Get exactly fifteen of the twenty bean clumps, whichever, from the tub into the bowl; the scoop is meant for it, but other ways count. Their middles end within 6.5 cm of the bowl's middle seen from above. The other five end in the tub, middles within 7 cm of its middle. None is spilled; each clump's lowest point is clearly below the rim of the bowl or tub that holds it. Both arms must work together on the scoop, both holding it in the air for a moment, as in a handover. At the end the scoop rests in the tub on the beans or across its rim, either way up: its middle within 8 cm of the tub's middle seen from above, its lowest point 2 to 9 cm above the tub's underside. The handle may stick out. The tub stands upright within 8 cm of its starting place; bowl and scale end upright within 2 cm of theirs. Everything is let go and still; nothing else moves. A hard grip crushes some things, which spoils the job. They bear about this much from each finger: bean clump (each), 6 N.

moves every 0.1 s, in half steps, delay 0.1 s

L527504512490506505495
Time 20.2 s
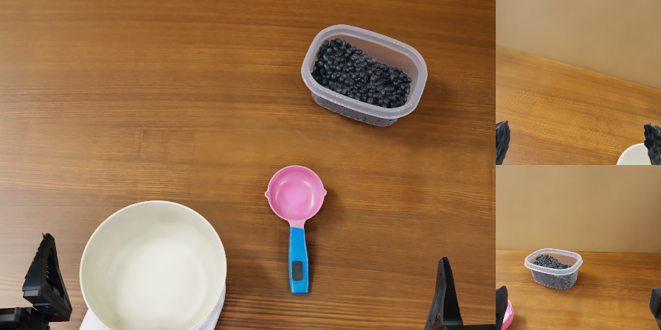C565 R561676307495499600600500505088 L437680313503508600596473499089

L556508525483512509495
L552506527481510511500
L544486529485504513495
L548472535489504515495
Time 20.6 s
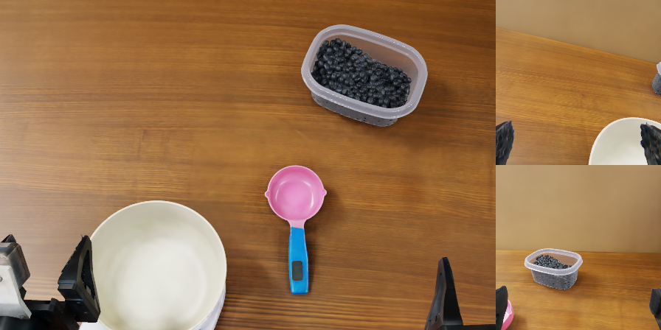C565 R561676307495499600600500505088 L448686316513522597597476492082

L552474537487506515500
L554478539485506515494
L561474542487508515494
L561472542489508513500
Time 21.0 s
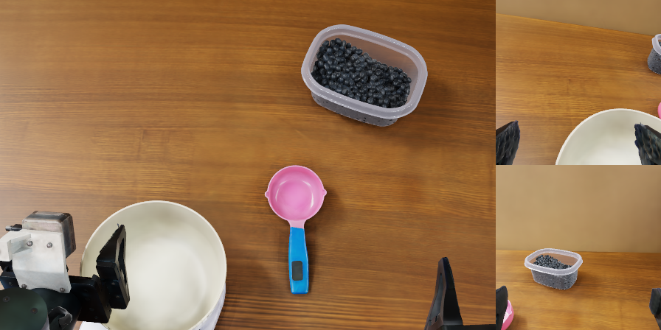C565 R561676307495499600600500505088 L459688321518537591598483487074

L565474542487508511495
L569478544485510511495
L567478542487510509500
L571484542485512509494
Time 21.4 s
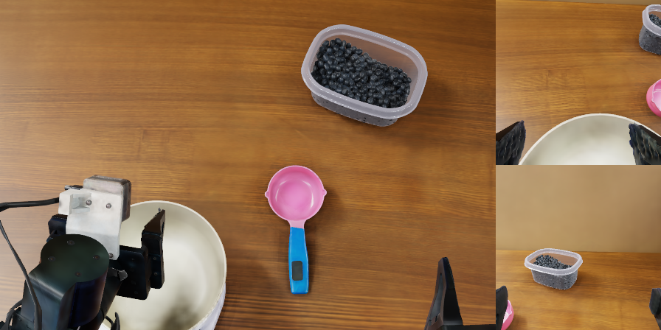C565 R561676307495499600600500505088 L469690326521550584598489482069

L577482543485514509495
L573484542486514507500
L575494540484516507495
L581506539480518507495
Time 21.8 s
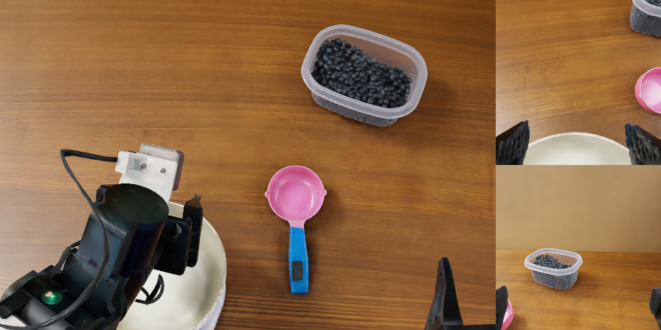C565 R561676307495499600600500505088 L479692331521562576597495477063

L576506533482518505500
L574516532482520505494
L574524532480522507494
L570526528482520507500
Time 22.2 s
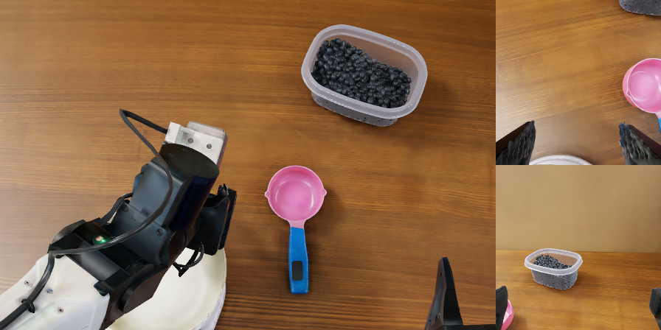C565 R561676307495499600600500505088 L488697336522573565596497471056

L568534526480522505495
L564532524482520505495
L560532524484520505500
L551524517488518503500
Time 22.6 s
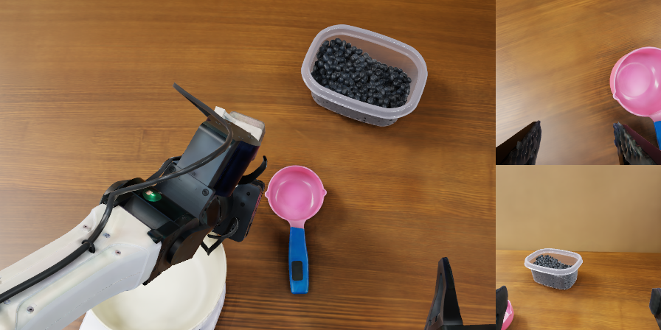C565 R561676307495499600600500505088 L496707340521583551593499463050

L547518515490516501495
L543512515492514500495
L539510514494512500500
L537508512496512500500
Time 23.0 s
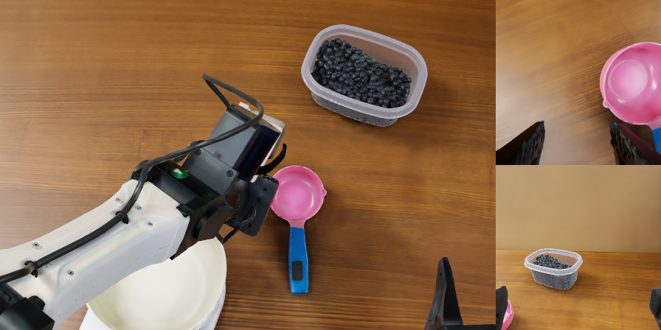C565 R561676307495499600600500505088 L500711341521587544591499459045

L533508512496510498500
L533506512496510498500
L531506510496510498500
L531506510496510500500
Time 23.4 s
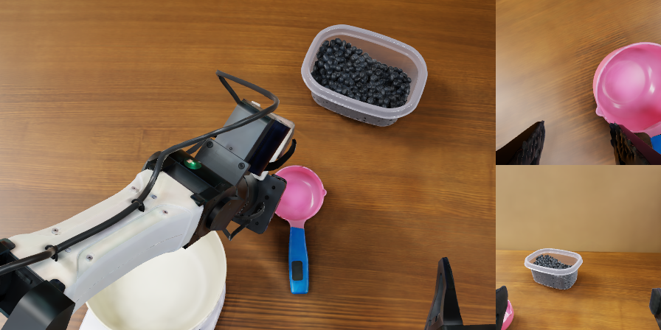C565 R561676307495499600600500505088 L502713342521589541590499456045

L529504510498508498500
L527500508500508498500
L522496507500506498500
L523492509502506496500
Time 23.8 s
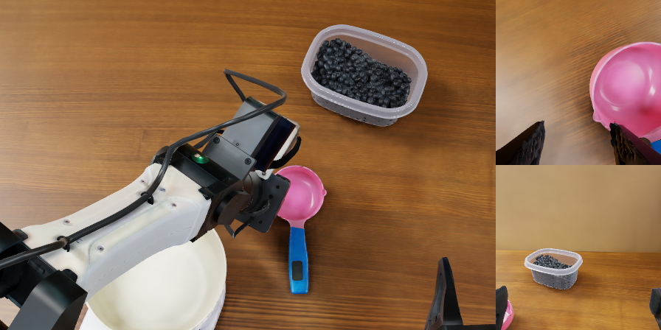C565 R561676307495499600600500505088 L503715342521590539589499455045

L523492509502506496500
L520494507502506496500
L520494507502506496500
L520494507
L520494507
L520494507
L519494509
L516496507
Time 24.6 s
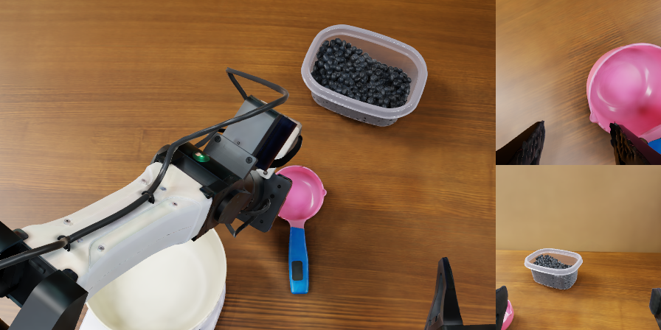C565 R561676307495499600600500505088 L504714342522590539589498454045

L512496505
L510496505
L510496505
L510498505
L510498503
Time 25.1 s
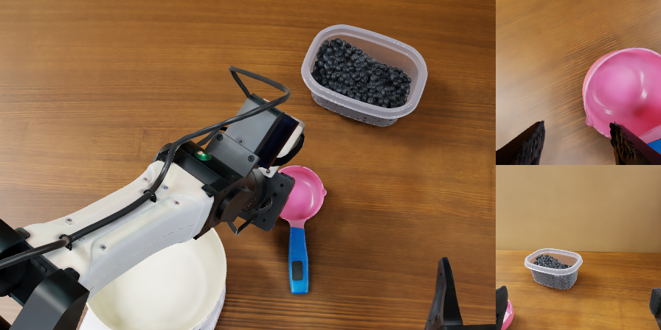C565 R561676307495499600600500505088 L504714343523589539588498453045

L508498504
L506498504
L504498504
L504498504
L504498504
L504498504
L504498504
L504498504
L504498502
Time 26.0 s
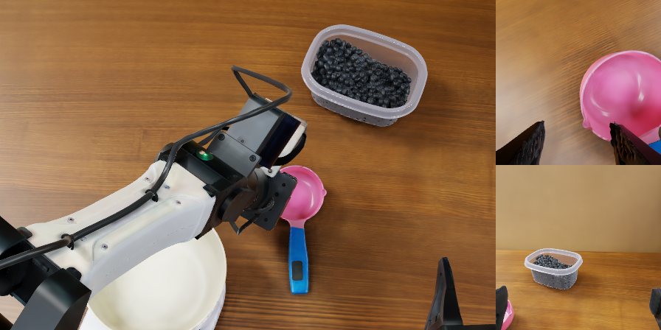C565 R561676307495499600600500505088 L505714343523589539588498453045

hold
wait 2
L509514511
L513524519500502500500
L511532519500504500500
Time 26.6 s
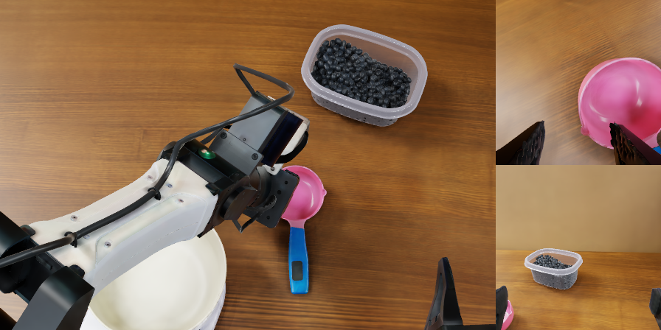C565 R561676307495499600600500505088 L507715345524589539588497452045

L507528514
L505520514
L503514514500502498500
L501514514
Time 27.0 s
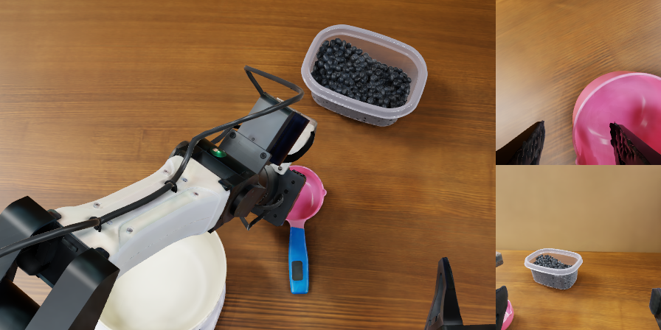C565 R561676307495499600600500505088 L509720347525589539587497450045

L501514512
L501514512
L499514514500500500500
L497510510
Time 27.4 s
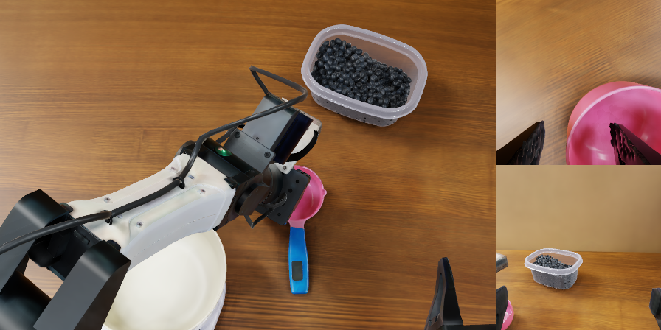C565 R561676307495499600600500505088 L510722348526589538586497449045

L494506508
L492502504
L492500506
L492500504
L492500504
L492500504
L492500504
L492500504
L492500504
L492500504
L494500504
L492500504
L494500504
L494500504
L496500502
L496500502
L494500502
L496500502
L494500502
L496500502
L496500502
L494500502
L496500502
L494500502
R488502503499498488500 L496500502500500500477
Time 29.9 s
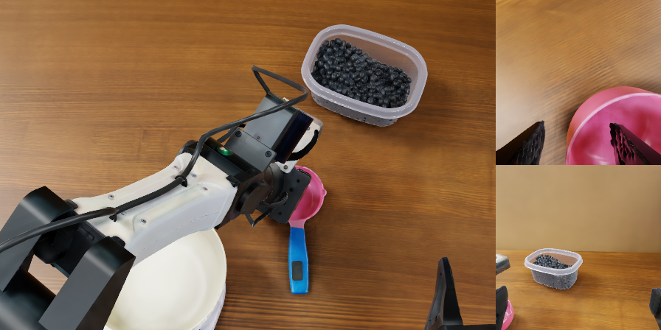C565 R561676307495499600600500505088 L510723348526589538586497449045

R478504507496494474500 L494500502500500500477
R471506510496492460495 L494500502500500500467
R471504512497494450495 L494500502500498500477
R469494510503494446494 L496500502500498500495
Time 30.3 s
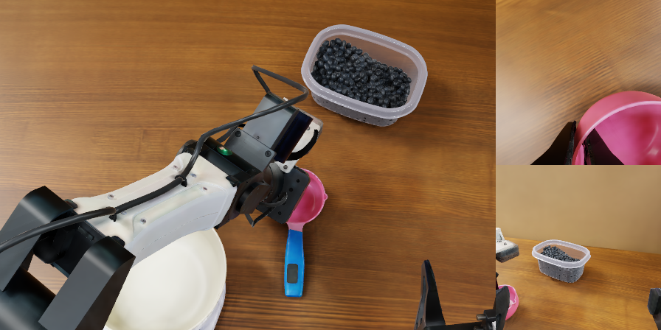C565 R556679308488503599599489512085 L510723348527589538586497448006

R471490510505494444500 L494500502500498500495
R471488510506494442495 L494474502500498500495
R471484510506494442500 L494450502
R468480508509494443495 L490422501494492498495
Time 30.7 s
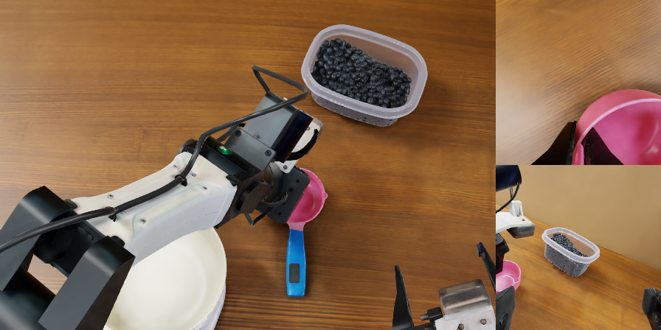C565 R548682309481510598591464521078 L510722348526589537586497448006

R470472508513494445500 L486396501490486495495
R484464507514498461500 L492402508495486490495
R484464507514498461500 L489406509493480486495
R474464508516494459500 L478422495481474489495
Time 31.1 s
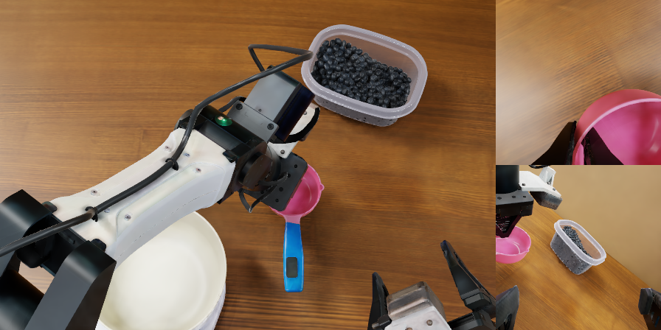C565 R542685309477515596576441527074 L508713347522593530588494452006

R464466506515490451495 L467430486473470490495
R462470504515490449495 L469432490475466487495
R462468504519490449494 L465442484473466488495
R462468504521490449500 L463452480471466490495
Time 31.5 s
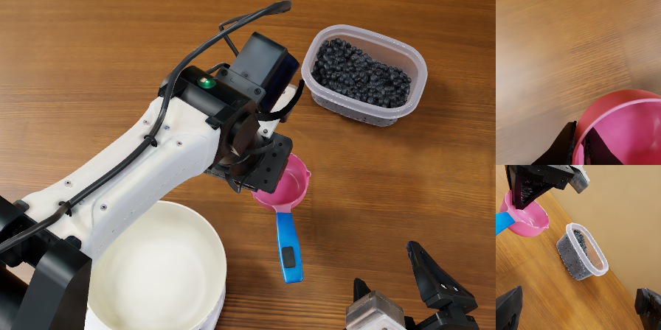C565 R535686309472518594558425532069 L502706344519597517593488465006

R464472502519490449500 L463458480471468490495
R462472500519490449500 L467464482473470490495
R462468498523490453495 L481474487483478491495
R462468498523490453495 L494484492492486494495
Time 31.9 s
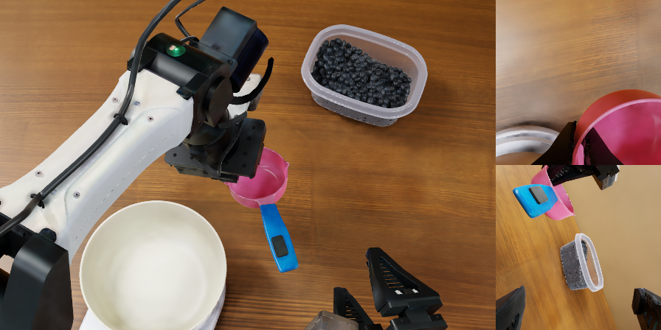C565 R528687307467521592533411532065 L495701341520598505596481482006

R476468503518496467500 L500490492496492496495
R480466503518496471500 L500490494498494498495
R478464503519496475500 L498490494
R474464502519494477500 L498492494
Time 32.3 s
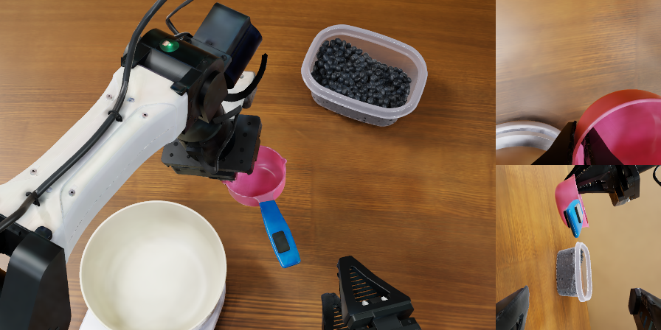C565 R523688305465523591509404528062 L495701341521598504597479485006

R480466503515498483500 L498490494
R482464505515498485495 L498490494
R482464505513498489495 L498492494
R480464503513498489500 L498492494
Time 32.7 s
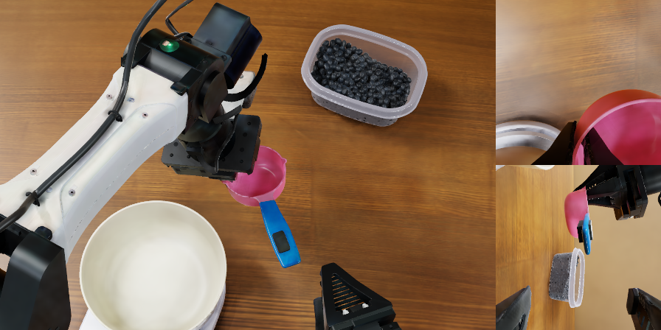C565 R520689304464524590497403524057 L495701341521598504597479485006

R478464503513496489500 L498492494
R480464503513498489500 L498490494
R484464507512500493500 L498490494
R489462509510502499500 L498492494
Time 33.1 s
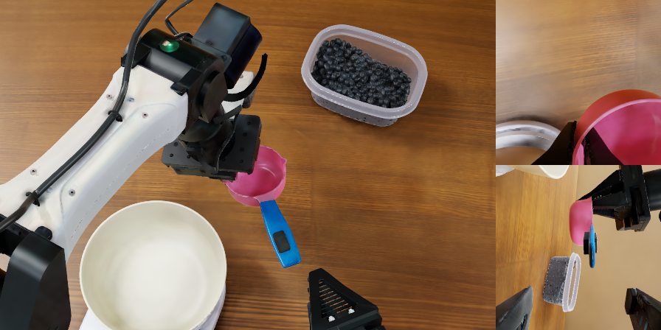C565 R518690303463525590488403522057 L495701341521598504597479486006

R493462510510502503500 L498492496
R492460508508502506500 L498492494
R492464508506502506500 L498492496
R492466508506502506500 L498492494
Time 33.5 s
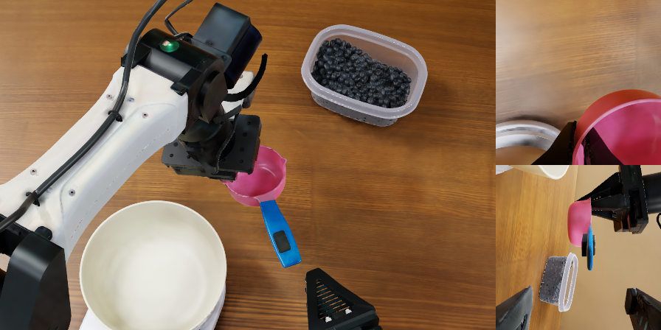C565 R518689303463524590488403520057 L495701341521598504597479486006

R492466508506502506500 L498492496
R492466508506502506500 L498492494
R492466508506502506500 L498492494
R492466508506502506500 L498490494
R492466508506502506500 L498492494
R492466508506502506500 L498492496
R494472506506502504500 L498492496
R498482504 L498492494
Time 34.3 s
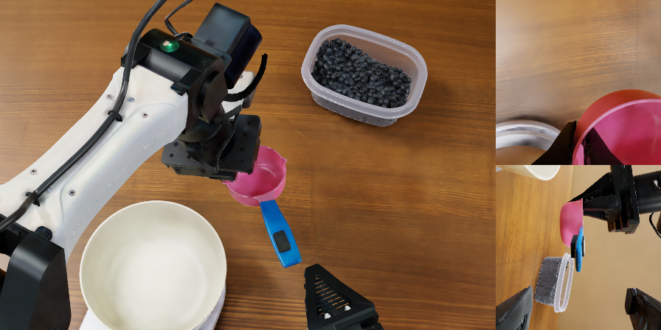C565 R517686304463522591489402519057 L495701341521598504597479486006

R498492502 L498492494
R498494500 L498490496
R498494500 L498492494
R498494500 L498492496
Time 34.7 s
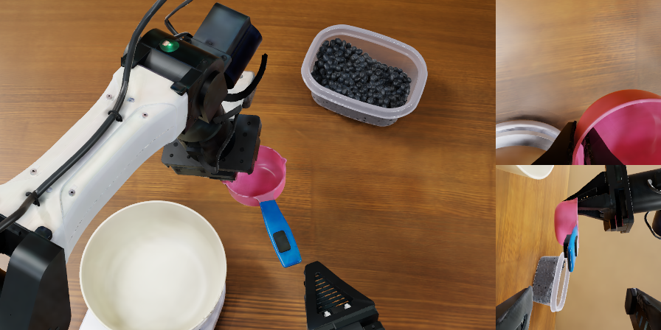C565 R517685304464521591489402518057 L495701341521598504597479486006

R498494500 L498492496
R498494500 L498492496
R498494500 L498490496
R500496500 L498492496
L498492496
L498490496
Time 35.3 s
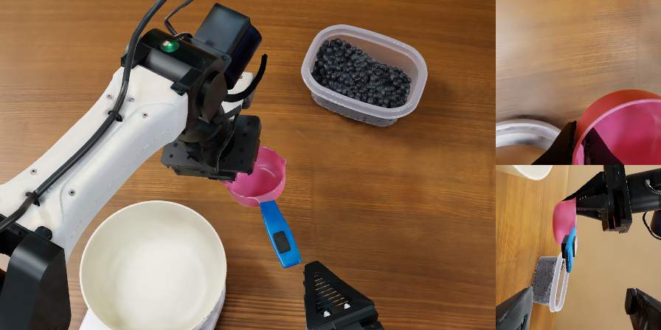C565 R517685304464520591489402518057 L495701341521598504597479486006

L498492496
R487506519500502498500 L498490498
R472512538502504494500 L498492498
R463524552499506488500 L498492496
R467530558499508484500 L498490496
R484520539499506488500 L498492498
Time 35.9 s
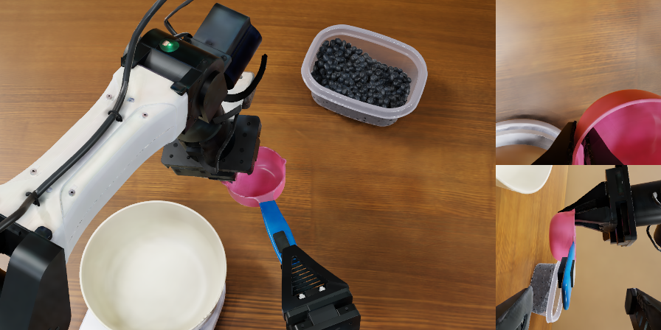C565 R510687310465520592487402517057 L495701341521598504597479486006

R490514539502506492500 L498490498
R492512541502504494500 L498492498
R489516543500504492500 L498492498
R494516526498502494500 L498492496
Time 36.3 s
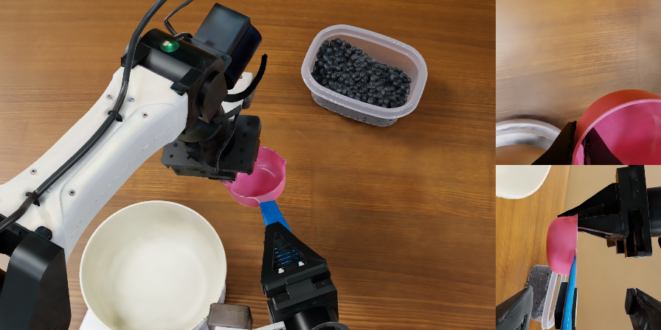C565 R507688317469521593484403516057 L495701341521598504597479486006

R493510522 L498490498
R495510524 L498490498
R495510524 L498492498
R495512520 L498490498
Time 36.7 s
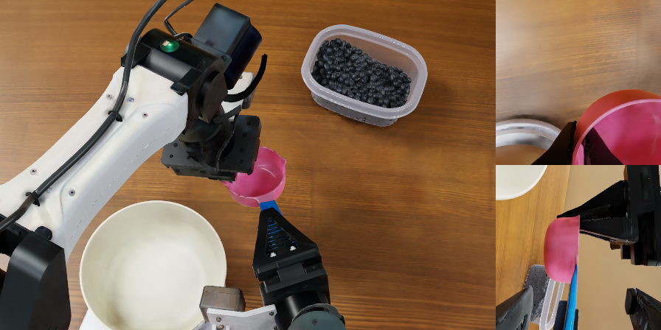C565 R506689321472521594483403517057 L495701341521598504597479486006

R495510518 L498492498
R495510518 L498492498
R495510518 L498490498
R497510514 L498490498
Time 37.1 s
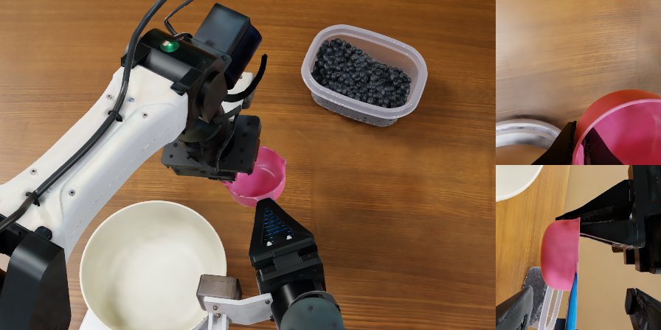C565 R505690324472521594483403517057 L495701341521598504597479486006

R498510508 L498492498
R500508504 L498492498
R500508504 L498492498
R502508504 L498490498
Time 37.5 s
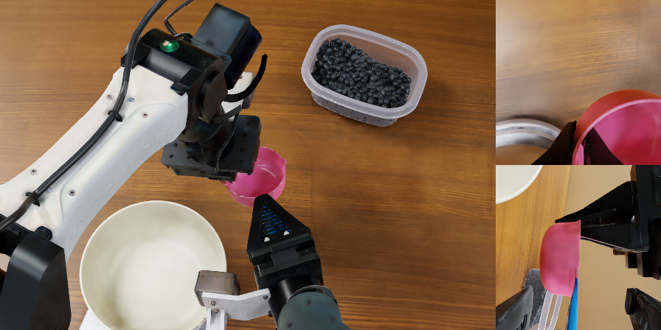C565 R505690325471521593483403517057 L495701340521598503597479486006

R502508504 L498492498
R502508504 L498492498
R502508504 L498492498
R502508504 L498492498
R502508504 L498492498
R502508502 L498492498
R500506500 L498492498
R500504500 L498492498
R500504500 L498492498
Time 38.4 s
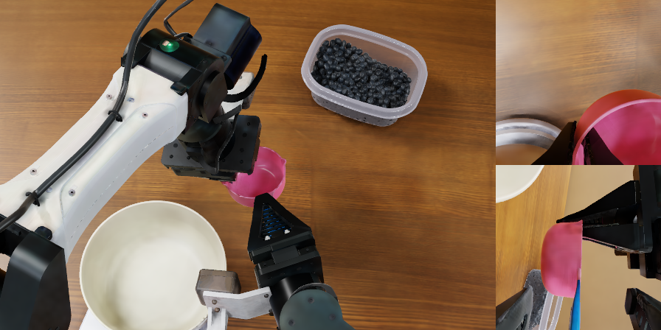C565 R505691325471522593483403517057 L495701340521598503597479487006

R502504500 L498492498
R502504500 L500494500
R502504500
R502504500
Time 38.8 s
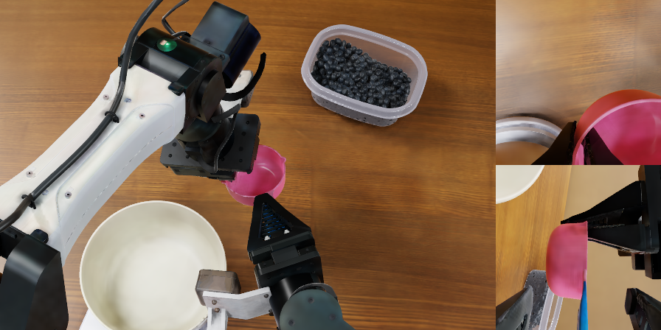C565 R505691325471522593483403517057 L495700340522598504597479487006

R502504500
R502504500
R502504500
R502504500
R502504500
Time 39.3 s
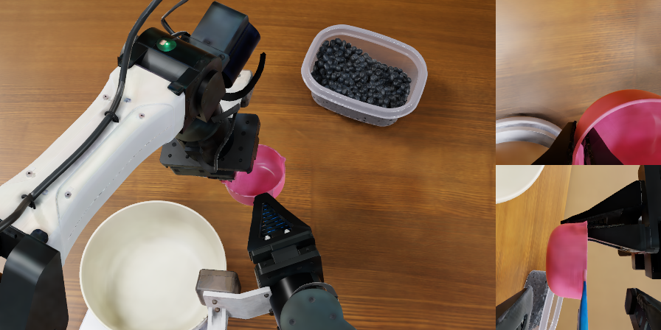C565 R505691325470522593483403517057 L495700340522598504597479487006

R502504500
R502504500
R502504500
R502504500500500498460
R502504498500500498460
R500502498500500498465
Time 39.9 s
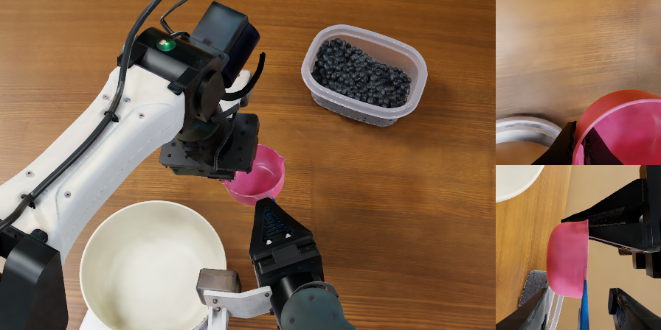C565 R505691325470522593482403517027 L494700341521598504597479488006

R500502498500500500481 L502502496
R502508498498500498493 L508502494
R504516496496500496500 L509502491
R504516496496500496500 L509502491
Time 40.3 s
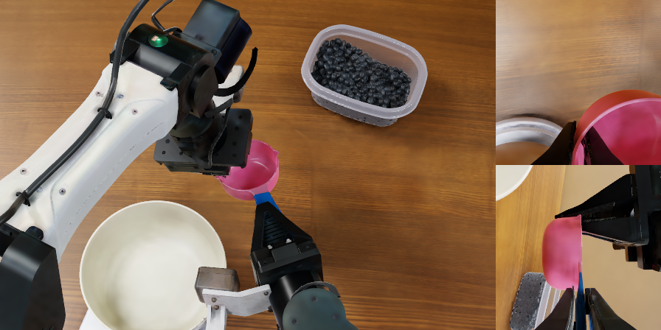C565 R504689326469519593484402515005 L493699342521598505597479490006

R504516496496500496500 L509502491
R504516496496500496496 L509502491
R504516496496500496496 L509502491
R504516496496500496496 L509502491
R504514496496500496496 L509502491
R504514496496500496496 L509502491
R504514496 L509502491
R504514496496500496496 L509502491
R504514496496500496496 L509502491
R504514496 L509502491498506500520
R504514496 L509502491498506500520
R504512496 L508502496500504498514
L496502506
L494502506
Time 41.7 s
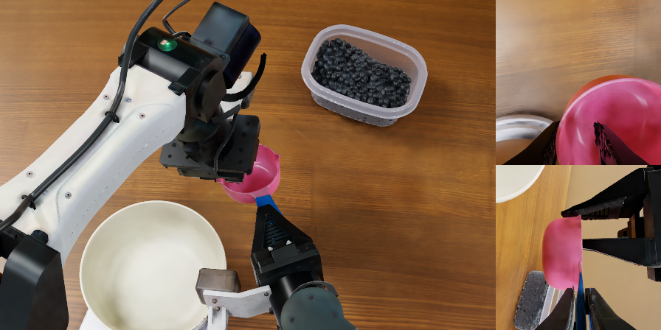C565 R505691325470521593482403517005 L495699340521598503597479486025

L494502506
L494502506500496500515
L494502506500496500515
R500496500 L486472505502496500507
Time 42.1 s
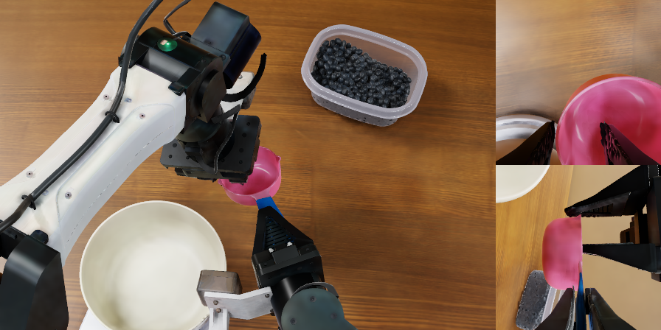C565 R505692325470522593482403517005 L495699340522597503597479486036

R500494500 L478444505
R500494500 L479432511506496500500
R500494500 L475418512518498497500
R500494500 L466418500522500497500
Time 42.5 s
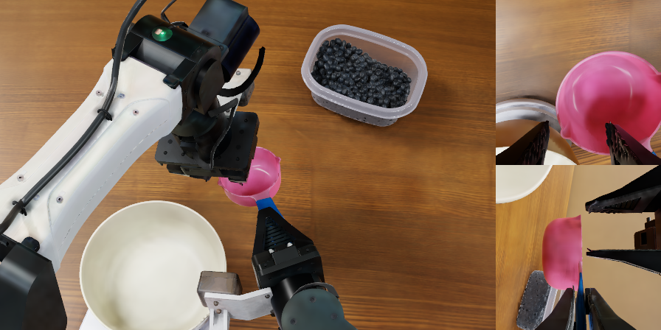C565 R505692325470522593481403517005 L494693338522598501596479485039

R500494500 L461420492524500499500
R500494500 L453426481526502500508
R500494500 L446442473526502504508
R500494500 L448456475526502506500
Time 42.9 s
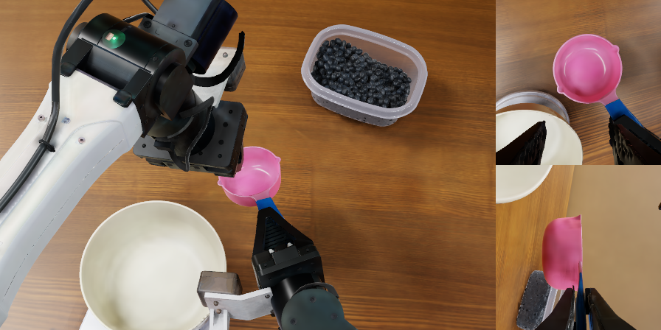C565 R505692325470522593481403517005 L492677334528595513594475478045

R507490510495506510496 L446460475530502506500
R511486517489512519496 L444464469530504506500
R511478521491514525496 L448474471527504508500
R506460532492516535496 L446478467529504508508
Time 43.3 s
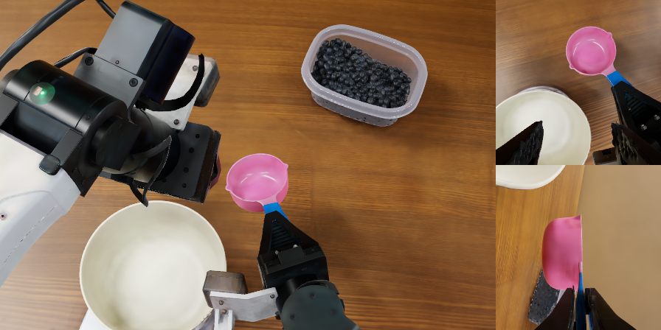C565 R507695325473528592483405524005 L486667326532591527592477469047

R506454538490518539496 L444486461531504508508
R502452536492518539496 L446494465525502509500
R500450536494518540496 L444498461527502508505
R502454536492518541496 L441508459529504508505
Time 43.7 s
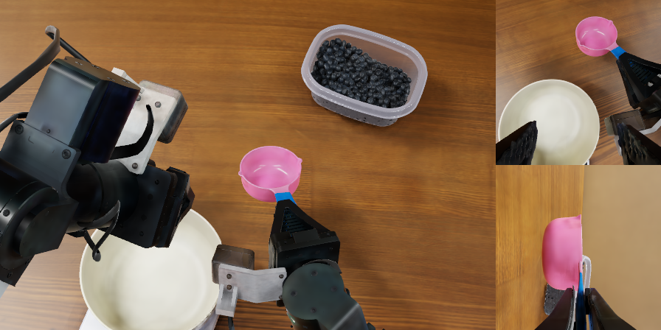C565 R510693329478533592499406534005 L479660317536583542590482460057

R504456534492518539496 L443514459525502509500
R502452536492518539496 L441512457526502506500
R502450536492518541496 L439518458526502506500
R502450536494516538496 L439522458525500509500
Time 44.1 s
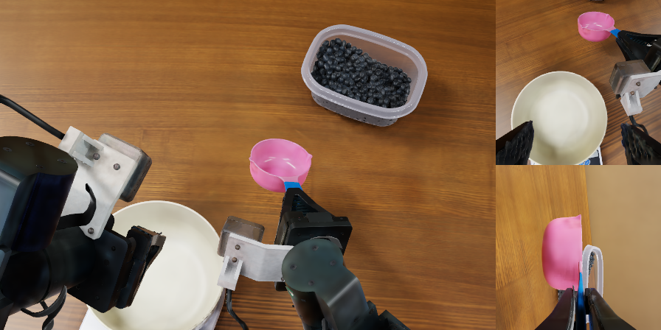C565 R513693332483539591513410541005 L473659307540576551587487452059

R504448540493518543496 L442518461524500507507
R507448542489522547496 L444518463522500507507
R509446546487524551496 L459520482514498507500
R507442548487526553496 L478518497504498506500
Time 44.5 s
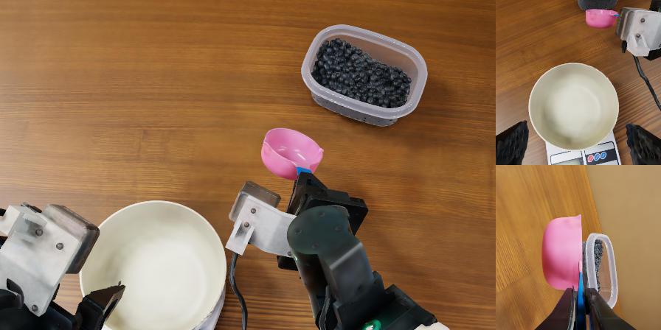C565 R517691336487546588531418548005 L465658297542566563585496448066

R507444548487526555496 L491528511494496506500
R505446548487526555496 L491526513492494504500
R507456548485526553496 L491524513492492504500
R507462548483524551496 L491524513492492502500
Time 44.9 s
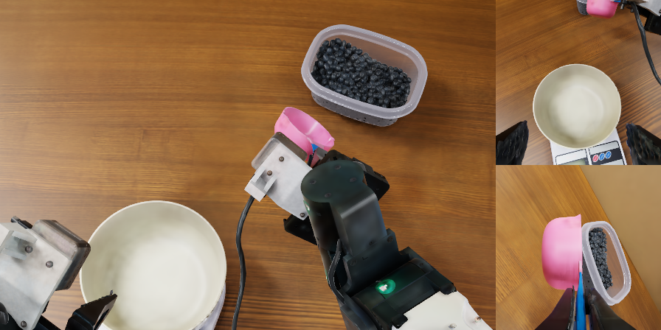C565 R521687341489552584555433549005 L464658296543564564584498446066

R507470550481524551496 L491524513492492502500
R505472550481524549496 L491524513492492502500
R505474550481524549496 L489522513492492504500
R505474550483524549496 L489522513492490504500
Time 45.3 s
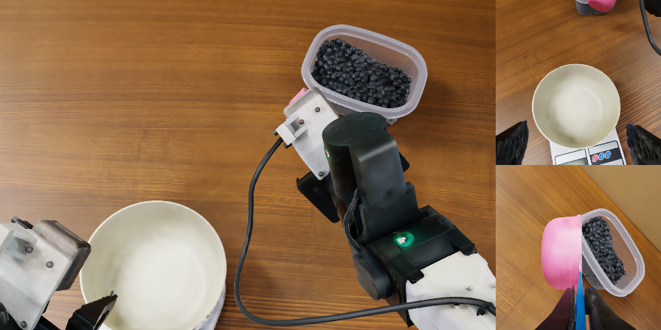C565 R525685347489561579575453547005 L464658296543564564584498445066

R505476550483524549496 L489522515494490504500
R505478548481524549496 L489522513492490502500
R505480550481524549496 L489522515492490502500
R507480550481524547496 L489522513492490504500
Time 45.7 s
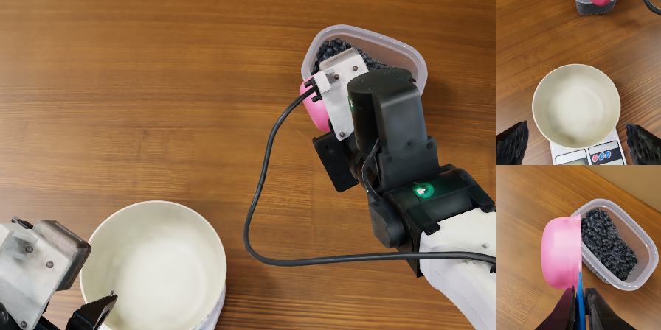C565 R529684353485568572590479538005 L464658296543564564584498445066

R507482550481524547496 L489522513492490504500
R507484550481524547496 L489522515492490504500
R507484552481524547496 L489522515492490502500
R507486550481524547496 L489522515492490502500
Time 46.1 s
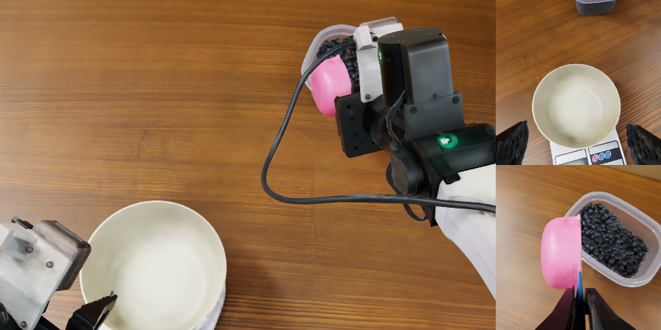C565 R532684358481573566596500527005 L464658296543564564584498445066

R507488552481524547496 L489522513492490504500
R507488550481524547496 L489522513492490504500
R509490550479522547496 L489522515494490504500
R509490550479522545496 L489522515494490504500
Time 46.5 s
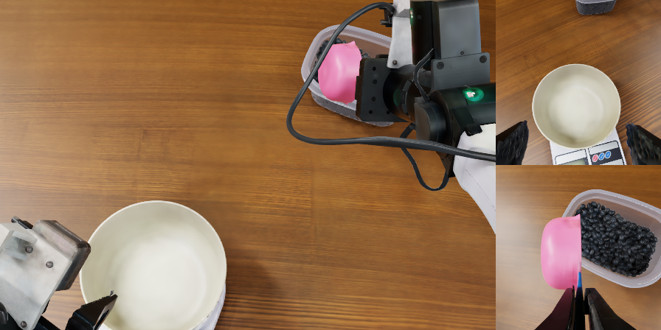C565 R536684364473577558596526509005 L464658296543564564584498445066

R509490552481522545496 L489522515492490504500
R509490550481522545496 L487522515492490504500
R502492538488516533496 L487522515494490504500
R500492534488514531496 L489522513494490504500
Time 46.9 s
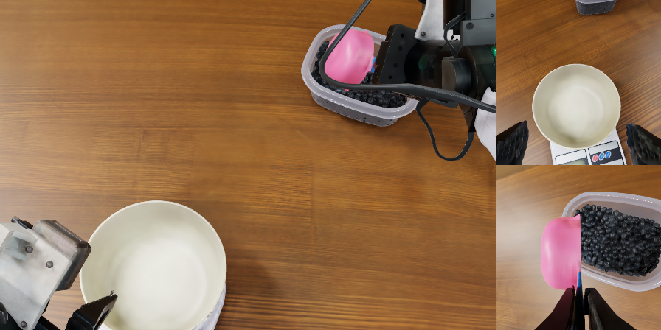C565 R539684370465577553589545493005 L464658296543564564584498445066

R500492532488512529496 L489522513492490502500
R504490536490512529496 L489522515492490502500
R504494530493510522496 L489522513492490502500
R502494528493508518496 L489522513492490502500
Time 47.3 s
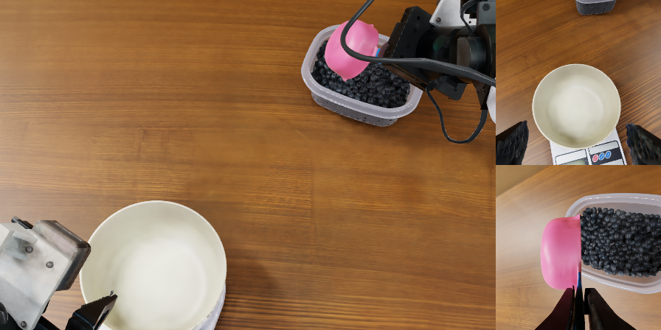C565 R540684372460576551583554484005 L464658296543564564584498445066

R500494526493508518496 L489522513492490502500
R504494530493508518496 L489522513492490502500
R506496530493508518496 L489522513492490502500
R506496528495506516496 L493520512494492502500
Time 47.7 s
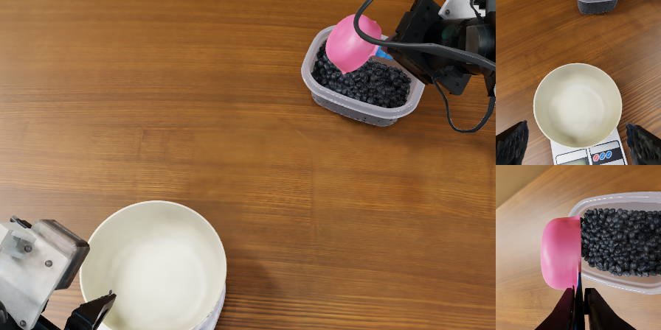C565 R541684375456576549577560476005 L463659296542565564585498447066

R501496522499504512496 L497514510496494502500
R497496516500502508496 L496508508
R495496514 L496502508
R497496516 L496502506
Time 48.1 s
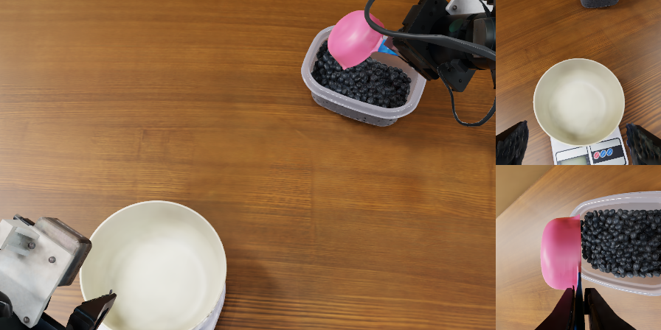C565 R542684376455575548574562473005 L463660297541566562585497447066

R497496516 L496502506
R497496516 L496502506
R497496516 L496502506
R497496516 L496502506
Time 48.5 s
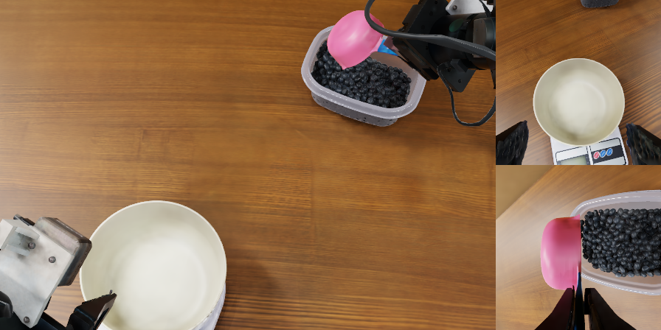C565 R542684376454575548573563473005 L463660297541566562585497447066

R499498512 L496502506
R498500508 L496502506
R500498504 L496500506
R500496504 L496500506
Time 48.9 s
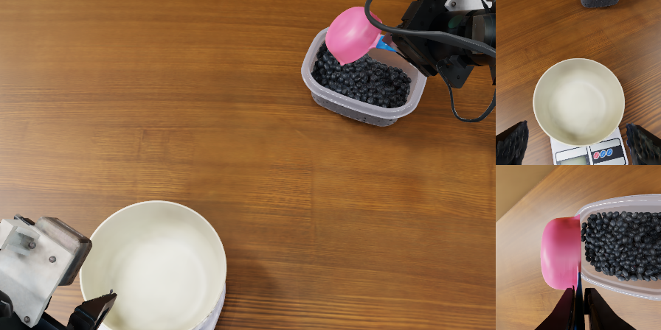C565 R541684377453574548573563473005 L463660297541566563585497447066

R500498504 L498500504
R500498504 L498500504
R500498504 L498500504
R500498504 L496500504
R500498504 L496500504
R500498504 L498500504
R500498504 L498500504
L498500504
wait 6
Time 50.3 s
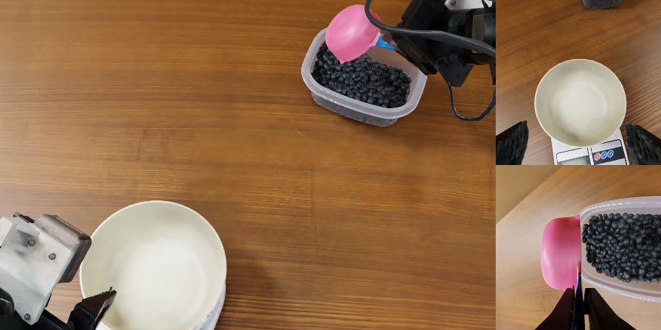C565 R541684377453574549573563474005 L463660297540566563586497448066

hold
R500528500503502512496
R498558500505504524496
R497586482496504528496
R488592471490502527496
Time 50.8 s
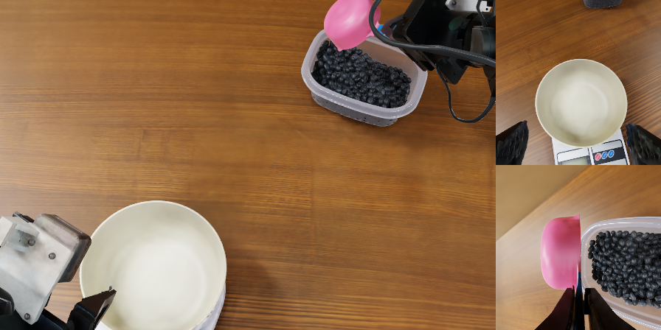C565 R542688381450567555569569478005 L463660297540566563586497449066

R477582479493500524496
R477568477491500519496
R484572473484500503496
R490570473481502489496
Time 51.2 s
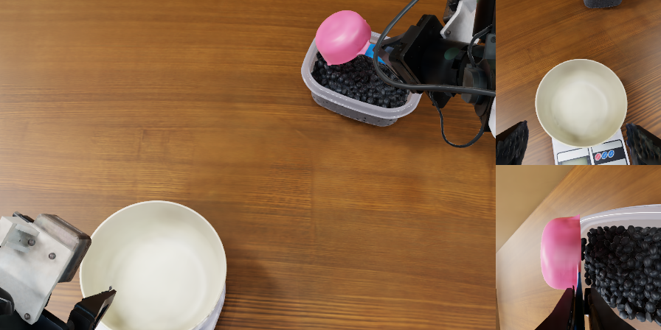C565 R540697381444560557561577479005 L463660297540566563586497449066

R497548478482502471496
R503534478479504457496
R499516486483502447496
R506496500490502440496
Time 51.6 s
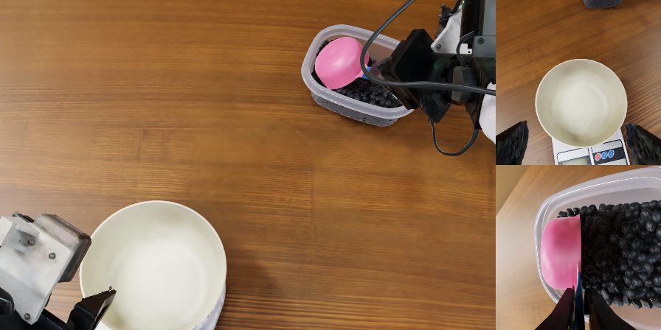C565 R539702377453573549569565469005 L463660297540566563586497449066

R512502499490502436496
R516510499488502435496
R520514499486504435496
R524514499486504433496
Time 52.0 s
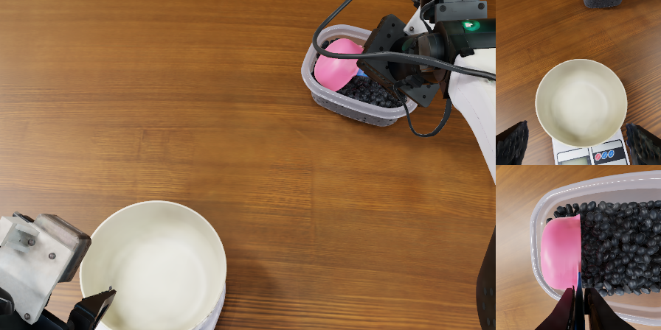C565 R537700377469585543582547467005 L463660297540566563586497449066

R536520494484504433496
R545524487482504433496
R563530480478506431496
R585536473474508429496
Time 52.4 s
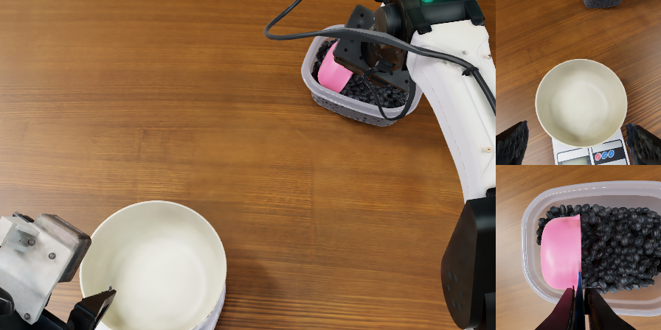C565 R535698378489592537591524467005 L463660297540566563586497449066

R600542470473508425496
R606548468471506422496
R608554465469502416496
R612560463468500410496
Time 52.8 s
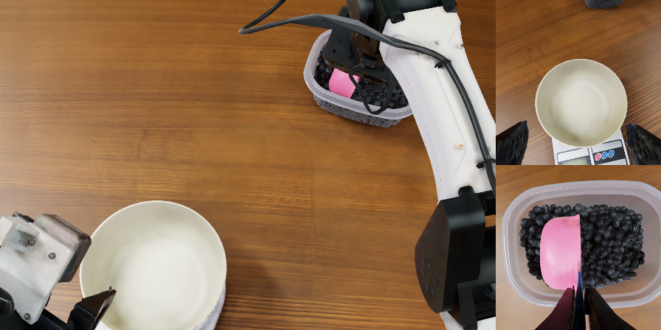C565 R536699376506595531594505468005 L463660297540566563586497449066

R618566461466498408496
R628572456464500402496
R630572458465504414496
R634570458467510424496
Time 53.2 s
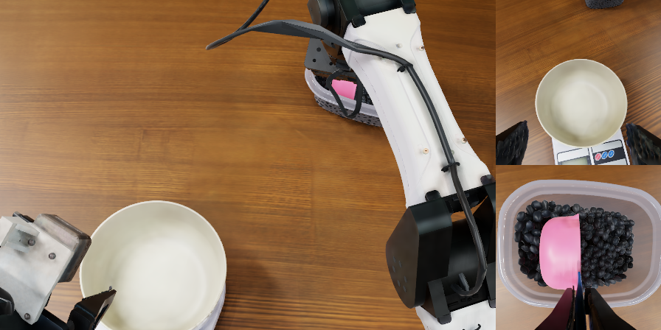C565 R534699376524592532595484475005 L463660297540566563586497449066

R638570460466512434496
R628570462467512444496
R610574461466506436496
R610580459463500420496
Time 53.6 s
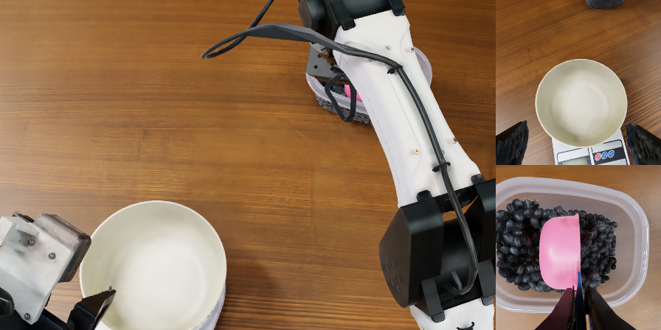C565 R537700375532590531594476474005 L463660297540566563586497449066

R592584466466490410496
R579586473470482406496
R561574480474478407496
R551564485477480415496
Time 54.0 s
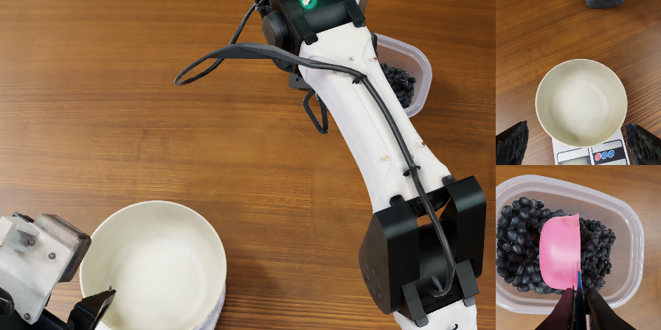C565 R533701375550578538587453483005 L463660297540566563586497449066

R557560485478488431496
R534530492486486437496
R506500500496482440496
R512500501497488448496
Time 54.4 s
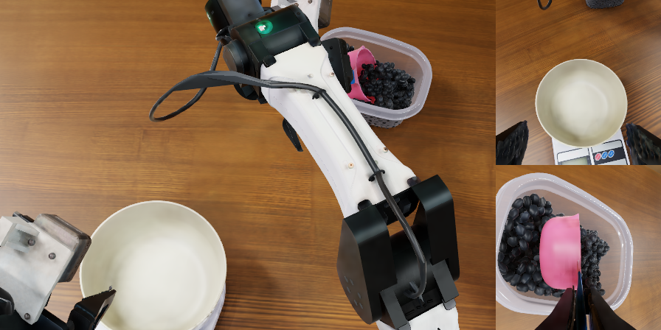C565 R531701375561566543576435492005 L463660297540566563586497449066

R522502499498494460496
R526500498498500472496
R528500498499502476496
R528500498499502478496
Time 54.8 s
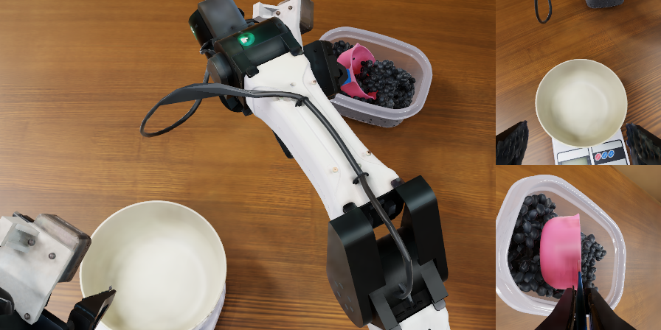C565 R530702376565561545570429496005 L463660297540566563586497449066

R528500498501502480496
R528500498501502480496
R528500496499504480496
R528498496499504484496
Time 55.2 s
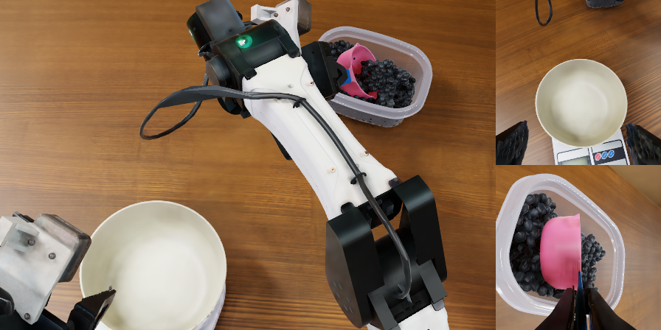C565 R530702376566560546569427496005 L463660297540566563586497449066

R528498498501504484496
R528498498501504484496
R528498498499504484496
R528498498499504484496
R528498498501504484496
R528498498501504484496
R528498498499504484496
R528498498499504484496
R528498498501504484496
R528498498501504484496
R528498498499504484496
R528498498499504484496
R528498498501504484496
R528498498501504484496
R528498498499504484496
R528498498499504484496
R518480497507492476496
R508462496512478467496
R509450483512468461496
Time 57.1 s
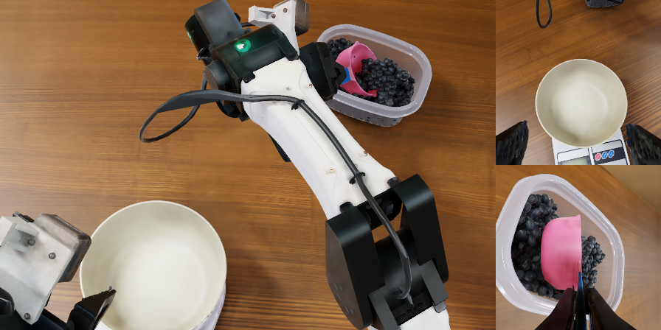C565 R529702377566556550567426495005 L463660297540566563586497449066

R516436471507462455496
R519424457503460450496
R513414451503460446496
R502420436501460446496
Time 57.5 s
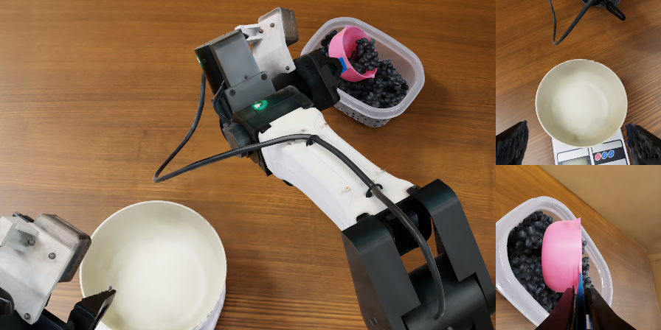C565 R528696378556539573561420496005 L463660297540566563586497449066

R487434423499460446496
R474448409497458448496
R468456406499458452496
R478468429494470462496
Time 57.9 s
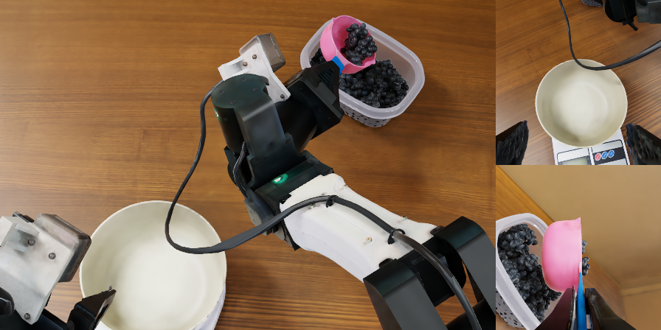C565 R524688368544523587546411500005 L463660297540566563586497449066

R474470431496468466496
R470466428504464474496
R476472437503472478496
R468472434503468476496
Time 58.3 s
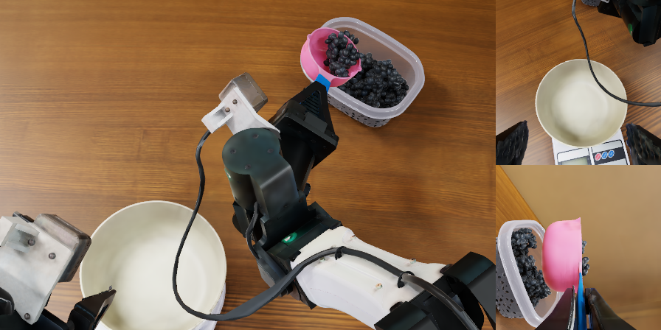C565 R519684359530516594535406505005 L463660297540566563586497449066

R466470428509464477496
R474476437505470480496
R468476434507468478496
R464474428509462479496
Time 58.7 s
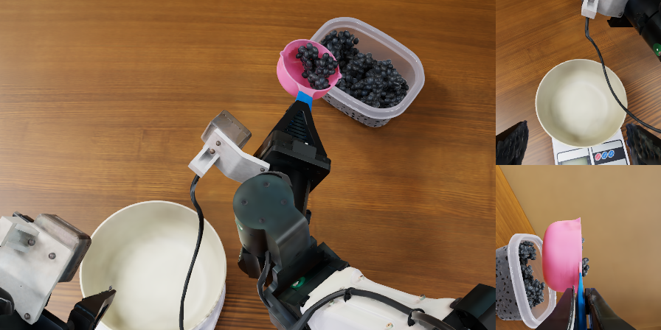C565 R514680352518510598528404505005 L463660297540566563586497449066

R472482438507470482496
R468480436509466481496
R464482428511462479496
R455484413513454477496
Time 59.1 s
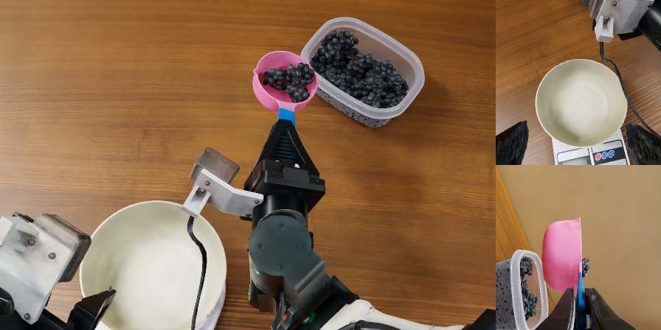C565 R508677343499503600520402503005 L463660297540566563586497449066

R450482409515452477496
R450486409515450475496
R450490409515450475496
R448492407517450475496
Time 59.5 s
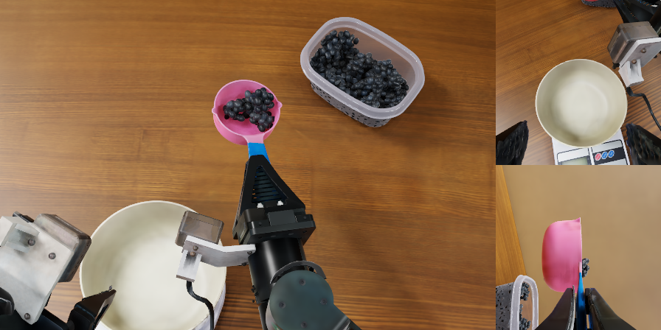C565 R500675331474497597510400500005 L463660297540566563586497449066

R448494405519448477496
R450500405519448477496
R452502405517448477496
R468502430513464483496
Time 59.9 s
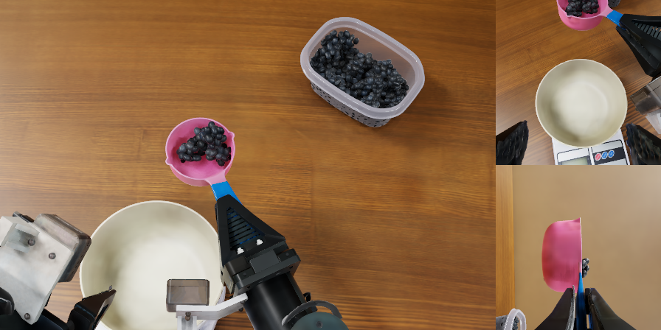C565 R491675319449494586501400493005 L463660297540566563586497449066

R470498432513466487496
R474500435511468487496
R476504433511468485496
R487500447509476489496
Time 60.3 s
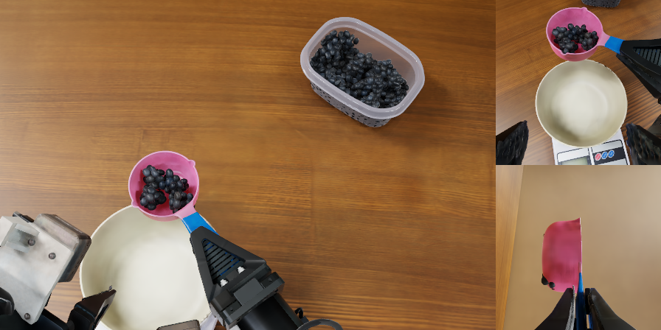C565 R486674312437492577497401488005 L463660297540566563586497449066

R489504453507480490496
R491506456506482492496
R493506456506482492496
R495508458506484492496
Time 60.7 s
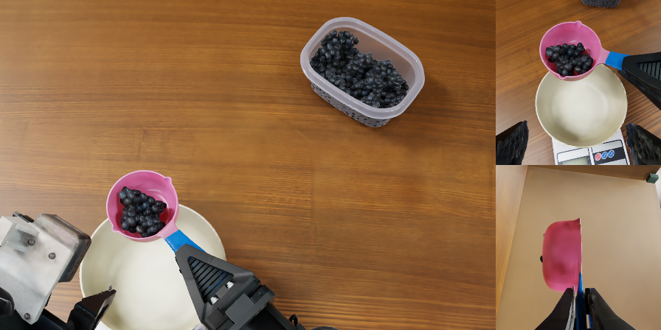C565 R483674307429492570496401484005 L463660297540566563586497449066

R498506462506486492496
R498506464504488494496
R500506464504488494496
R500508464504488494496
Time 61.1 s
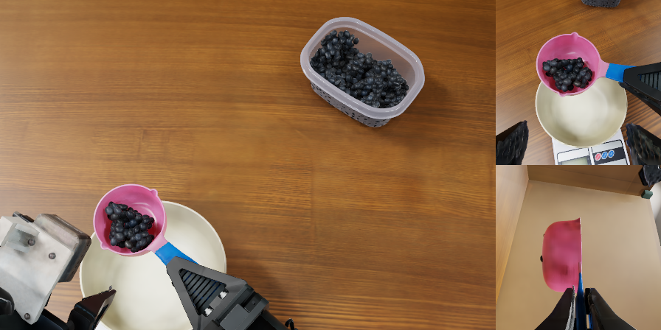C565 R480674304424492565495402481005 L463660297540566563586497449066

R504508470502492494496
R507506476502494494496
R509506479
R511506481
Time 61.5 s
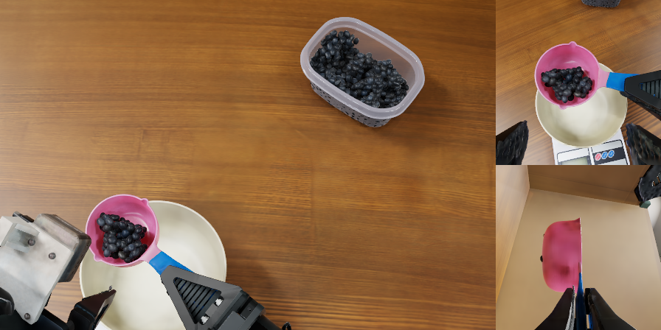C565 R480674302422492562494402480005 L463660297540566563586497449066

R511508483
R511508483
R511508485
R511508485
R511508485
R511508485
R511506485
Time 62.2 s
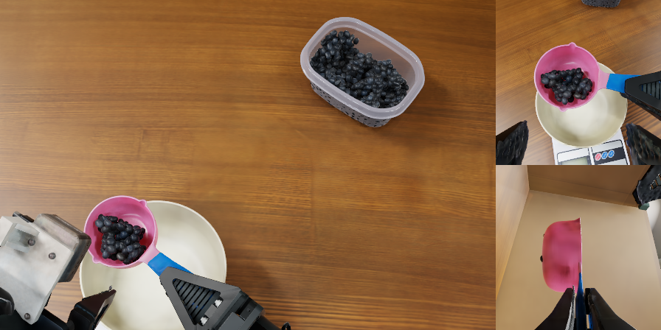C565 R480674302422492562494402480005 L463660297540566563586497449066

R509504487
R506502492
R506504494
R506504496
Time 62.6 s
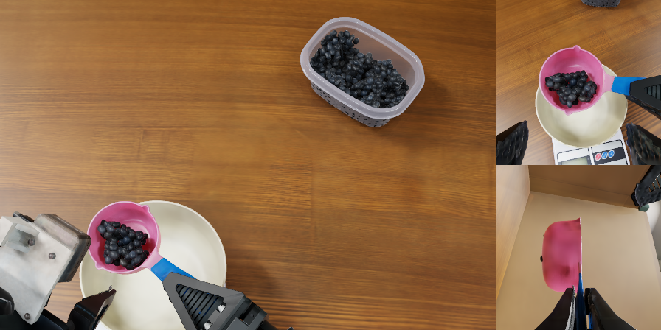C565 R480674301421493561493402479005 L463660297540566563586497449066

R506504496
R506504496
R506504496
R506504496
R506504496
R504504498
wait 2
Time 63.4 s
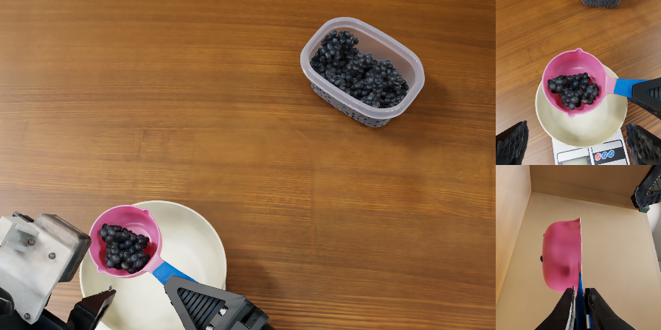C565 R481675300421493561493402479005 L463660297540566563586497449066

hold
R502506500486506507496
R502512500473508514496
R506516504459514521496
R511514509454518527496
R513512511452520531496
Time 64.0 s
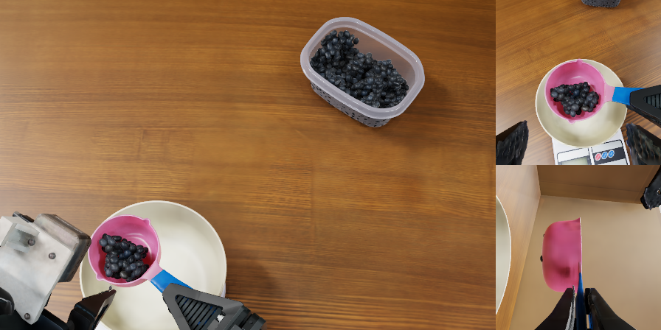C565 R480678299422498563495400492005 L463660297540566563586497449066

R511510513450520533496
R511510513448520533496
R509504511450520535496
R505496512452522537496
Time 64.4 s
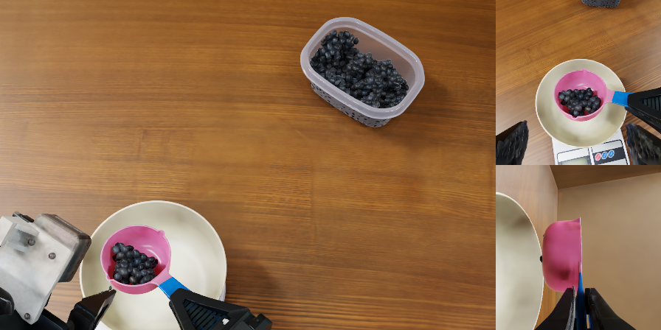C565 R482684298428510569506402520005 L463660297540566563586497449066

R503494514452522537496
R499488516452522539496
R497480516455522543496
R493478514455522545496
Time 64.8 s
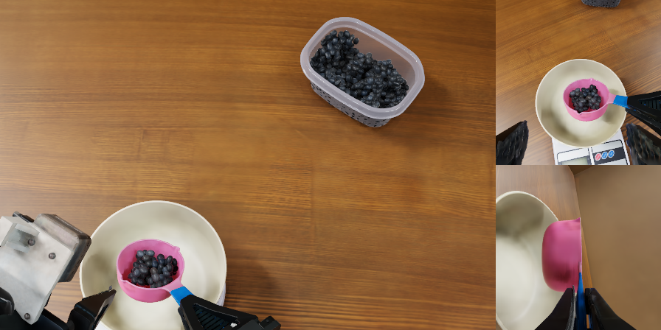C565 R484689298433521571517411542005 L463660297540566563586497449066

R493480514453522543496
R493480514453522543496
R493474516453520543496
R491474519453518543496
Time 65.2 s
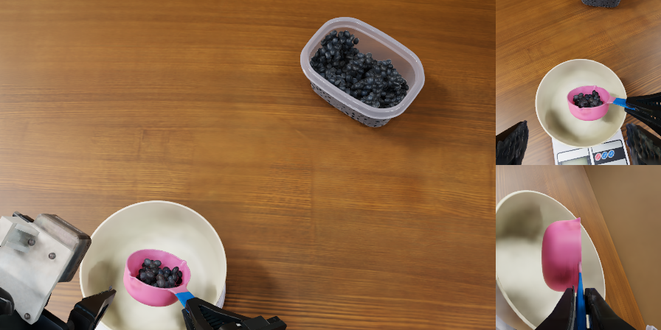C565 R485692298437532571531427561005 L463660297540566563586497449066

R489472521453516543496
R489474523453514543496
R487474523453512543496
R485476519453510543496
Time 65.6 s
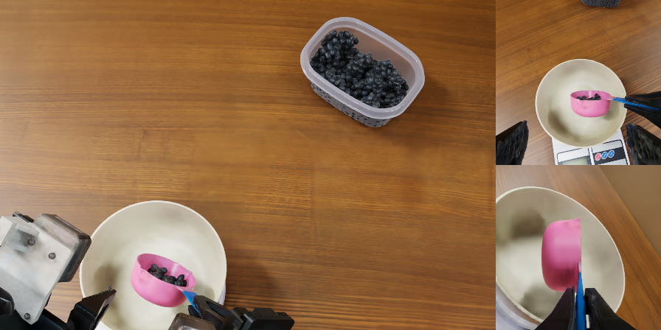C565 R486694300439540568543445571005 L463660297540566563586497449066

R483476519450508541496
R483476517450508541496
R483474517450508541496
R483472519452506541496
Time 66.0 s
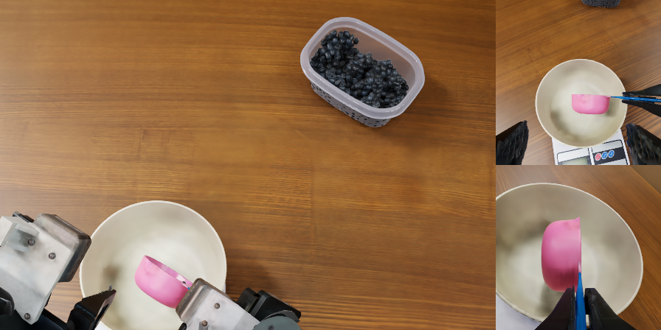C565 R487697301437549561554471579005 L463660297540566563586497449066

R485472521452504541496
R487472521452502541496
R489476521452500541496
R489480519452498541496
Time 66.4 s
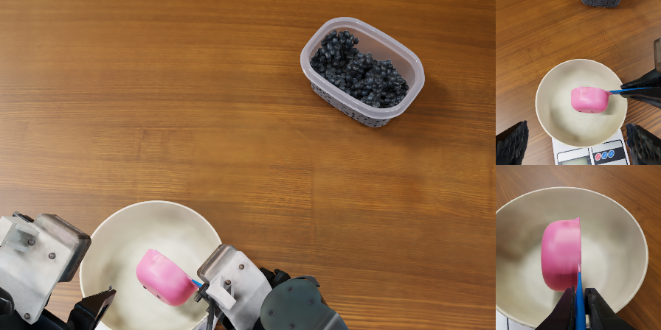C565 R488696304432552552560499580005 L463660297540566563586497449066

R489482519450496541496
R489484519450496539496
R489482521452496541496
R485442515460492526496
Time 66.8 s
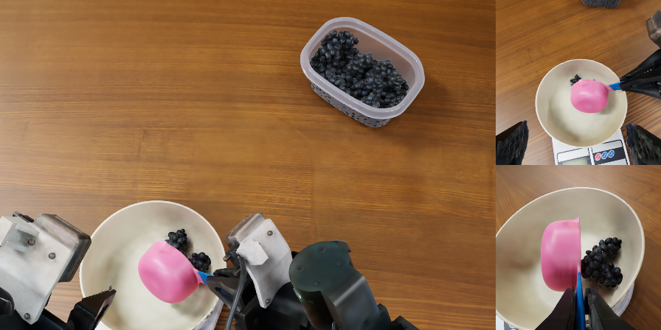C565 R490697307423550540559531575005 L463660297540566563586497449066

R481406509465488510496
R475358516476488501496
R475326526490490499496
R499356550496502500496
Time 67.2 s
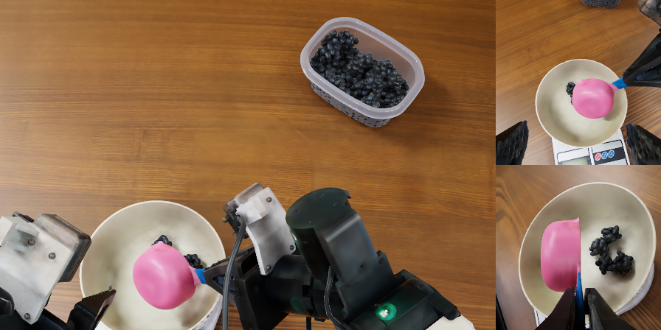C565 R489687306424561524558545568005 L463660297540566563586497449066

R520398571498512500496
R535446578492518498496
R539480580488522499496
R543492582488526501496
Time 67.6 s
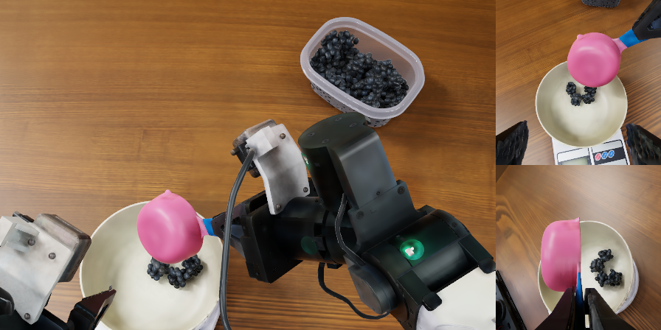C565 R494672316428564528565547560005 L463660297540566563586497449066

R547498581486528503496
R549498583486530503496
R551498585486532505496
R551498585486532505496
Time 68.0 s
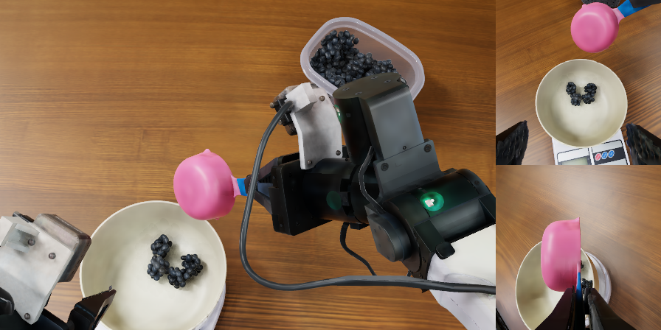C565 R501673326433566533572549548005 L463660297540566563586497449066

R553500585484534503496
R553502585484534503496
R555504587486534503496
R559504589486536501496
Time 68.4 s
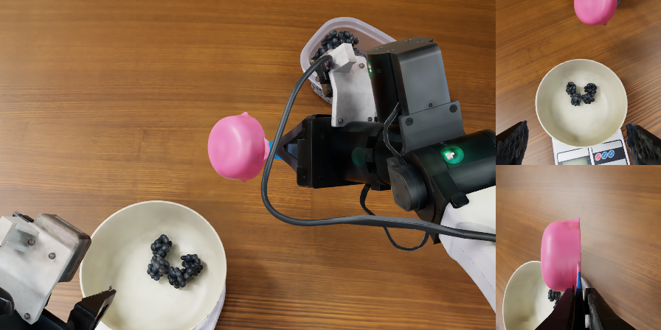C565 R510674337438569538579553532005 L463660297540566563586497449066

R561506588484536501496
R561506588486536501496
R564508590486538501496
R563508588486538501496
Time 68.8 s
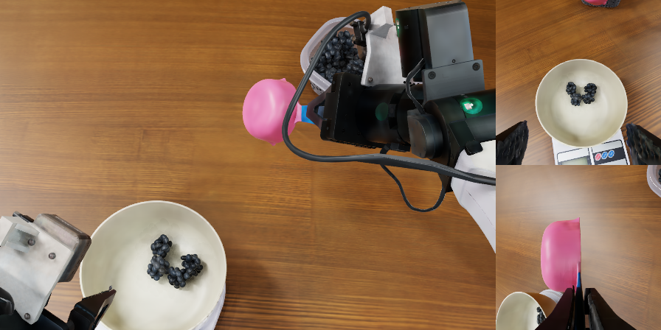C565 R518676349445572542583554514005 L463660297540566563586497449066

R565508588486538501496
R565510588486538499496
R565512588486538499496
R563512582486536501496
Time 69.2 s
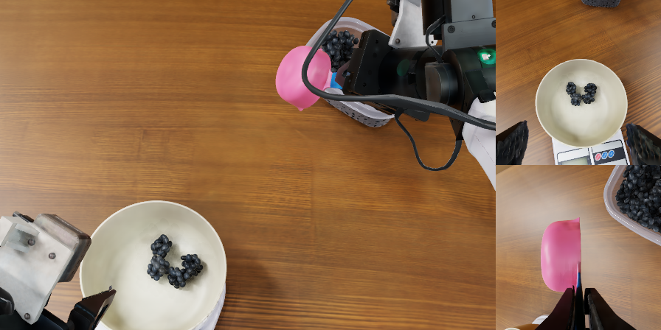C565 R528677362454576545584554493005 L463660297540566563586497449066

R552510565490528501496
R545508555492524500496
R539506550494522500496
R537508548494520500496
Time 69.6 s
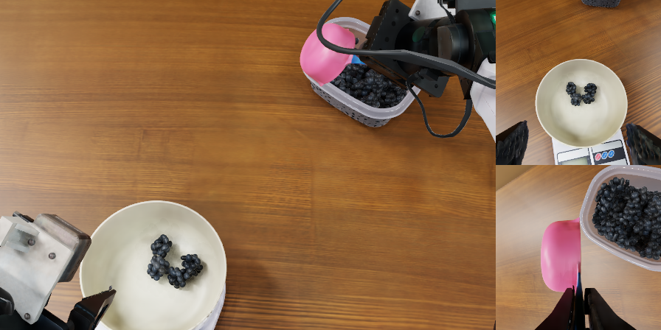C565 R533678370459579546582554482005 L463660297540566563586497449066

R537510542494520500496
R534512538494518498496
R532510534496516498496
R530510532496514500496
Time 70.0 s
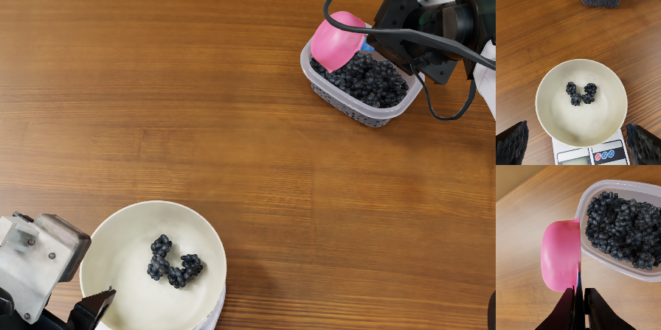C565 R536679374462580547581553475005 L463660297540566563586497449066

R530510530496514500496
R530512530496514500496
R528512528496512500496
R524512525498510500496
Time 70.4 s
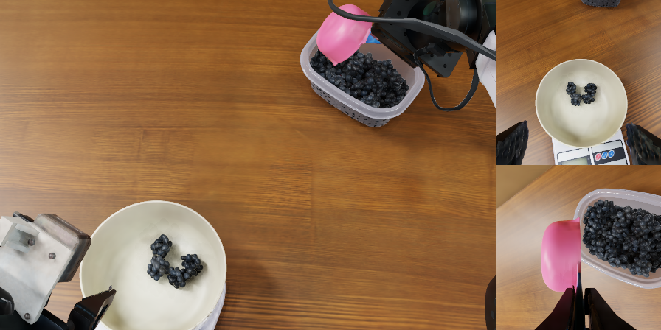C565 R538679376463580547580553472005 L463660298540566563586497449066

R521510521498508500496
R519508517498506498496
R517508517498506498496
R517510517500506500496
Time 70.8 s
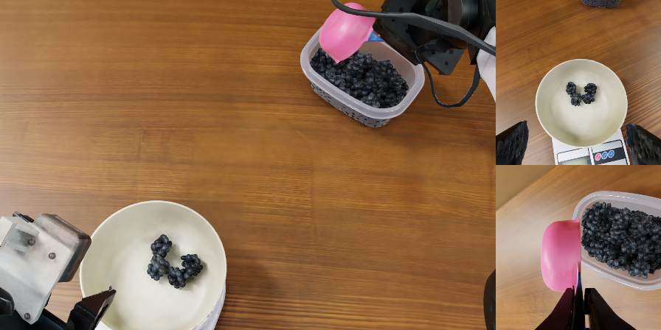C565 R538679376464581547580553471005 L463660298540566563586497449066

R517512517500506500496
R517512515498506500496
R517512515498506500496
R517512517498506500496
R517512517500506500496
R517512517500506500496
R517512515498506500496
R517512515498506500496
R517512517498506500496
R517512517500506500496
R517512517500506500496
R517512515498506498496
R517512515498506498496
R517512517500506500496
R517512517500506500496
R517512515498506500496
R517512515498506500496
R517512515500506500496
R517512517500506500496
R517512515498506500496
R509532519500522502496
R500550526500540502496
R493578516494550504496
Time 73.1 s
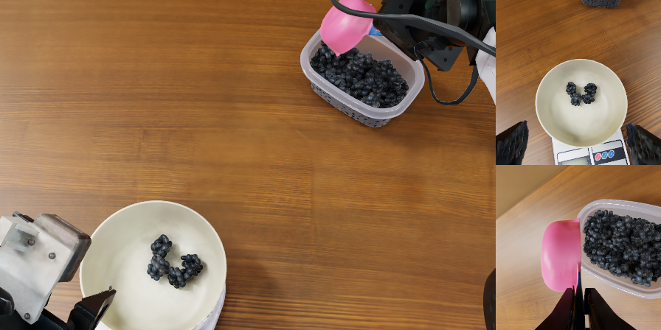C565 R538681379466579550578554469005 L463660298540566563586497449066

R487574511494554504496
R491570509498540502496
R502568508498528500496
R510550505498518498496
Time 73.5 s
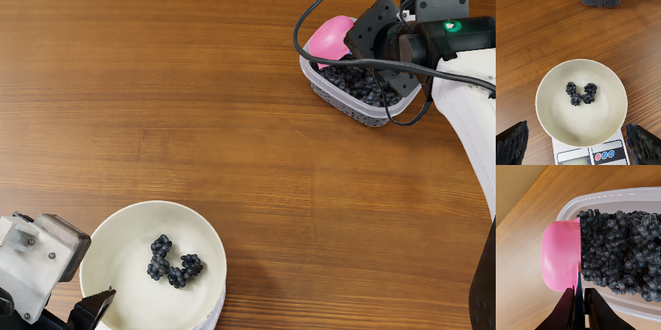C565 R535694382475579556569555454005 L463660298540566563586497449066

R515548491485512483496
R517540481476508471496
R521528485474506460496
R528512502481504455496
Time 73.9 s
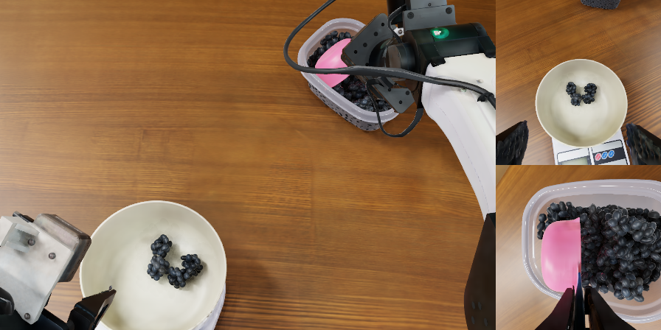C565 R536699376486588546572541445005 L463660298540566563586497449066

R536516502481500451496
R540520502479498449496
R554526497477498445496
R562532492475498445496
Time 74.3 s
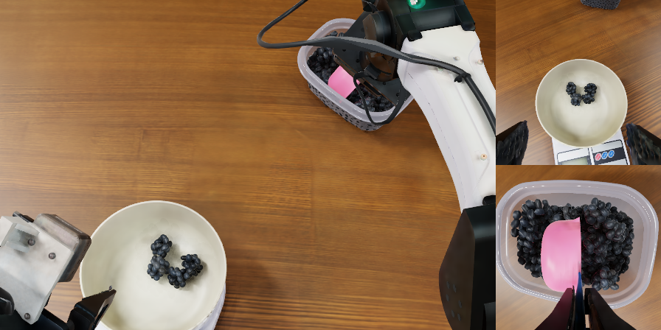C565 R538698374501593536579521443005 L463660298540566563586497449066

R563536486475498445496
R577542479470500440496
R585550477468498436496
R587558477468494432496
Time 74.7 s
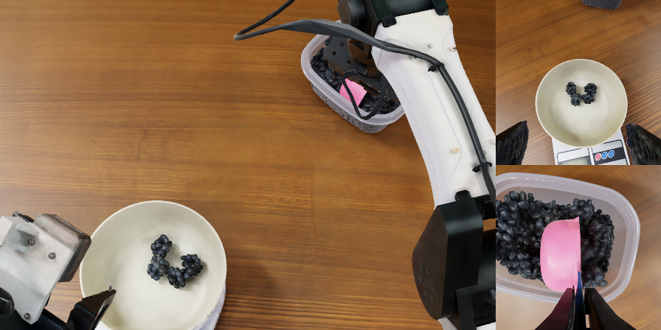C565 R539698372516595528584501446005 L463660298540566563586497449066

R589566475468490428496
R596572470463488422496
R602580466459486416496
R610588461455484411496
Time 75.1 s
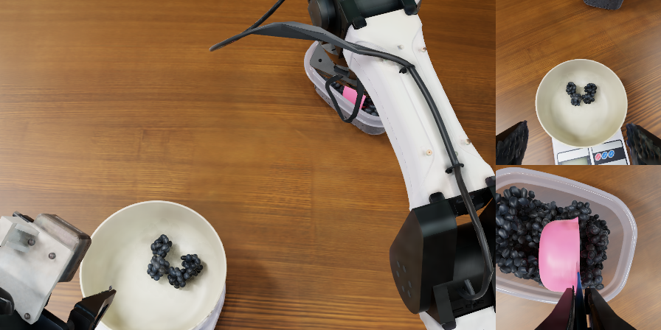C565 R538698372531591527587485452005 L463660298540566563586497449066

R598588470457480414496
R577590483461478422496
R568590492463474424496
R558590500466470428496
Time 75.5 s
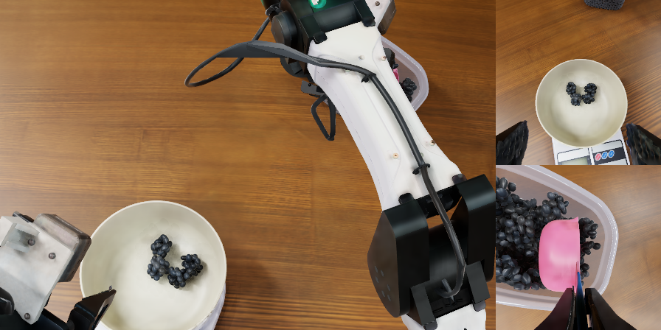C565 R539700370552581528584458466005 L463660298540566563586497449066

R541572510472470432496
R523556515478470435496
R531552514483482451496
R511522519493480454496
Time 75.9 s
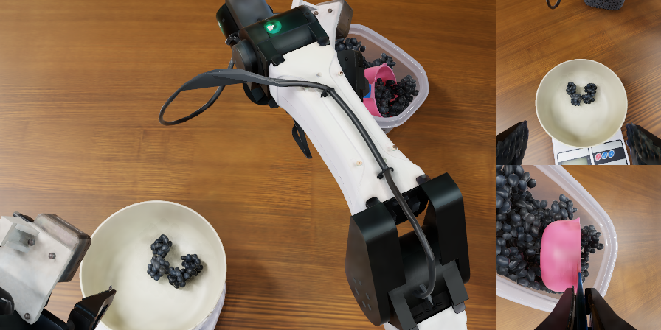C565 R536701371565566537574435486005 L463660298540566563586497449066

R488492529503478458496
R487476521509470457496
R494466506509464457496
R506452492508460459496
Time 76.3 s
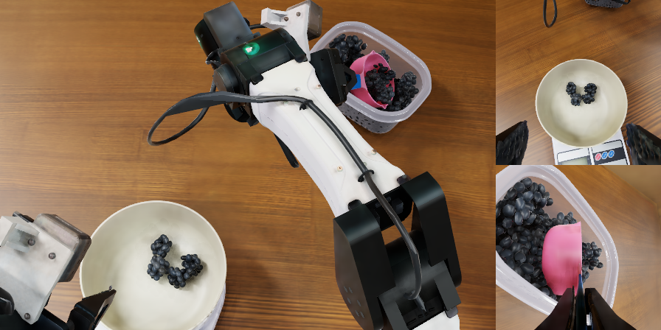C565 R531702374567553552566425492005 L463660298540566563586497449066

R519436487506458460496
R525424480503458456496
R522428471499458450496
R510440459497458450496
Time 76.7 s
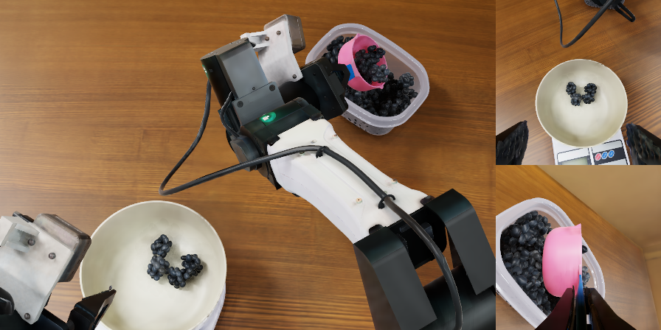C565 R530696374557541571561421496005 L463660298540566563586497449066

R499452452497458452496
R478460441497458456496
R460464436500456462496
R467474454498468472496
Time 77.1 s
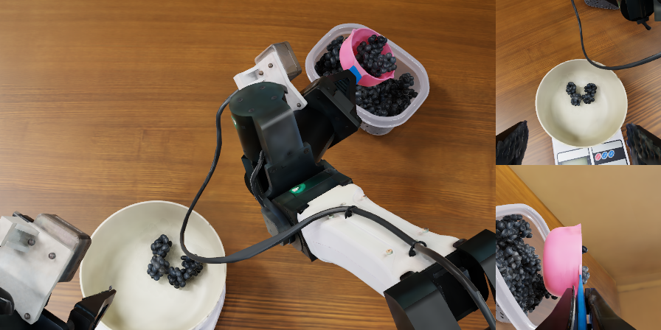C565 R528687364544525586545411503005 L463660298540566563586497449066

R465474454500468474496
R463470450509464479496
R469472458507470484496
R463472456507468482496
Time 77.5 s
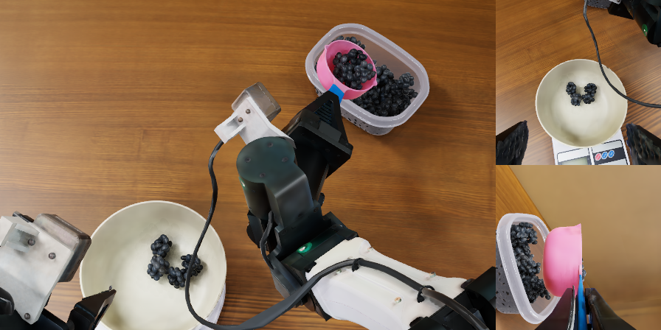C565 R522684356530518594534406507005 L463660298540566563586497449066

R457470451511464481496
R463476458507470484496
R459474454509466483496
R455472449513462485496
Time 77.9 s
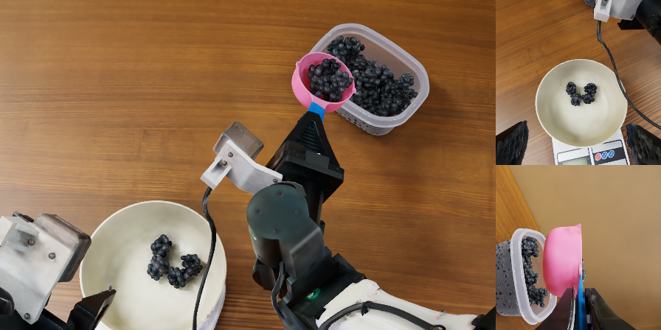C565 R517681349517513598527404508005 L463660298540566563586497449066

R463478458509470487496
R455480457509466483496
R453476449513462485496
R461480458511470487496
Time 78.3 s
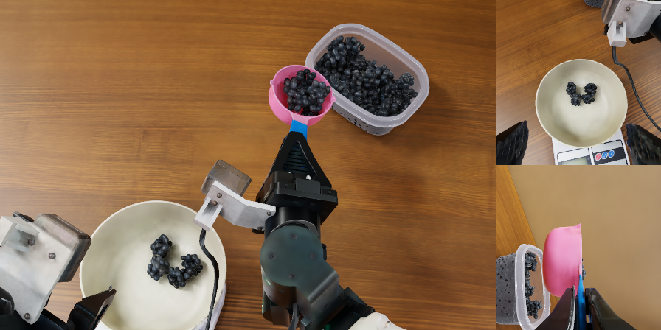C565 R512679341501507600520402507005 L463660298540566563586497449066

R457480453513466487496
R453482445515462485496
R459486456511468487496
R455484453511464487496
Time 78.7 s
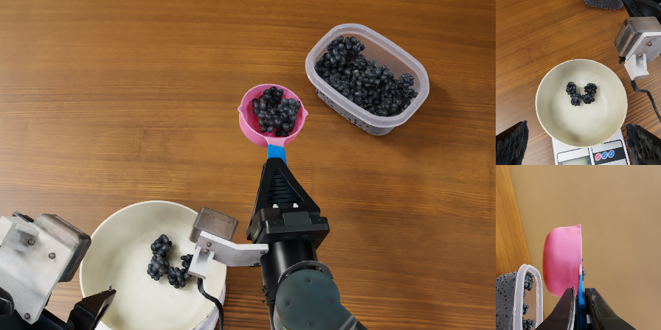C565 R506677333484501599512401504005 L463660298540566563586497449066

R450484443515460487496
R459484452513468491496
R453488449513464489496
R450490441515462487496
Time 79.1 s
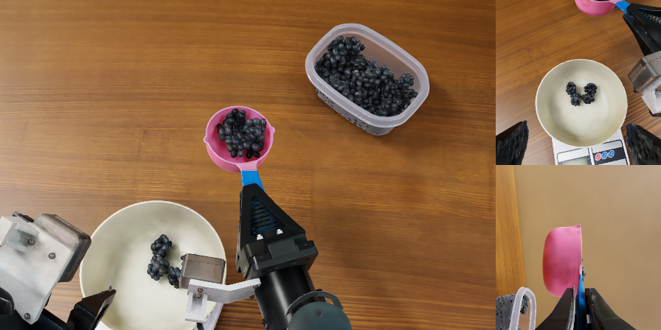C565 R499676324465498594505400500005 L463660298540566563586497449066

R461488452513468491496
R457488449513464489496
R452490441515460487496
R459488450513468491496
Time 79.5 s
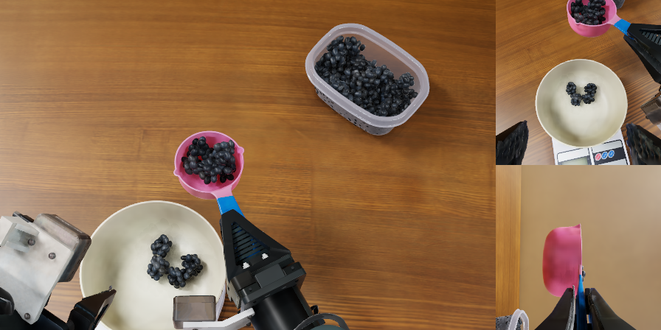C565 R493676316449496586499400495005 L463660298540566563586497449066

R459490450513468491496
R463490450513468491496
R463490448514468493496
R472488464512476497496
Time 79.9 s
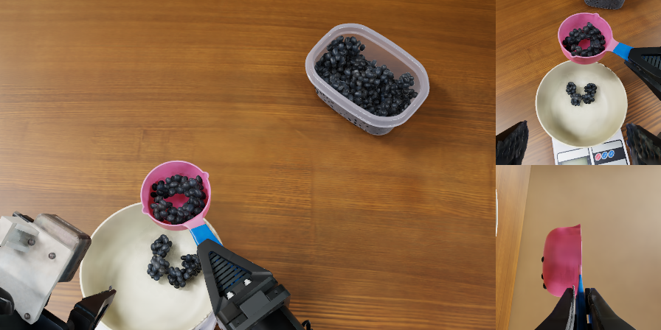C565 R488676309437496578495401490005 L463660298540566563586497449066

R476490469510480497496
R478492471508482496496
R478494471508482496496
R480492473508484498496
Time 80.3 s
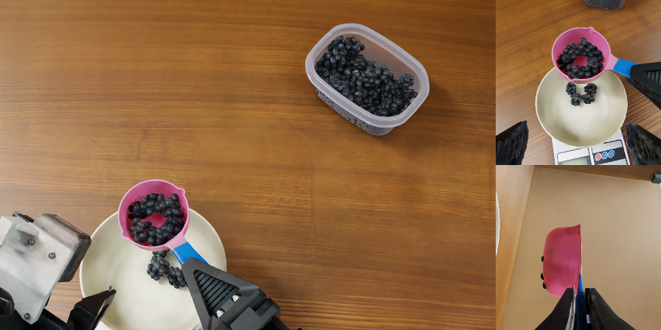C565 R484675304429494570494401485005 L463660298540566563586497449066

R485496477506486498496
R485496479506486498496
R487494481506486498496
R485494479506486498496
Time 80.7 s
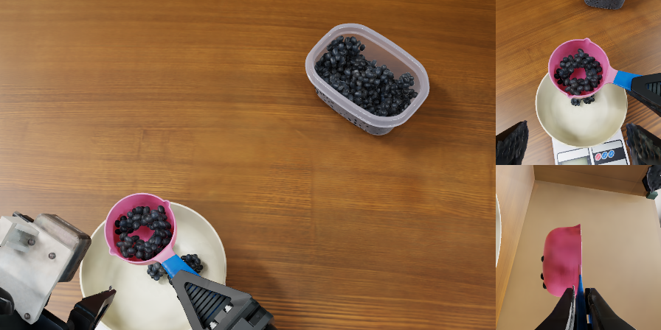C565 R482676302425494566492402483005 L463660298540566563586497449066

R489494483504490500496
R491496489502492500496
R496496494
R498496496
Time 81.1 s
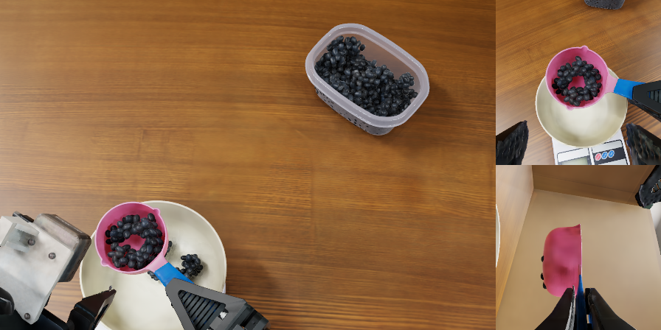C565 R481675299422494562492402481005 L463660298540566563586497449066

R498494498
R498496498
R498496498
R500496500
R498496500
R498496500
R500496500
R500496500
R500496500
R500496500
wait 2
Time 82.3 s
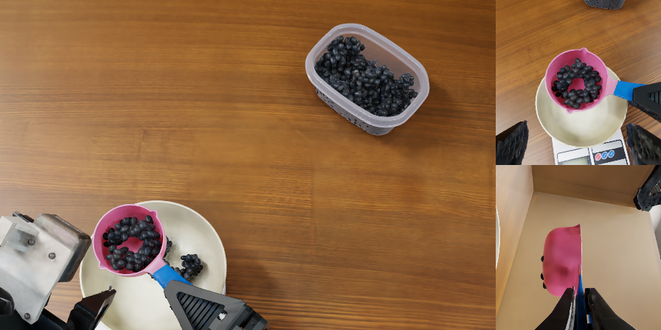C565 R480675299421494562493402481005 L463660298540566563586497449066

hold
hold
hold
hold
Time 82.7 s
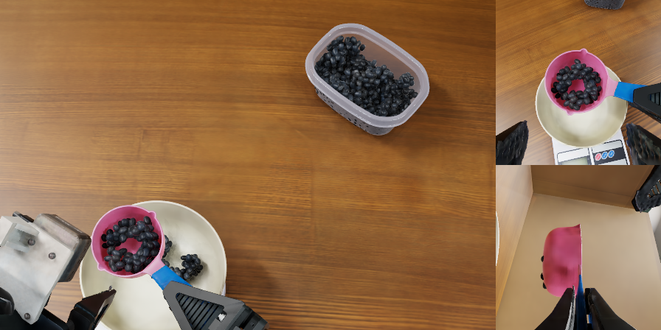C565 R480675299421494561493402481005 L463660298540566563586497449066

R500504498488504507496
R500510496475508514496
R500514498461514520496
R504516502453518523496
R506514506450520527496
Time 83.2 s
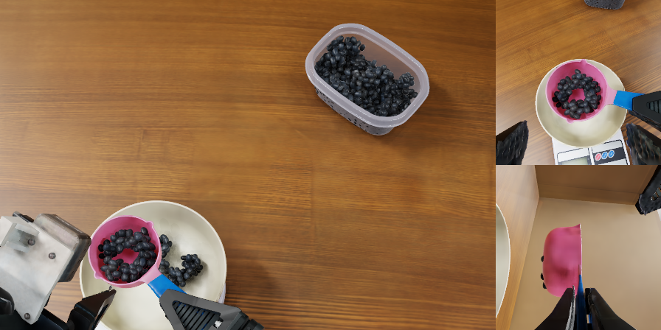C565 R479678297422498562496400492005 L463660298540566563586497449066

R506506508450522531496
R504502508450524533496
R503498510450524535496
R499488512452524539496
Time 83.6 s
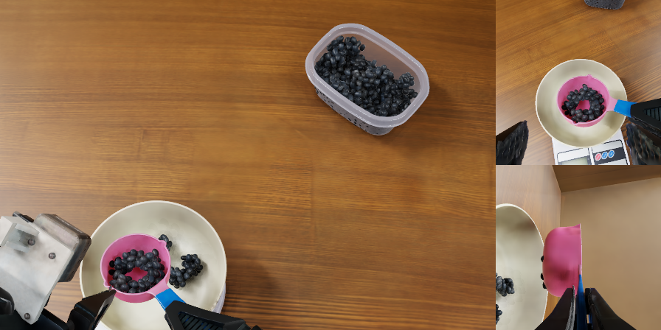C565 R480684295427510567502402517005 L463660298540566563586497449066

R497484510452524541496
R494484508452524541496
R494484508452524541496
R492482508452524541496
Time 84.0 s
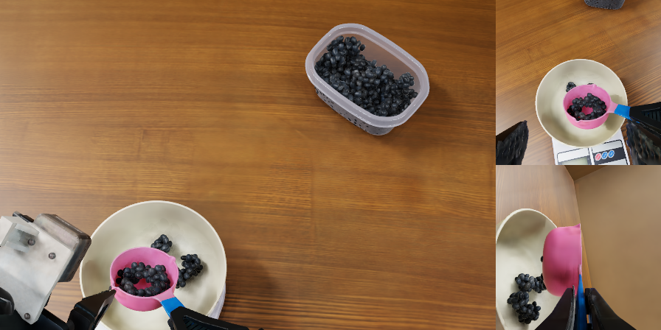C565 R481688295432521571517411542005 L463660298540566563586497449066

R492482508452524541496
R490480507452522541496
R489480509452522541496
R489478509452520541496
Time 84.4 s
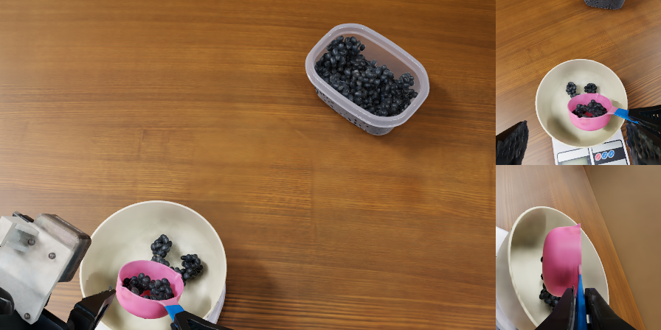C565 R482691294436532570530426561005 L463660298540566563586497449066

R487476509452518541496
R485476509452516541496
R483476511450514541496
R485478511450512539496
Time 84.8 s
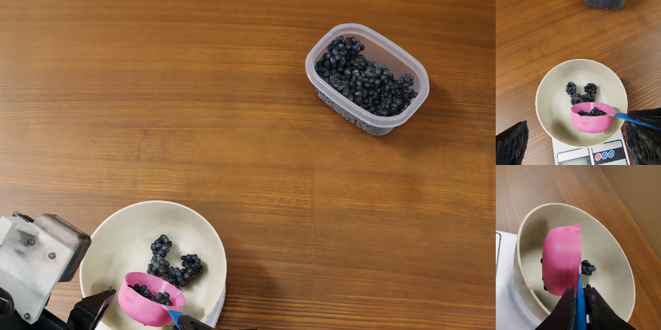C565 R482693294438540567542444572005 L463660298540566563586497449066

R485478509450512539496
R481478509450510539496
R480480507450510539496
R483478511450508539496
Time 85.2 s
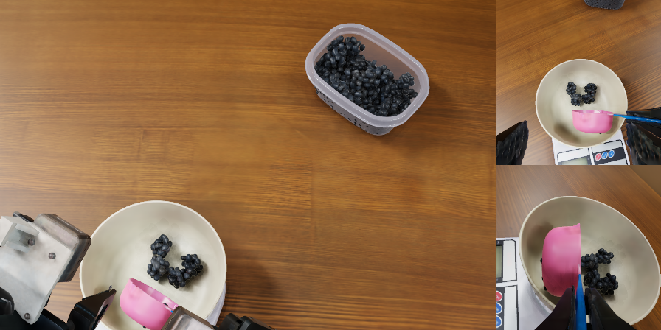C565 R483695294436549559553473580005 L463660298540566563586497449066

R485478511450508539496
R489476517450506541496
R489474519452502541496
R491474519452500541496
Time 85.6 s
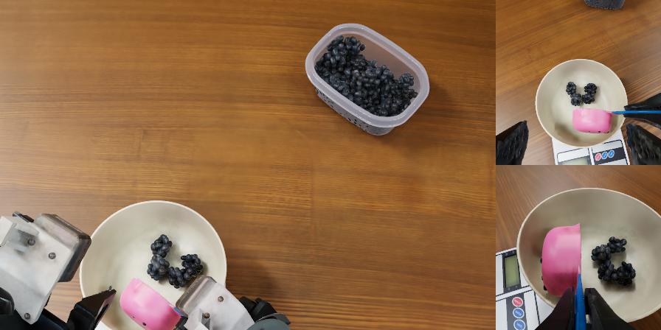C565 R484696297431552550560502580005 L463660298540566563586497449066

R491476517452498541496
R491478517452496539496
R491482517452496539496
R491456521457492525496
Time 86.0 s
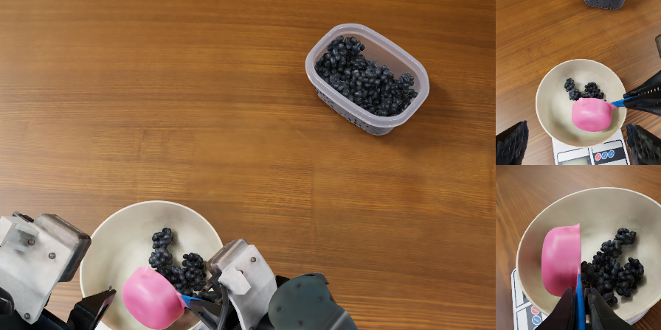C565 R486695300423549540558530576005 L463660298540566563586497449066

R490426527463490510496
R486380539474488500496
R487352547484486495496
R504368570490498497496
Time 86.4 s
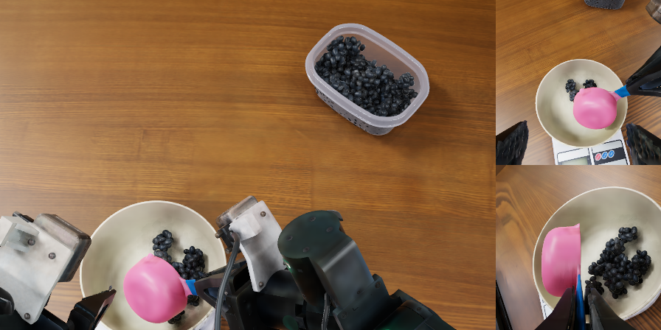C565 R487685303423558527558544569005 L463660298540566563586497449066

R522398591490510495496
R538452594486522497496
R541482590488528501496
R534500568488526501496
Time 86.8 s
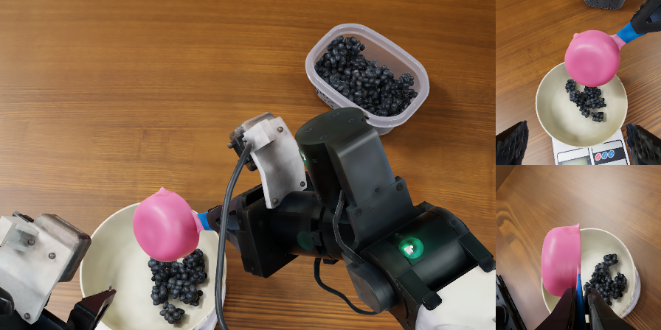C565 R492670316427562529564546561005 L463660298540566563586497449066

R536508566484530501496
R541506576484536503496
R540506572486534501496
R545508575486536501496
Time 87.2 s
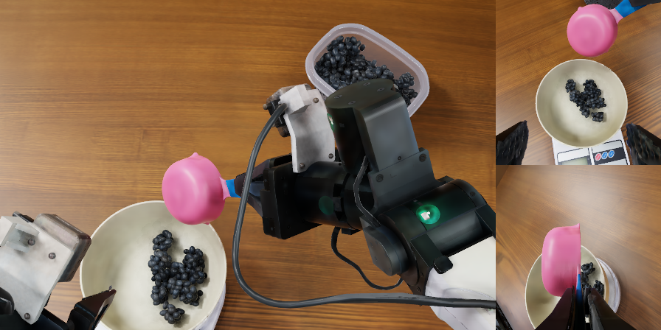C565 R499671325431564535571551548005 L463660298540566563586497449066

R549506581486540501496
R545508575486538501496
R547510577484538501496
R551510581484540501496
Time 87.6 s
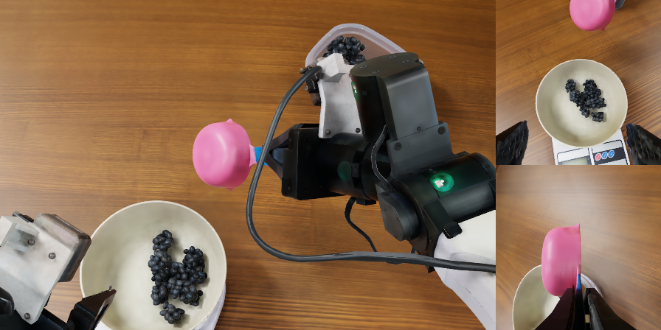C565 R506672335438566543578554531005 L463660298540566563586497449066

R549510575486538499496
R551512575486540499496
R553512579484542499496
R551512575486538501496
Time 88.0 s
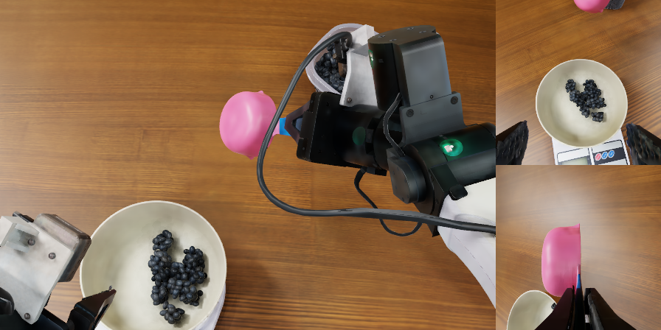C565 R512673344444568548582556515005 L463660298540566563586497449066

R555514579486540501496
R557516581484542499496
R553514573486538499496
R555516575486540499496
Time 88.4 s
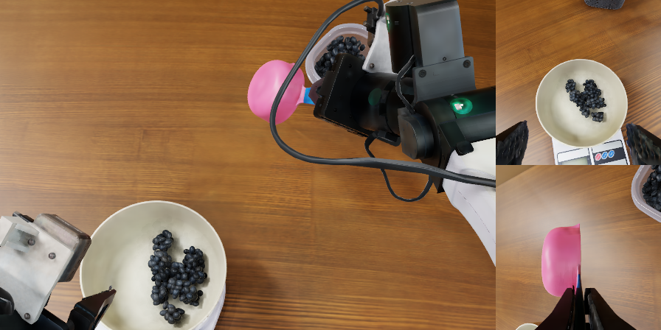C565 R519675354453571552582557497005 L463660298540566563586497449066

R559516579486542499496
R555514575488540499496
R558518573486540499496
R556518571486540499496
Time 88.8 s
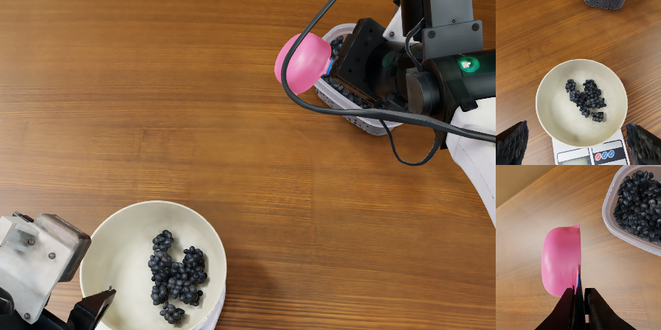C565 R527676365463576554580556477005 L463660298540566563586497449066

R554516571488538501496
R543516553492530498496
R539516544492526498496
R534514540492524498496
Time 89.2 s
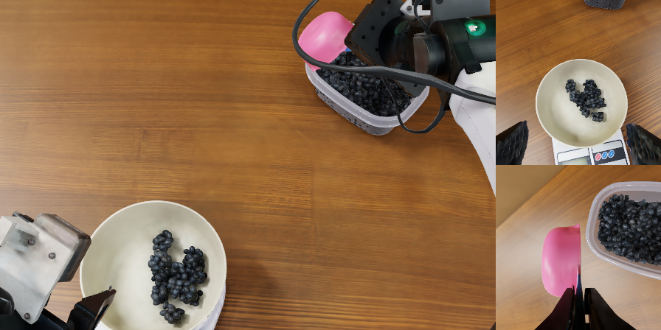C565 R531677372469578555576555465005 L463660298540566563586497449066

R535514542494522498496
R534518538494520498496
R532518532494518498496
R530518530494518498496
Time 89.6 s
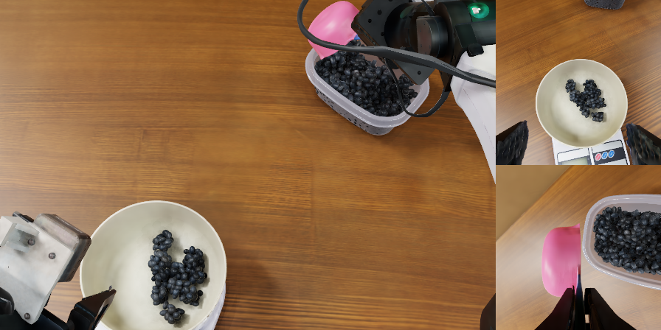C565 R534677376473579555573554458005 L463660298540566563586497449066

R528516530494518496496
R526518530494516496496
R526518528496516496496
R523518523496512496496
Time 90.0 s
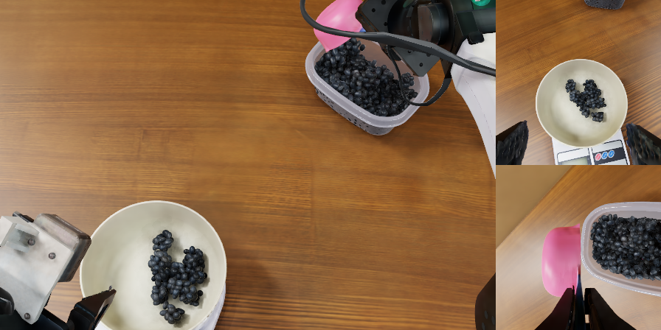C565 R536677378476580555571554454005 L463660298540566563586497449066

R521518517496510496496
R519516515498508498496
R519516515498508498496
R517516513496508498496
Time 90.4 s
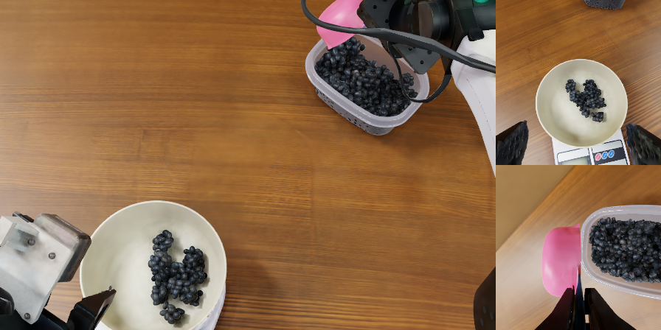C565 R537678379477580555570553452005 L463660298540566563586497449066

R517516513496508498496
R515516513498508498496
R515516515498508496496
R515516513498506496496
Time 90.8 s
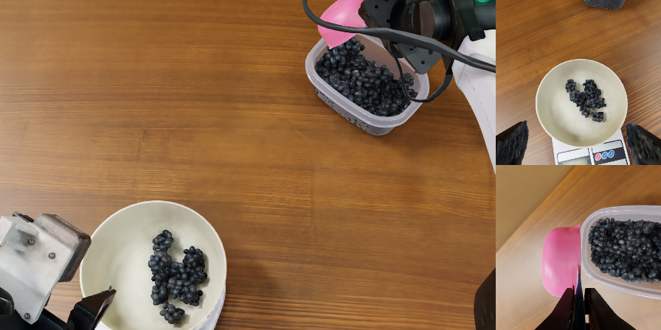C565 R537678379477580555570553452005 L463660298540566563586497449066

R515516513498506496496
R515516513498506496496
R515516513498506498496
R515516513498506498496
R515516513498506498496
R515516513498506496496
R515516513498506496496
R513516513498506496496
R511512511498506498496
R511510511
R511508511
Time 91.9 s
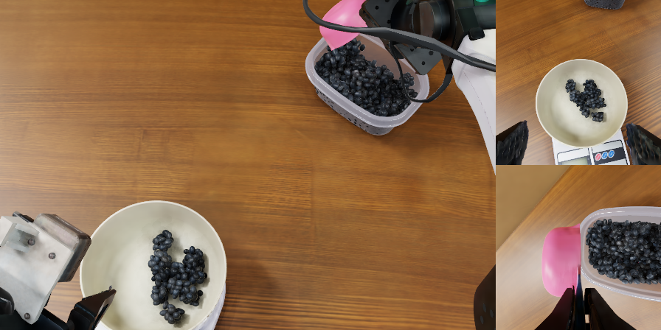C565 R537678379477581555569553451005 L463660298540566563586497449066

R511510511
R511510511
R511510511
R511510511
R511510511
R516538501500510500496
R519564489502514502496
R520580471496514502496
R514566469496510502496
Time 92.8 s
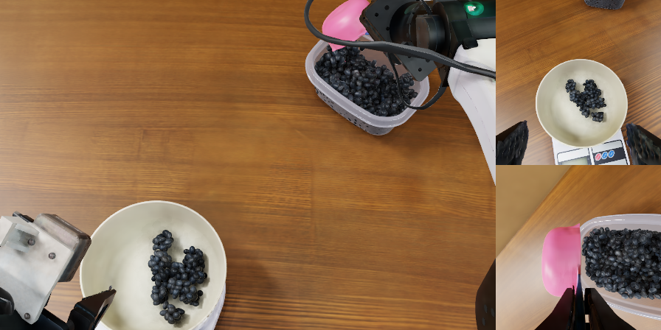C565 R539687381479580556567554449005 L463660298540566563586497449066

R507538484504508502496
R501530490504504498496
R497536488
R497524486489502485496
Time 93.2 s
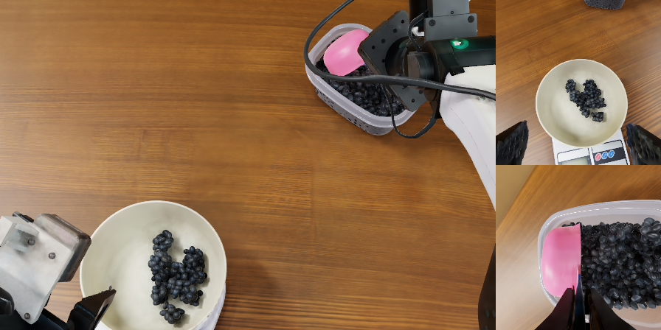C565 R540698379481580557565554446005 L463660298540566563586497449066

R497518478476502471496
R505510480474500462496
R511508485477496455496
R525514478475494451496
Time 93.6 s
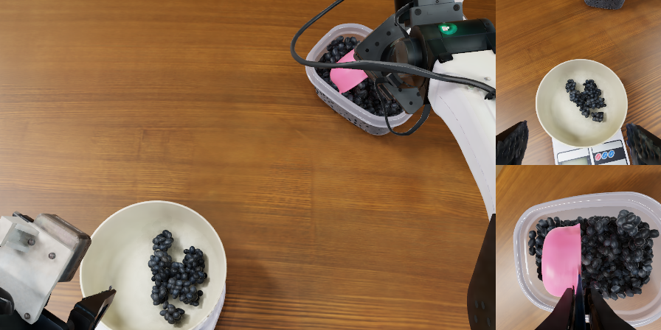C565 R541699376491588546569539439005 L463660298540566563586497449066

R535518476473492450496
R539524476471490450496
R545528475467490448496
R545532477467488448496
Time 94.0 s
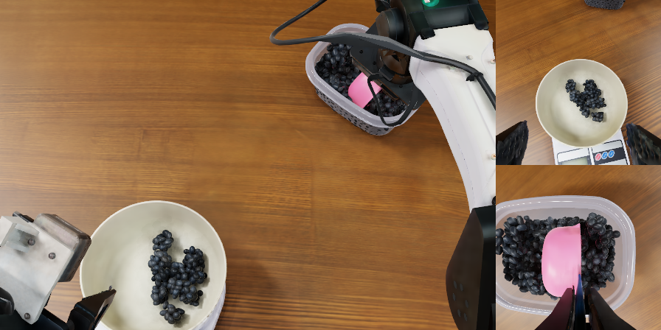C565 R545698372511594532577512438005 L463660298540566563586497449066

R547536475465488446496
R546542471466484442496
R541550477470480440496
R539554476470478434496
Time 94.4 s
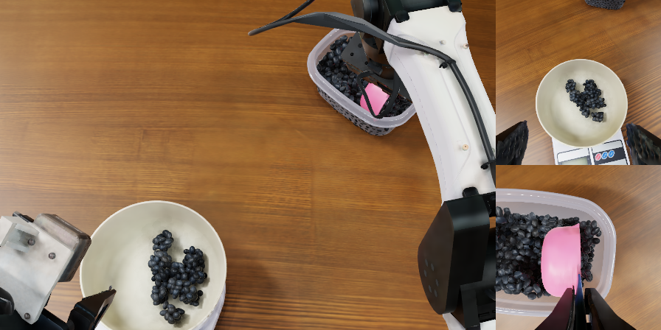C565 R545698371526593525583492444005 L463660298540566563586497449066

R543558475468478430496
R547562475466478428496
R553566475466476428496
R547566479466472428496
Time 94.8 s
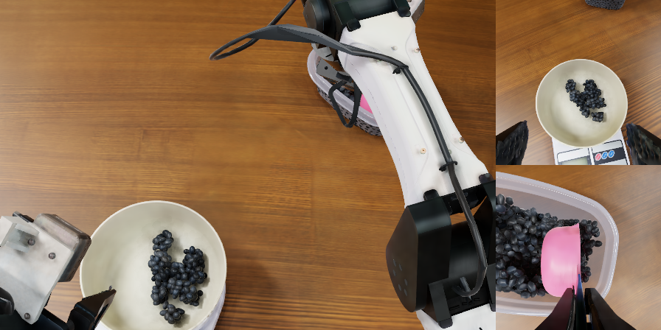C565 R542699371541587527585474454005 L463660298540566563586497449066

R539566484466468428496
R531564490468466428496
R526562494468464430496
R514540495474466431496
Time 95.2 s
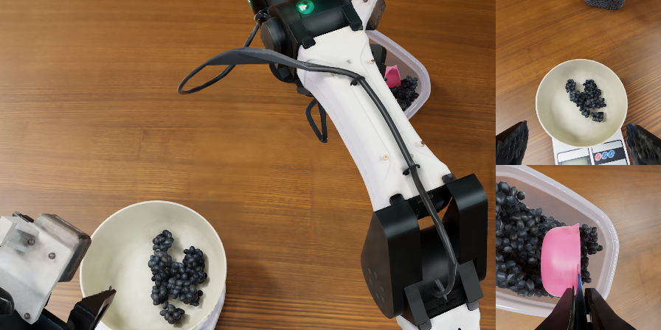C565 R539700372556576533582452469005 L463660298540566563586497449066

R502518496478466433496
R498498496486466439496
R492480496493464442496
R497466490499460450496
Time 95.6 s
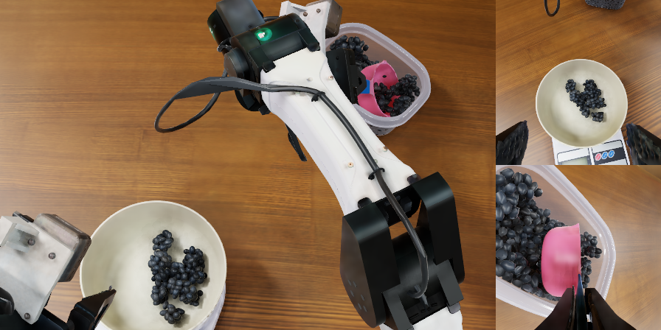C565 R535701372568561541571431486005 L463660298540566563586497449066

R507450484503456458496
R515436475502454460496
R516426465497454454496
R510432463495454450496
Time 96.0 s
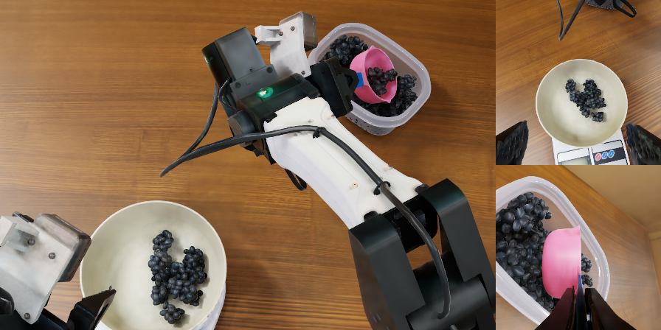C565 R533699373563546562564423493005 L463660298540566563586497449066

R506444462493456446496
R500466464488462439496
R494480464486468433496
R488494469486476433496
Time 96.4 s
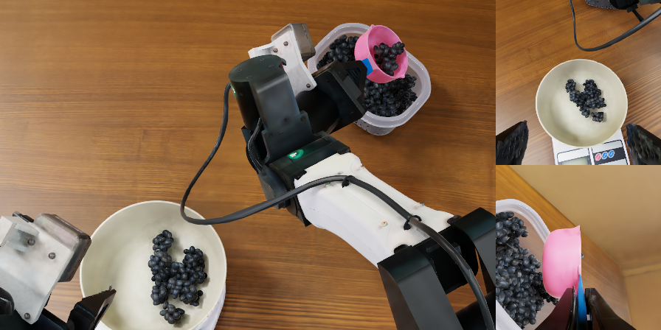C565 R533691372555527579547412498005 L463660298540566563586497449066

R488498471486484433496
R490500475487490443496
R491520477482494441496
R489536477482494441496
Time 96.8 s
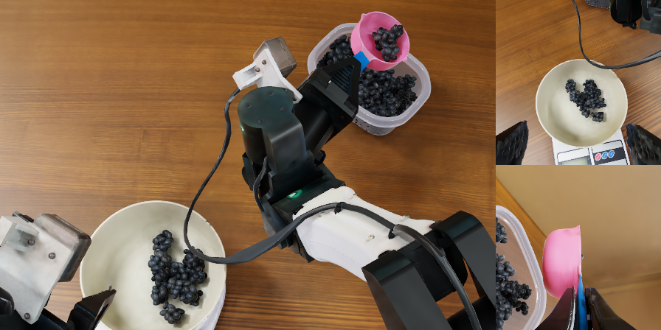C565 R532686371553512584529404496005 L463660298540566563586497449066

R491540479481494447496
R493538480477496457496
R495528484480498471496
R495518486487498485496
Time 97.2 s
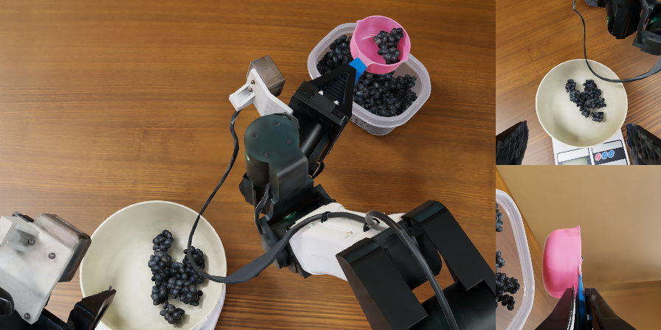C565 R531689370553505585509400500005 L463660298540566563586497449066

R495516486491498491496
R495516486494498492496
R493516486494498494496
R493518486494498494496
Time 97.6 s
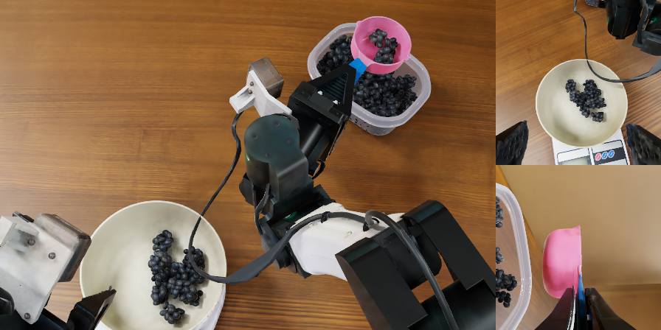C565 R531689370553505585506400502005 L463660298540566563586497449066

R495518486494498494496
R495518486494498494496
R495518486494498494496
R495516486494498496496
R493516486494498496496
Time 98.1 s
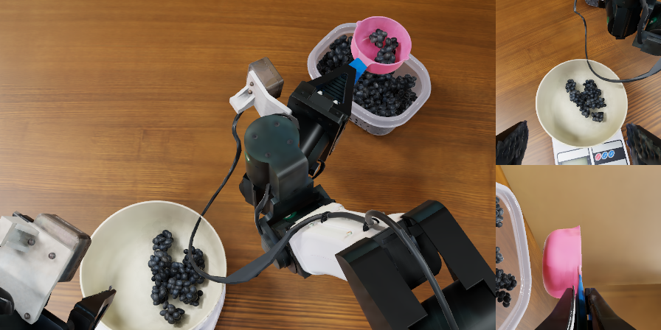C565 R531689369553505585505400502005 L463660298540566563586497449066

R493512488
R495510490
R495508490
R497508490
R497508490
R495508490
R496508492
R496508492
R496508492
R496508492
R496508492
R498508492
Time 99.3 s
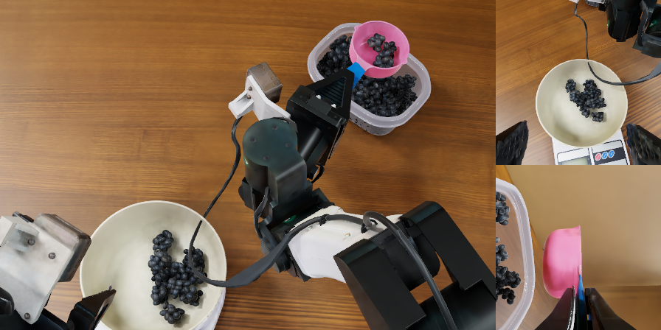C565 R530690369552506585504400504005 L463660298540566563586497449066

R500504494
hold
hold
hold
R484488475502486498496
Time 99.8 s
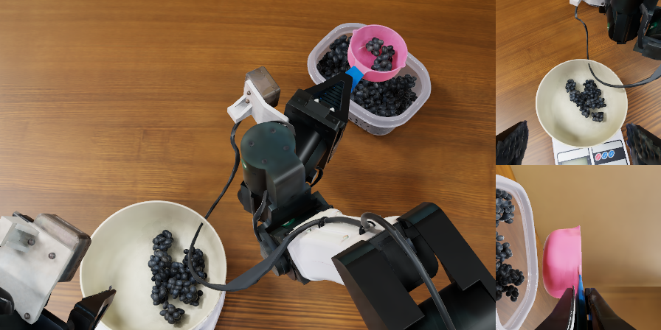C565 R530691368552506585504400505005 L463660298540566563586497449066

R467476452506474496496
R466468460506474496496
R456444463510466497496
R451436457512460497496
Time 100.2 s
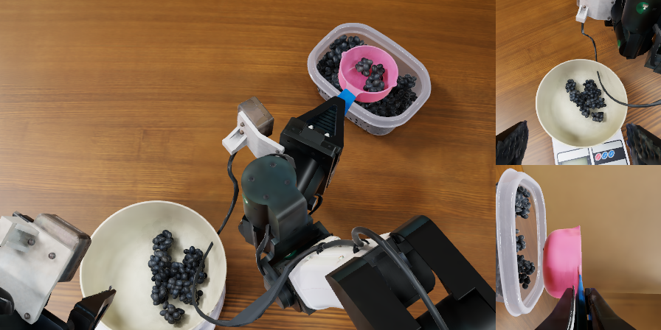C565 R527693361545505589501400506005 L463660298540566563586497449066

R458444462510466495496
R449446459510462495496
R447446451510458493496
R453450459508464496496
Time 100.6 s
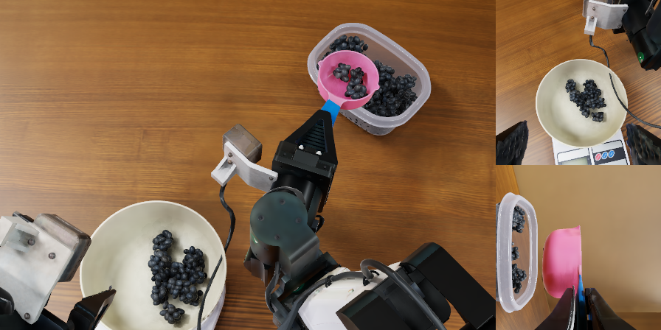C565 R522688353530502595498400503005 L463660298540566563586497449066

R447446457510460495496
R445446449512456497496
R453454457510462497496
R447452453512460497496
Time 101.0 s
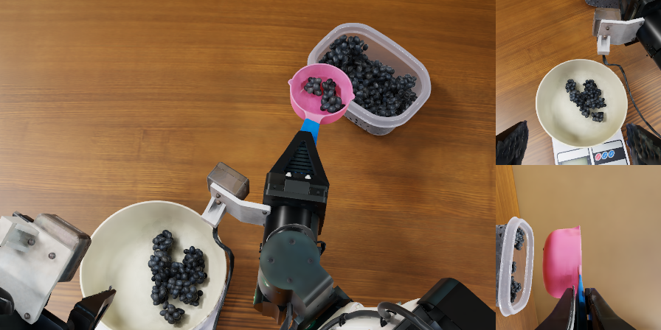C565 R514683344510500600494400501005 L463660298540566563586497449066

R445452445512456497496
R453458453512464497496
R449456449512460497496
R444460441512458495496
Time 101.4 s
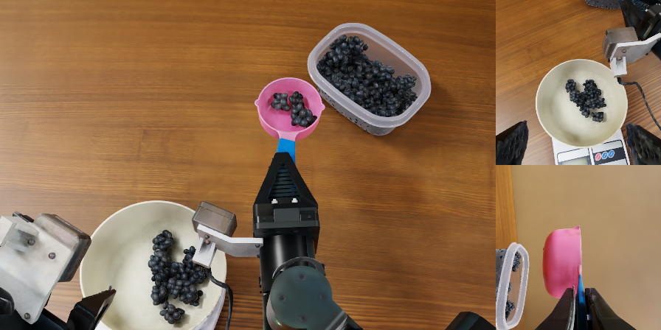C565 R509681337494498600493400498005 L463660298540566563586497449066

R453464451512464497496
R451462449512460497496
R448466439512456497496
R455468449512464499496
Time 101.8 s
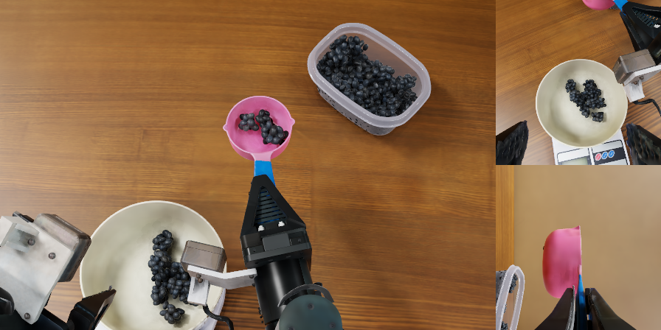C565 R502679327474496597490401494005 L463660298540566563586497449066

R448470443512460497496
R446474437512456495496
R455472447512464497496
R450474441512460499496
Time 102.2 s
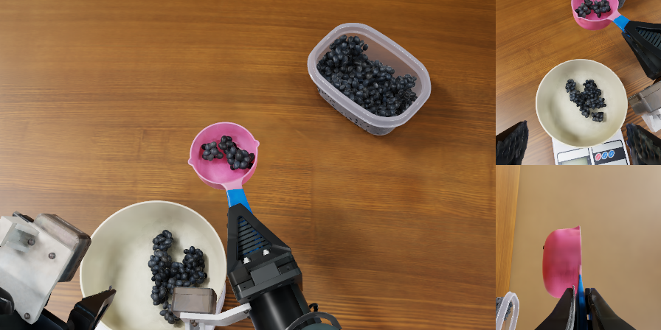C565 R495678319457495590489401490005 L463660298540566563586497449066

R448478433512456497496
R456476443512464499496
R457472445512464499496
R459476446512464499496
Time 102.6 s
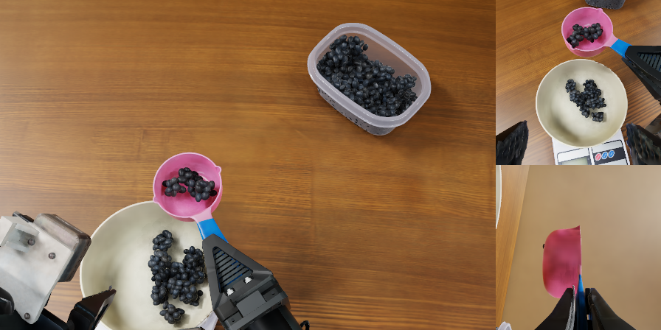C565 R489678312444495583489402486005 L463660298540566563586497449066

R461476444512464499496
R469480456510472499496
R474476462510476501496
R476476465508478502496
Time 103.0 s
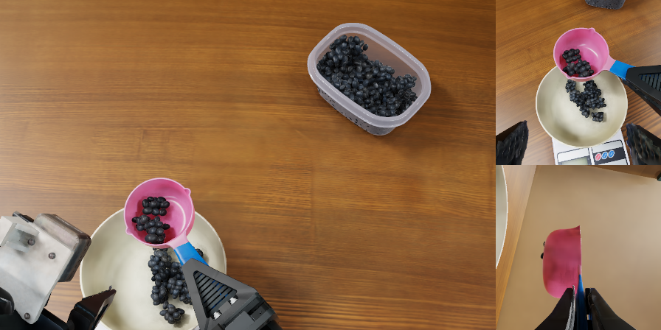C565 R484678305432495573489402483005 L463660298540566563586497449066

R478478467508478502496
R480480469508480502496
R482482471508482502496
R484482473508484502496
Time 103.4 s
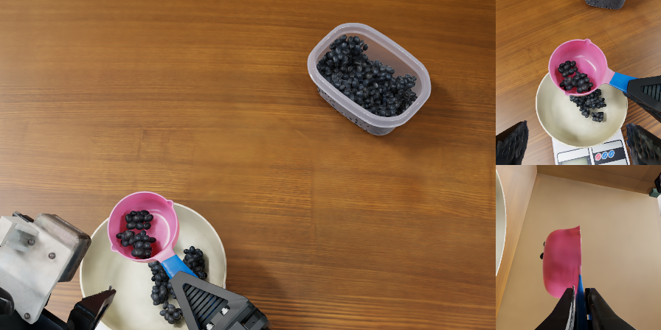C565 R481678301427495568490402481005 L463660298540566563586497449066

R484482475508484502496
R484480475508484504496
R489480479506488504496
R493480484506490504496
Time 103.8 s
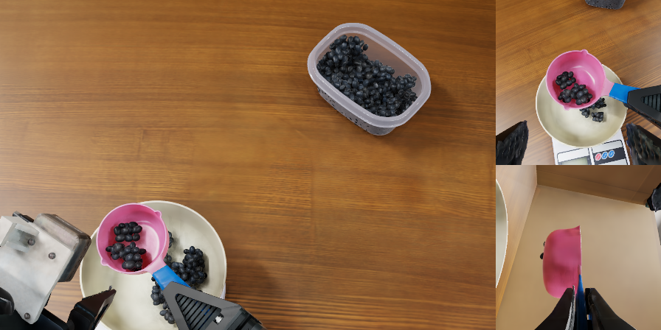C565 R480678299424495564490403480005 L463660298540566563586497449066

R495480488506492504496
R495480490506494504496
R498480492506494504496
R498478492506494504496
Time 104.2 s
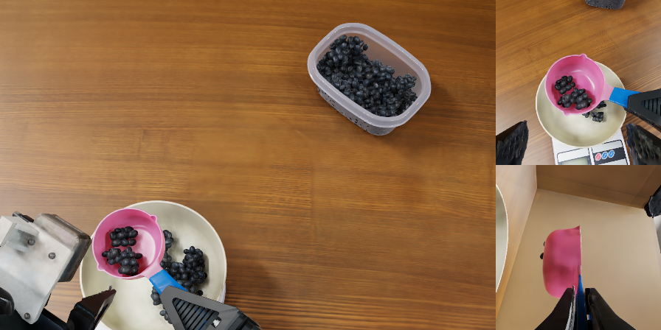C565 R479678298423495563490403480005 L463660298540566563586497449066

R498480492506494504496
R498480492506496504496
R498480494506496504496
R498482494506496504496
R498482494506496504496
R498482494506496504496
R498482494504496504496
R498482494504496504496
R498482494504496504496
R498482494504496504496
R498482494504496504496
R498486496
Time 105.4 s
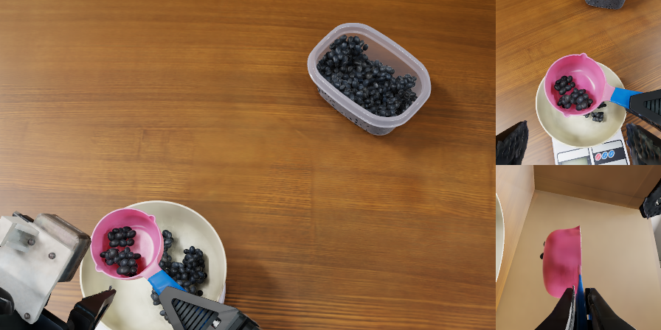C565 R479677298422494563491403479005 L463660298540566563586497449066

R498490496
R498490496
R500490498
R500490498
R500490498
R500492498
R500492498
R498496498489502509496
R498502498475506516496
R496506500461510522496
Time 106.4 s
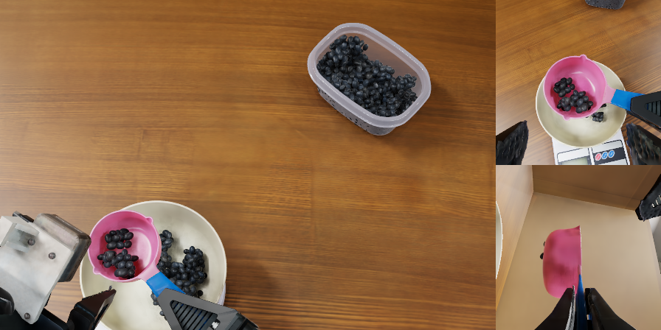C565 R479677297421494562492402480005 L463660298540566563586497449066

R500502506456516529496
R501496512452520533496
R501488514452522537496
R497480516452522541496
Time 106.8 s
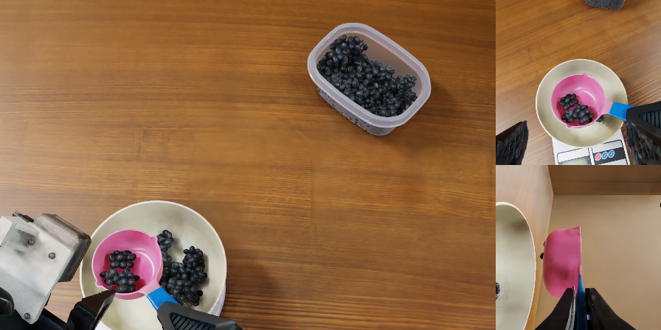C565 R479684295425506566497400506005 L463660298540566563586497449066

R495476516453522543496
R495478516452522541496
R493478514453522543496
R491474513453522543496
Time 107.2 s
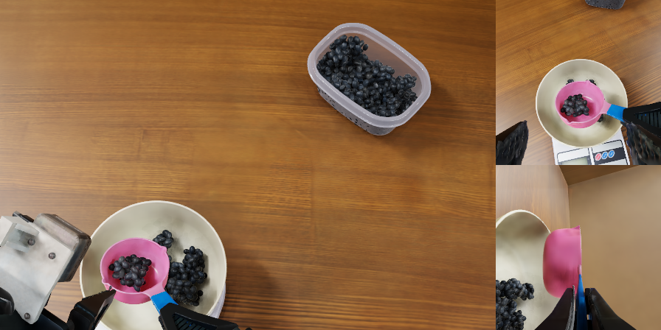C565 R479687296431515571510405530005 L463660298540566563586497449066

R491474513453522543496
R491472513453522545496
R489472513453522547496
R487474513453522545496
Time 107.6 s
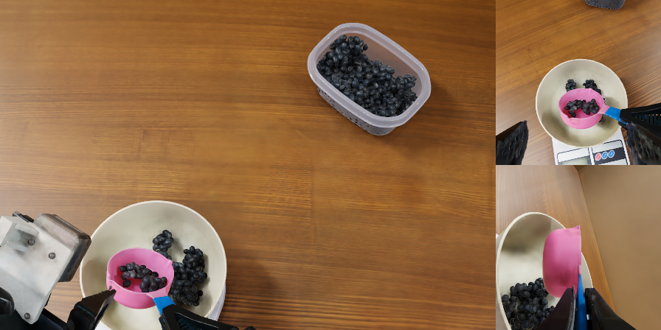C565 R479690296436526572524418551005 L463660298540566563586497449066

R485474513453520545496
R483470513453518545496
R483468515453516543496
R479468515451514543496
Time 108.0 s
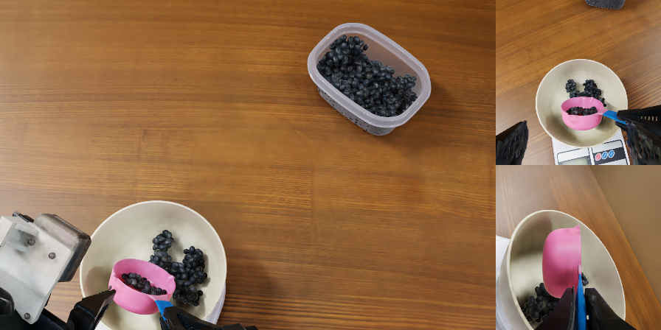C565 R479692296439535571537433565005 L463660298540566563586497449066

R479468519451512545496
R477470519451512545496
R477474517449510543496
R475474516448508541496
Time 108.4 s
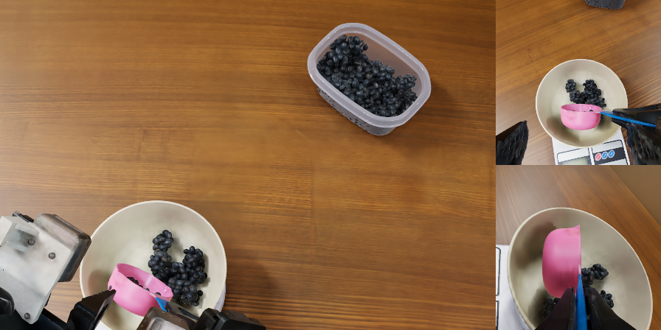C565 R478694298439546564551460577005 L463660298540566563586497449066

R475472514448508541496
R477472515450506541496
R483476517450506541496
R489478521450502541496
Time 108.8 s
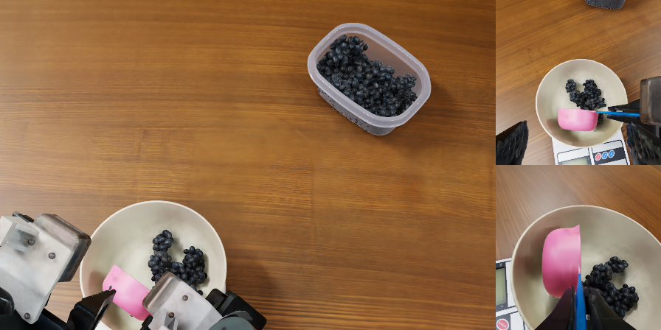C565 R478695299435551557558485580005 L463660298540566563586497449066

R491476523450500541496
R491476521451498543496
R491476519450496541496
R491478519450496541496
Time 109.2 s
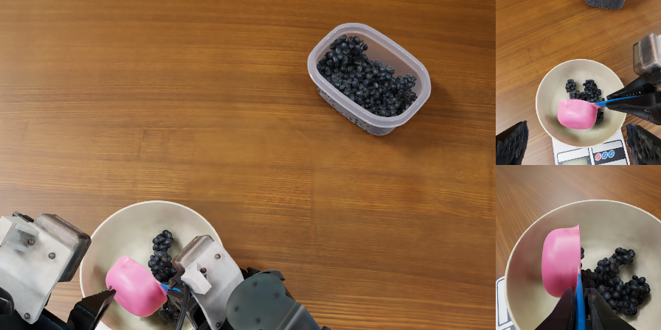C565 R480695303427552545561519577005 L463660298540566563586497449066

R491480521450496541496
R497436518459492523496
R505390516468486504496
R512340529482486499496
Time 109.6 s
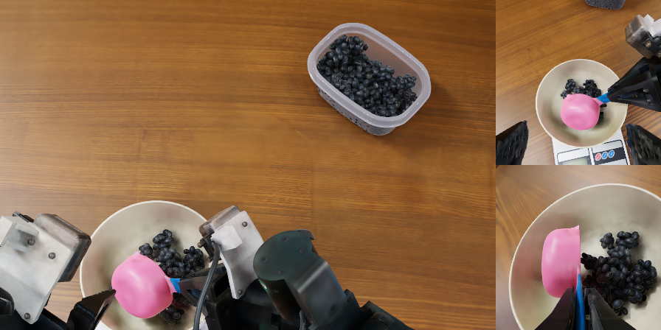C565 R484695304426561529561543567005 L463660298540566563586497449066

R500352532501490510496
R506362536504492506496
R526414540494504498496
R538426568496516502496
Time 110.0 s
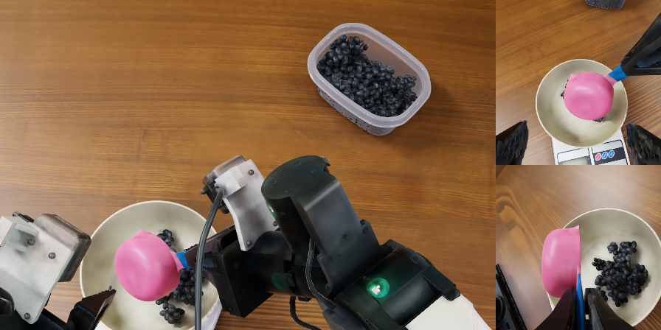C565 R486677308426563525560546565005 L463660298540566563586497449066

R536452570496520502496
R540482568490528503496
R543490574488534505496
R538492564490532505496
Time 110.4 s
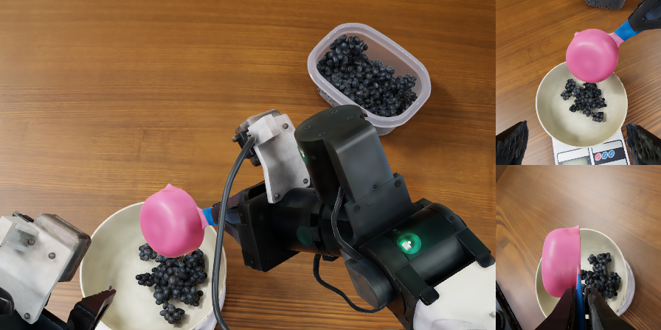C565 R493671317430564531568547556005 L463660298540566563586497449066

R542492572490536505496
R547494577488540505496
R540492572490536505496
R545494573490538505496
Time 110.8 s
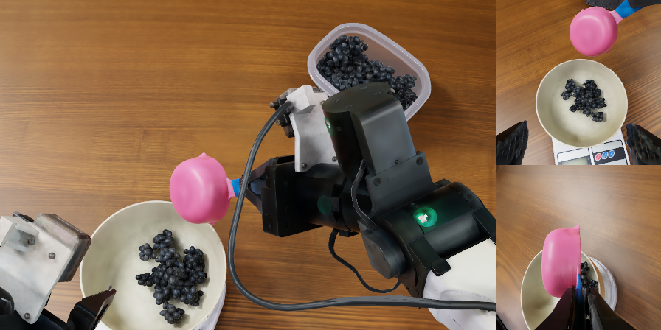C565 R500673326435566538576551540005 L463660298540566563586497449066

R549492579490542505496
R544490571492538504496
R549494575492540502496
R553494579490542503496
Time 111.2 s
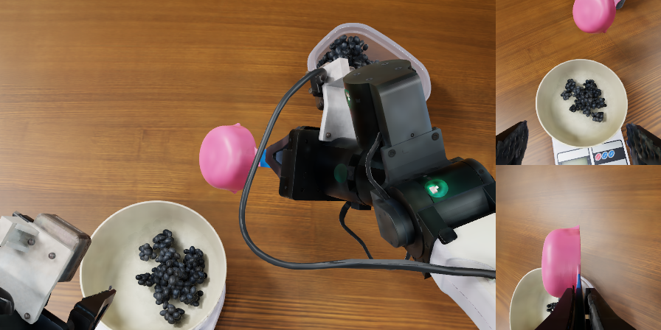C565 R507674335443568546581554521005 L463660298540566563586497449066

R547494573492538502496
R553498573490540503496
R557500577488542503496
R550498569490538503496
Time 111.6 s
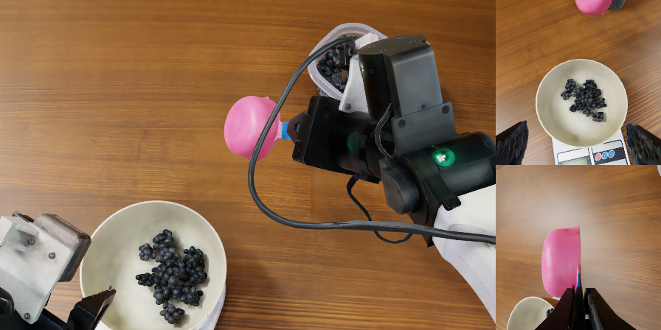C565 R514675345451571551583556503005 L463660298540566563586497449066

R554500571490540503496
R557500575490544503496
R552496569492538502496
R556500571490542503496
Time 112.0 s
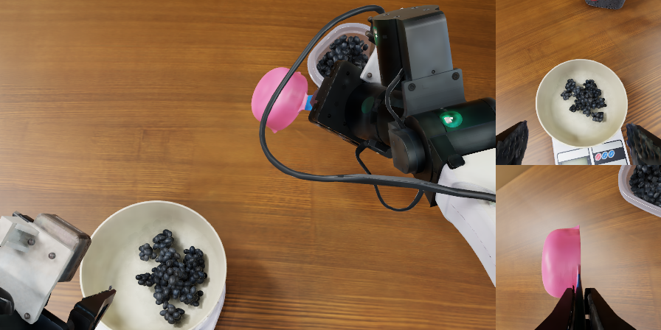C565 R520677353459573554582556486005 L463660298540566563586497449066

R561502576490544503496
R554500571492540502496
R558504567490540501496
R556502563492538500496
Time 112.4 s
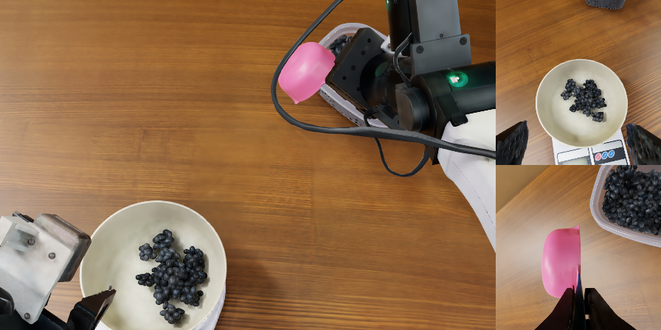C565 R526678362469577556577555468005 L463660298540566563586497449066

R554498567494538500496
R545500551496530500496
R541500544496526500496
R538500540496524500496
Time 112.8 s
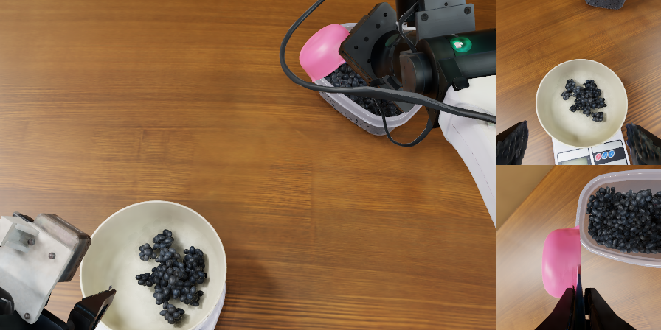C565 R532679369477580556571553454005 L463660298540566563586497449066

R536498540498522500496
R534500536498520500496
R532500532498518500496
R530500532498518500496
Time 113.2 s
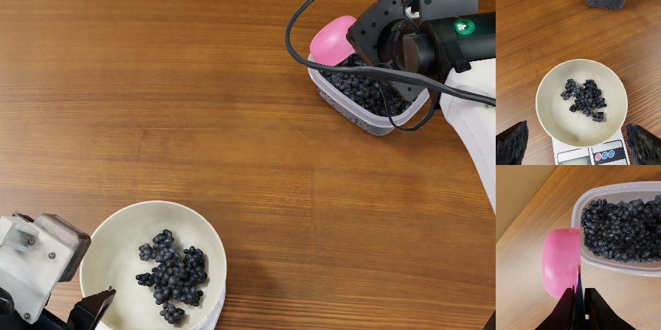C565 R535679373481581556567552448005 L463660298540566563586497449066

R530500530498518498496
R530502530498516498496
R530502526500514498496
R525500523500512500496
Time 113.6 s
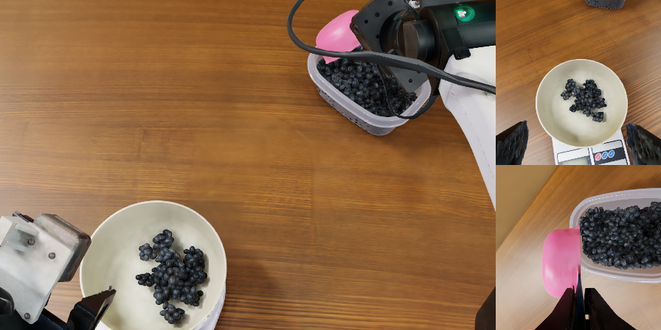C565 R536680375483582555565551444005 L463660298540566563586497449066

R523500519502510498496
R519498517502508498496
R519500515502508498496
R519500515502506498496
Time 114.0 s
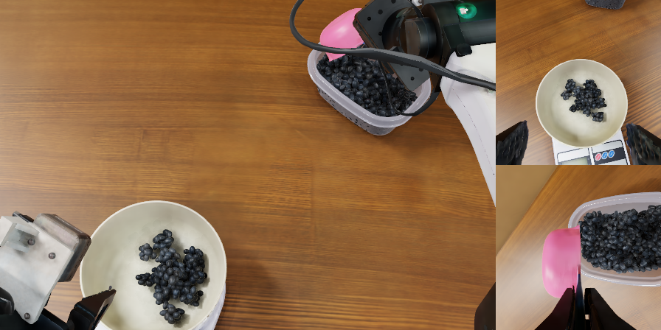C565 R537680375484582555564551442005 L463660298540566563586497449066

R517500515502506498496
R517500515502506498496
R517500515502506498496
R517500515502506500496
R517500515502506500496
R515500515
R513500513
R511500513
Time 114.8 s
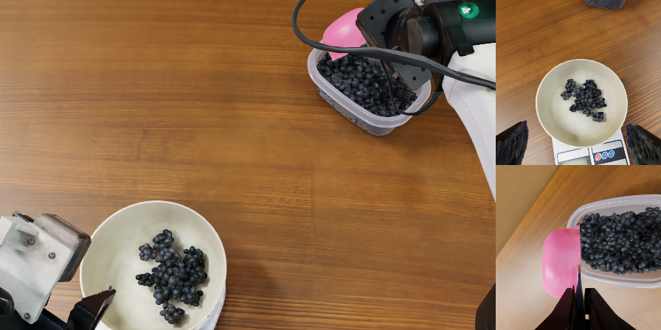C565 R538680376485582555563551442005 L463660298540566563586497449066

R511500513
R511498513
R511498513
R511498513
R511500513
R511498513
R511500511
R509498511
R507496510
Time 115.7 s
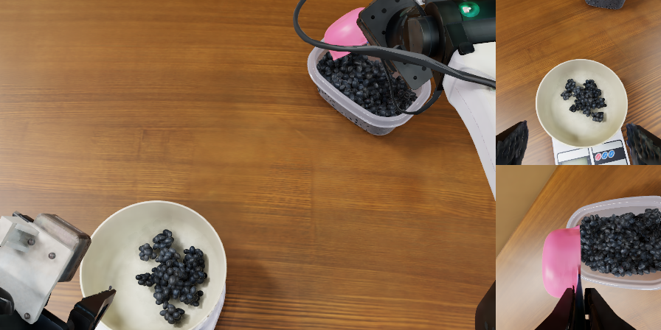C565 R538680376485582555563551441005 L463660298540566563586497449066

R507496510
R507496510
R507496510
R515526511504500500496
R521556509504496502496
R522580495
R509588481492492500496
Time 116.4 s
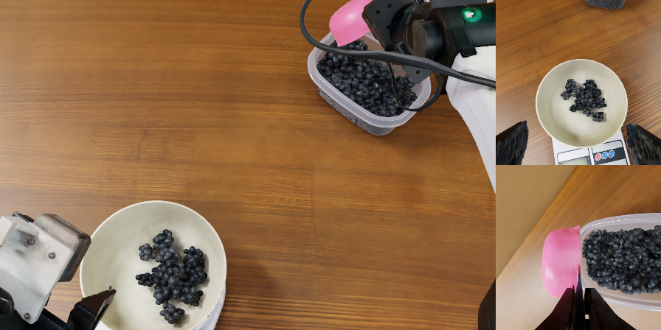C565 R541683380486579560562554443005 L463660298540566563586497449066

R493574488496492500496
R485576487492492498496
R485578487490492497496
R487568481477492485496
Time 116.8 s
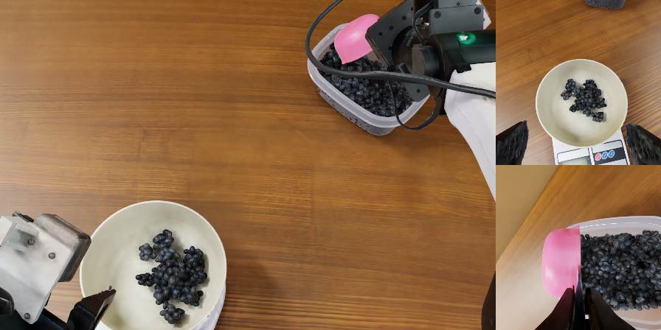C565 R542692381486578561562555443005 L463660298540566563586497449066

R488556471466492474496
R500528470468492464496
R512504473475490457496
R528512468473490454496
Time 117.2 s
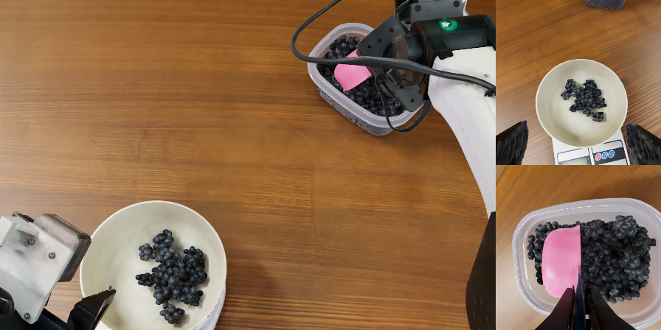C565 R543698375496590544569534436005 L463660298540566563586497449066

R538516468471490452496
R540522472469490450496
R539524476467488450496
R533528478467484450496
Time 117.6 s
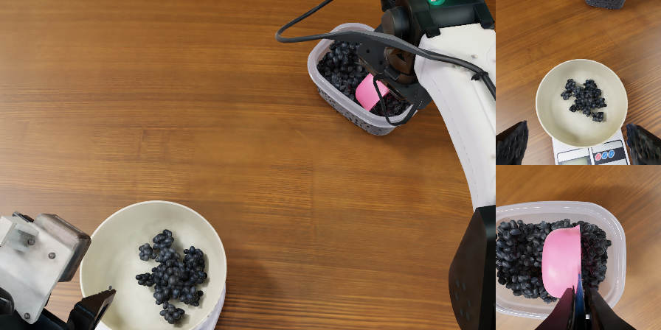C565 R546698372511594533575514436005 L463660298540566563586497449066

R535532478465482448496
R535538480469480444496
R531546484474478439496
R533548480474478435496
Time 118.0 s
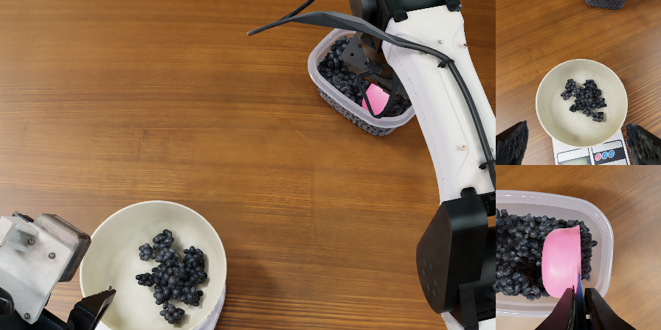C565 R545698371528593525582490444005 L463660298540566563586497449066

R537552478472478432496
R539554480470476432496
R541556479470476430496
R537556484470472432496
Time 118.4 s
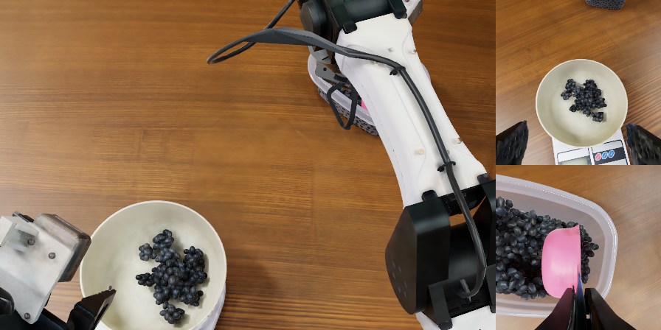C565 R542699371545585528584470455005 L463660298540566563586497449066

R533556486468468432496
R527552488468466434496
R521548491470466434496
R513530491474468433496
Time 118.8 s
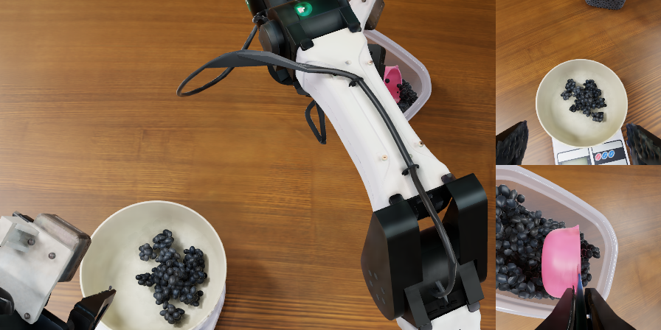C565 R538699372559573535581449471005 L463660298540566563586497449066

R505510490478468433496
R503494490484466437496
R501478490490464438496
R507462484495460448496
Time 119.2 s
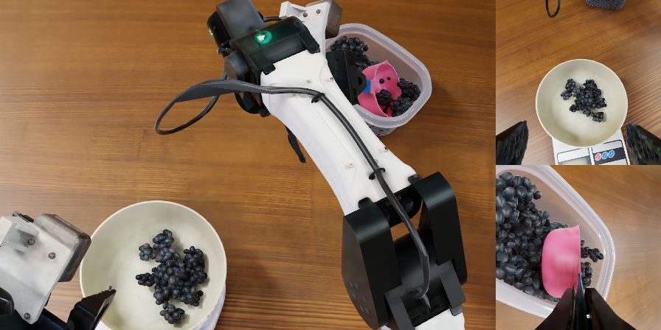C565 R535701372568560543570431485005 L463660298540566563586497449066

R513446479499458456496
R514434473500454460496
R512428467497454456496
R506440462491454450496
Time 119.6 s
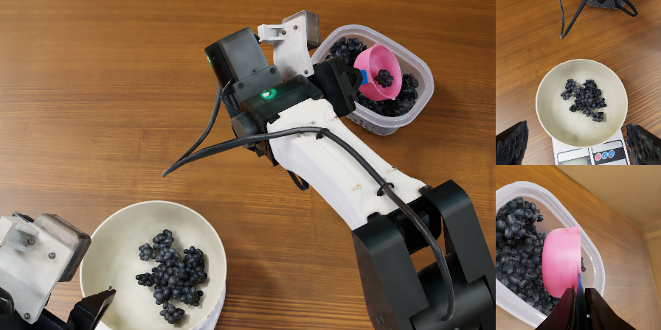C565 R534696373563542565562422491005 L463660298540566563586497449066

R500454462489456447496
R494474464484462439496
R488486465484466433496
R486498469482476433496
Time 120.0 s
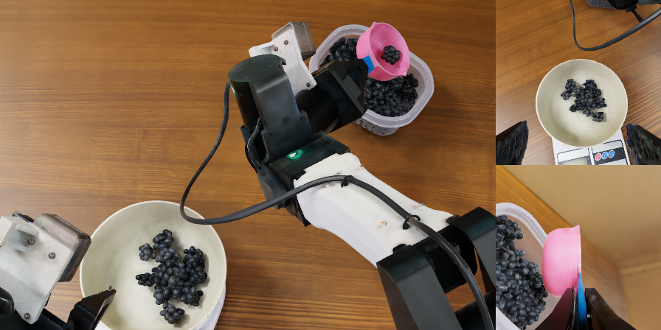C565 R534690372556528578550413495005 L463660298540566563586497449066

R488502469482484433496
R490506475483490443496
R491526477480492441496
R489542479480492439496
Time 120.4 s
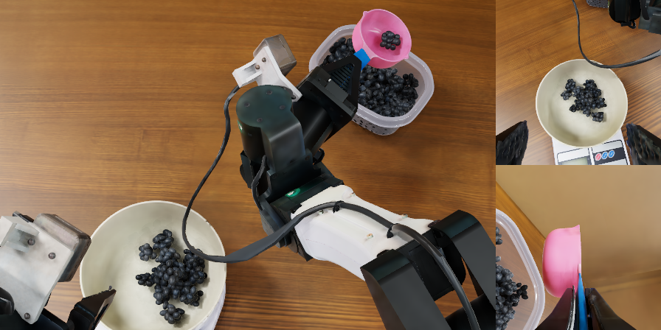C565 R532685371554511583529404494005 L463660298540566563586497449066

R489544479477492445496
R491542481473494456496
R493528482480496471496
R493520486487496483496
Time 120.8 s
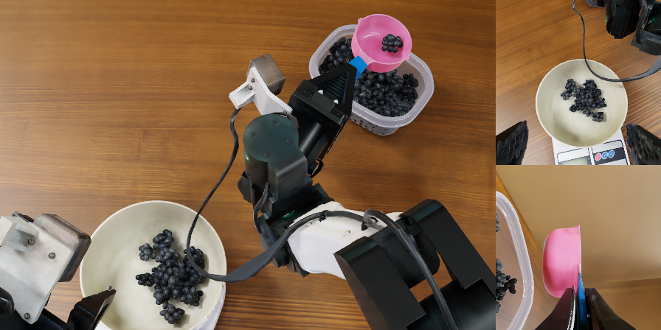C565 R531688370554503584508400499005 L463660298540566563586497449066

R495522486489496489496
R493524486489496491496
R493524486492496492496
R493522486492496492496
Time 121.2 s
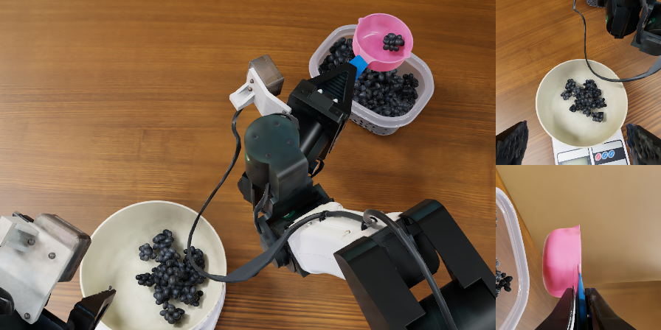C565 R531688370554503584506400500005 L463660298540566563586497449066

R493522486492496494496
R493524486492496494496
R493522486492496494496
R493522486492496494496
R493522486492496494496
R493522486492496494496
R493522486492496494496
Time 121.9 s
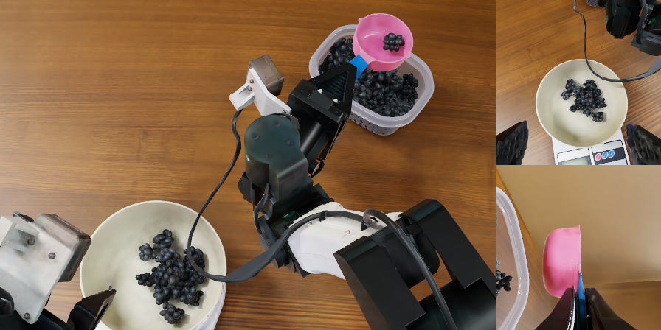C565 R531689369554504584505400501005 L463660298540566563586497449066

R493516490494498496496
R496508494
R498504496
hold
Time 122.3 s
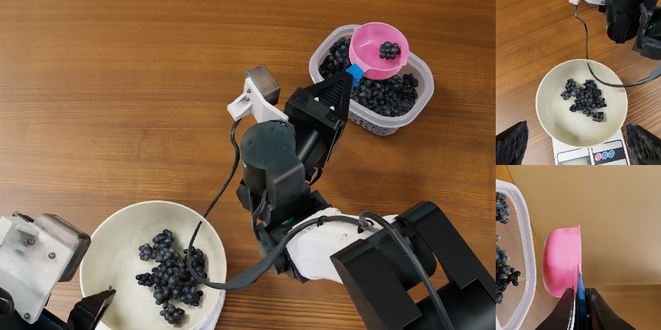C565 R530690368553505585503400504005 L463660298540566563586497449066

hold
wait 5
R498494506501508512496
R497490512500516526496
R493466522509526544496
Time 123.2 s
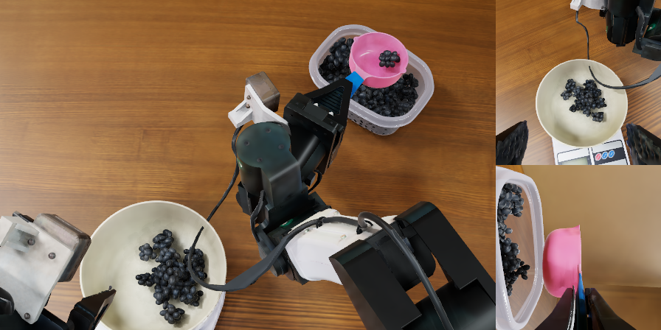C565 R531697367556513582500401516005 L463660298540566563586497449066

R488432531526532559496
R488416533538536568496
R486414535544540571496
R484426535544540571496
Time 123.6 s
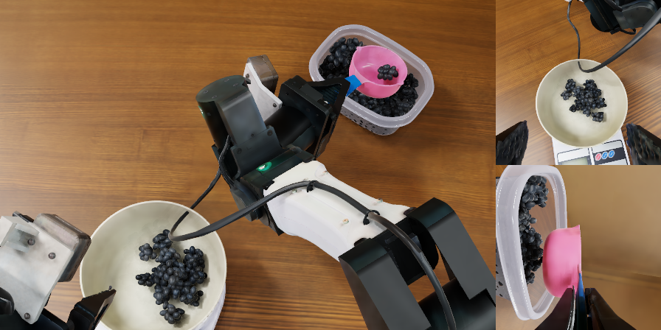C565 R530694369565527571515404523005 L463660298540566563586497449066

R484448539544542571496
R486470537538540568496
R486480539536538568496
R490486537536536568496
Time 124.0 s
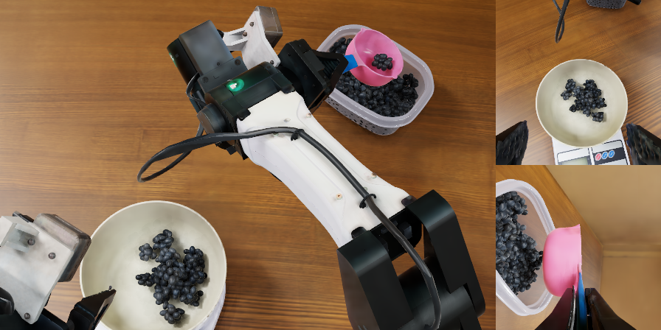C565 R528687372570539560540409511005 L463660298540566563586497449066

R500490534536536568496
R512498529534534564496
R516504525530532560496
R517506521525530557496
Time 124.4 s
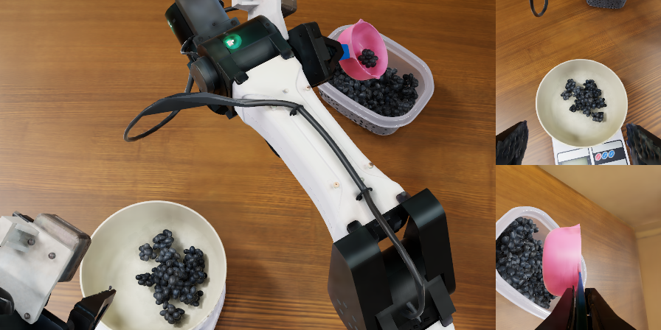C565 R527686375566551555565425492005 L463660298540566563586497449066

R515506521523528557496
R515508519523528555496
R517508519521530553496
R515508517521532553496
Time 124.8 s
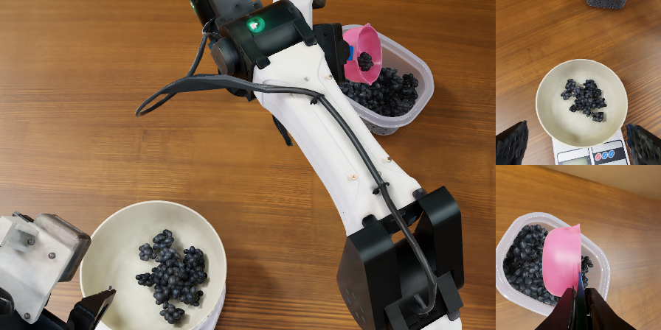C565 R529689376559563550580446474005 L463660298540566563586497449066

R515508519521534553496
R517518517519534551496
R515520517517536549496
R517524515515536549496
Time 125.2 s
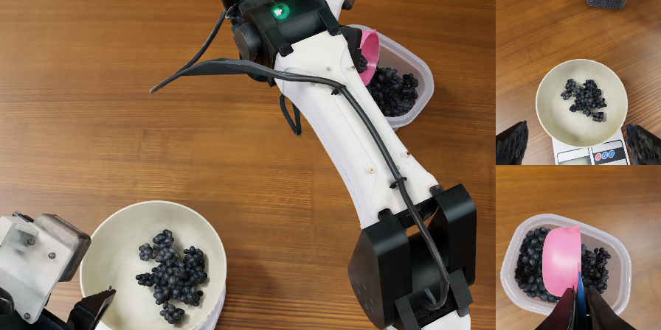C565 R531691377552571547584466459005 L463660298540566563586497449066

R517526517513536549496
R523528515505530552496
R529530512497526554496
R536526504491518549496
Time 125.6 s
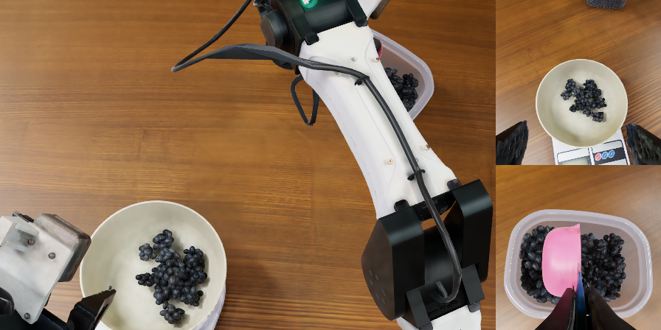C565 R535696378540582540581488443005 L463660298540566563586497449066

R540520496487512545496
R543510481484504535496
R546508471484498529496
R546510465479494515496
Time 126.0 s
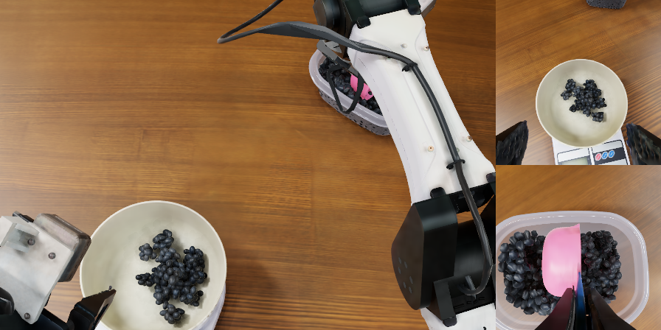C565 R542698377531589534578497437005 L463660298540566563586497449066

R546512461476488503496
R544518461471486486496
R549522455466484472496
R542528465468482462496
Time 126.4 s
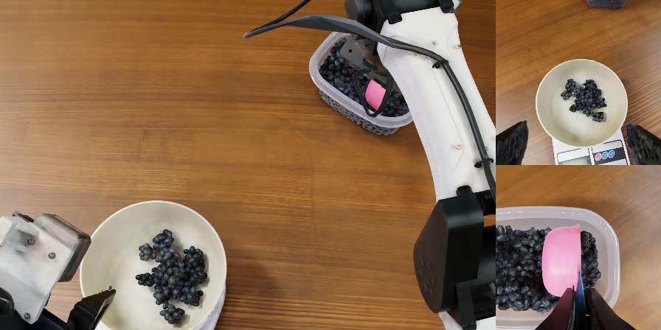C565 R547698373528592527580493440005 L463660298540566563586497449066

R539536476471478452496
R537542484473476444496
R541546483470476440496
R543548485470476438496
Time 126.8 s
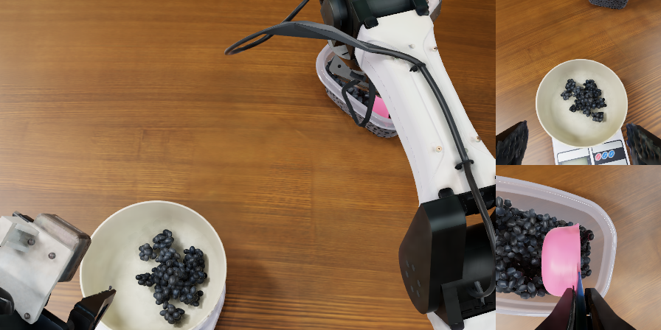C565 R545698370541587526584475452005 L463660298540566563586497449066

R545552487470476436496
R540554492470472436496
R534554496470470436496
R528550498470470438496
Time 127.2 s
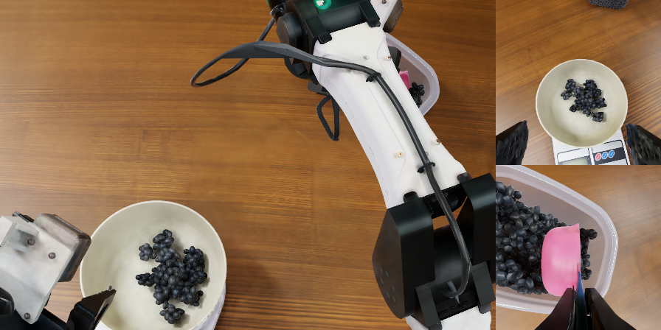C565 R541699370556577531582454466005 L463660298540566563586497449066

R522544503472470440496
R514524503478470439496
R504504506482470441496
R502486504489468445496
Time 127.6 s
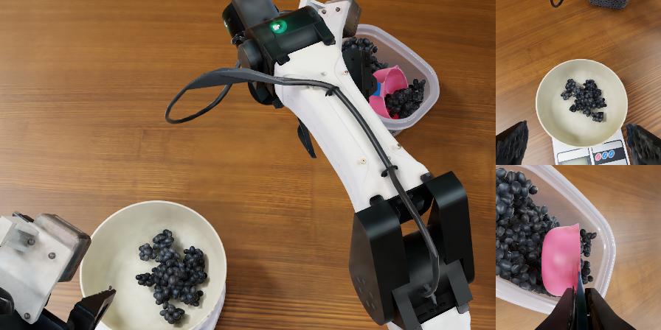C565 R538701371568563537572433482005 L463660298540566563586497449066

R500470504497466448496
R504454496501462456496
R505436490504458464496
R503422486502456464496
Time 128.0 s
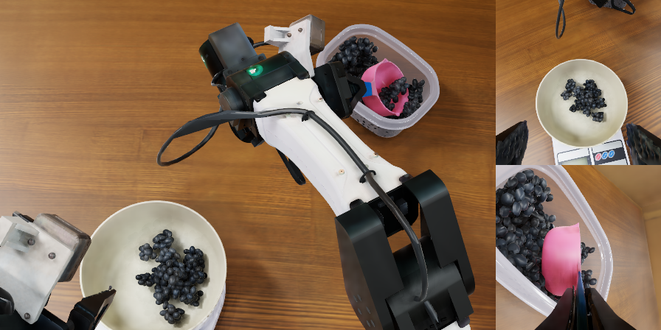C565 R536703372571549551561422490005 L463660298540566563586497449066

R503412482500454460496
R499418480499456454496
R499430478495458448496
R495452480490466440496
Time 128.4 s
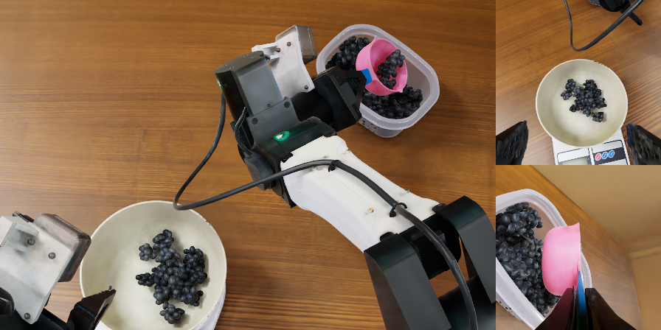C565 R534695371561535571554416495005 L463660298540566563586497449066

R493468482490472434496
R493476486490480436496
R495484486486486435496
R498494492487492445496
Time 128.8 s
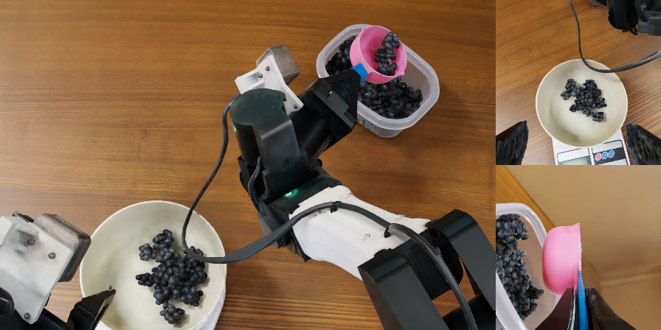C565 R532689369555514582531405496005 L463660298540566563586497449066

R496512494485494445496
R494522494485494445496
R494520494485494451496
R496516496484498463496
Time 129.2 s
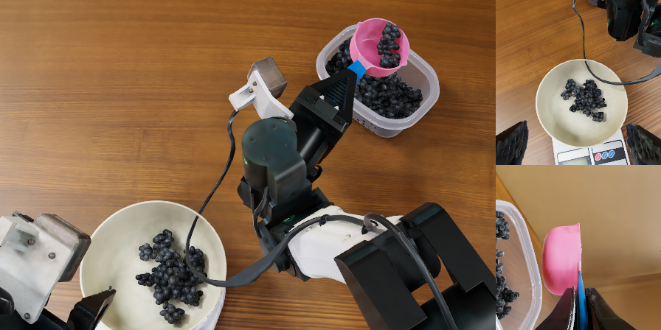C565 R531690368554503584511401496005 L463660298540566563586497449066

R498508500488498475496
R498500502493498486496
R500500502496500492496
hold
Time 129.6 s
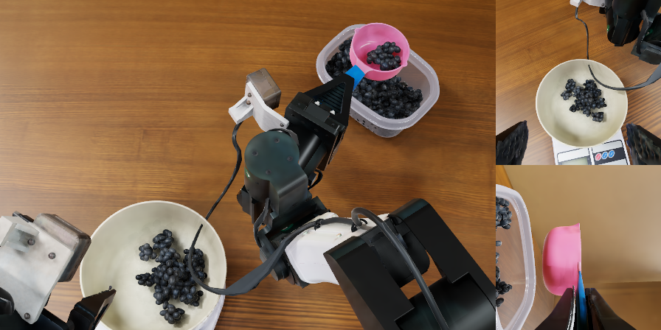C565 R530691368554502584502400501005 L463660298540566563586497449066

hold
hold
R498496508499508510496
R497492514497516522496
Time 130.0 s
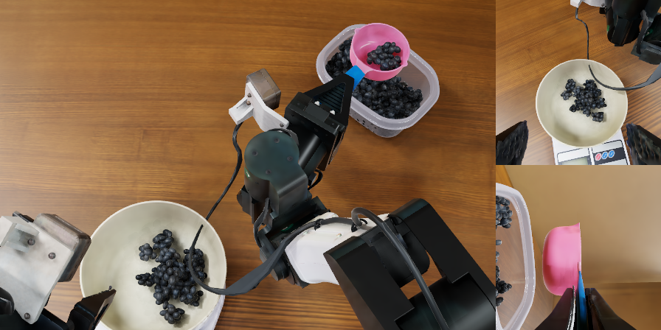C565 R531692368554503584500400504005 L463660298540566563586497449066

R495468520509524542496
R493436524526530559496
R495418524538534568496
R494404526549538573496
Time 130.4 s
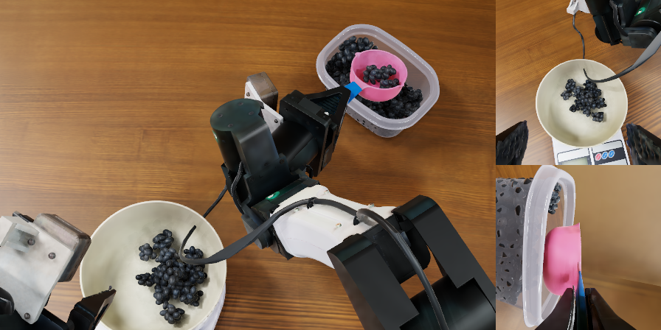C565 R531700369563521575504403524005 L463660298540566563586497449066

R492402529551540575496
R492414533551542573496
R490442537548542571496
R490472537542540568496
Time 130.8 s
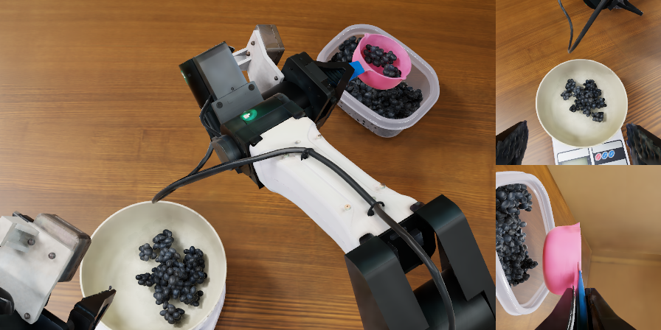C565 R530688370570533564529406516005 L463660298540566563586497449066

R494490532538538568496
R500488532538538566496
R508490530538536564496
R512496527538536560496
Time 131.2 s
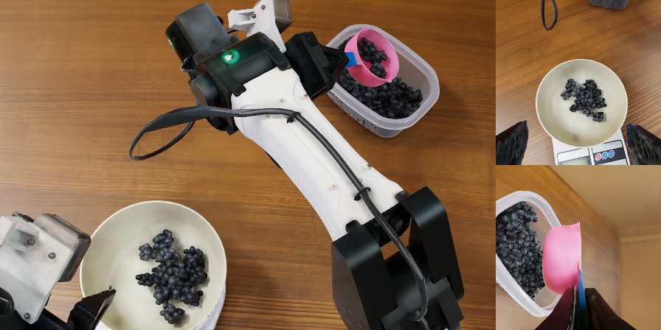C565 R528687373570545555554416500005 L463660298540566563586497449066

R515502523533534556496
R515506521533532554496
R515506519531532552496
R517504517529530550496
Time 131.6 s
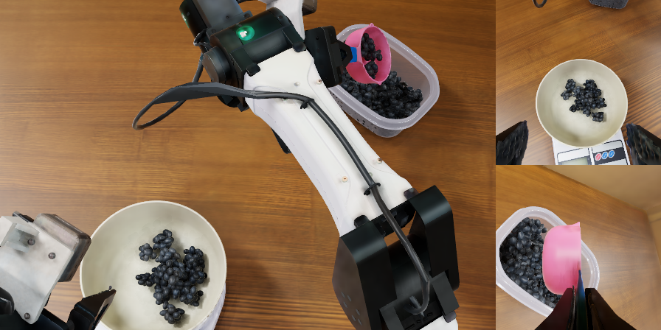C565 R530688375566556551572433481005 L463660298540566563586497449066

R515502517529532548496
R517506515529534546496
R517506515531538544496
R517510513531538544496
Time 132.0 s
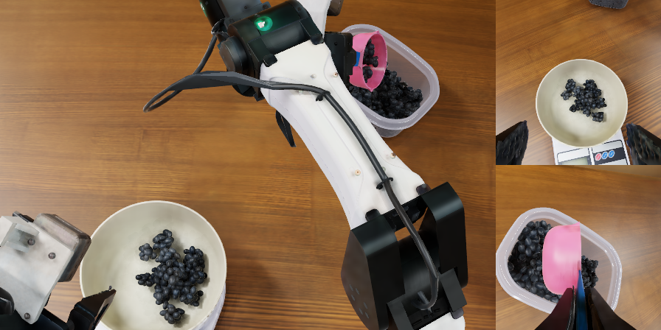C565 R531692376560564548580452464005 L463660298540566563586497449066

R517512515531540542496
R519518513528540540496
R521514511520534539496
R523514509514528537496
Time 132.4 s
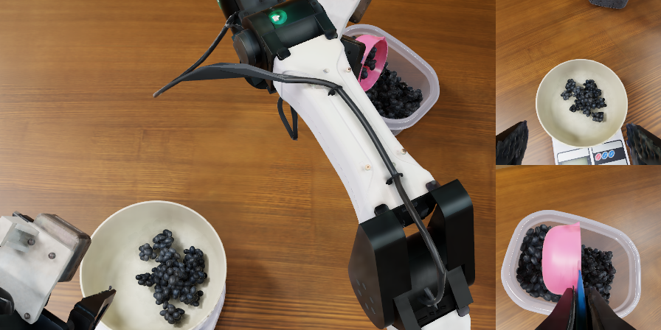C565 R533694376556569545579472446005 L463660298540566563586497449066

R523510509506522536496
R522500507502516536496
R520490507502514536496
R519482509502512536496
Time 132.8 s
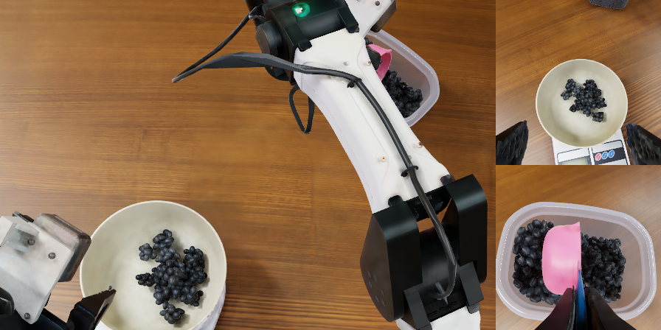C565 R536699377549577540576484438005 L463660298540566563586497449066

R515478509502510536496
R512478507500508538496
R512480505500508538496
R510482505500508540496
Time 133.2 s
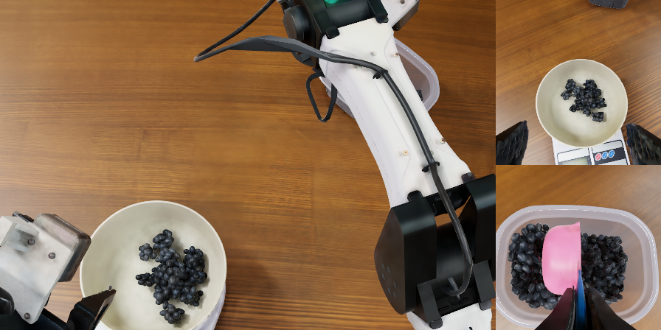C565 R539699377541584537575492434005 L463660298540566563586497449066

R506480504500506532496
R500482504501504524496
R494482502503502518496
R490484503503500514496
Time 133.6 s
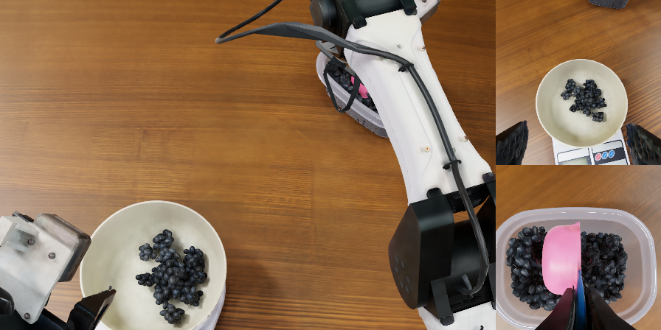C565 R541698378534588534573498432005 L463660298540566563586497449066

R494484500503502512496
R492484502503502512496
R492484502505500512496
R492484504505500512496
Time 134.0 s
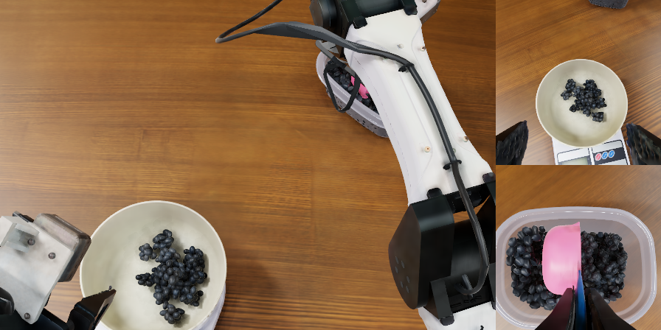C565 R541698377533588534573499432005 L463660298540566563586497449066

R494486502503500510496
R494486502503500510496
R494486502503500510496
R494486502503500510496
R494486502503502510496
R494486502503500510496
R494484506505500512496
R494486504505502510496
R494486502503500510496
R496486502503500510496
R494486502503500510496
R496486502503500510496
R494486504503500510496
R496486502503500510496
R494486504505502510496
R496486504503500510496
R496486502503500510496
R498494496502502504496
R501500490500502498496
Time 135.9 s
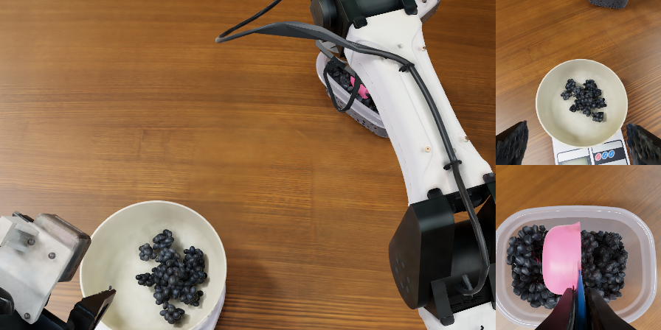C565 R541698377533588534573499432005 L463660298540566563586497449066

R503504486500502496496
R509504483498502494496
R513502481496502494496
R515502481494502496496
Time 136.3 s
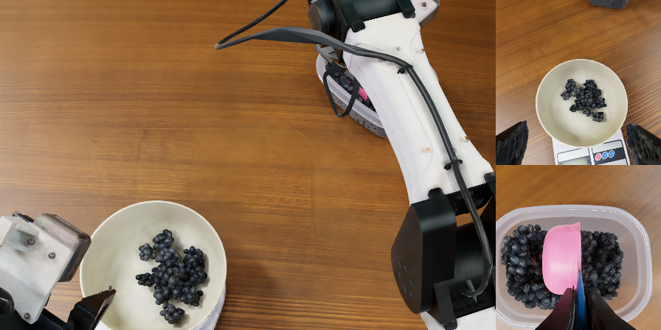C565 R542699376536587534573496432005 L463660298540566563586497449066

R515502481492502496496
R515502483492502496496
R513502485494502498496
R509502489
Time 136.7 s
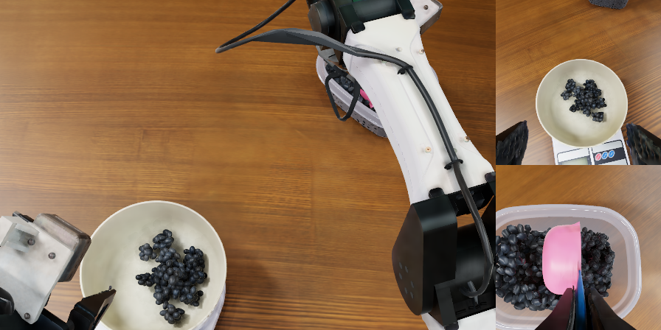C565 R543699375538587532573494431005 L463660298540566563586497449066

R507502490
R505502490
R505500490
R505500490
R505500490
R505500490
R505500490
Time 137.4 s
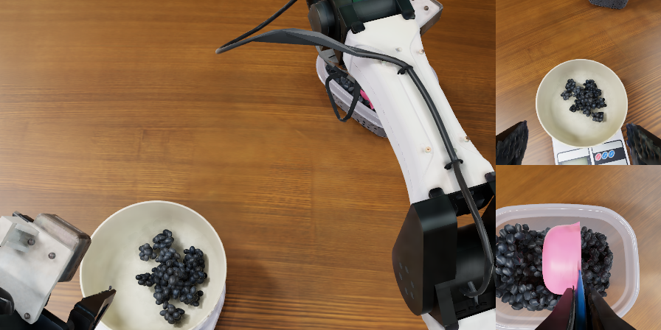C565 R543699374538587532572493431005 L463660298540566563586497449066

R504502494
R504502494
R504502496
R504500496
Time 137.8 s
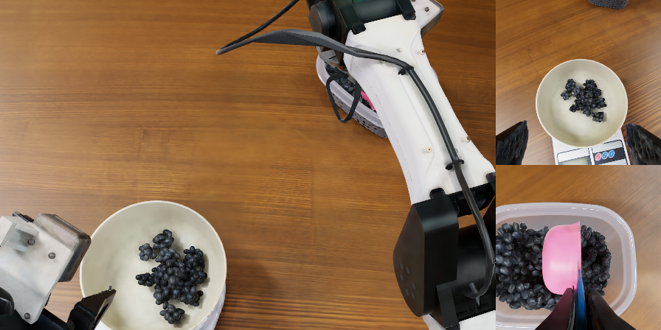C565 R543699374538587531572493431005 L463660298540566563586497449066

R504502496
R502502496
R502500496
R504500496
R502500496
R502500496
R502500496
R502500496
R502502496
R502500498
R502500496
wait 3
R500500496494488492496
R496500494491476485496
R492500492486464475496
R492500494486458469496
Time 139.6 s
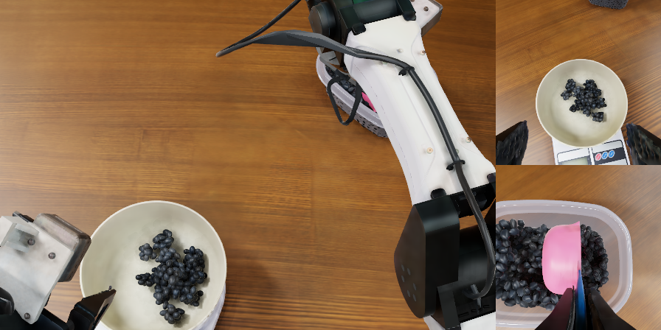C565 R543699373540586531576488437005 L463660298540566563586497449066

R486502497486460461496
R482502499487462455496
R478504503491464452496
R478508505493468448496
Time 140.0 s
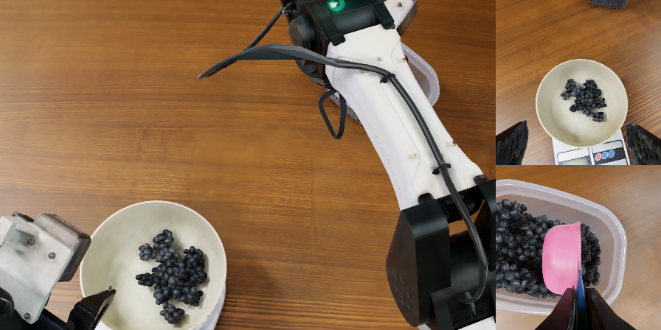C565 R541698371549581534583469454005 L463660298540566563586497449066

R481510509491470446496
R481508511491472446496
R479506513489472447496
R479502513487472449496
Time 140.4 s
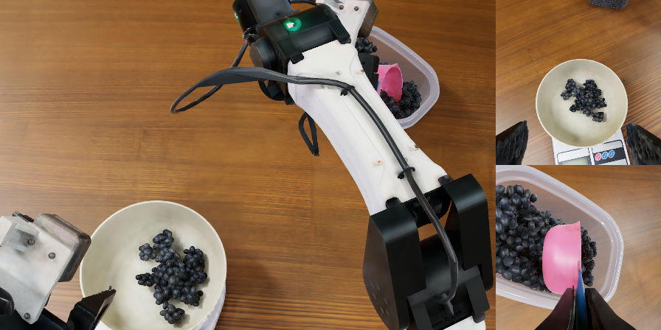C565 R538699371560571538580451466005 L463660298540566563586497449066

R481496513485472449496
R483488513485472447496
R487478511489470449496
R489468509495468450496
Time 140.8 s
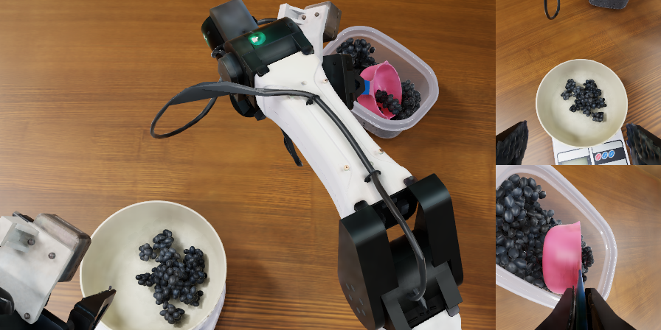C565 R535700370569560540570431482005 L463660298540566563586497449066

R498456500501462454496
R504434492508458461496
R509418483508454463496
R513412477506454460496
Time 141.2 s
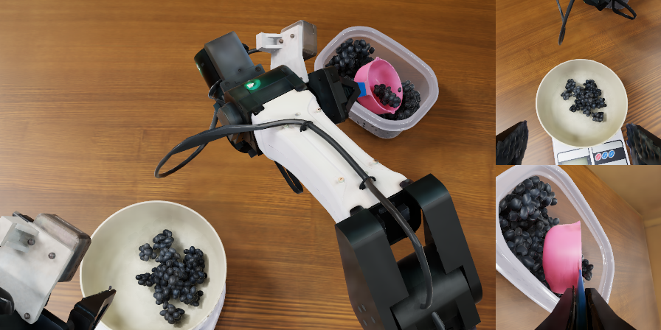C565 R534701370567546559561421492005 L463660298540566563586497449066

R512420473501456450496
R509434475497460446496
R501456478492468438496
R495466482492474434496
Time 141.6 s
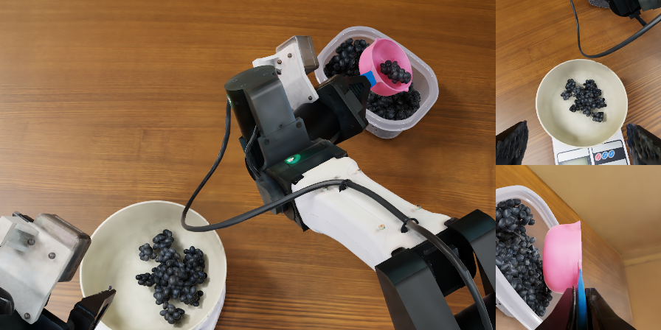C565 R536693368558529576548412498005 L463660298540566563586497449066

R489474485492482434496
R489480487492488434496
R491488491491496446496
R492510492487498445496
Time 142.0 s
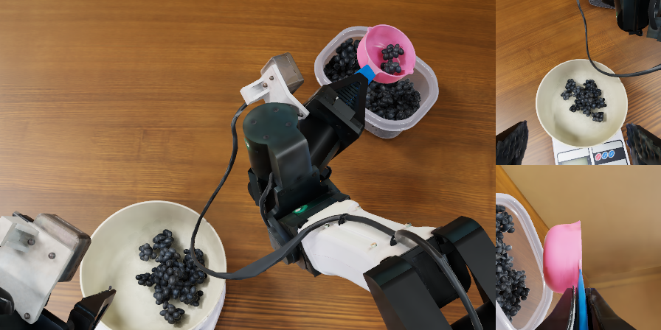C565 R534689367555513583528404497005 L463660298540566563586497449066

R490518493491496446496
R492516492489498455496
R492518494484500465496
R492506498491502481496
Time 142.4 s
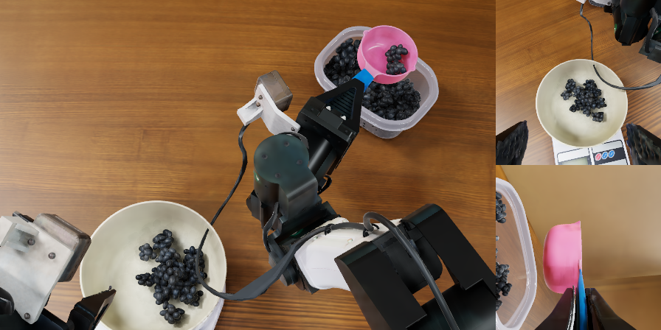C565 R533691366554503584504400502005 L463660298540566563586497449066

R492496500500502492496
R494496500
R494498500
R494498500
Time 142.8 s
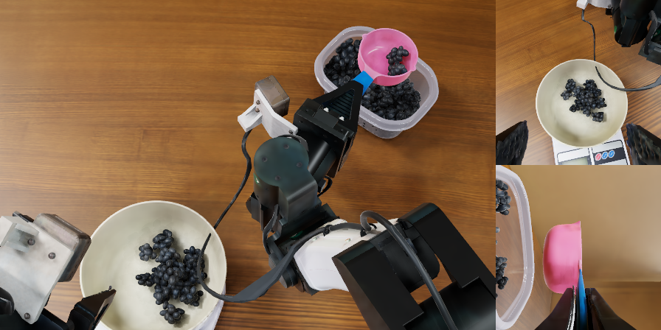C565 R533691366554503584500400503005 L463660298540566563586497449066

R494498500
R494498500
R494498500
R496496502
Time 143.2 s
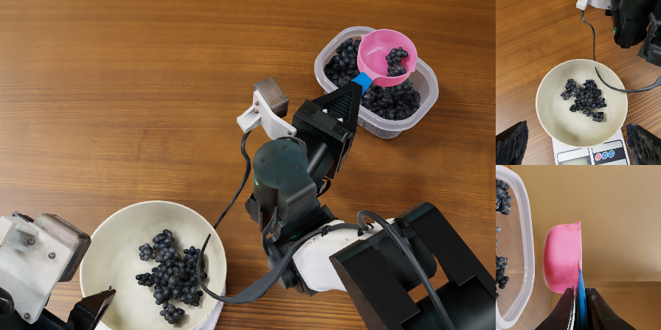C565 R533691365554502584499400503005 L463660298540566563586497449066

R496492504
R498492504
R496490504
R496490506
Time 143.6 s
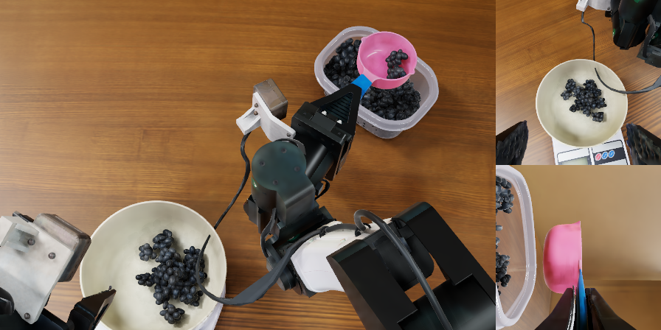C565 R533692365555502584499400503005 L463660298540566563586497449066

R496492506
R496490506
R496490506
R496490506
R496490506
R496490506
R496490506
R496490506
R496490506
R496492504
R498496502
hold
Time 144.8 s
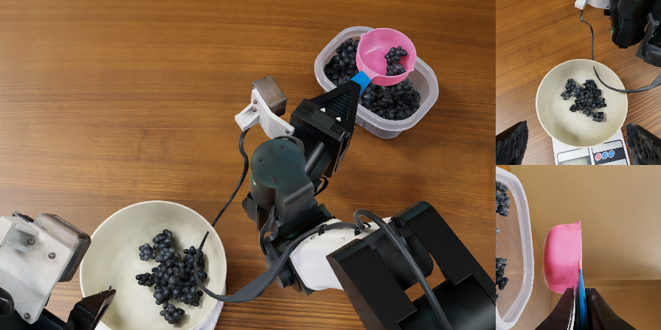C565 R532691366555501584500400502005 L463660298540566563586497449066

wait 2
R483488477502486498496
R465478456502470496496
R465482450498468494496
R459464446502462494496
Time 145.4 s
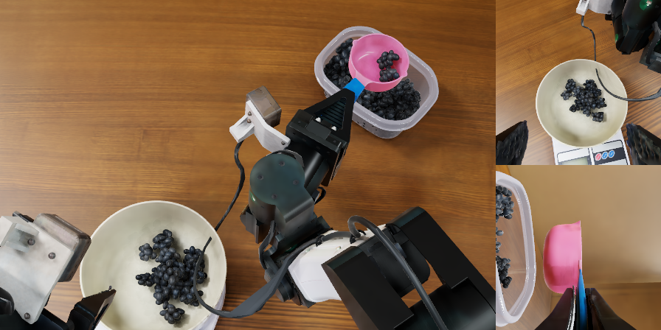C565 R530691362550501587499400502005 L463660298540566563586497449066

R456448443506458496496
R461456450504462494496
R457460449504460494496
R454460441504456494496
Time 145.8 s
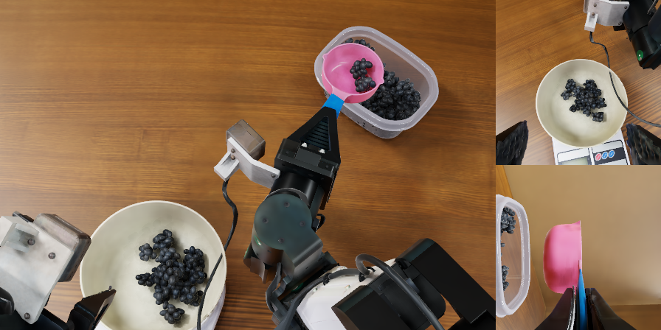C565 R522686353532498595497400499005 L463660298540566563586497449066

R461466446502460494496
R456462443504458494496
R452466437504454494496
R461474444502460494496
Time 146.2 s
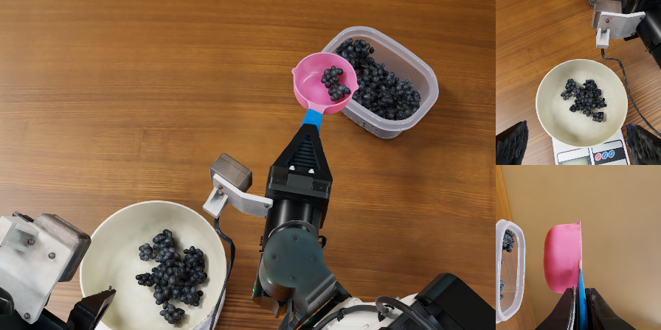C565 R516681344512497599495400498005 L463660298540566563586497449066

R456472441502458496496
R454476433500454496496
R460484440498460494496
R456488439498458496496
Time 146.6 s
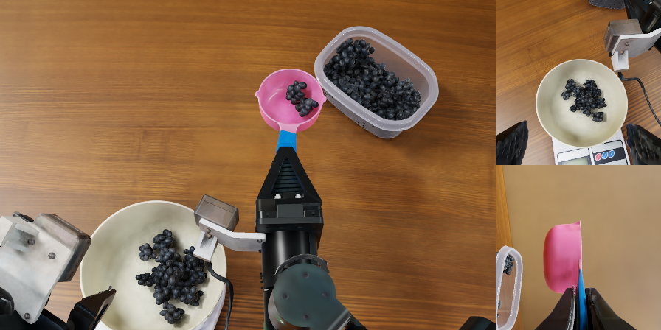C565 R508677336492496600494400496005 L463660298540566563586497449066

R452492431496454496496
R460498438496460496496
R460494434496458498496
R456502429494454498496
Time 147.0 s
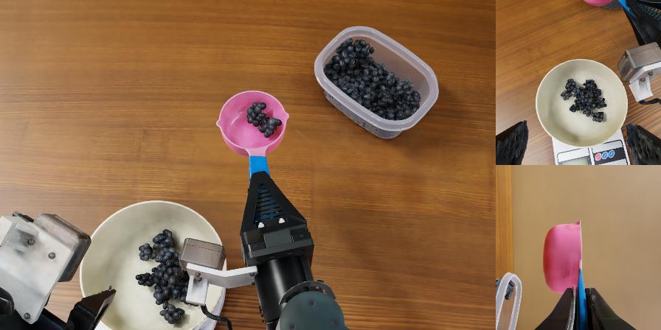C565 R502675328474498597492400496005 L463660298540566563586497449066

R464504438494462500496
R460506434492458502496
R457514426488454499496
R466512436490462501496
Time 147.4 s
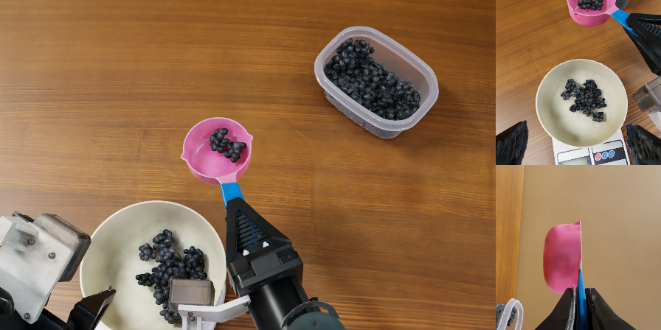C565 R494676319456503590491400499005 L463660298540566563586497449066

R464508432490460503496
R459516426488456501496
R468516436488462501496
R464516430482462507496
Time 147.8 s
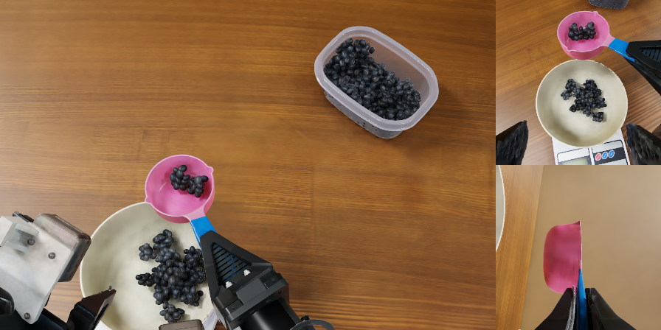C565 R488676310440506580491400501005 L463660298540566563586497449066

R461522424475464510496
R470520436479470509496
R481520449471482520496
R485524457463492524496
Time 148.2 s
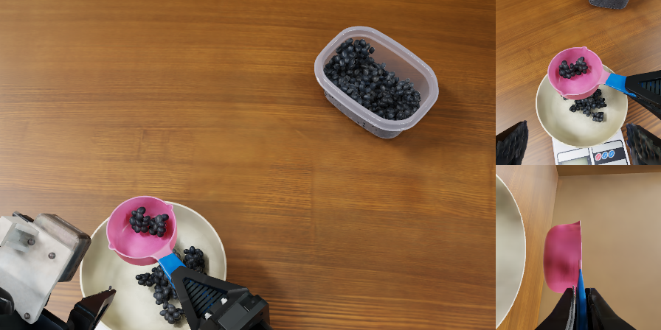C565 R481678302429510570495401509005 L463660298540566563586497449066

R490530465456502529496
R497534478452512531496
R506536494452520531496
R508532500452524531496
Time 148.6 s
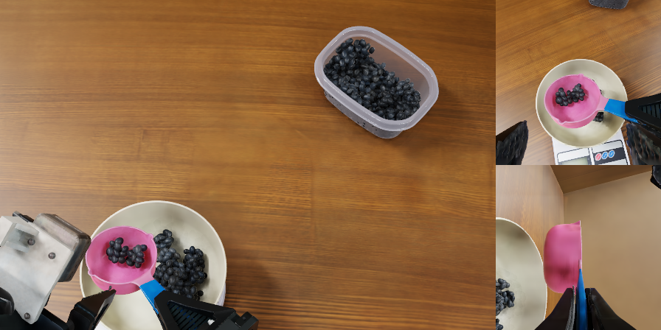C565 R478681296427513568509405529005 L463660298540566563586497449066

R508526502452526533496
R506520504452528535496
R504510506454528537496
R502508508454528537496
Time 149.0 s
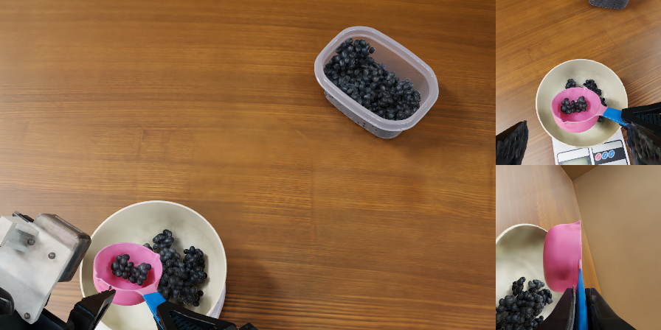C565 R478686296433521572525416547005 L463660298540566563586497449066

R502508508452524535496
R500506508450522535496
R500502508448518535496
R497494510448516537496
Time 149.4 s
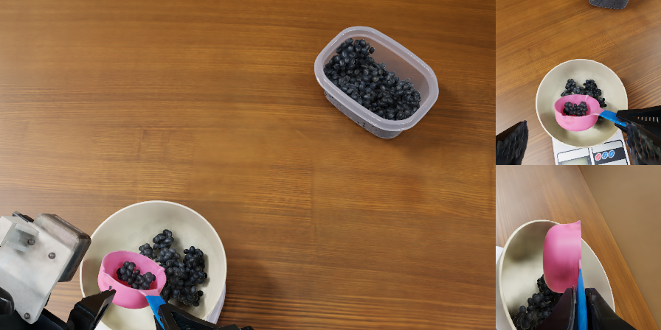C565 R477690296439530573537430561005 L463660298540566563586497449066

R494488508448512539496
R493484510448510541496
R492484508448508541496
R490486505446508539496
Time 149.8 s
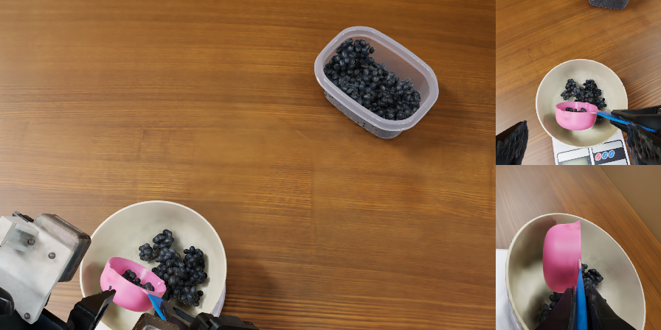C565 R477693298440542568551455573005 L463660298540566563586497449066

R492482500462504532496
R492476498477502525496
R498476498489500517496
R500478502493500512496
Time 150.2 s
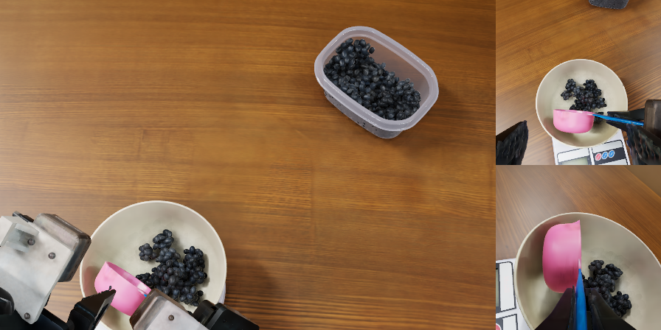C565 R476694298438546563556470577005 L463660298540566563586497449066

R502478504495500510496
R502478504497502510496
R502478504498502508496
R504478504498502508496
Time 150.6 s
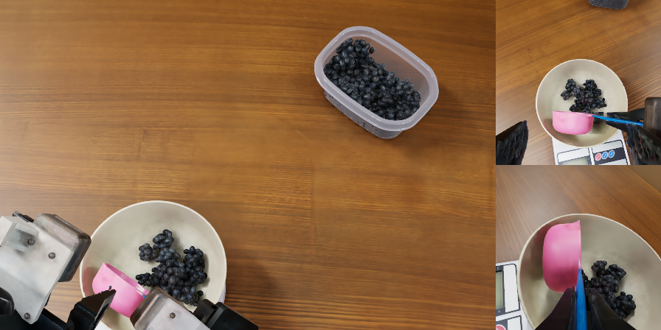C565 R476694297437547562557473578005 L463660298540566563586497449066

R502478502498500508496
R502478502498500508496
R502478502498500508496
R502478502498500508496
R502478502498500508496
R502478502498500508496
R502478502498500508496
R502478502498500508496
R504482504
R502490502
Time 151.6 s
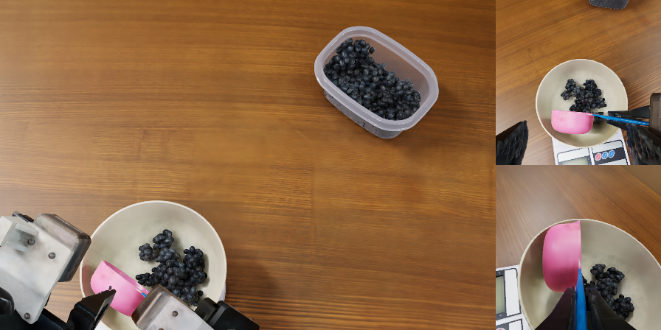C565 R476692298436545562557474578005 L463660298540566563586497449066

hold
hold
hold
R500502504484502507496
R498506506471504514496
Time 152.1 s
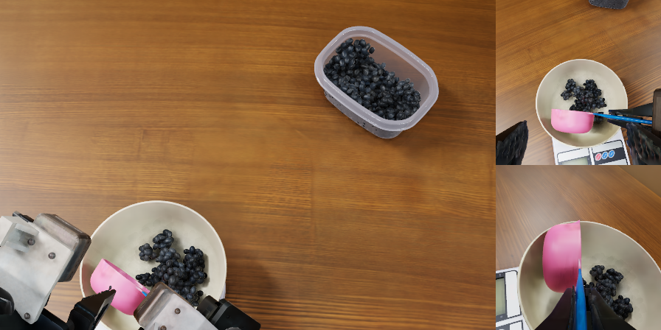C565 R476692298436546561558476578005 L463660298540566563586497449066

R501504510459502524496
R501504510456500529496
R503504510452498531496
R502502506452496533496
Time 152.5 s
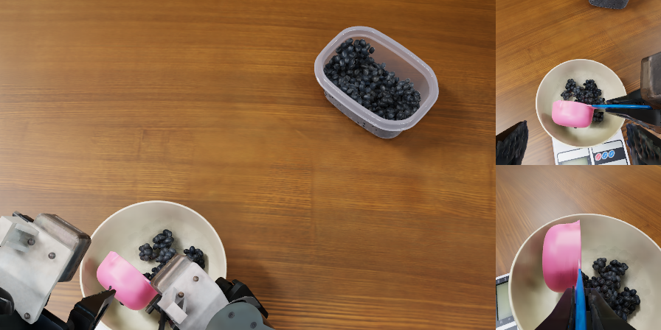C565 R478692301433550555562496578005 L463660298540566563586497449066

R502500504452494535496
R502502504452492535496
R504488502454490529496
R504476502455488523496
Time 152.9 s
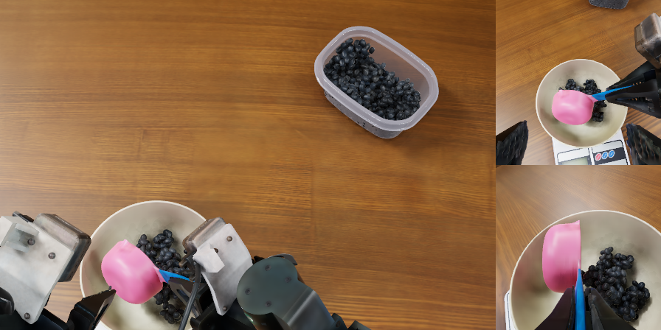C565 R480692305426550545562525574005 L463660298540566563586497449066

R510434499462486506496
R514390499474482494496
R521364521489490491496
R527364544501500488496
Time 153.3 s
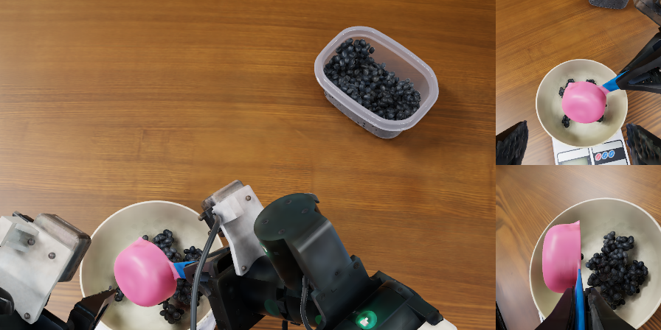C565 R485679307427562529562542567005 L463660298540566563586497449066

R538424560505516482496
R540474572507528480496
R547524579502540474496
R553542585500548472496
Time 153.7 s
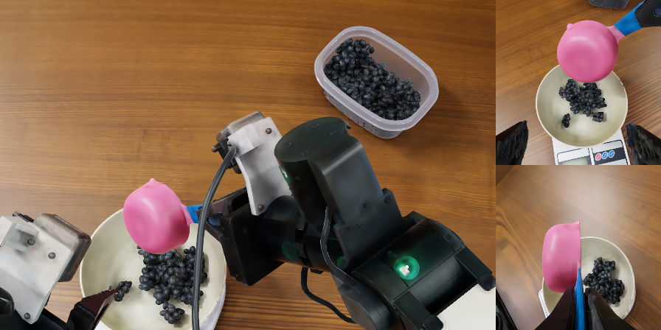C565 R491666316434565538571536560005 L463660298540566563586497449066

R555540587502552474496
R557534589502554474496
R559534587502556474496
R561534586502558474496
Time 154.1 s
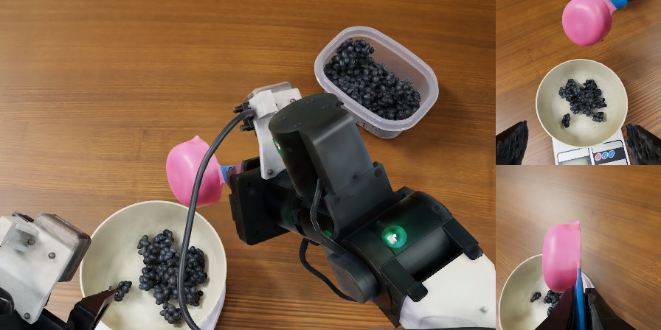C565 R497668326450570552585528544005 L463660298540566563586497449066

R565536586502558474496
R567534586502558474496
R567534584502558474496
R567532582504558474496
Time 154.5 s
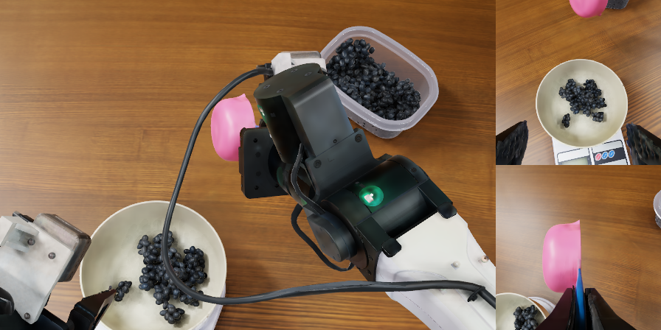C565 R506671341476573564597517517005 L463660298540566563586497449066

R567532580504558474496
R569532580504560474496
R569530580504560474496
R569530580504560474496
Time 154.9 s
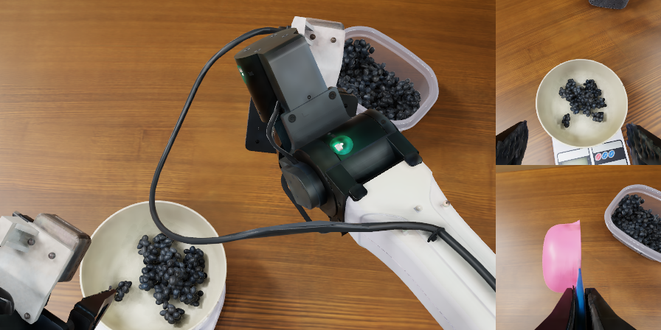C565 R512673351499573568599508493005 L463660298540566563586497449066

R571528578506558474496
R571528576506558474496
R553524551505542480496
R547522547507540482496
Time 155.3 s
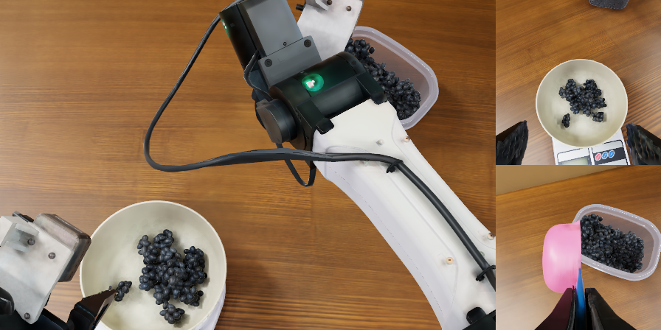C565 R521676364526571565594498465005 L463660298540566563586497449066

R545520543505538480496
R543522547505538480496
R536528532503528482496
R534526528503524484496
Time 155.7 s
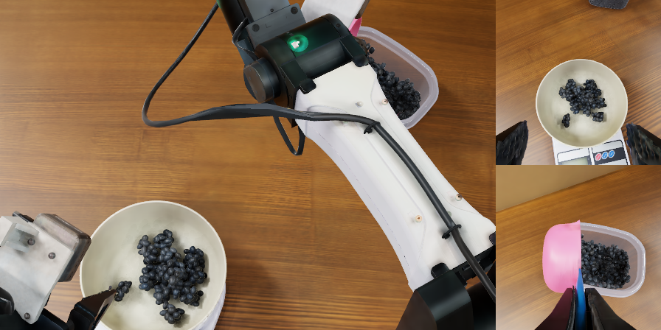C565 R526677371540568561587494451005 L463660298540566563586497449066

R530520524501522484496
R530522526501522486496
R527528522501520486496
R525530521499516486496
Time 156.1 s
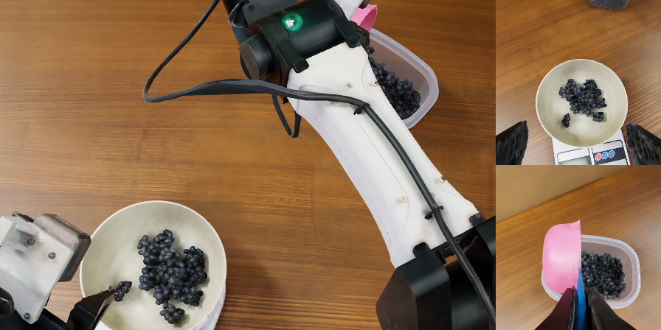C565 R528676374546567558582493443005 L463660298540566563586497449066

R523528519499516484496
R523528519499516484496
R521528519499514484496
R519528513499512486496
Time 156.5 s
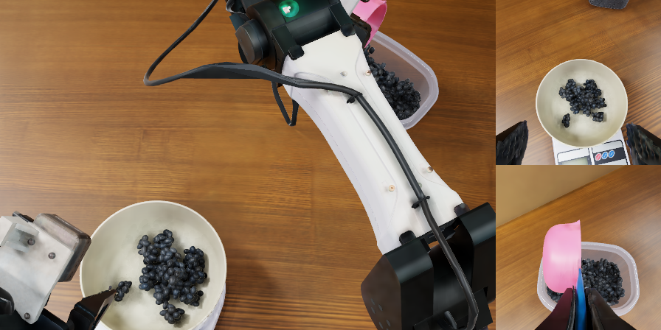C565 R530677376551565556578491438005 L463660298540566563586497449066

R517526509499508488496
R514526505497506488496
R512526503495504488496
R512526503495504488496
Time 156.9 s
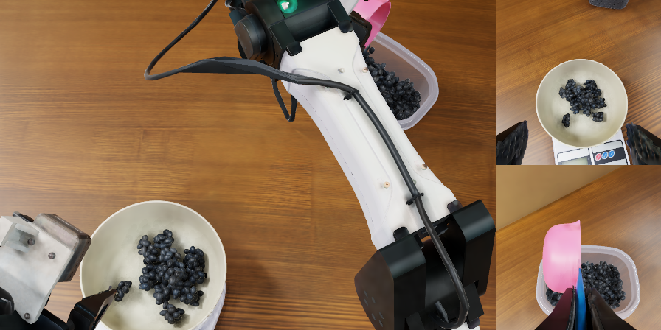C565 R530677377552565556577492437005 L463660298540566563586497449066

R512528503495504488496
R512530503495504488496
R512528503495504486496
R512530503495504486496
R512530503495504486496
R512530503495504488496
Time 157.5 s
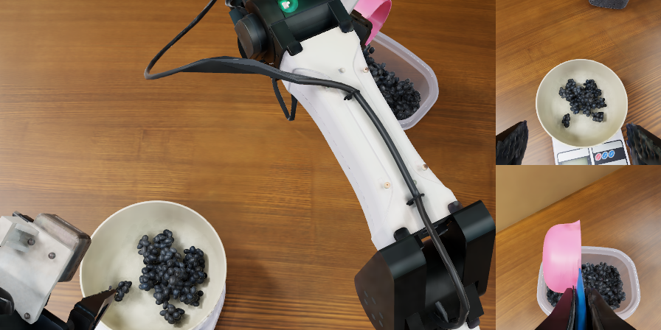C565 R530676377552564556577492437005 L463660298540566563586497449066

R512530503495504488496
R510530503493504488496
R510530503493504488496
R510530503495504488496
R510532503495502488496
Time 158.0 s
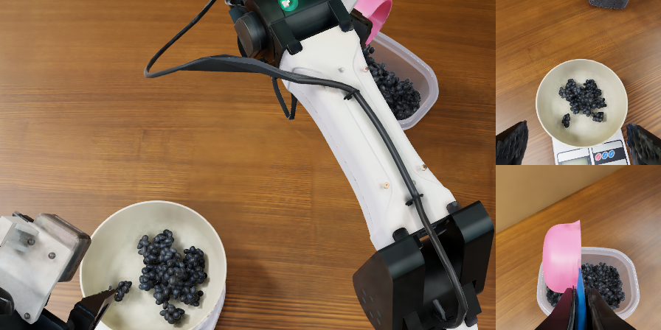C565 R530676377553564556577492436005 L463660298540566563586497449066

R512532503495502488496
R512534499493502486496
R514528497493502486496
R514524497493502486496
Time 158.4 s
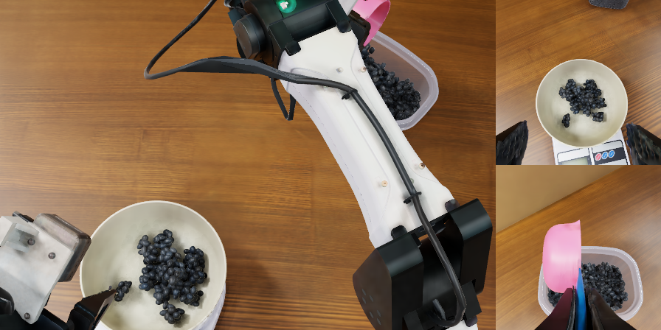C565 R530677377553564556577492436005 L463660298540566563586497449066

R512522497493502486496
R514520499495502488496
R514520499495502488496
R514522499493502488496
R514522497493502488496
R510550503493500482496
R506580506491498477496
R508588502486496475496
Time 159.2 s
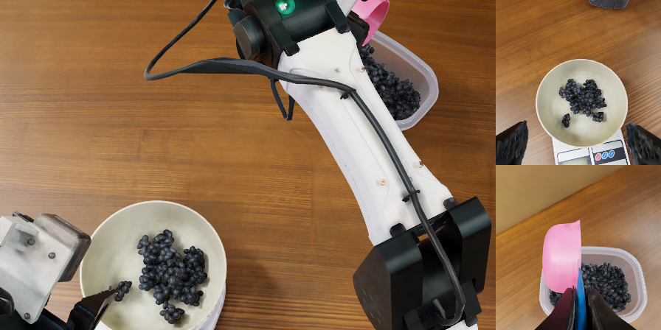C565 R530682379553563556577492436005 L463660298540566563586497449066

R504584498490496467496
R498584498493494458496
R498590494495494450496
R491596489493492446496
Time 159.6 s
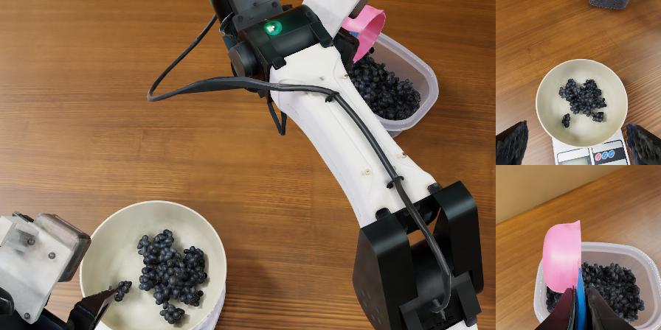C565 R530691381558557558576487437005 L463660298540566563586497449066

R495594484489494453496
R501596482486496461496
R505590484482498471496
R507584484479498479496
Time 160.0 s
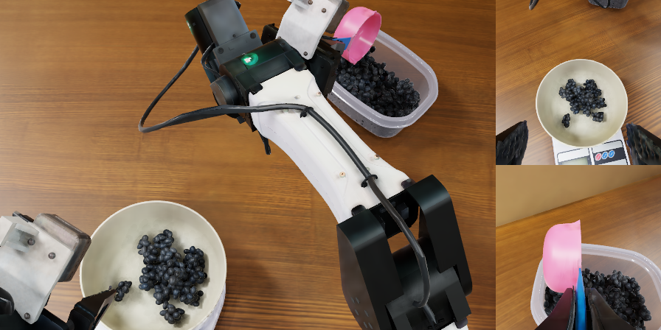C565 R529695382565545561575479437005 L463660298540566563586497449066

R505578484481498483518
R501574484481496485518
R501572484481496485534
R501564486483496487522
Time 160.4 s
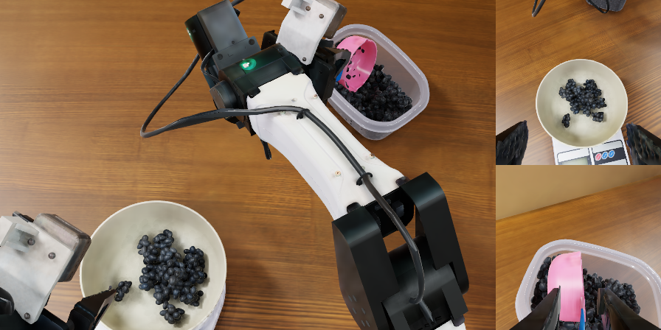C565 R529697381565546560574476437034 L463660298540566563586497449066

R486546473483498487510
R471530458485498487500
R453510451489498489500
R437490454500498494500
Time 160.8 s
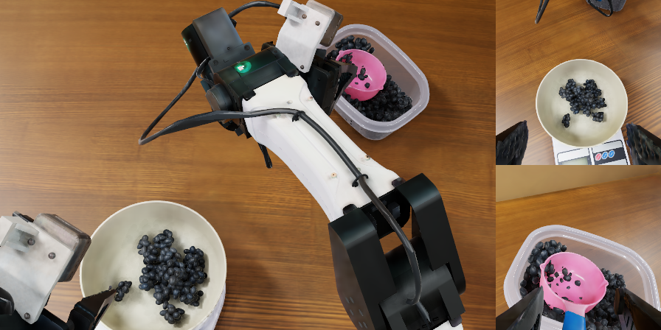C565 R526698376566548557574469441043 L463660298540566563586497449066

R437480454
R443482451504502494500
R463486444506504494500
R474494441508504494500
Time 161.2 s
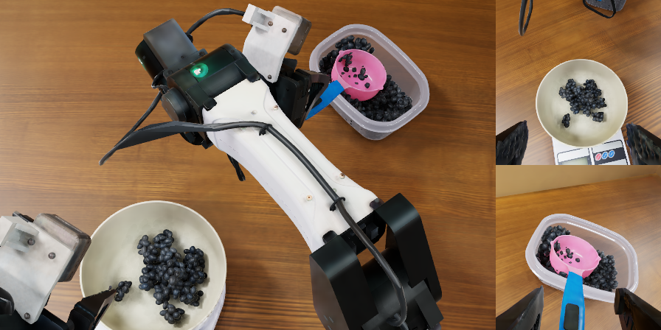C565 R518691368565549558575469442043 L463660298540566563586497449066

R489496443506504494500
R499490452504502492500
R501476458508502494500
R504474460506500494500
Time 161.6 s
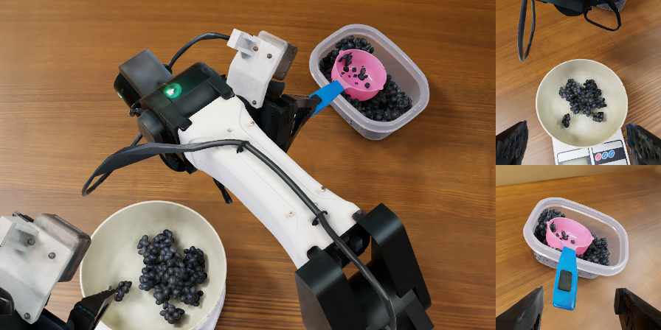C565 R515691360566549557574469440043 L463660298540566563586497449066

R502480462506500492500
R502484466503498490500
R502488470503498490500
R504488472501498490500
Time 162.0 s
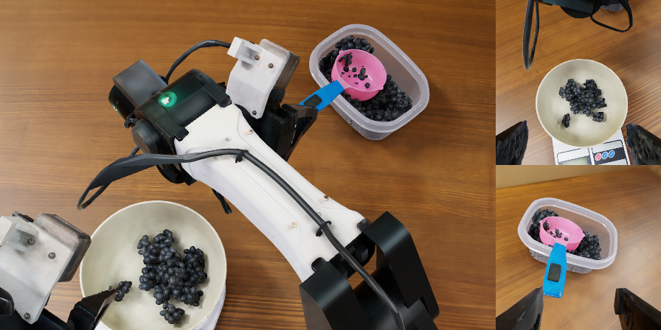C565 R515688356566549557574471440043 L463660298540566563586497449066

R504488474501498490500
R502488474501498490500
R503490476501498488500
R503492480501496490500
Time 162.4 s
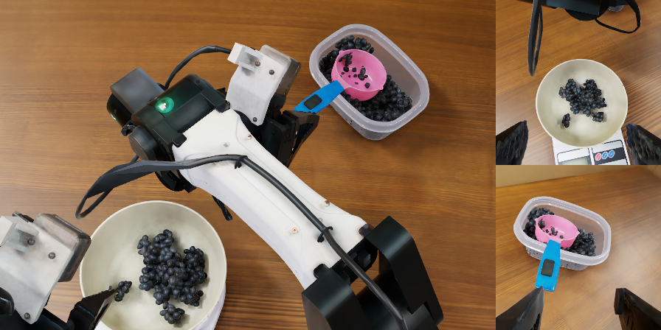C565 R515687353566549557574471439043 L463660298540566563586497449066

R503494486501496490500
R503494488501496490500
R502496492501496490500
R502496492501496490500
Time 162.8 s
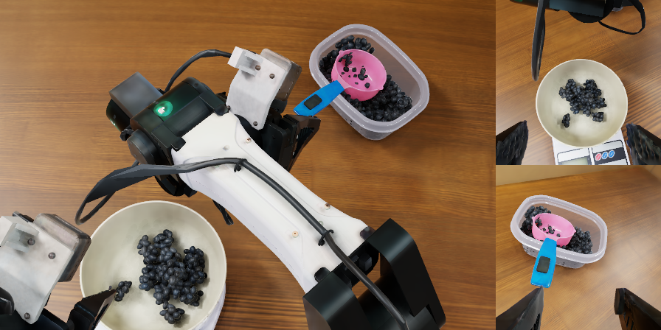C565 R515686353566549556574470439043 L463660298540566563586497449066

R502496492501498490500
R502496492501496490500
R500496494503496490500
R502498492501496490500
R502496492501496490500
R502496492501496488500
R502496492501496490500
R502496492501496490500
R502496492501496490500
R502496492501496490500
R502496492501496490500
R502496492501496490500
R500494494501496490500
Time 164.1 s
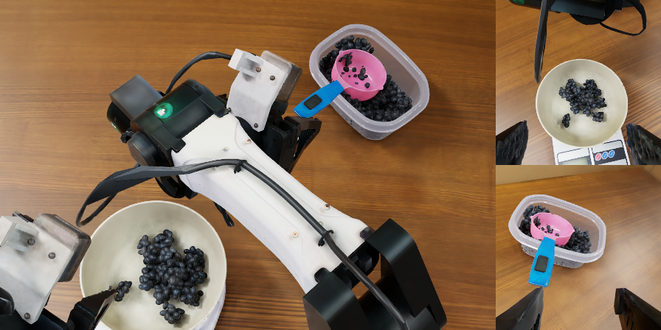C565 R516687352567548557573469440043 L463660298540566563586497449066

R500494498502498494500
hold
hold
hold
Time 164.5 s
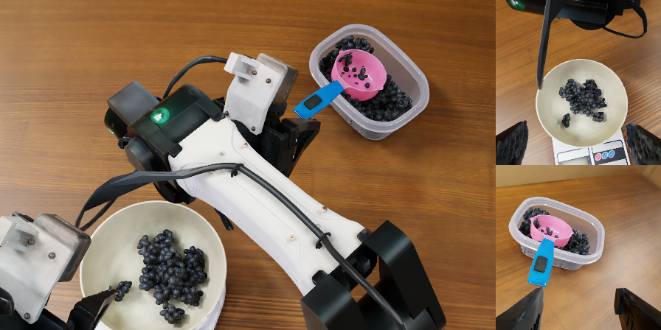C565 R515686352567546558573468440043 L463660298540566563586497449066

hold
hold
hold
hold
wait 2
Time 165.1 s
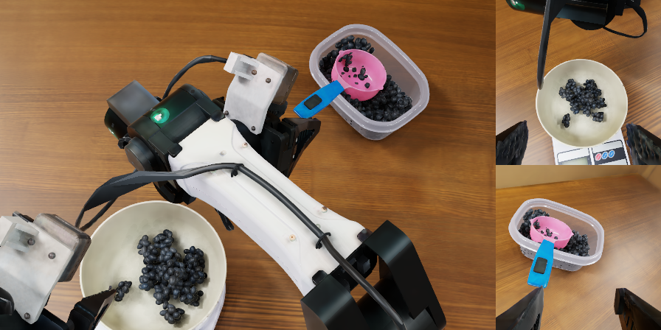C565 R515686352567546558573468440043 L463660298540566563586497449066

hold
hold
hold
hold
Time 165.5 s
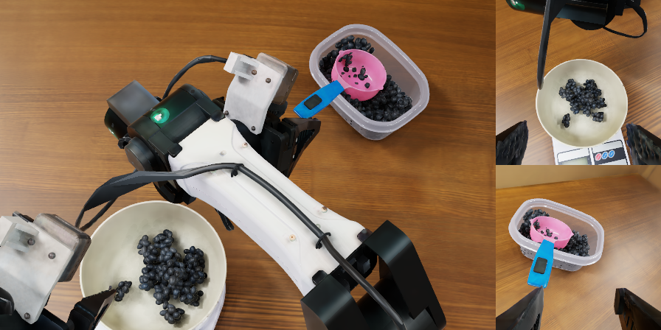C565 R515686352567546558573468440043 L463660298540566563586497449066

done
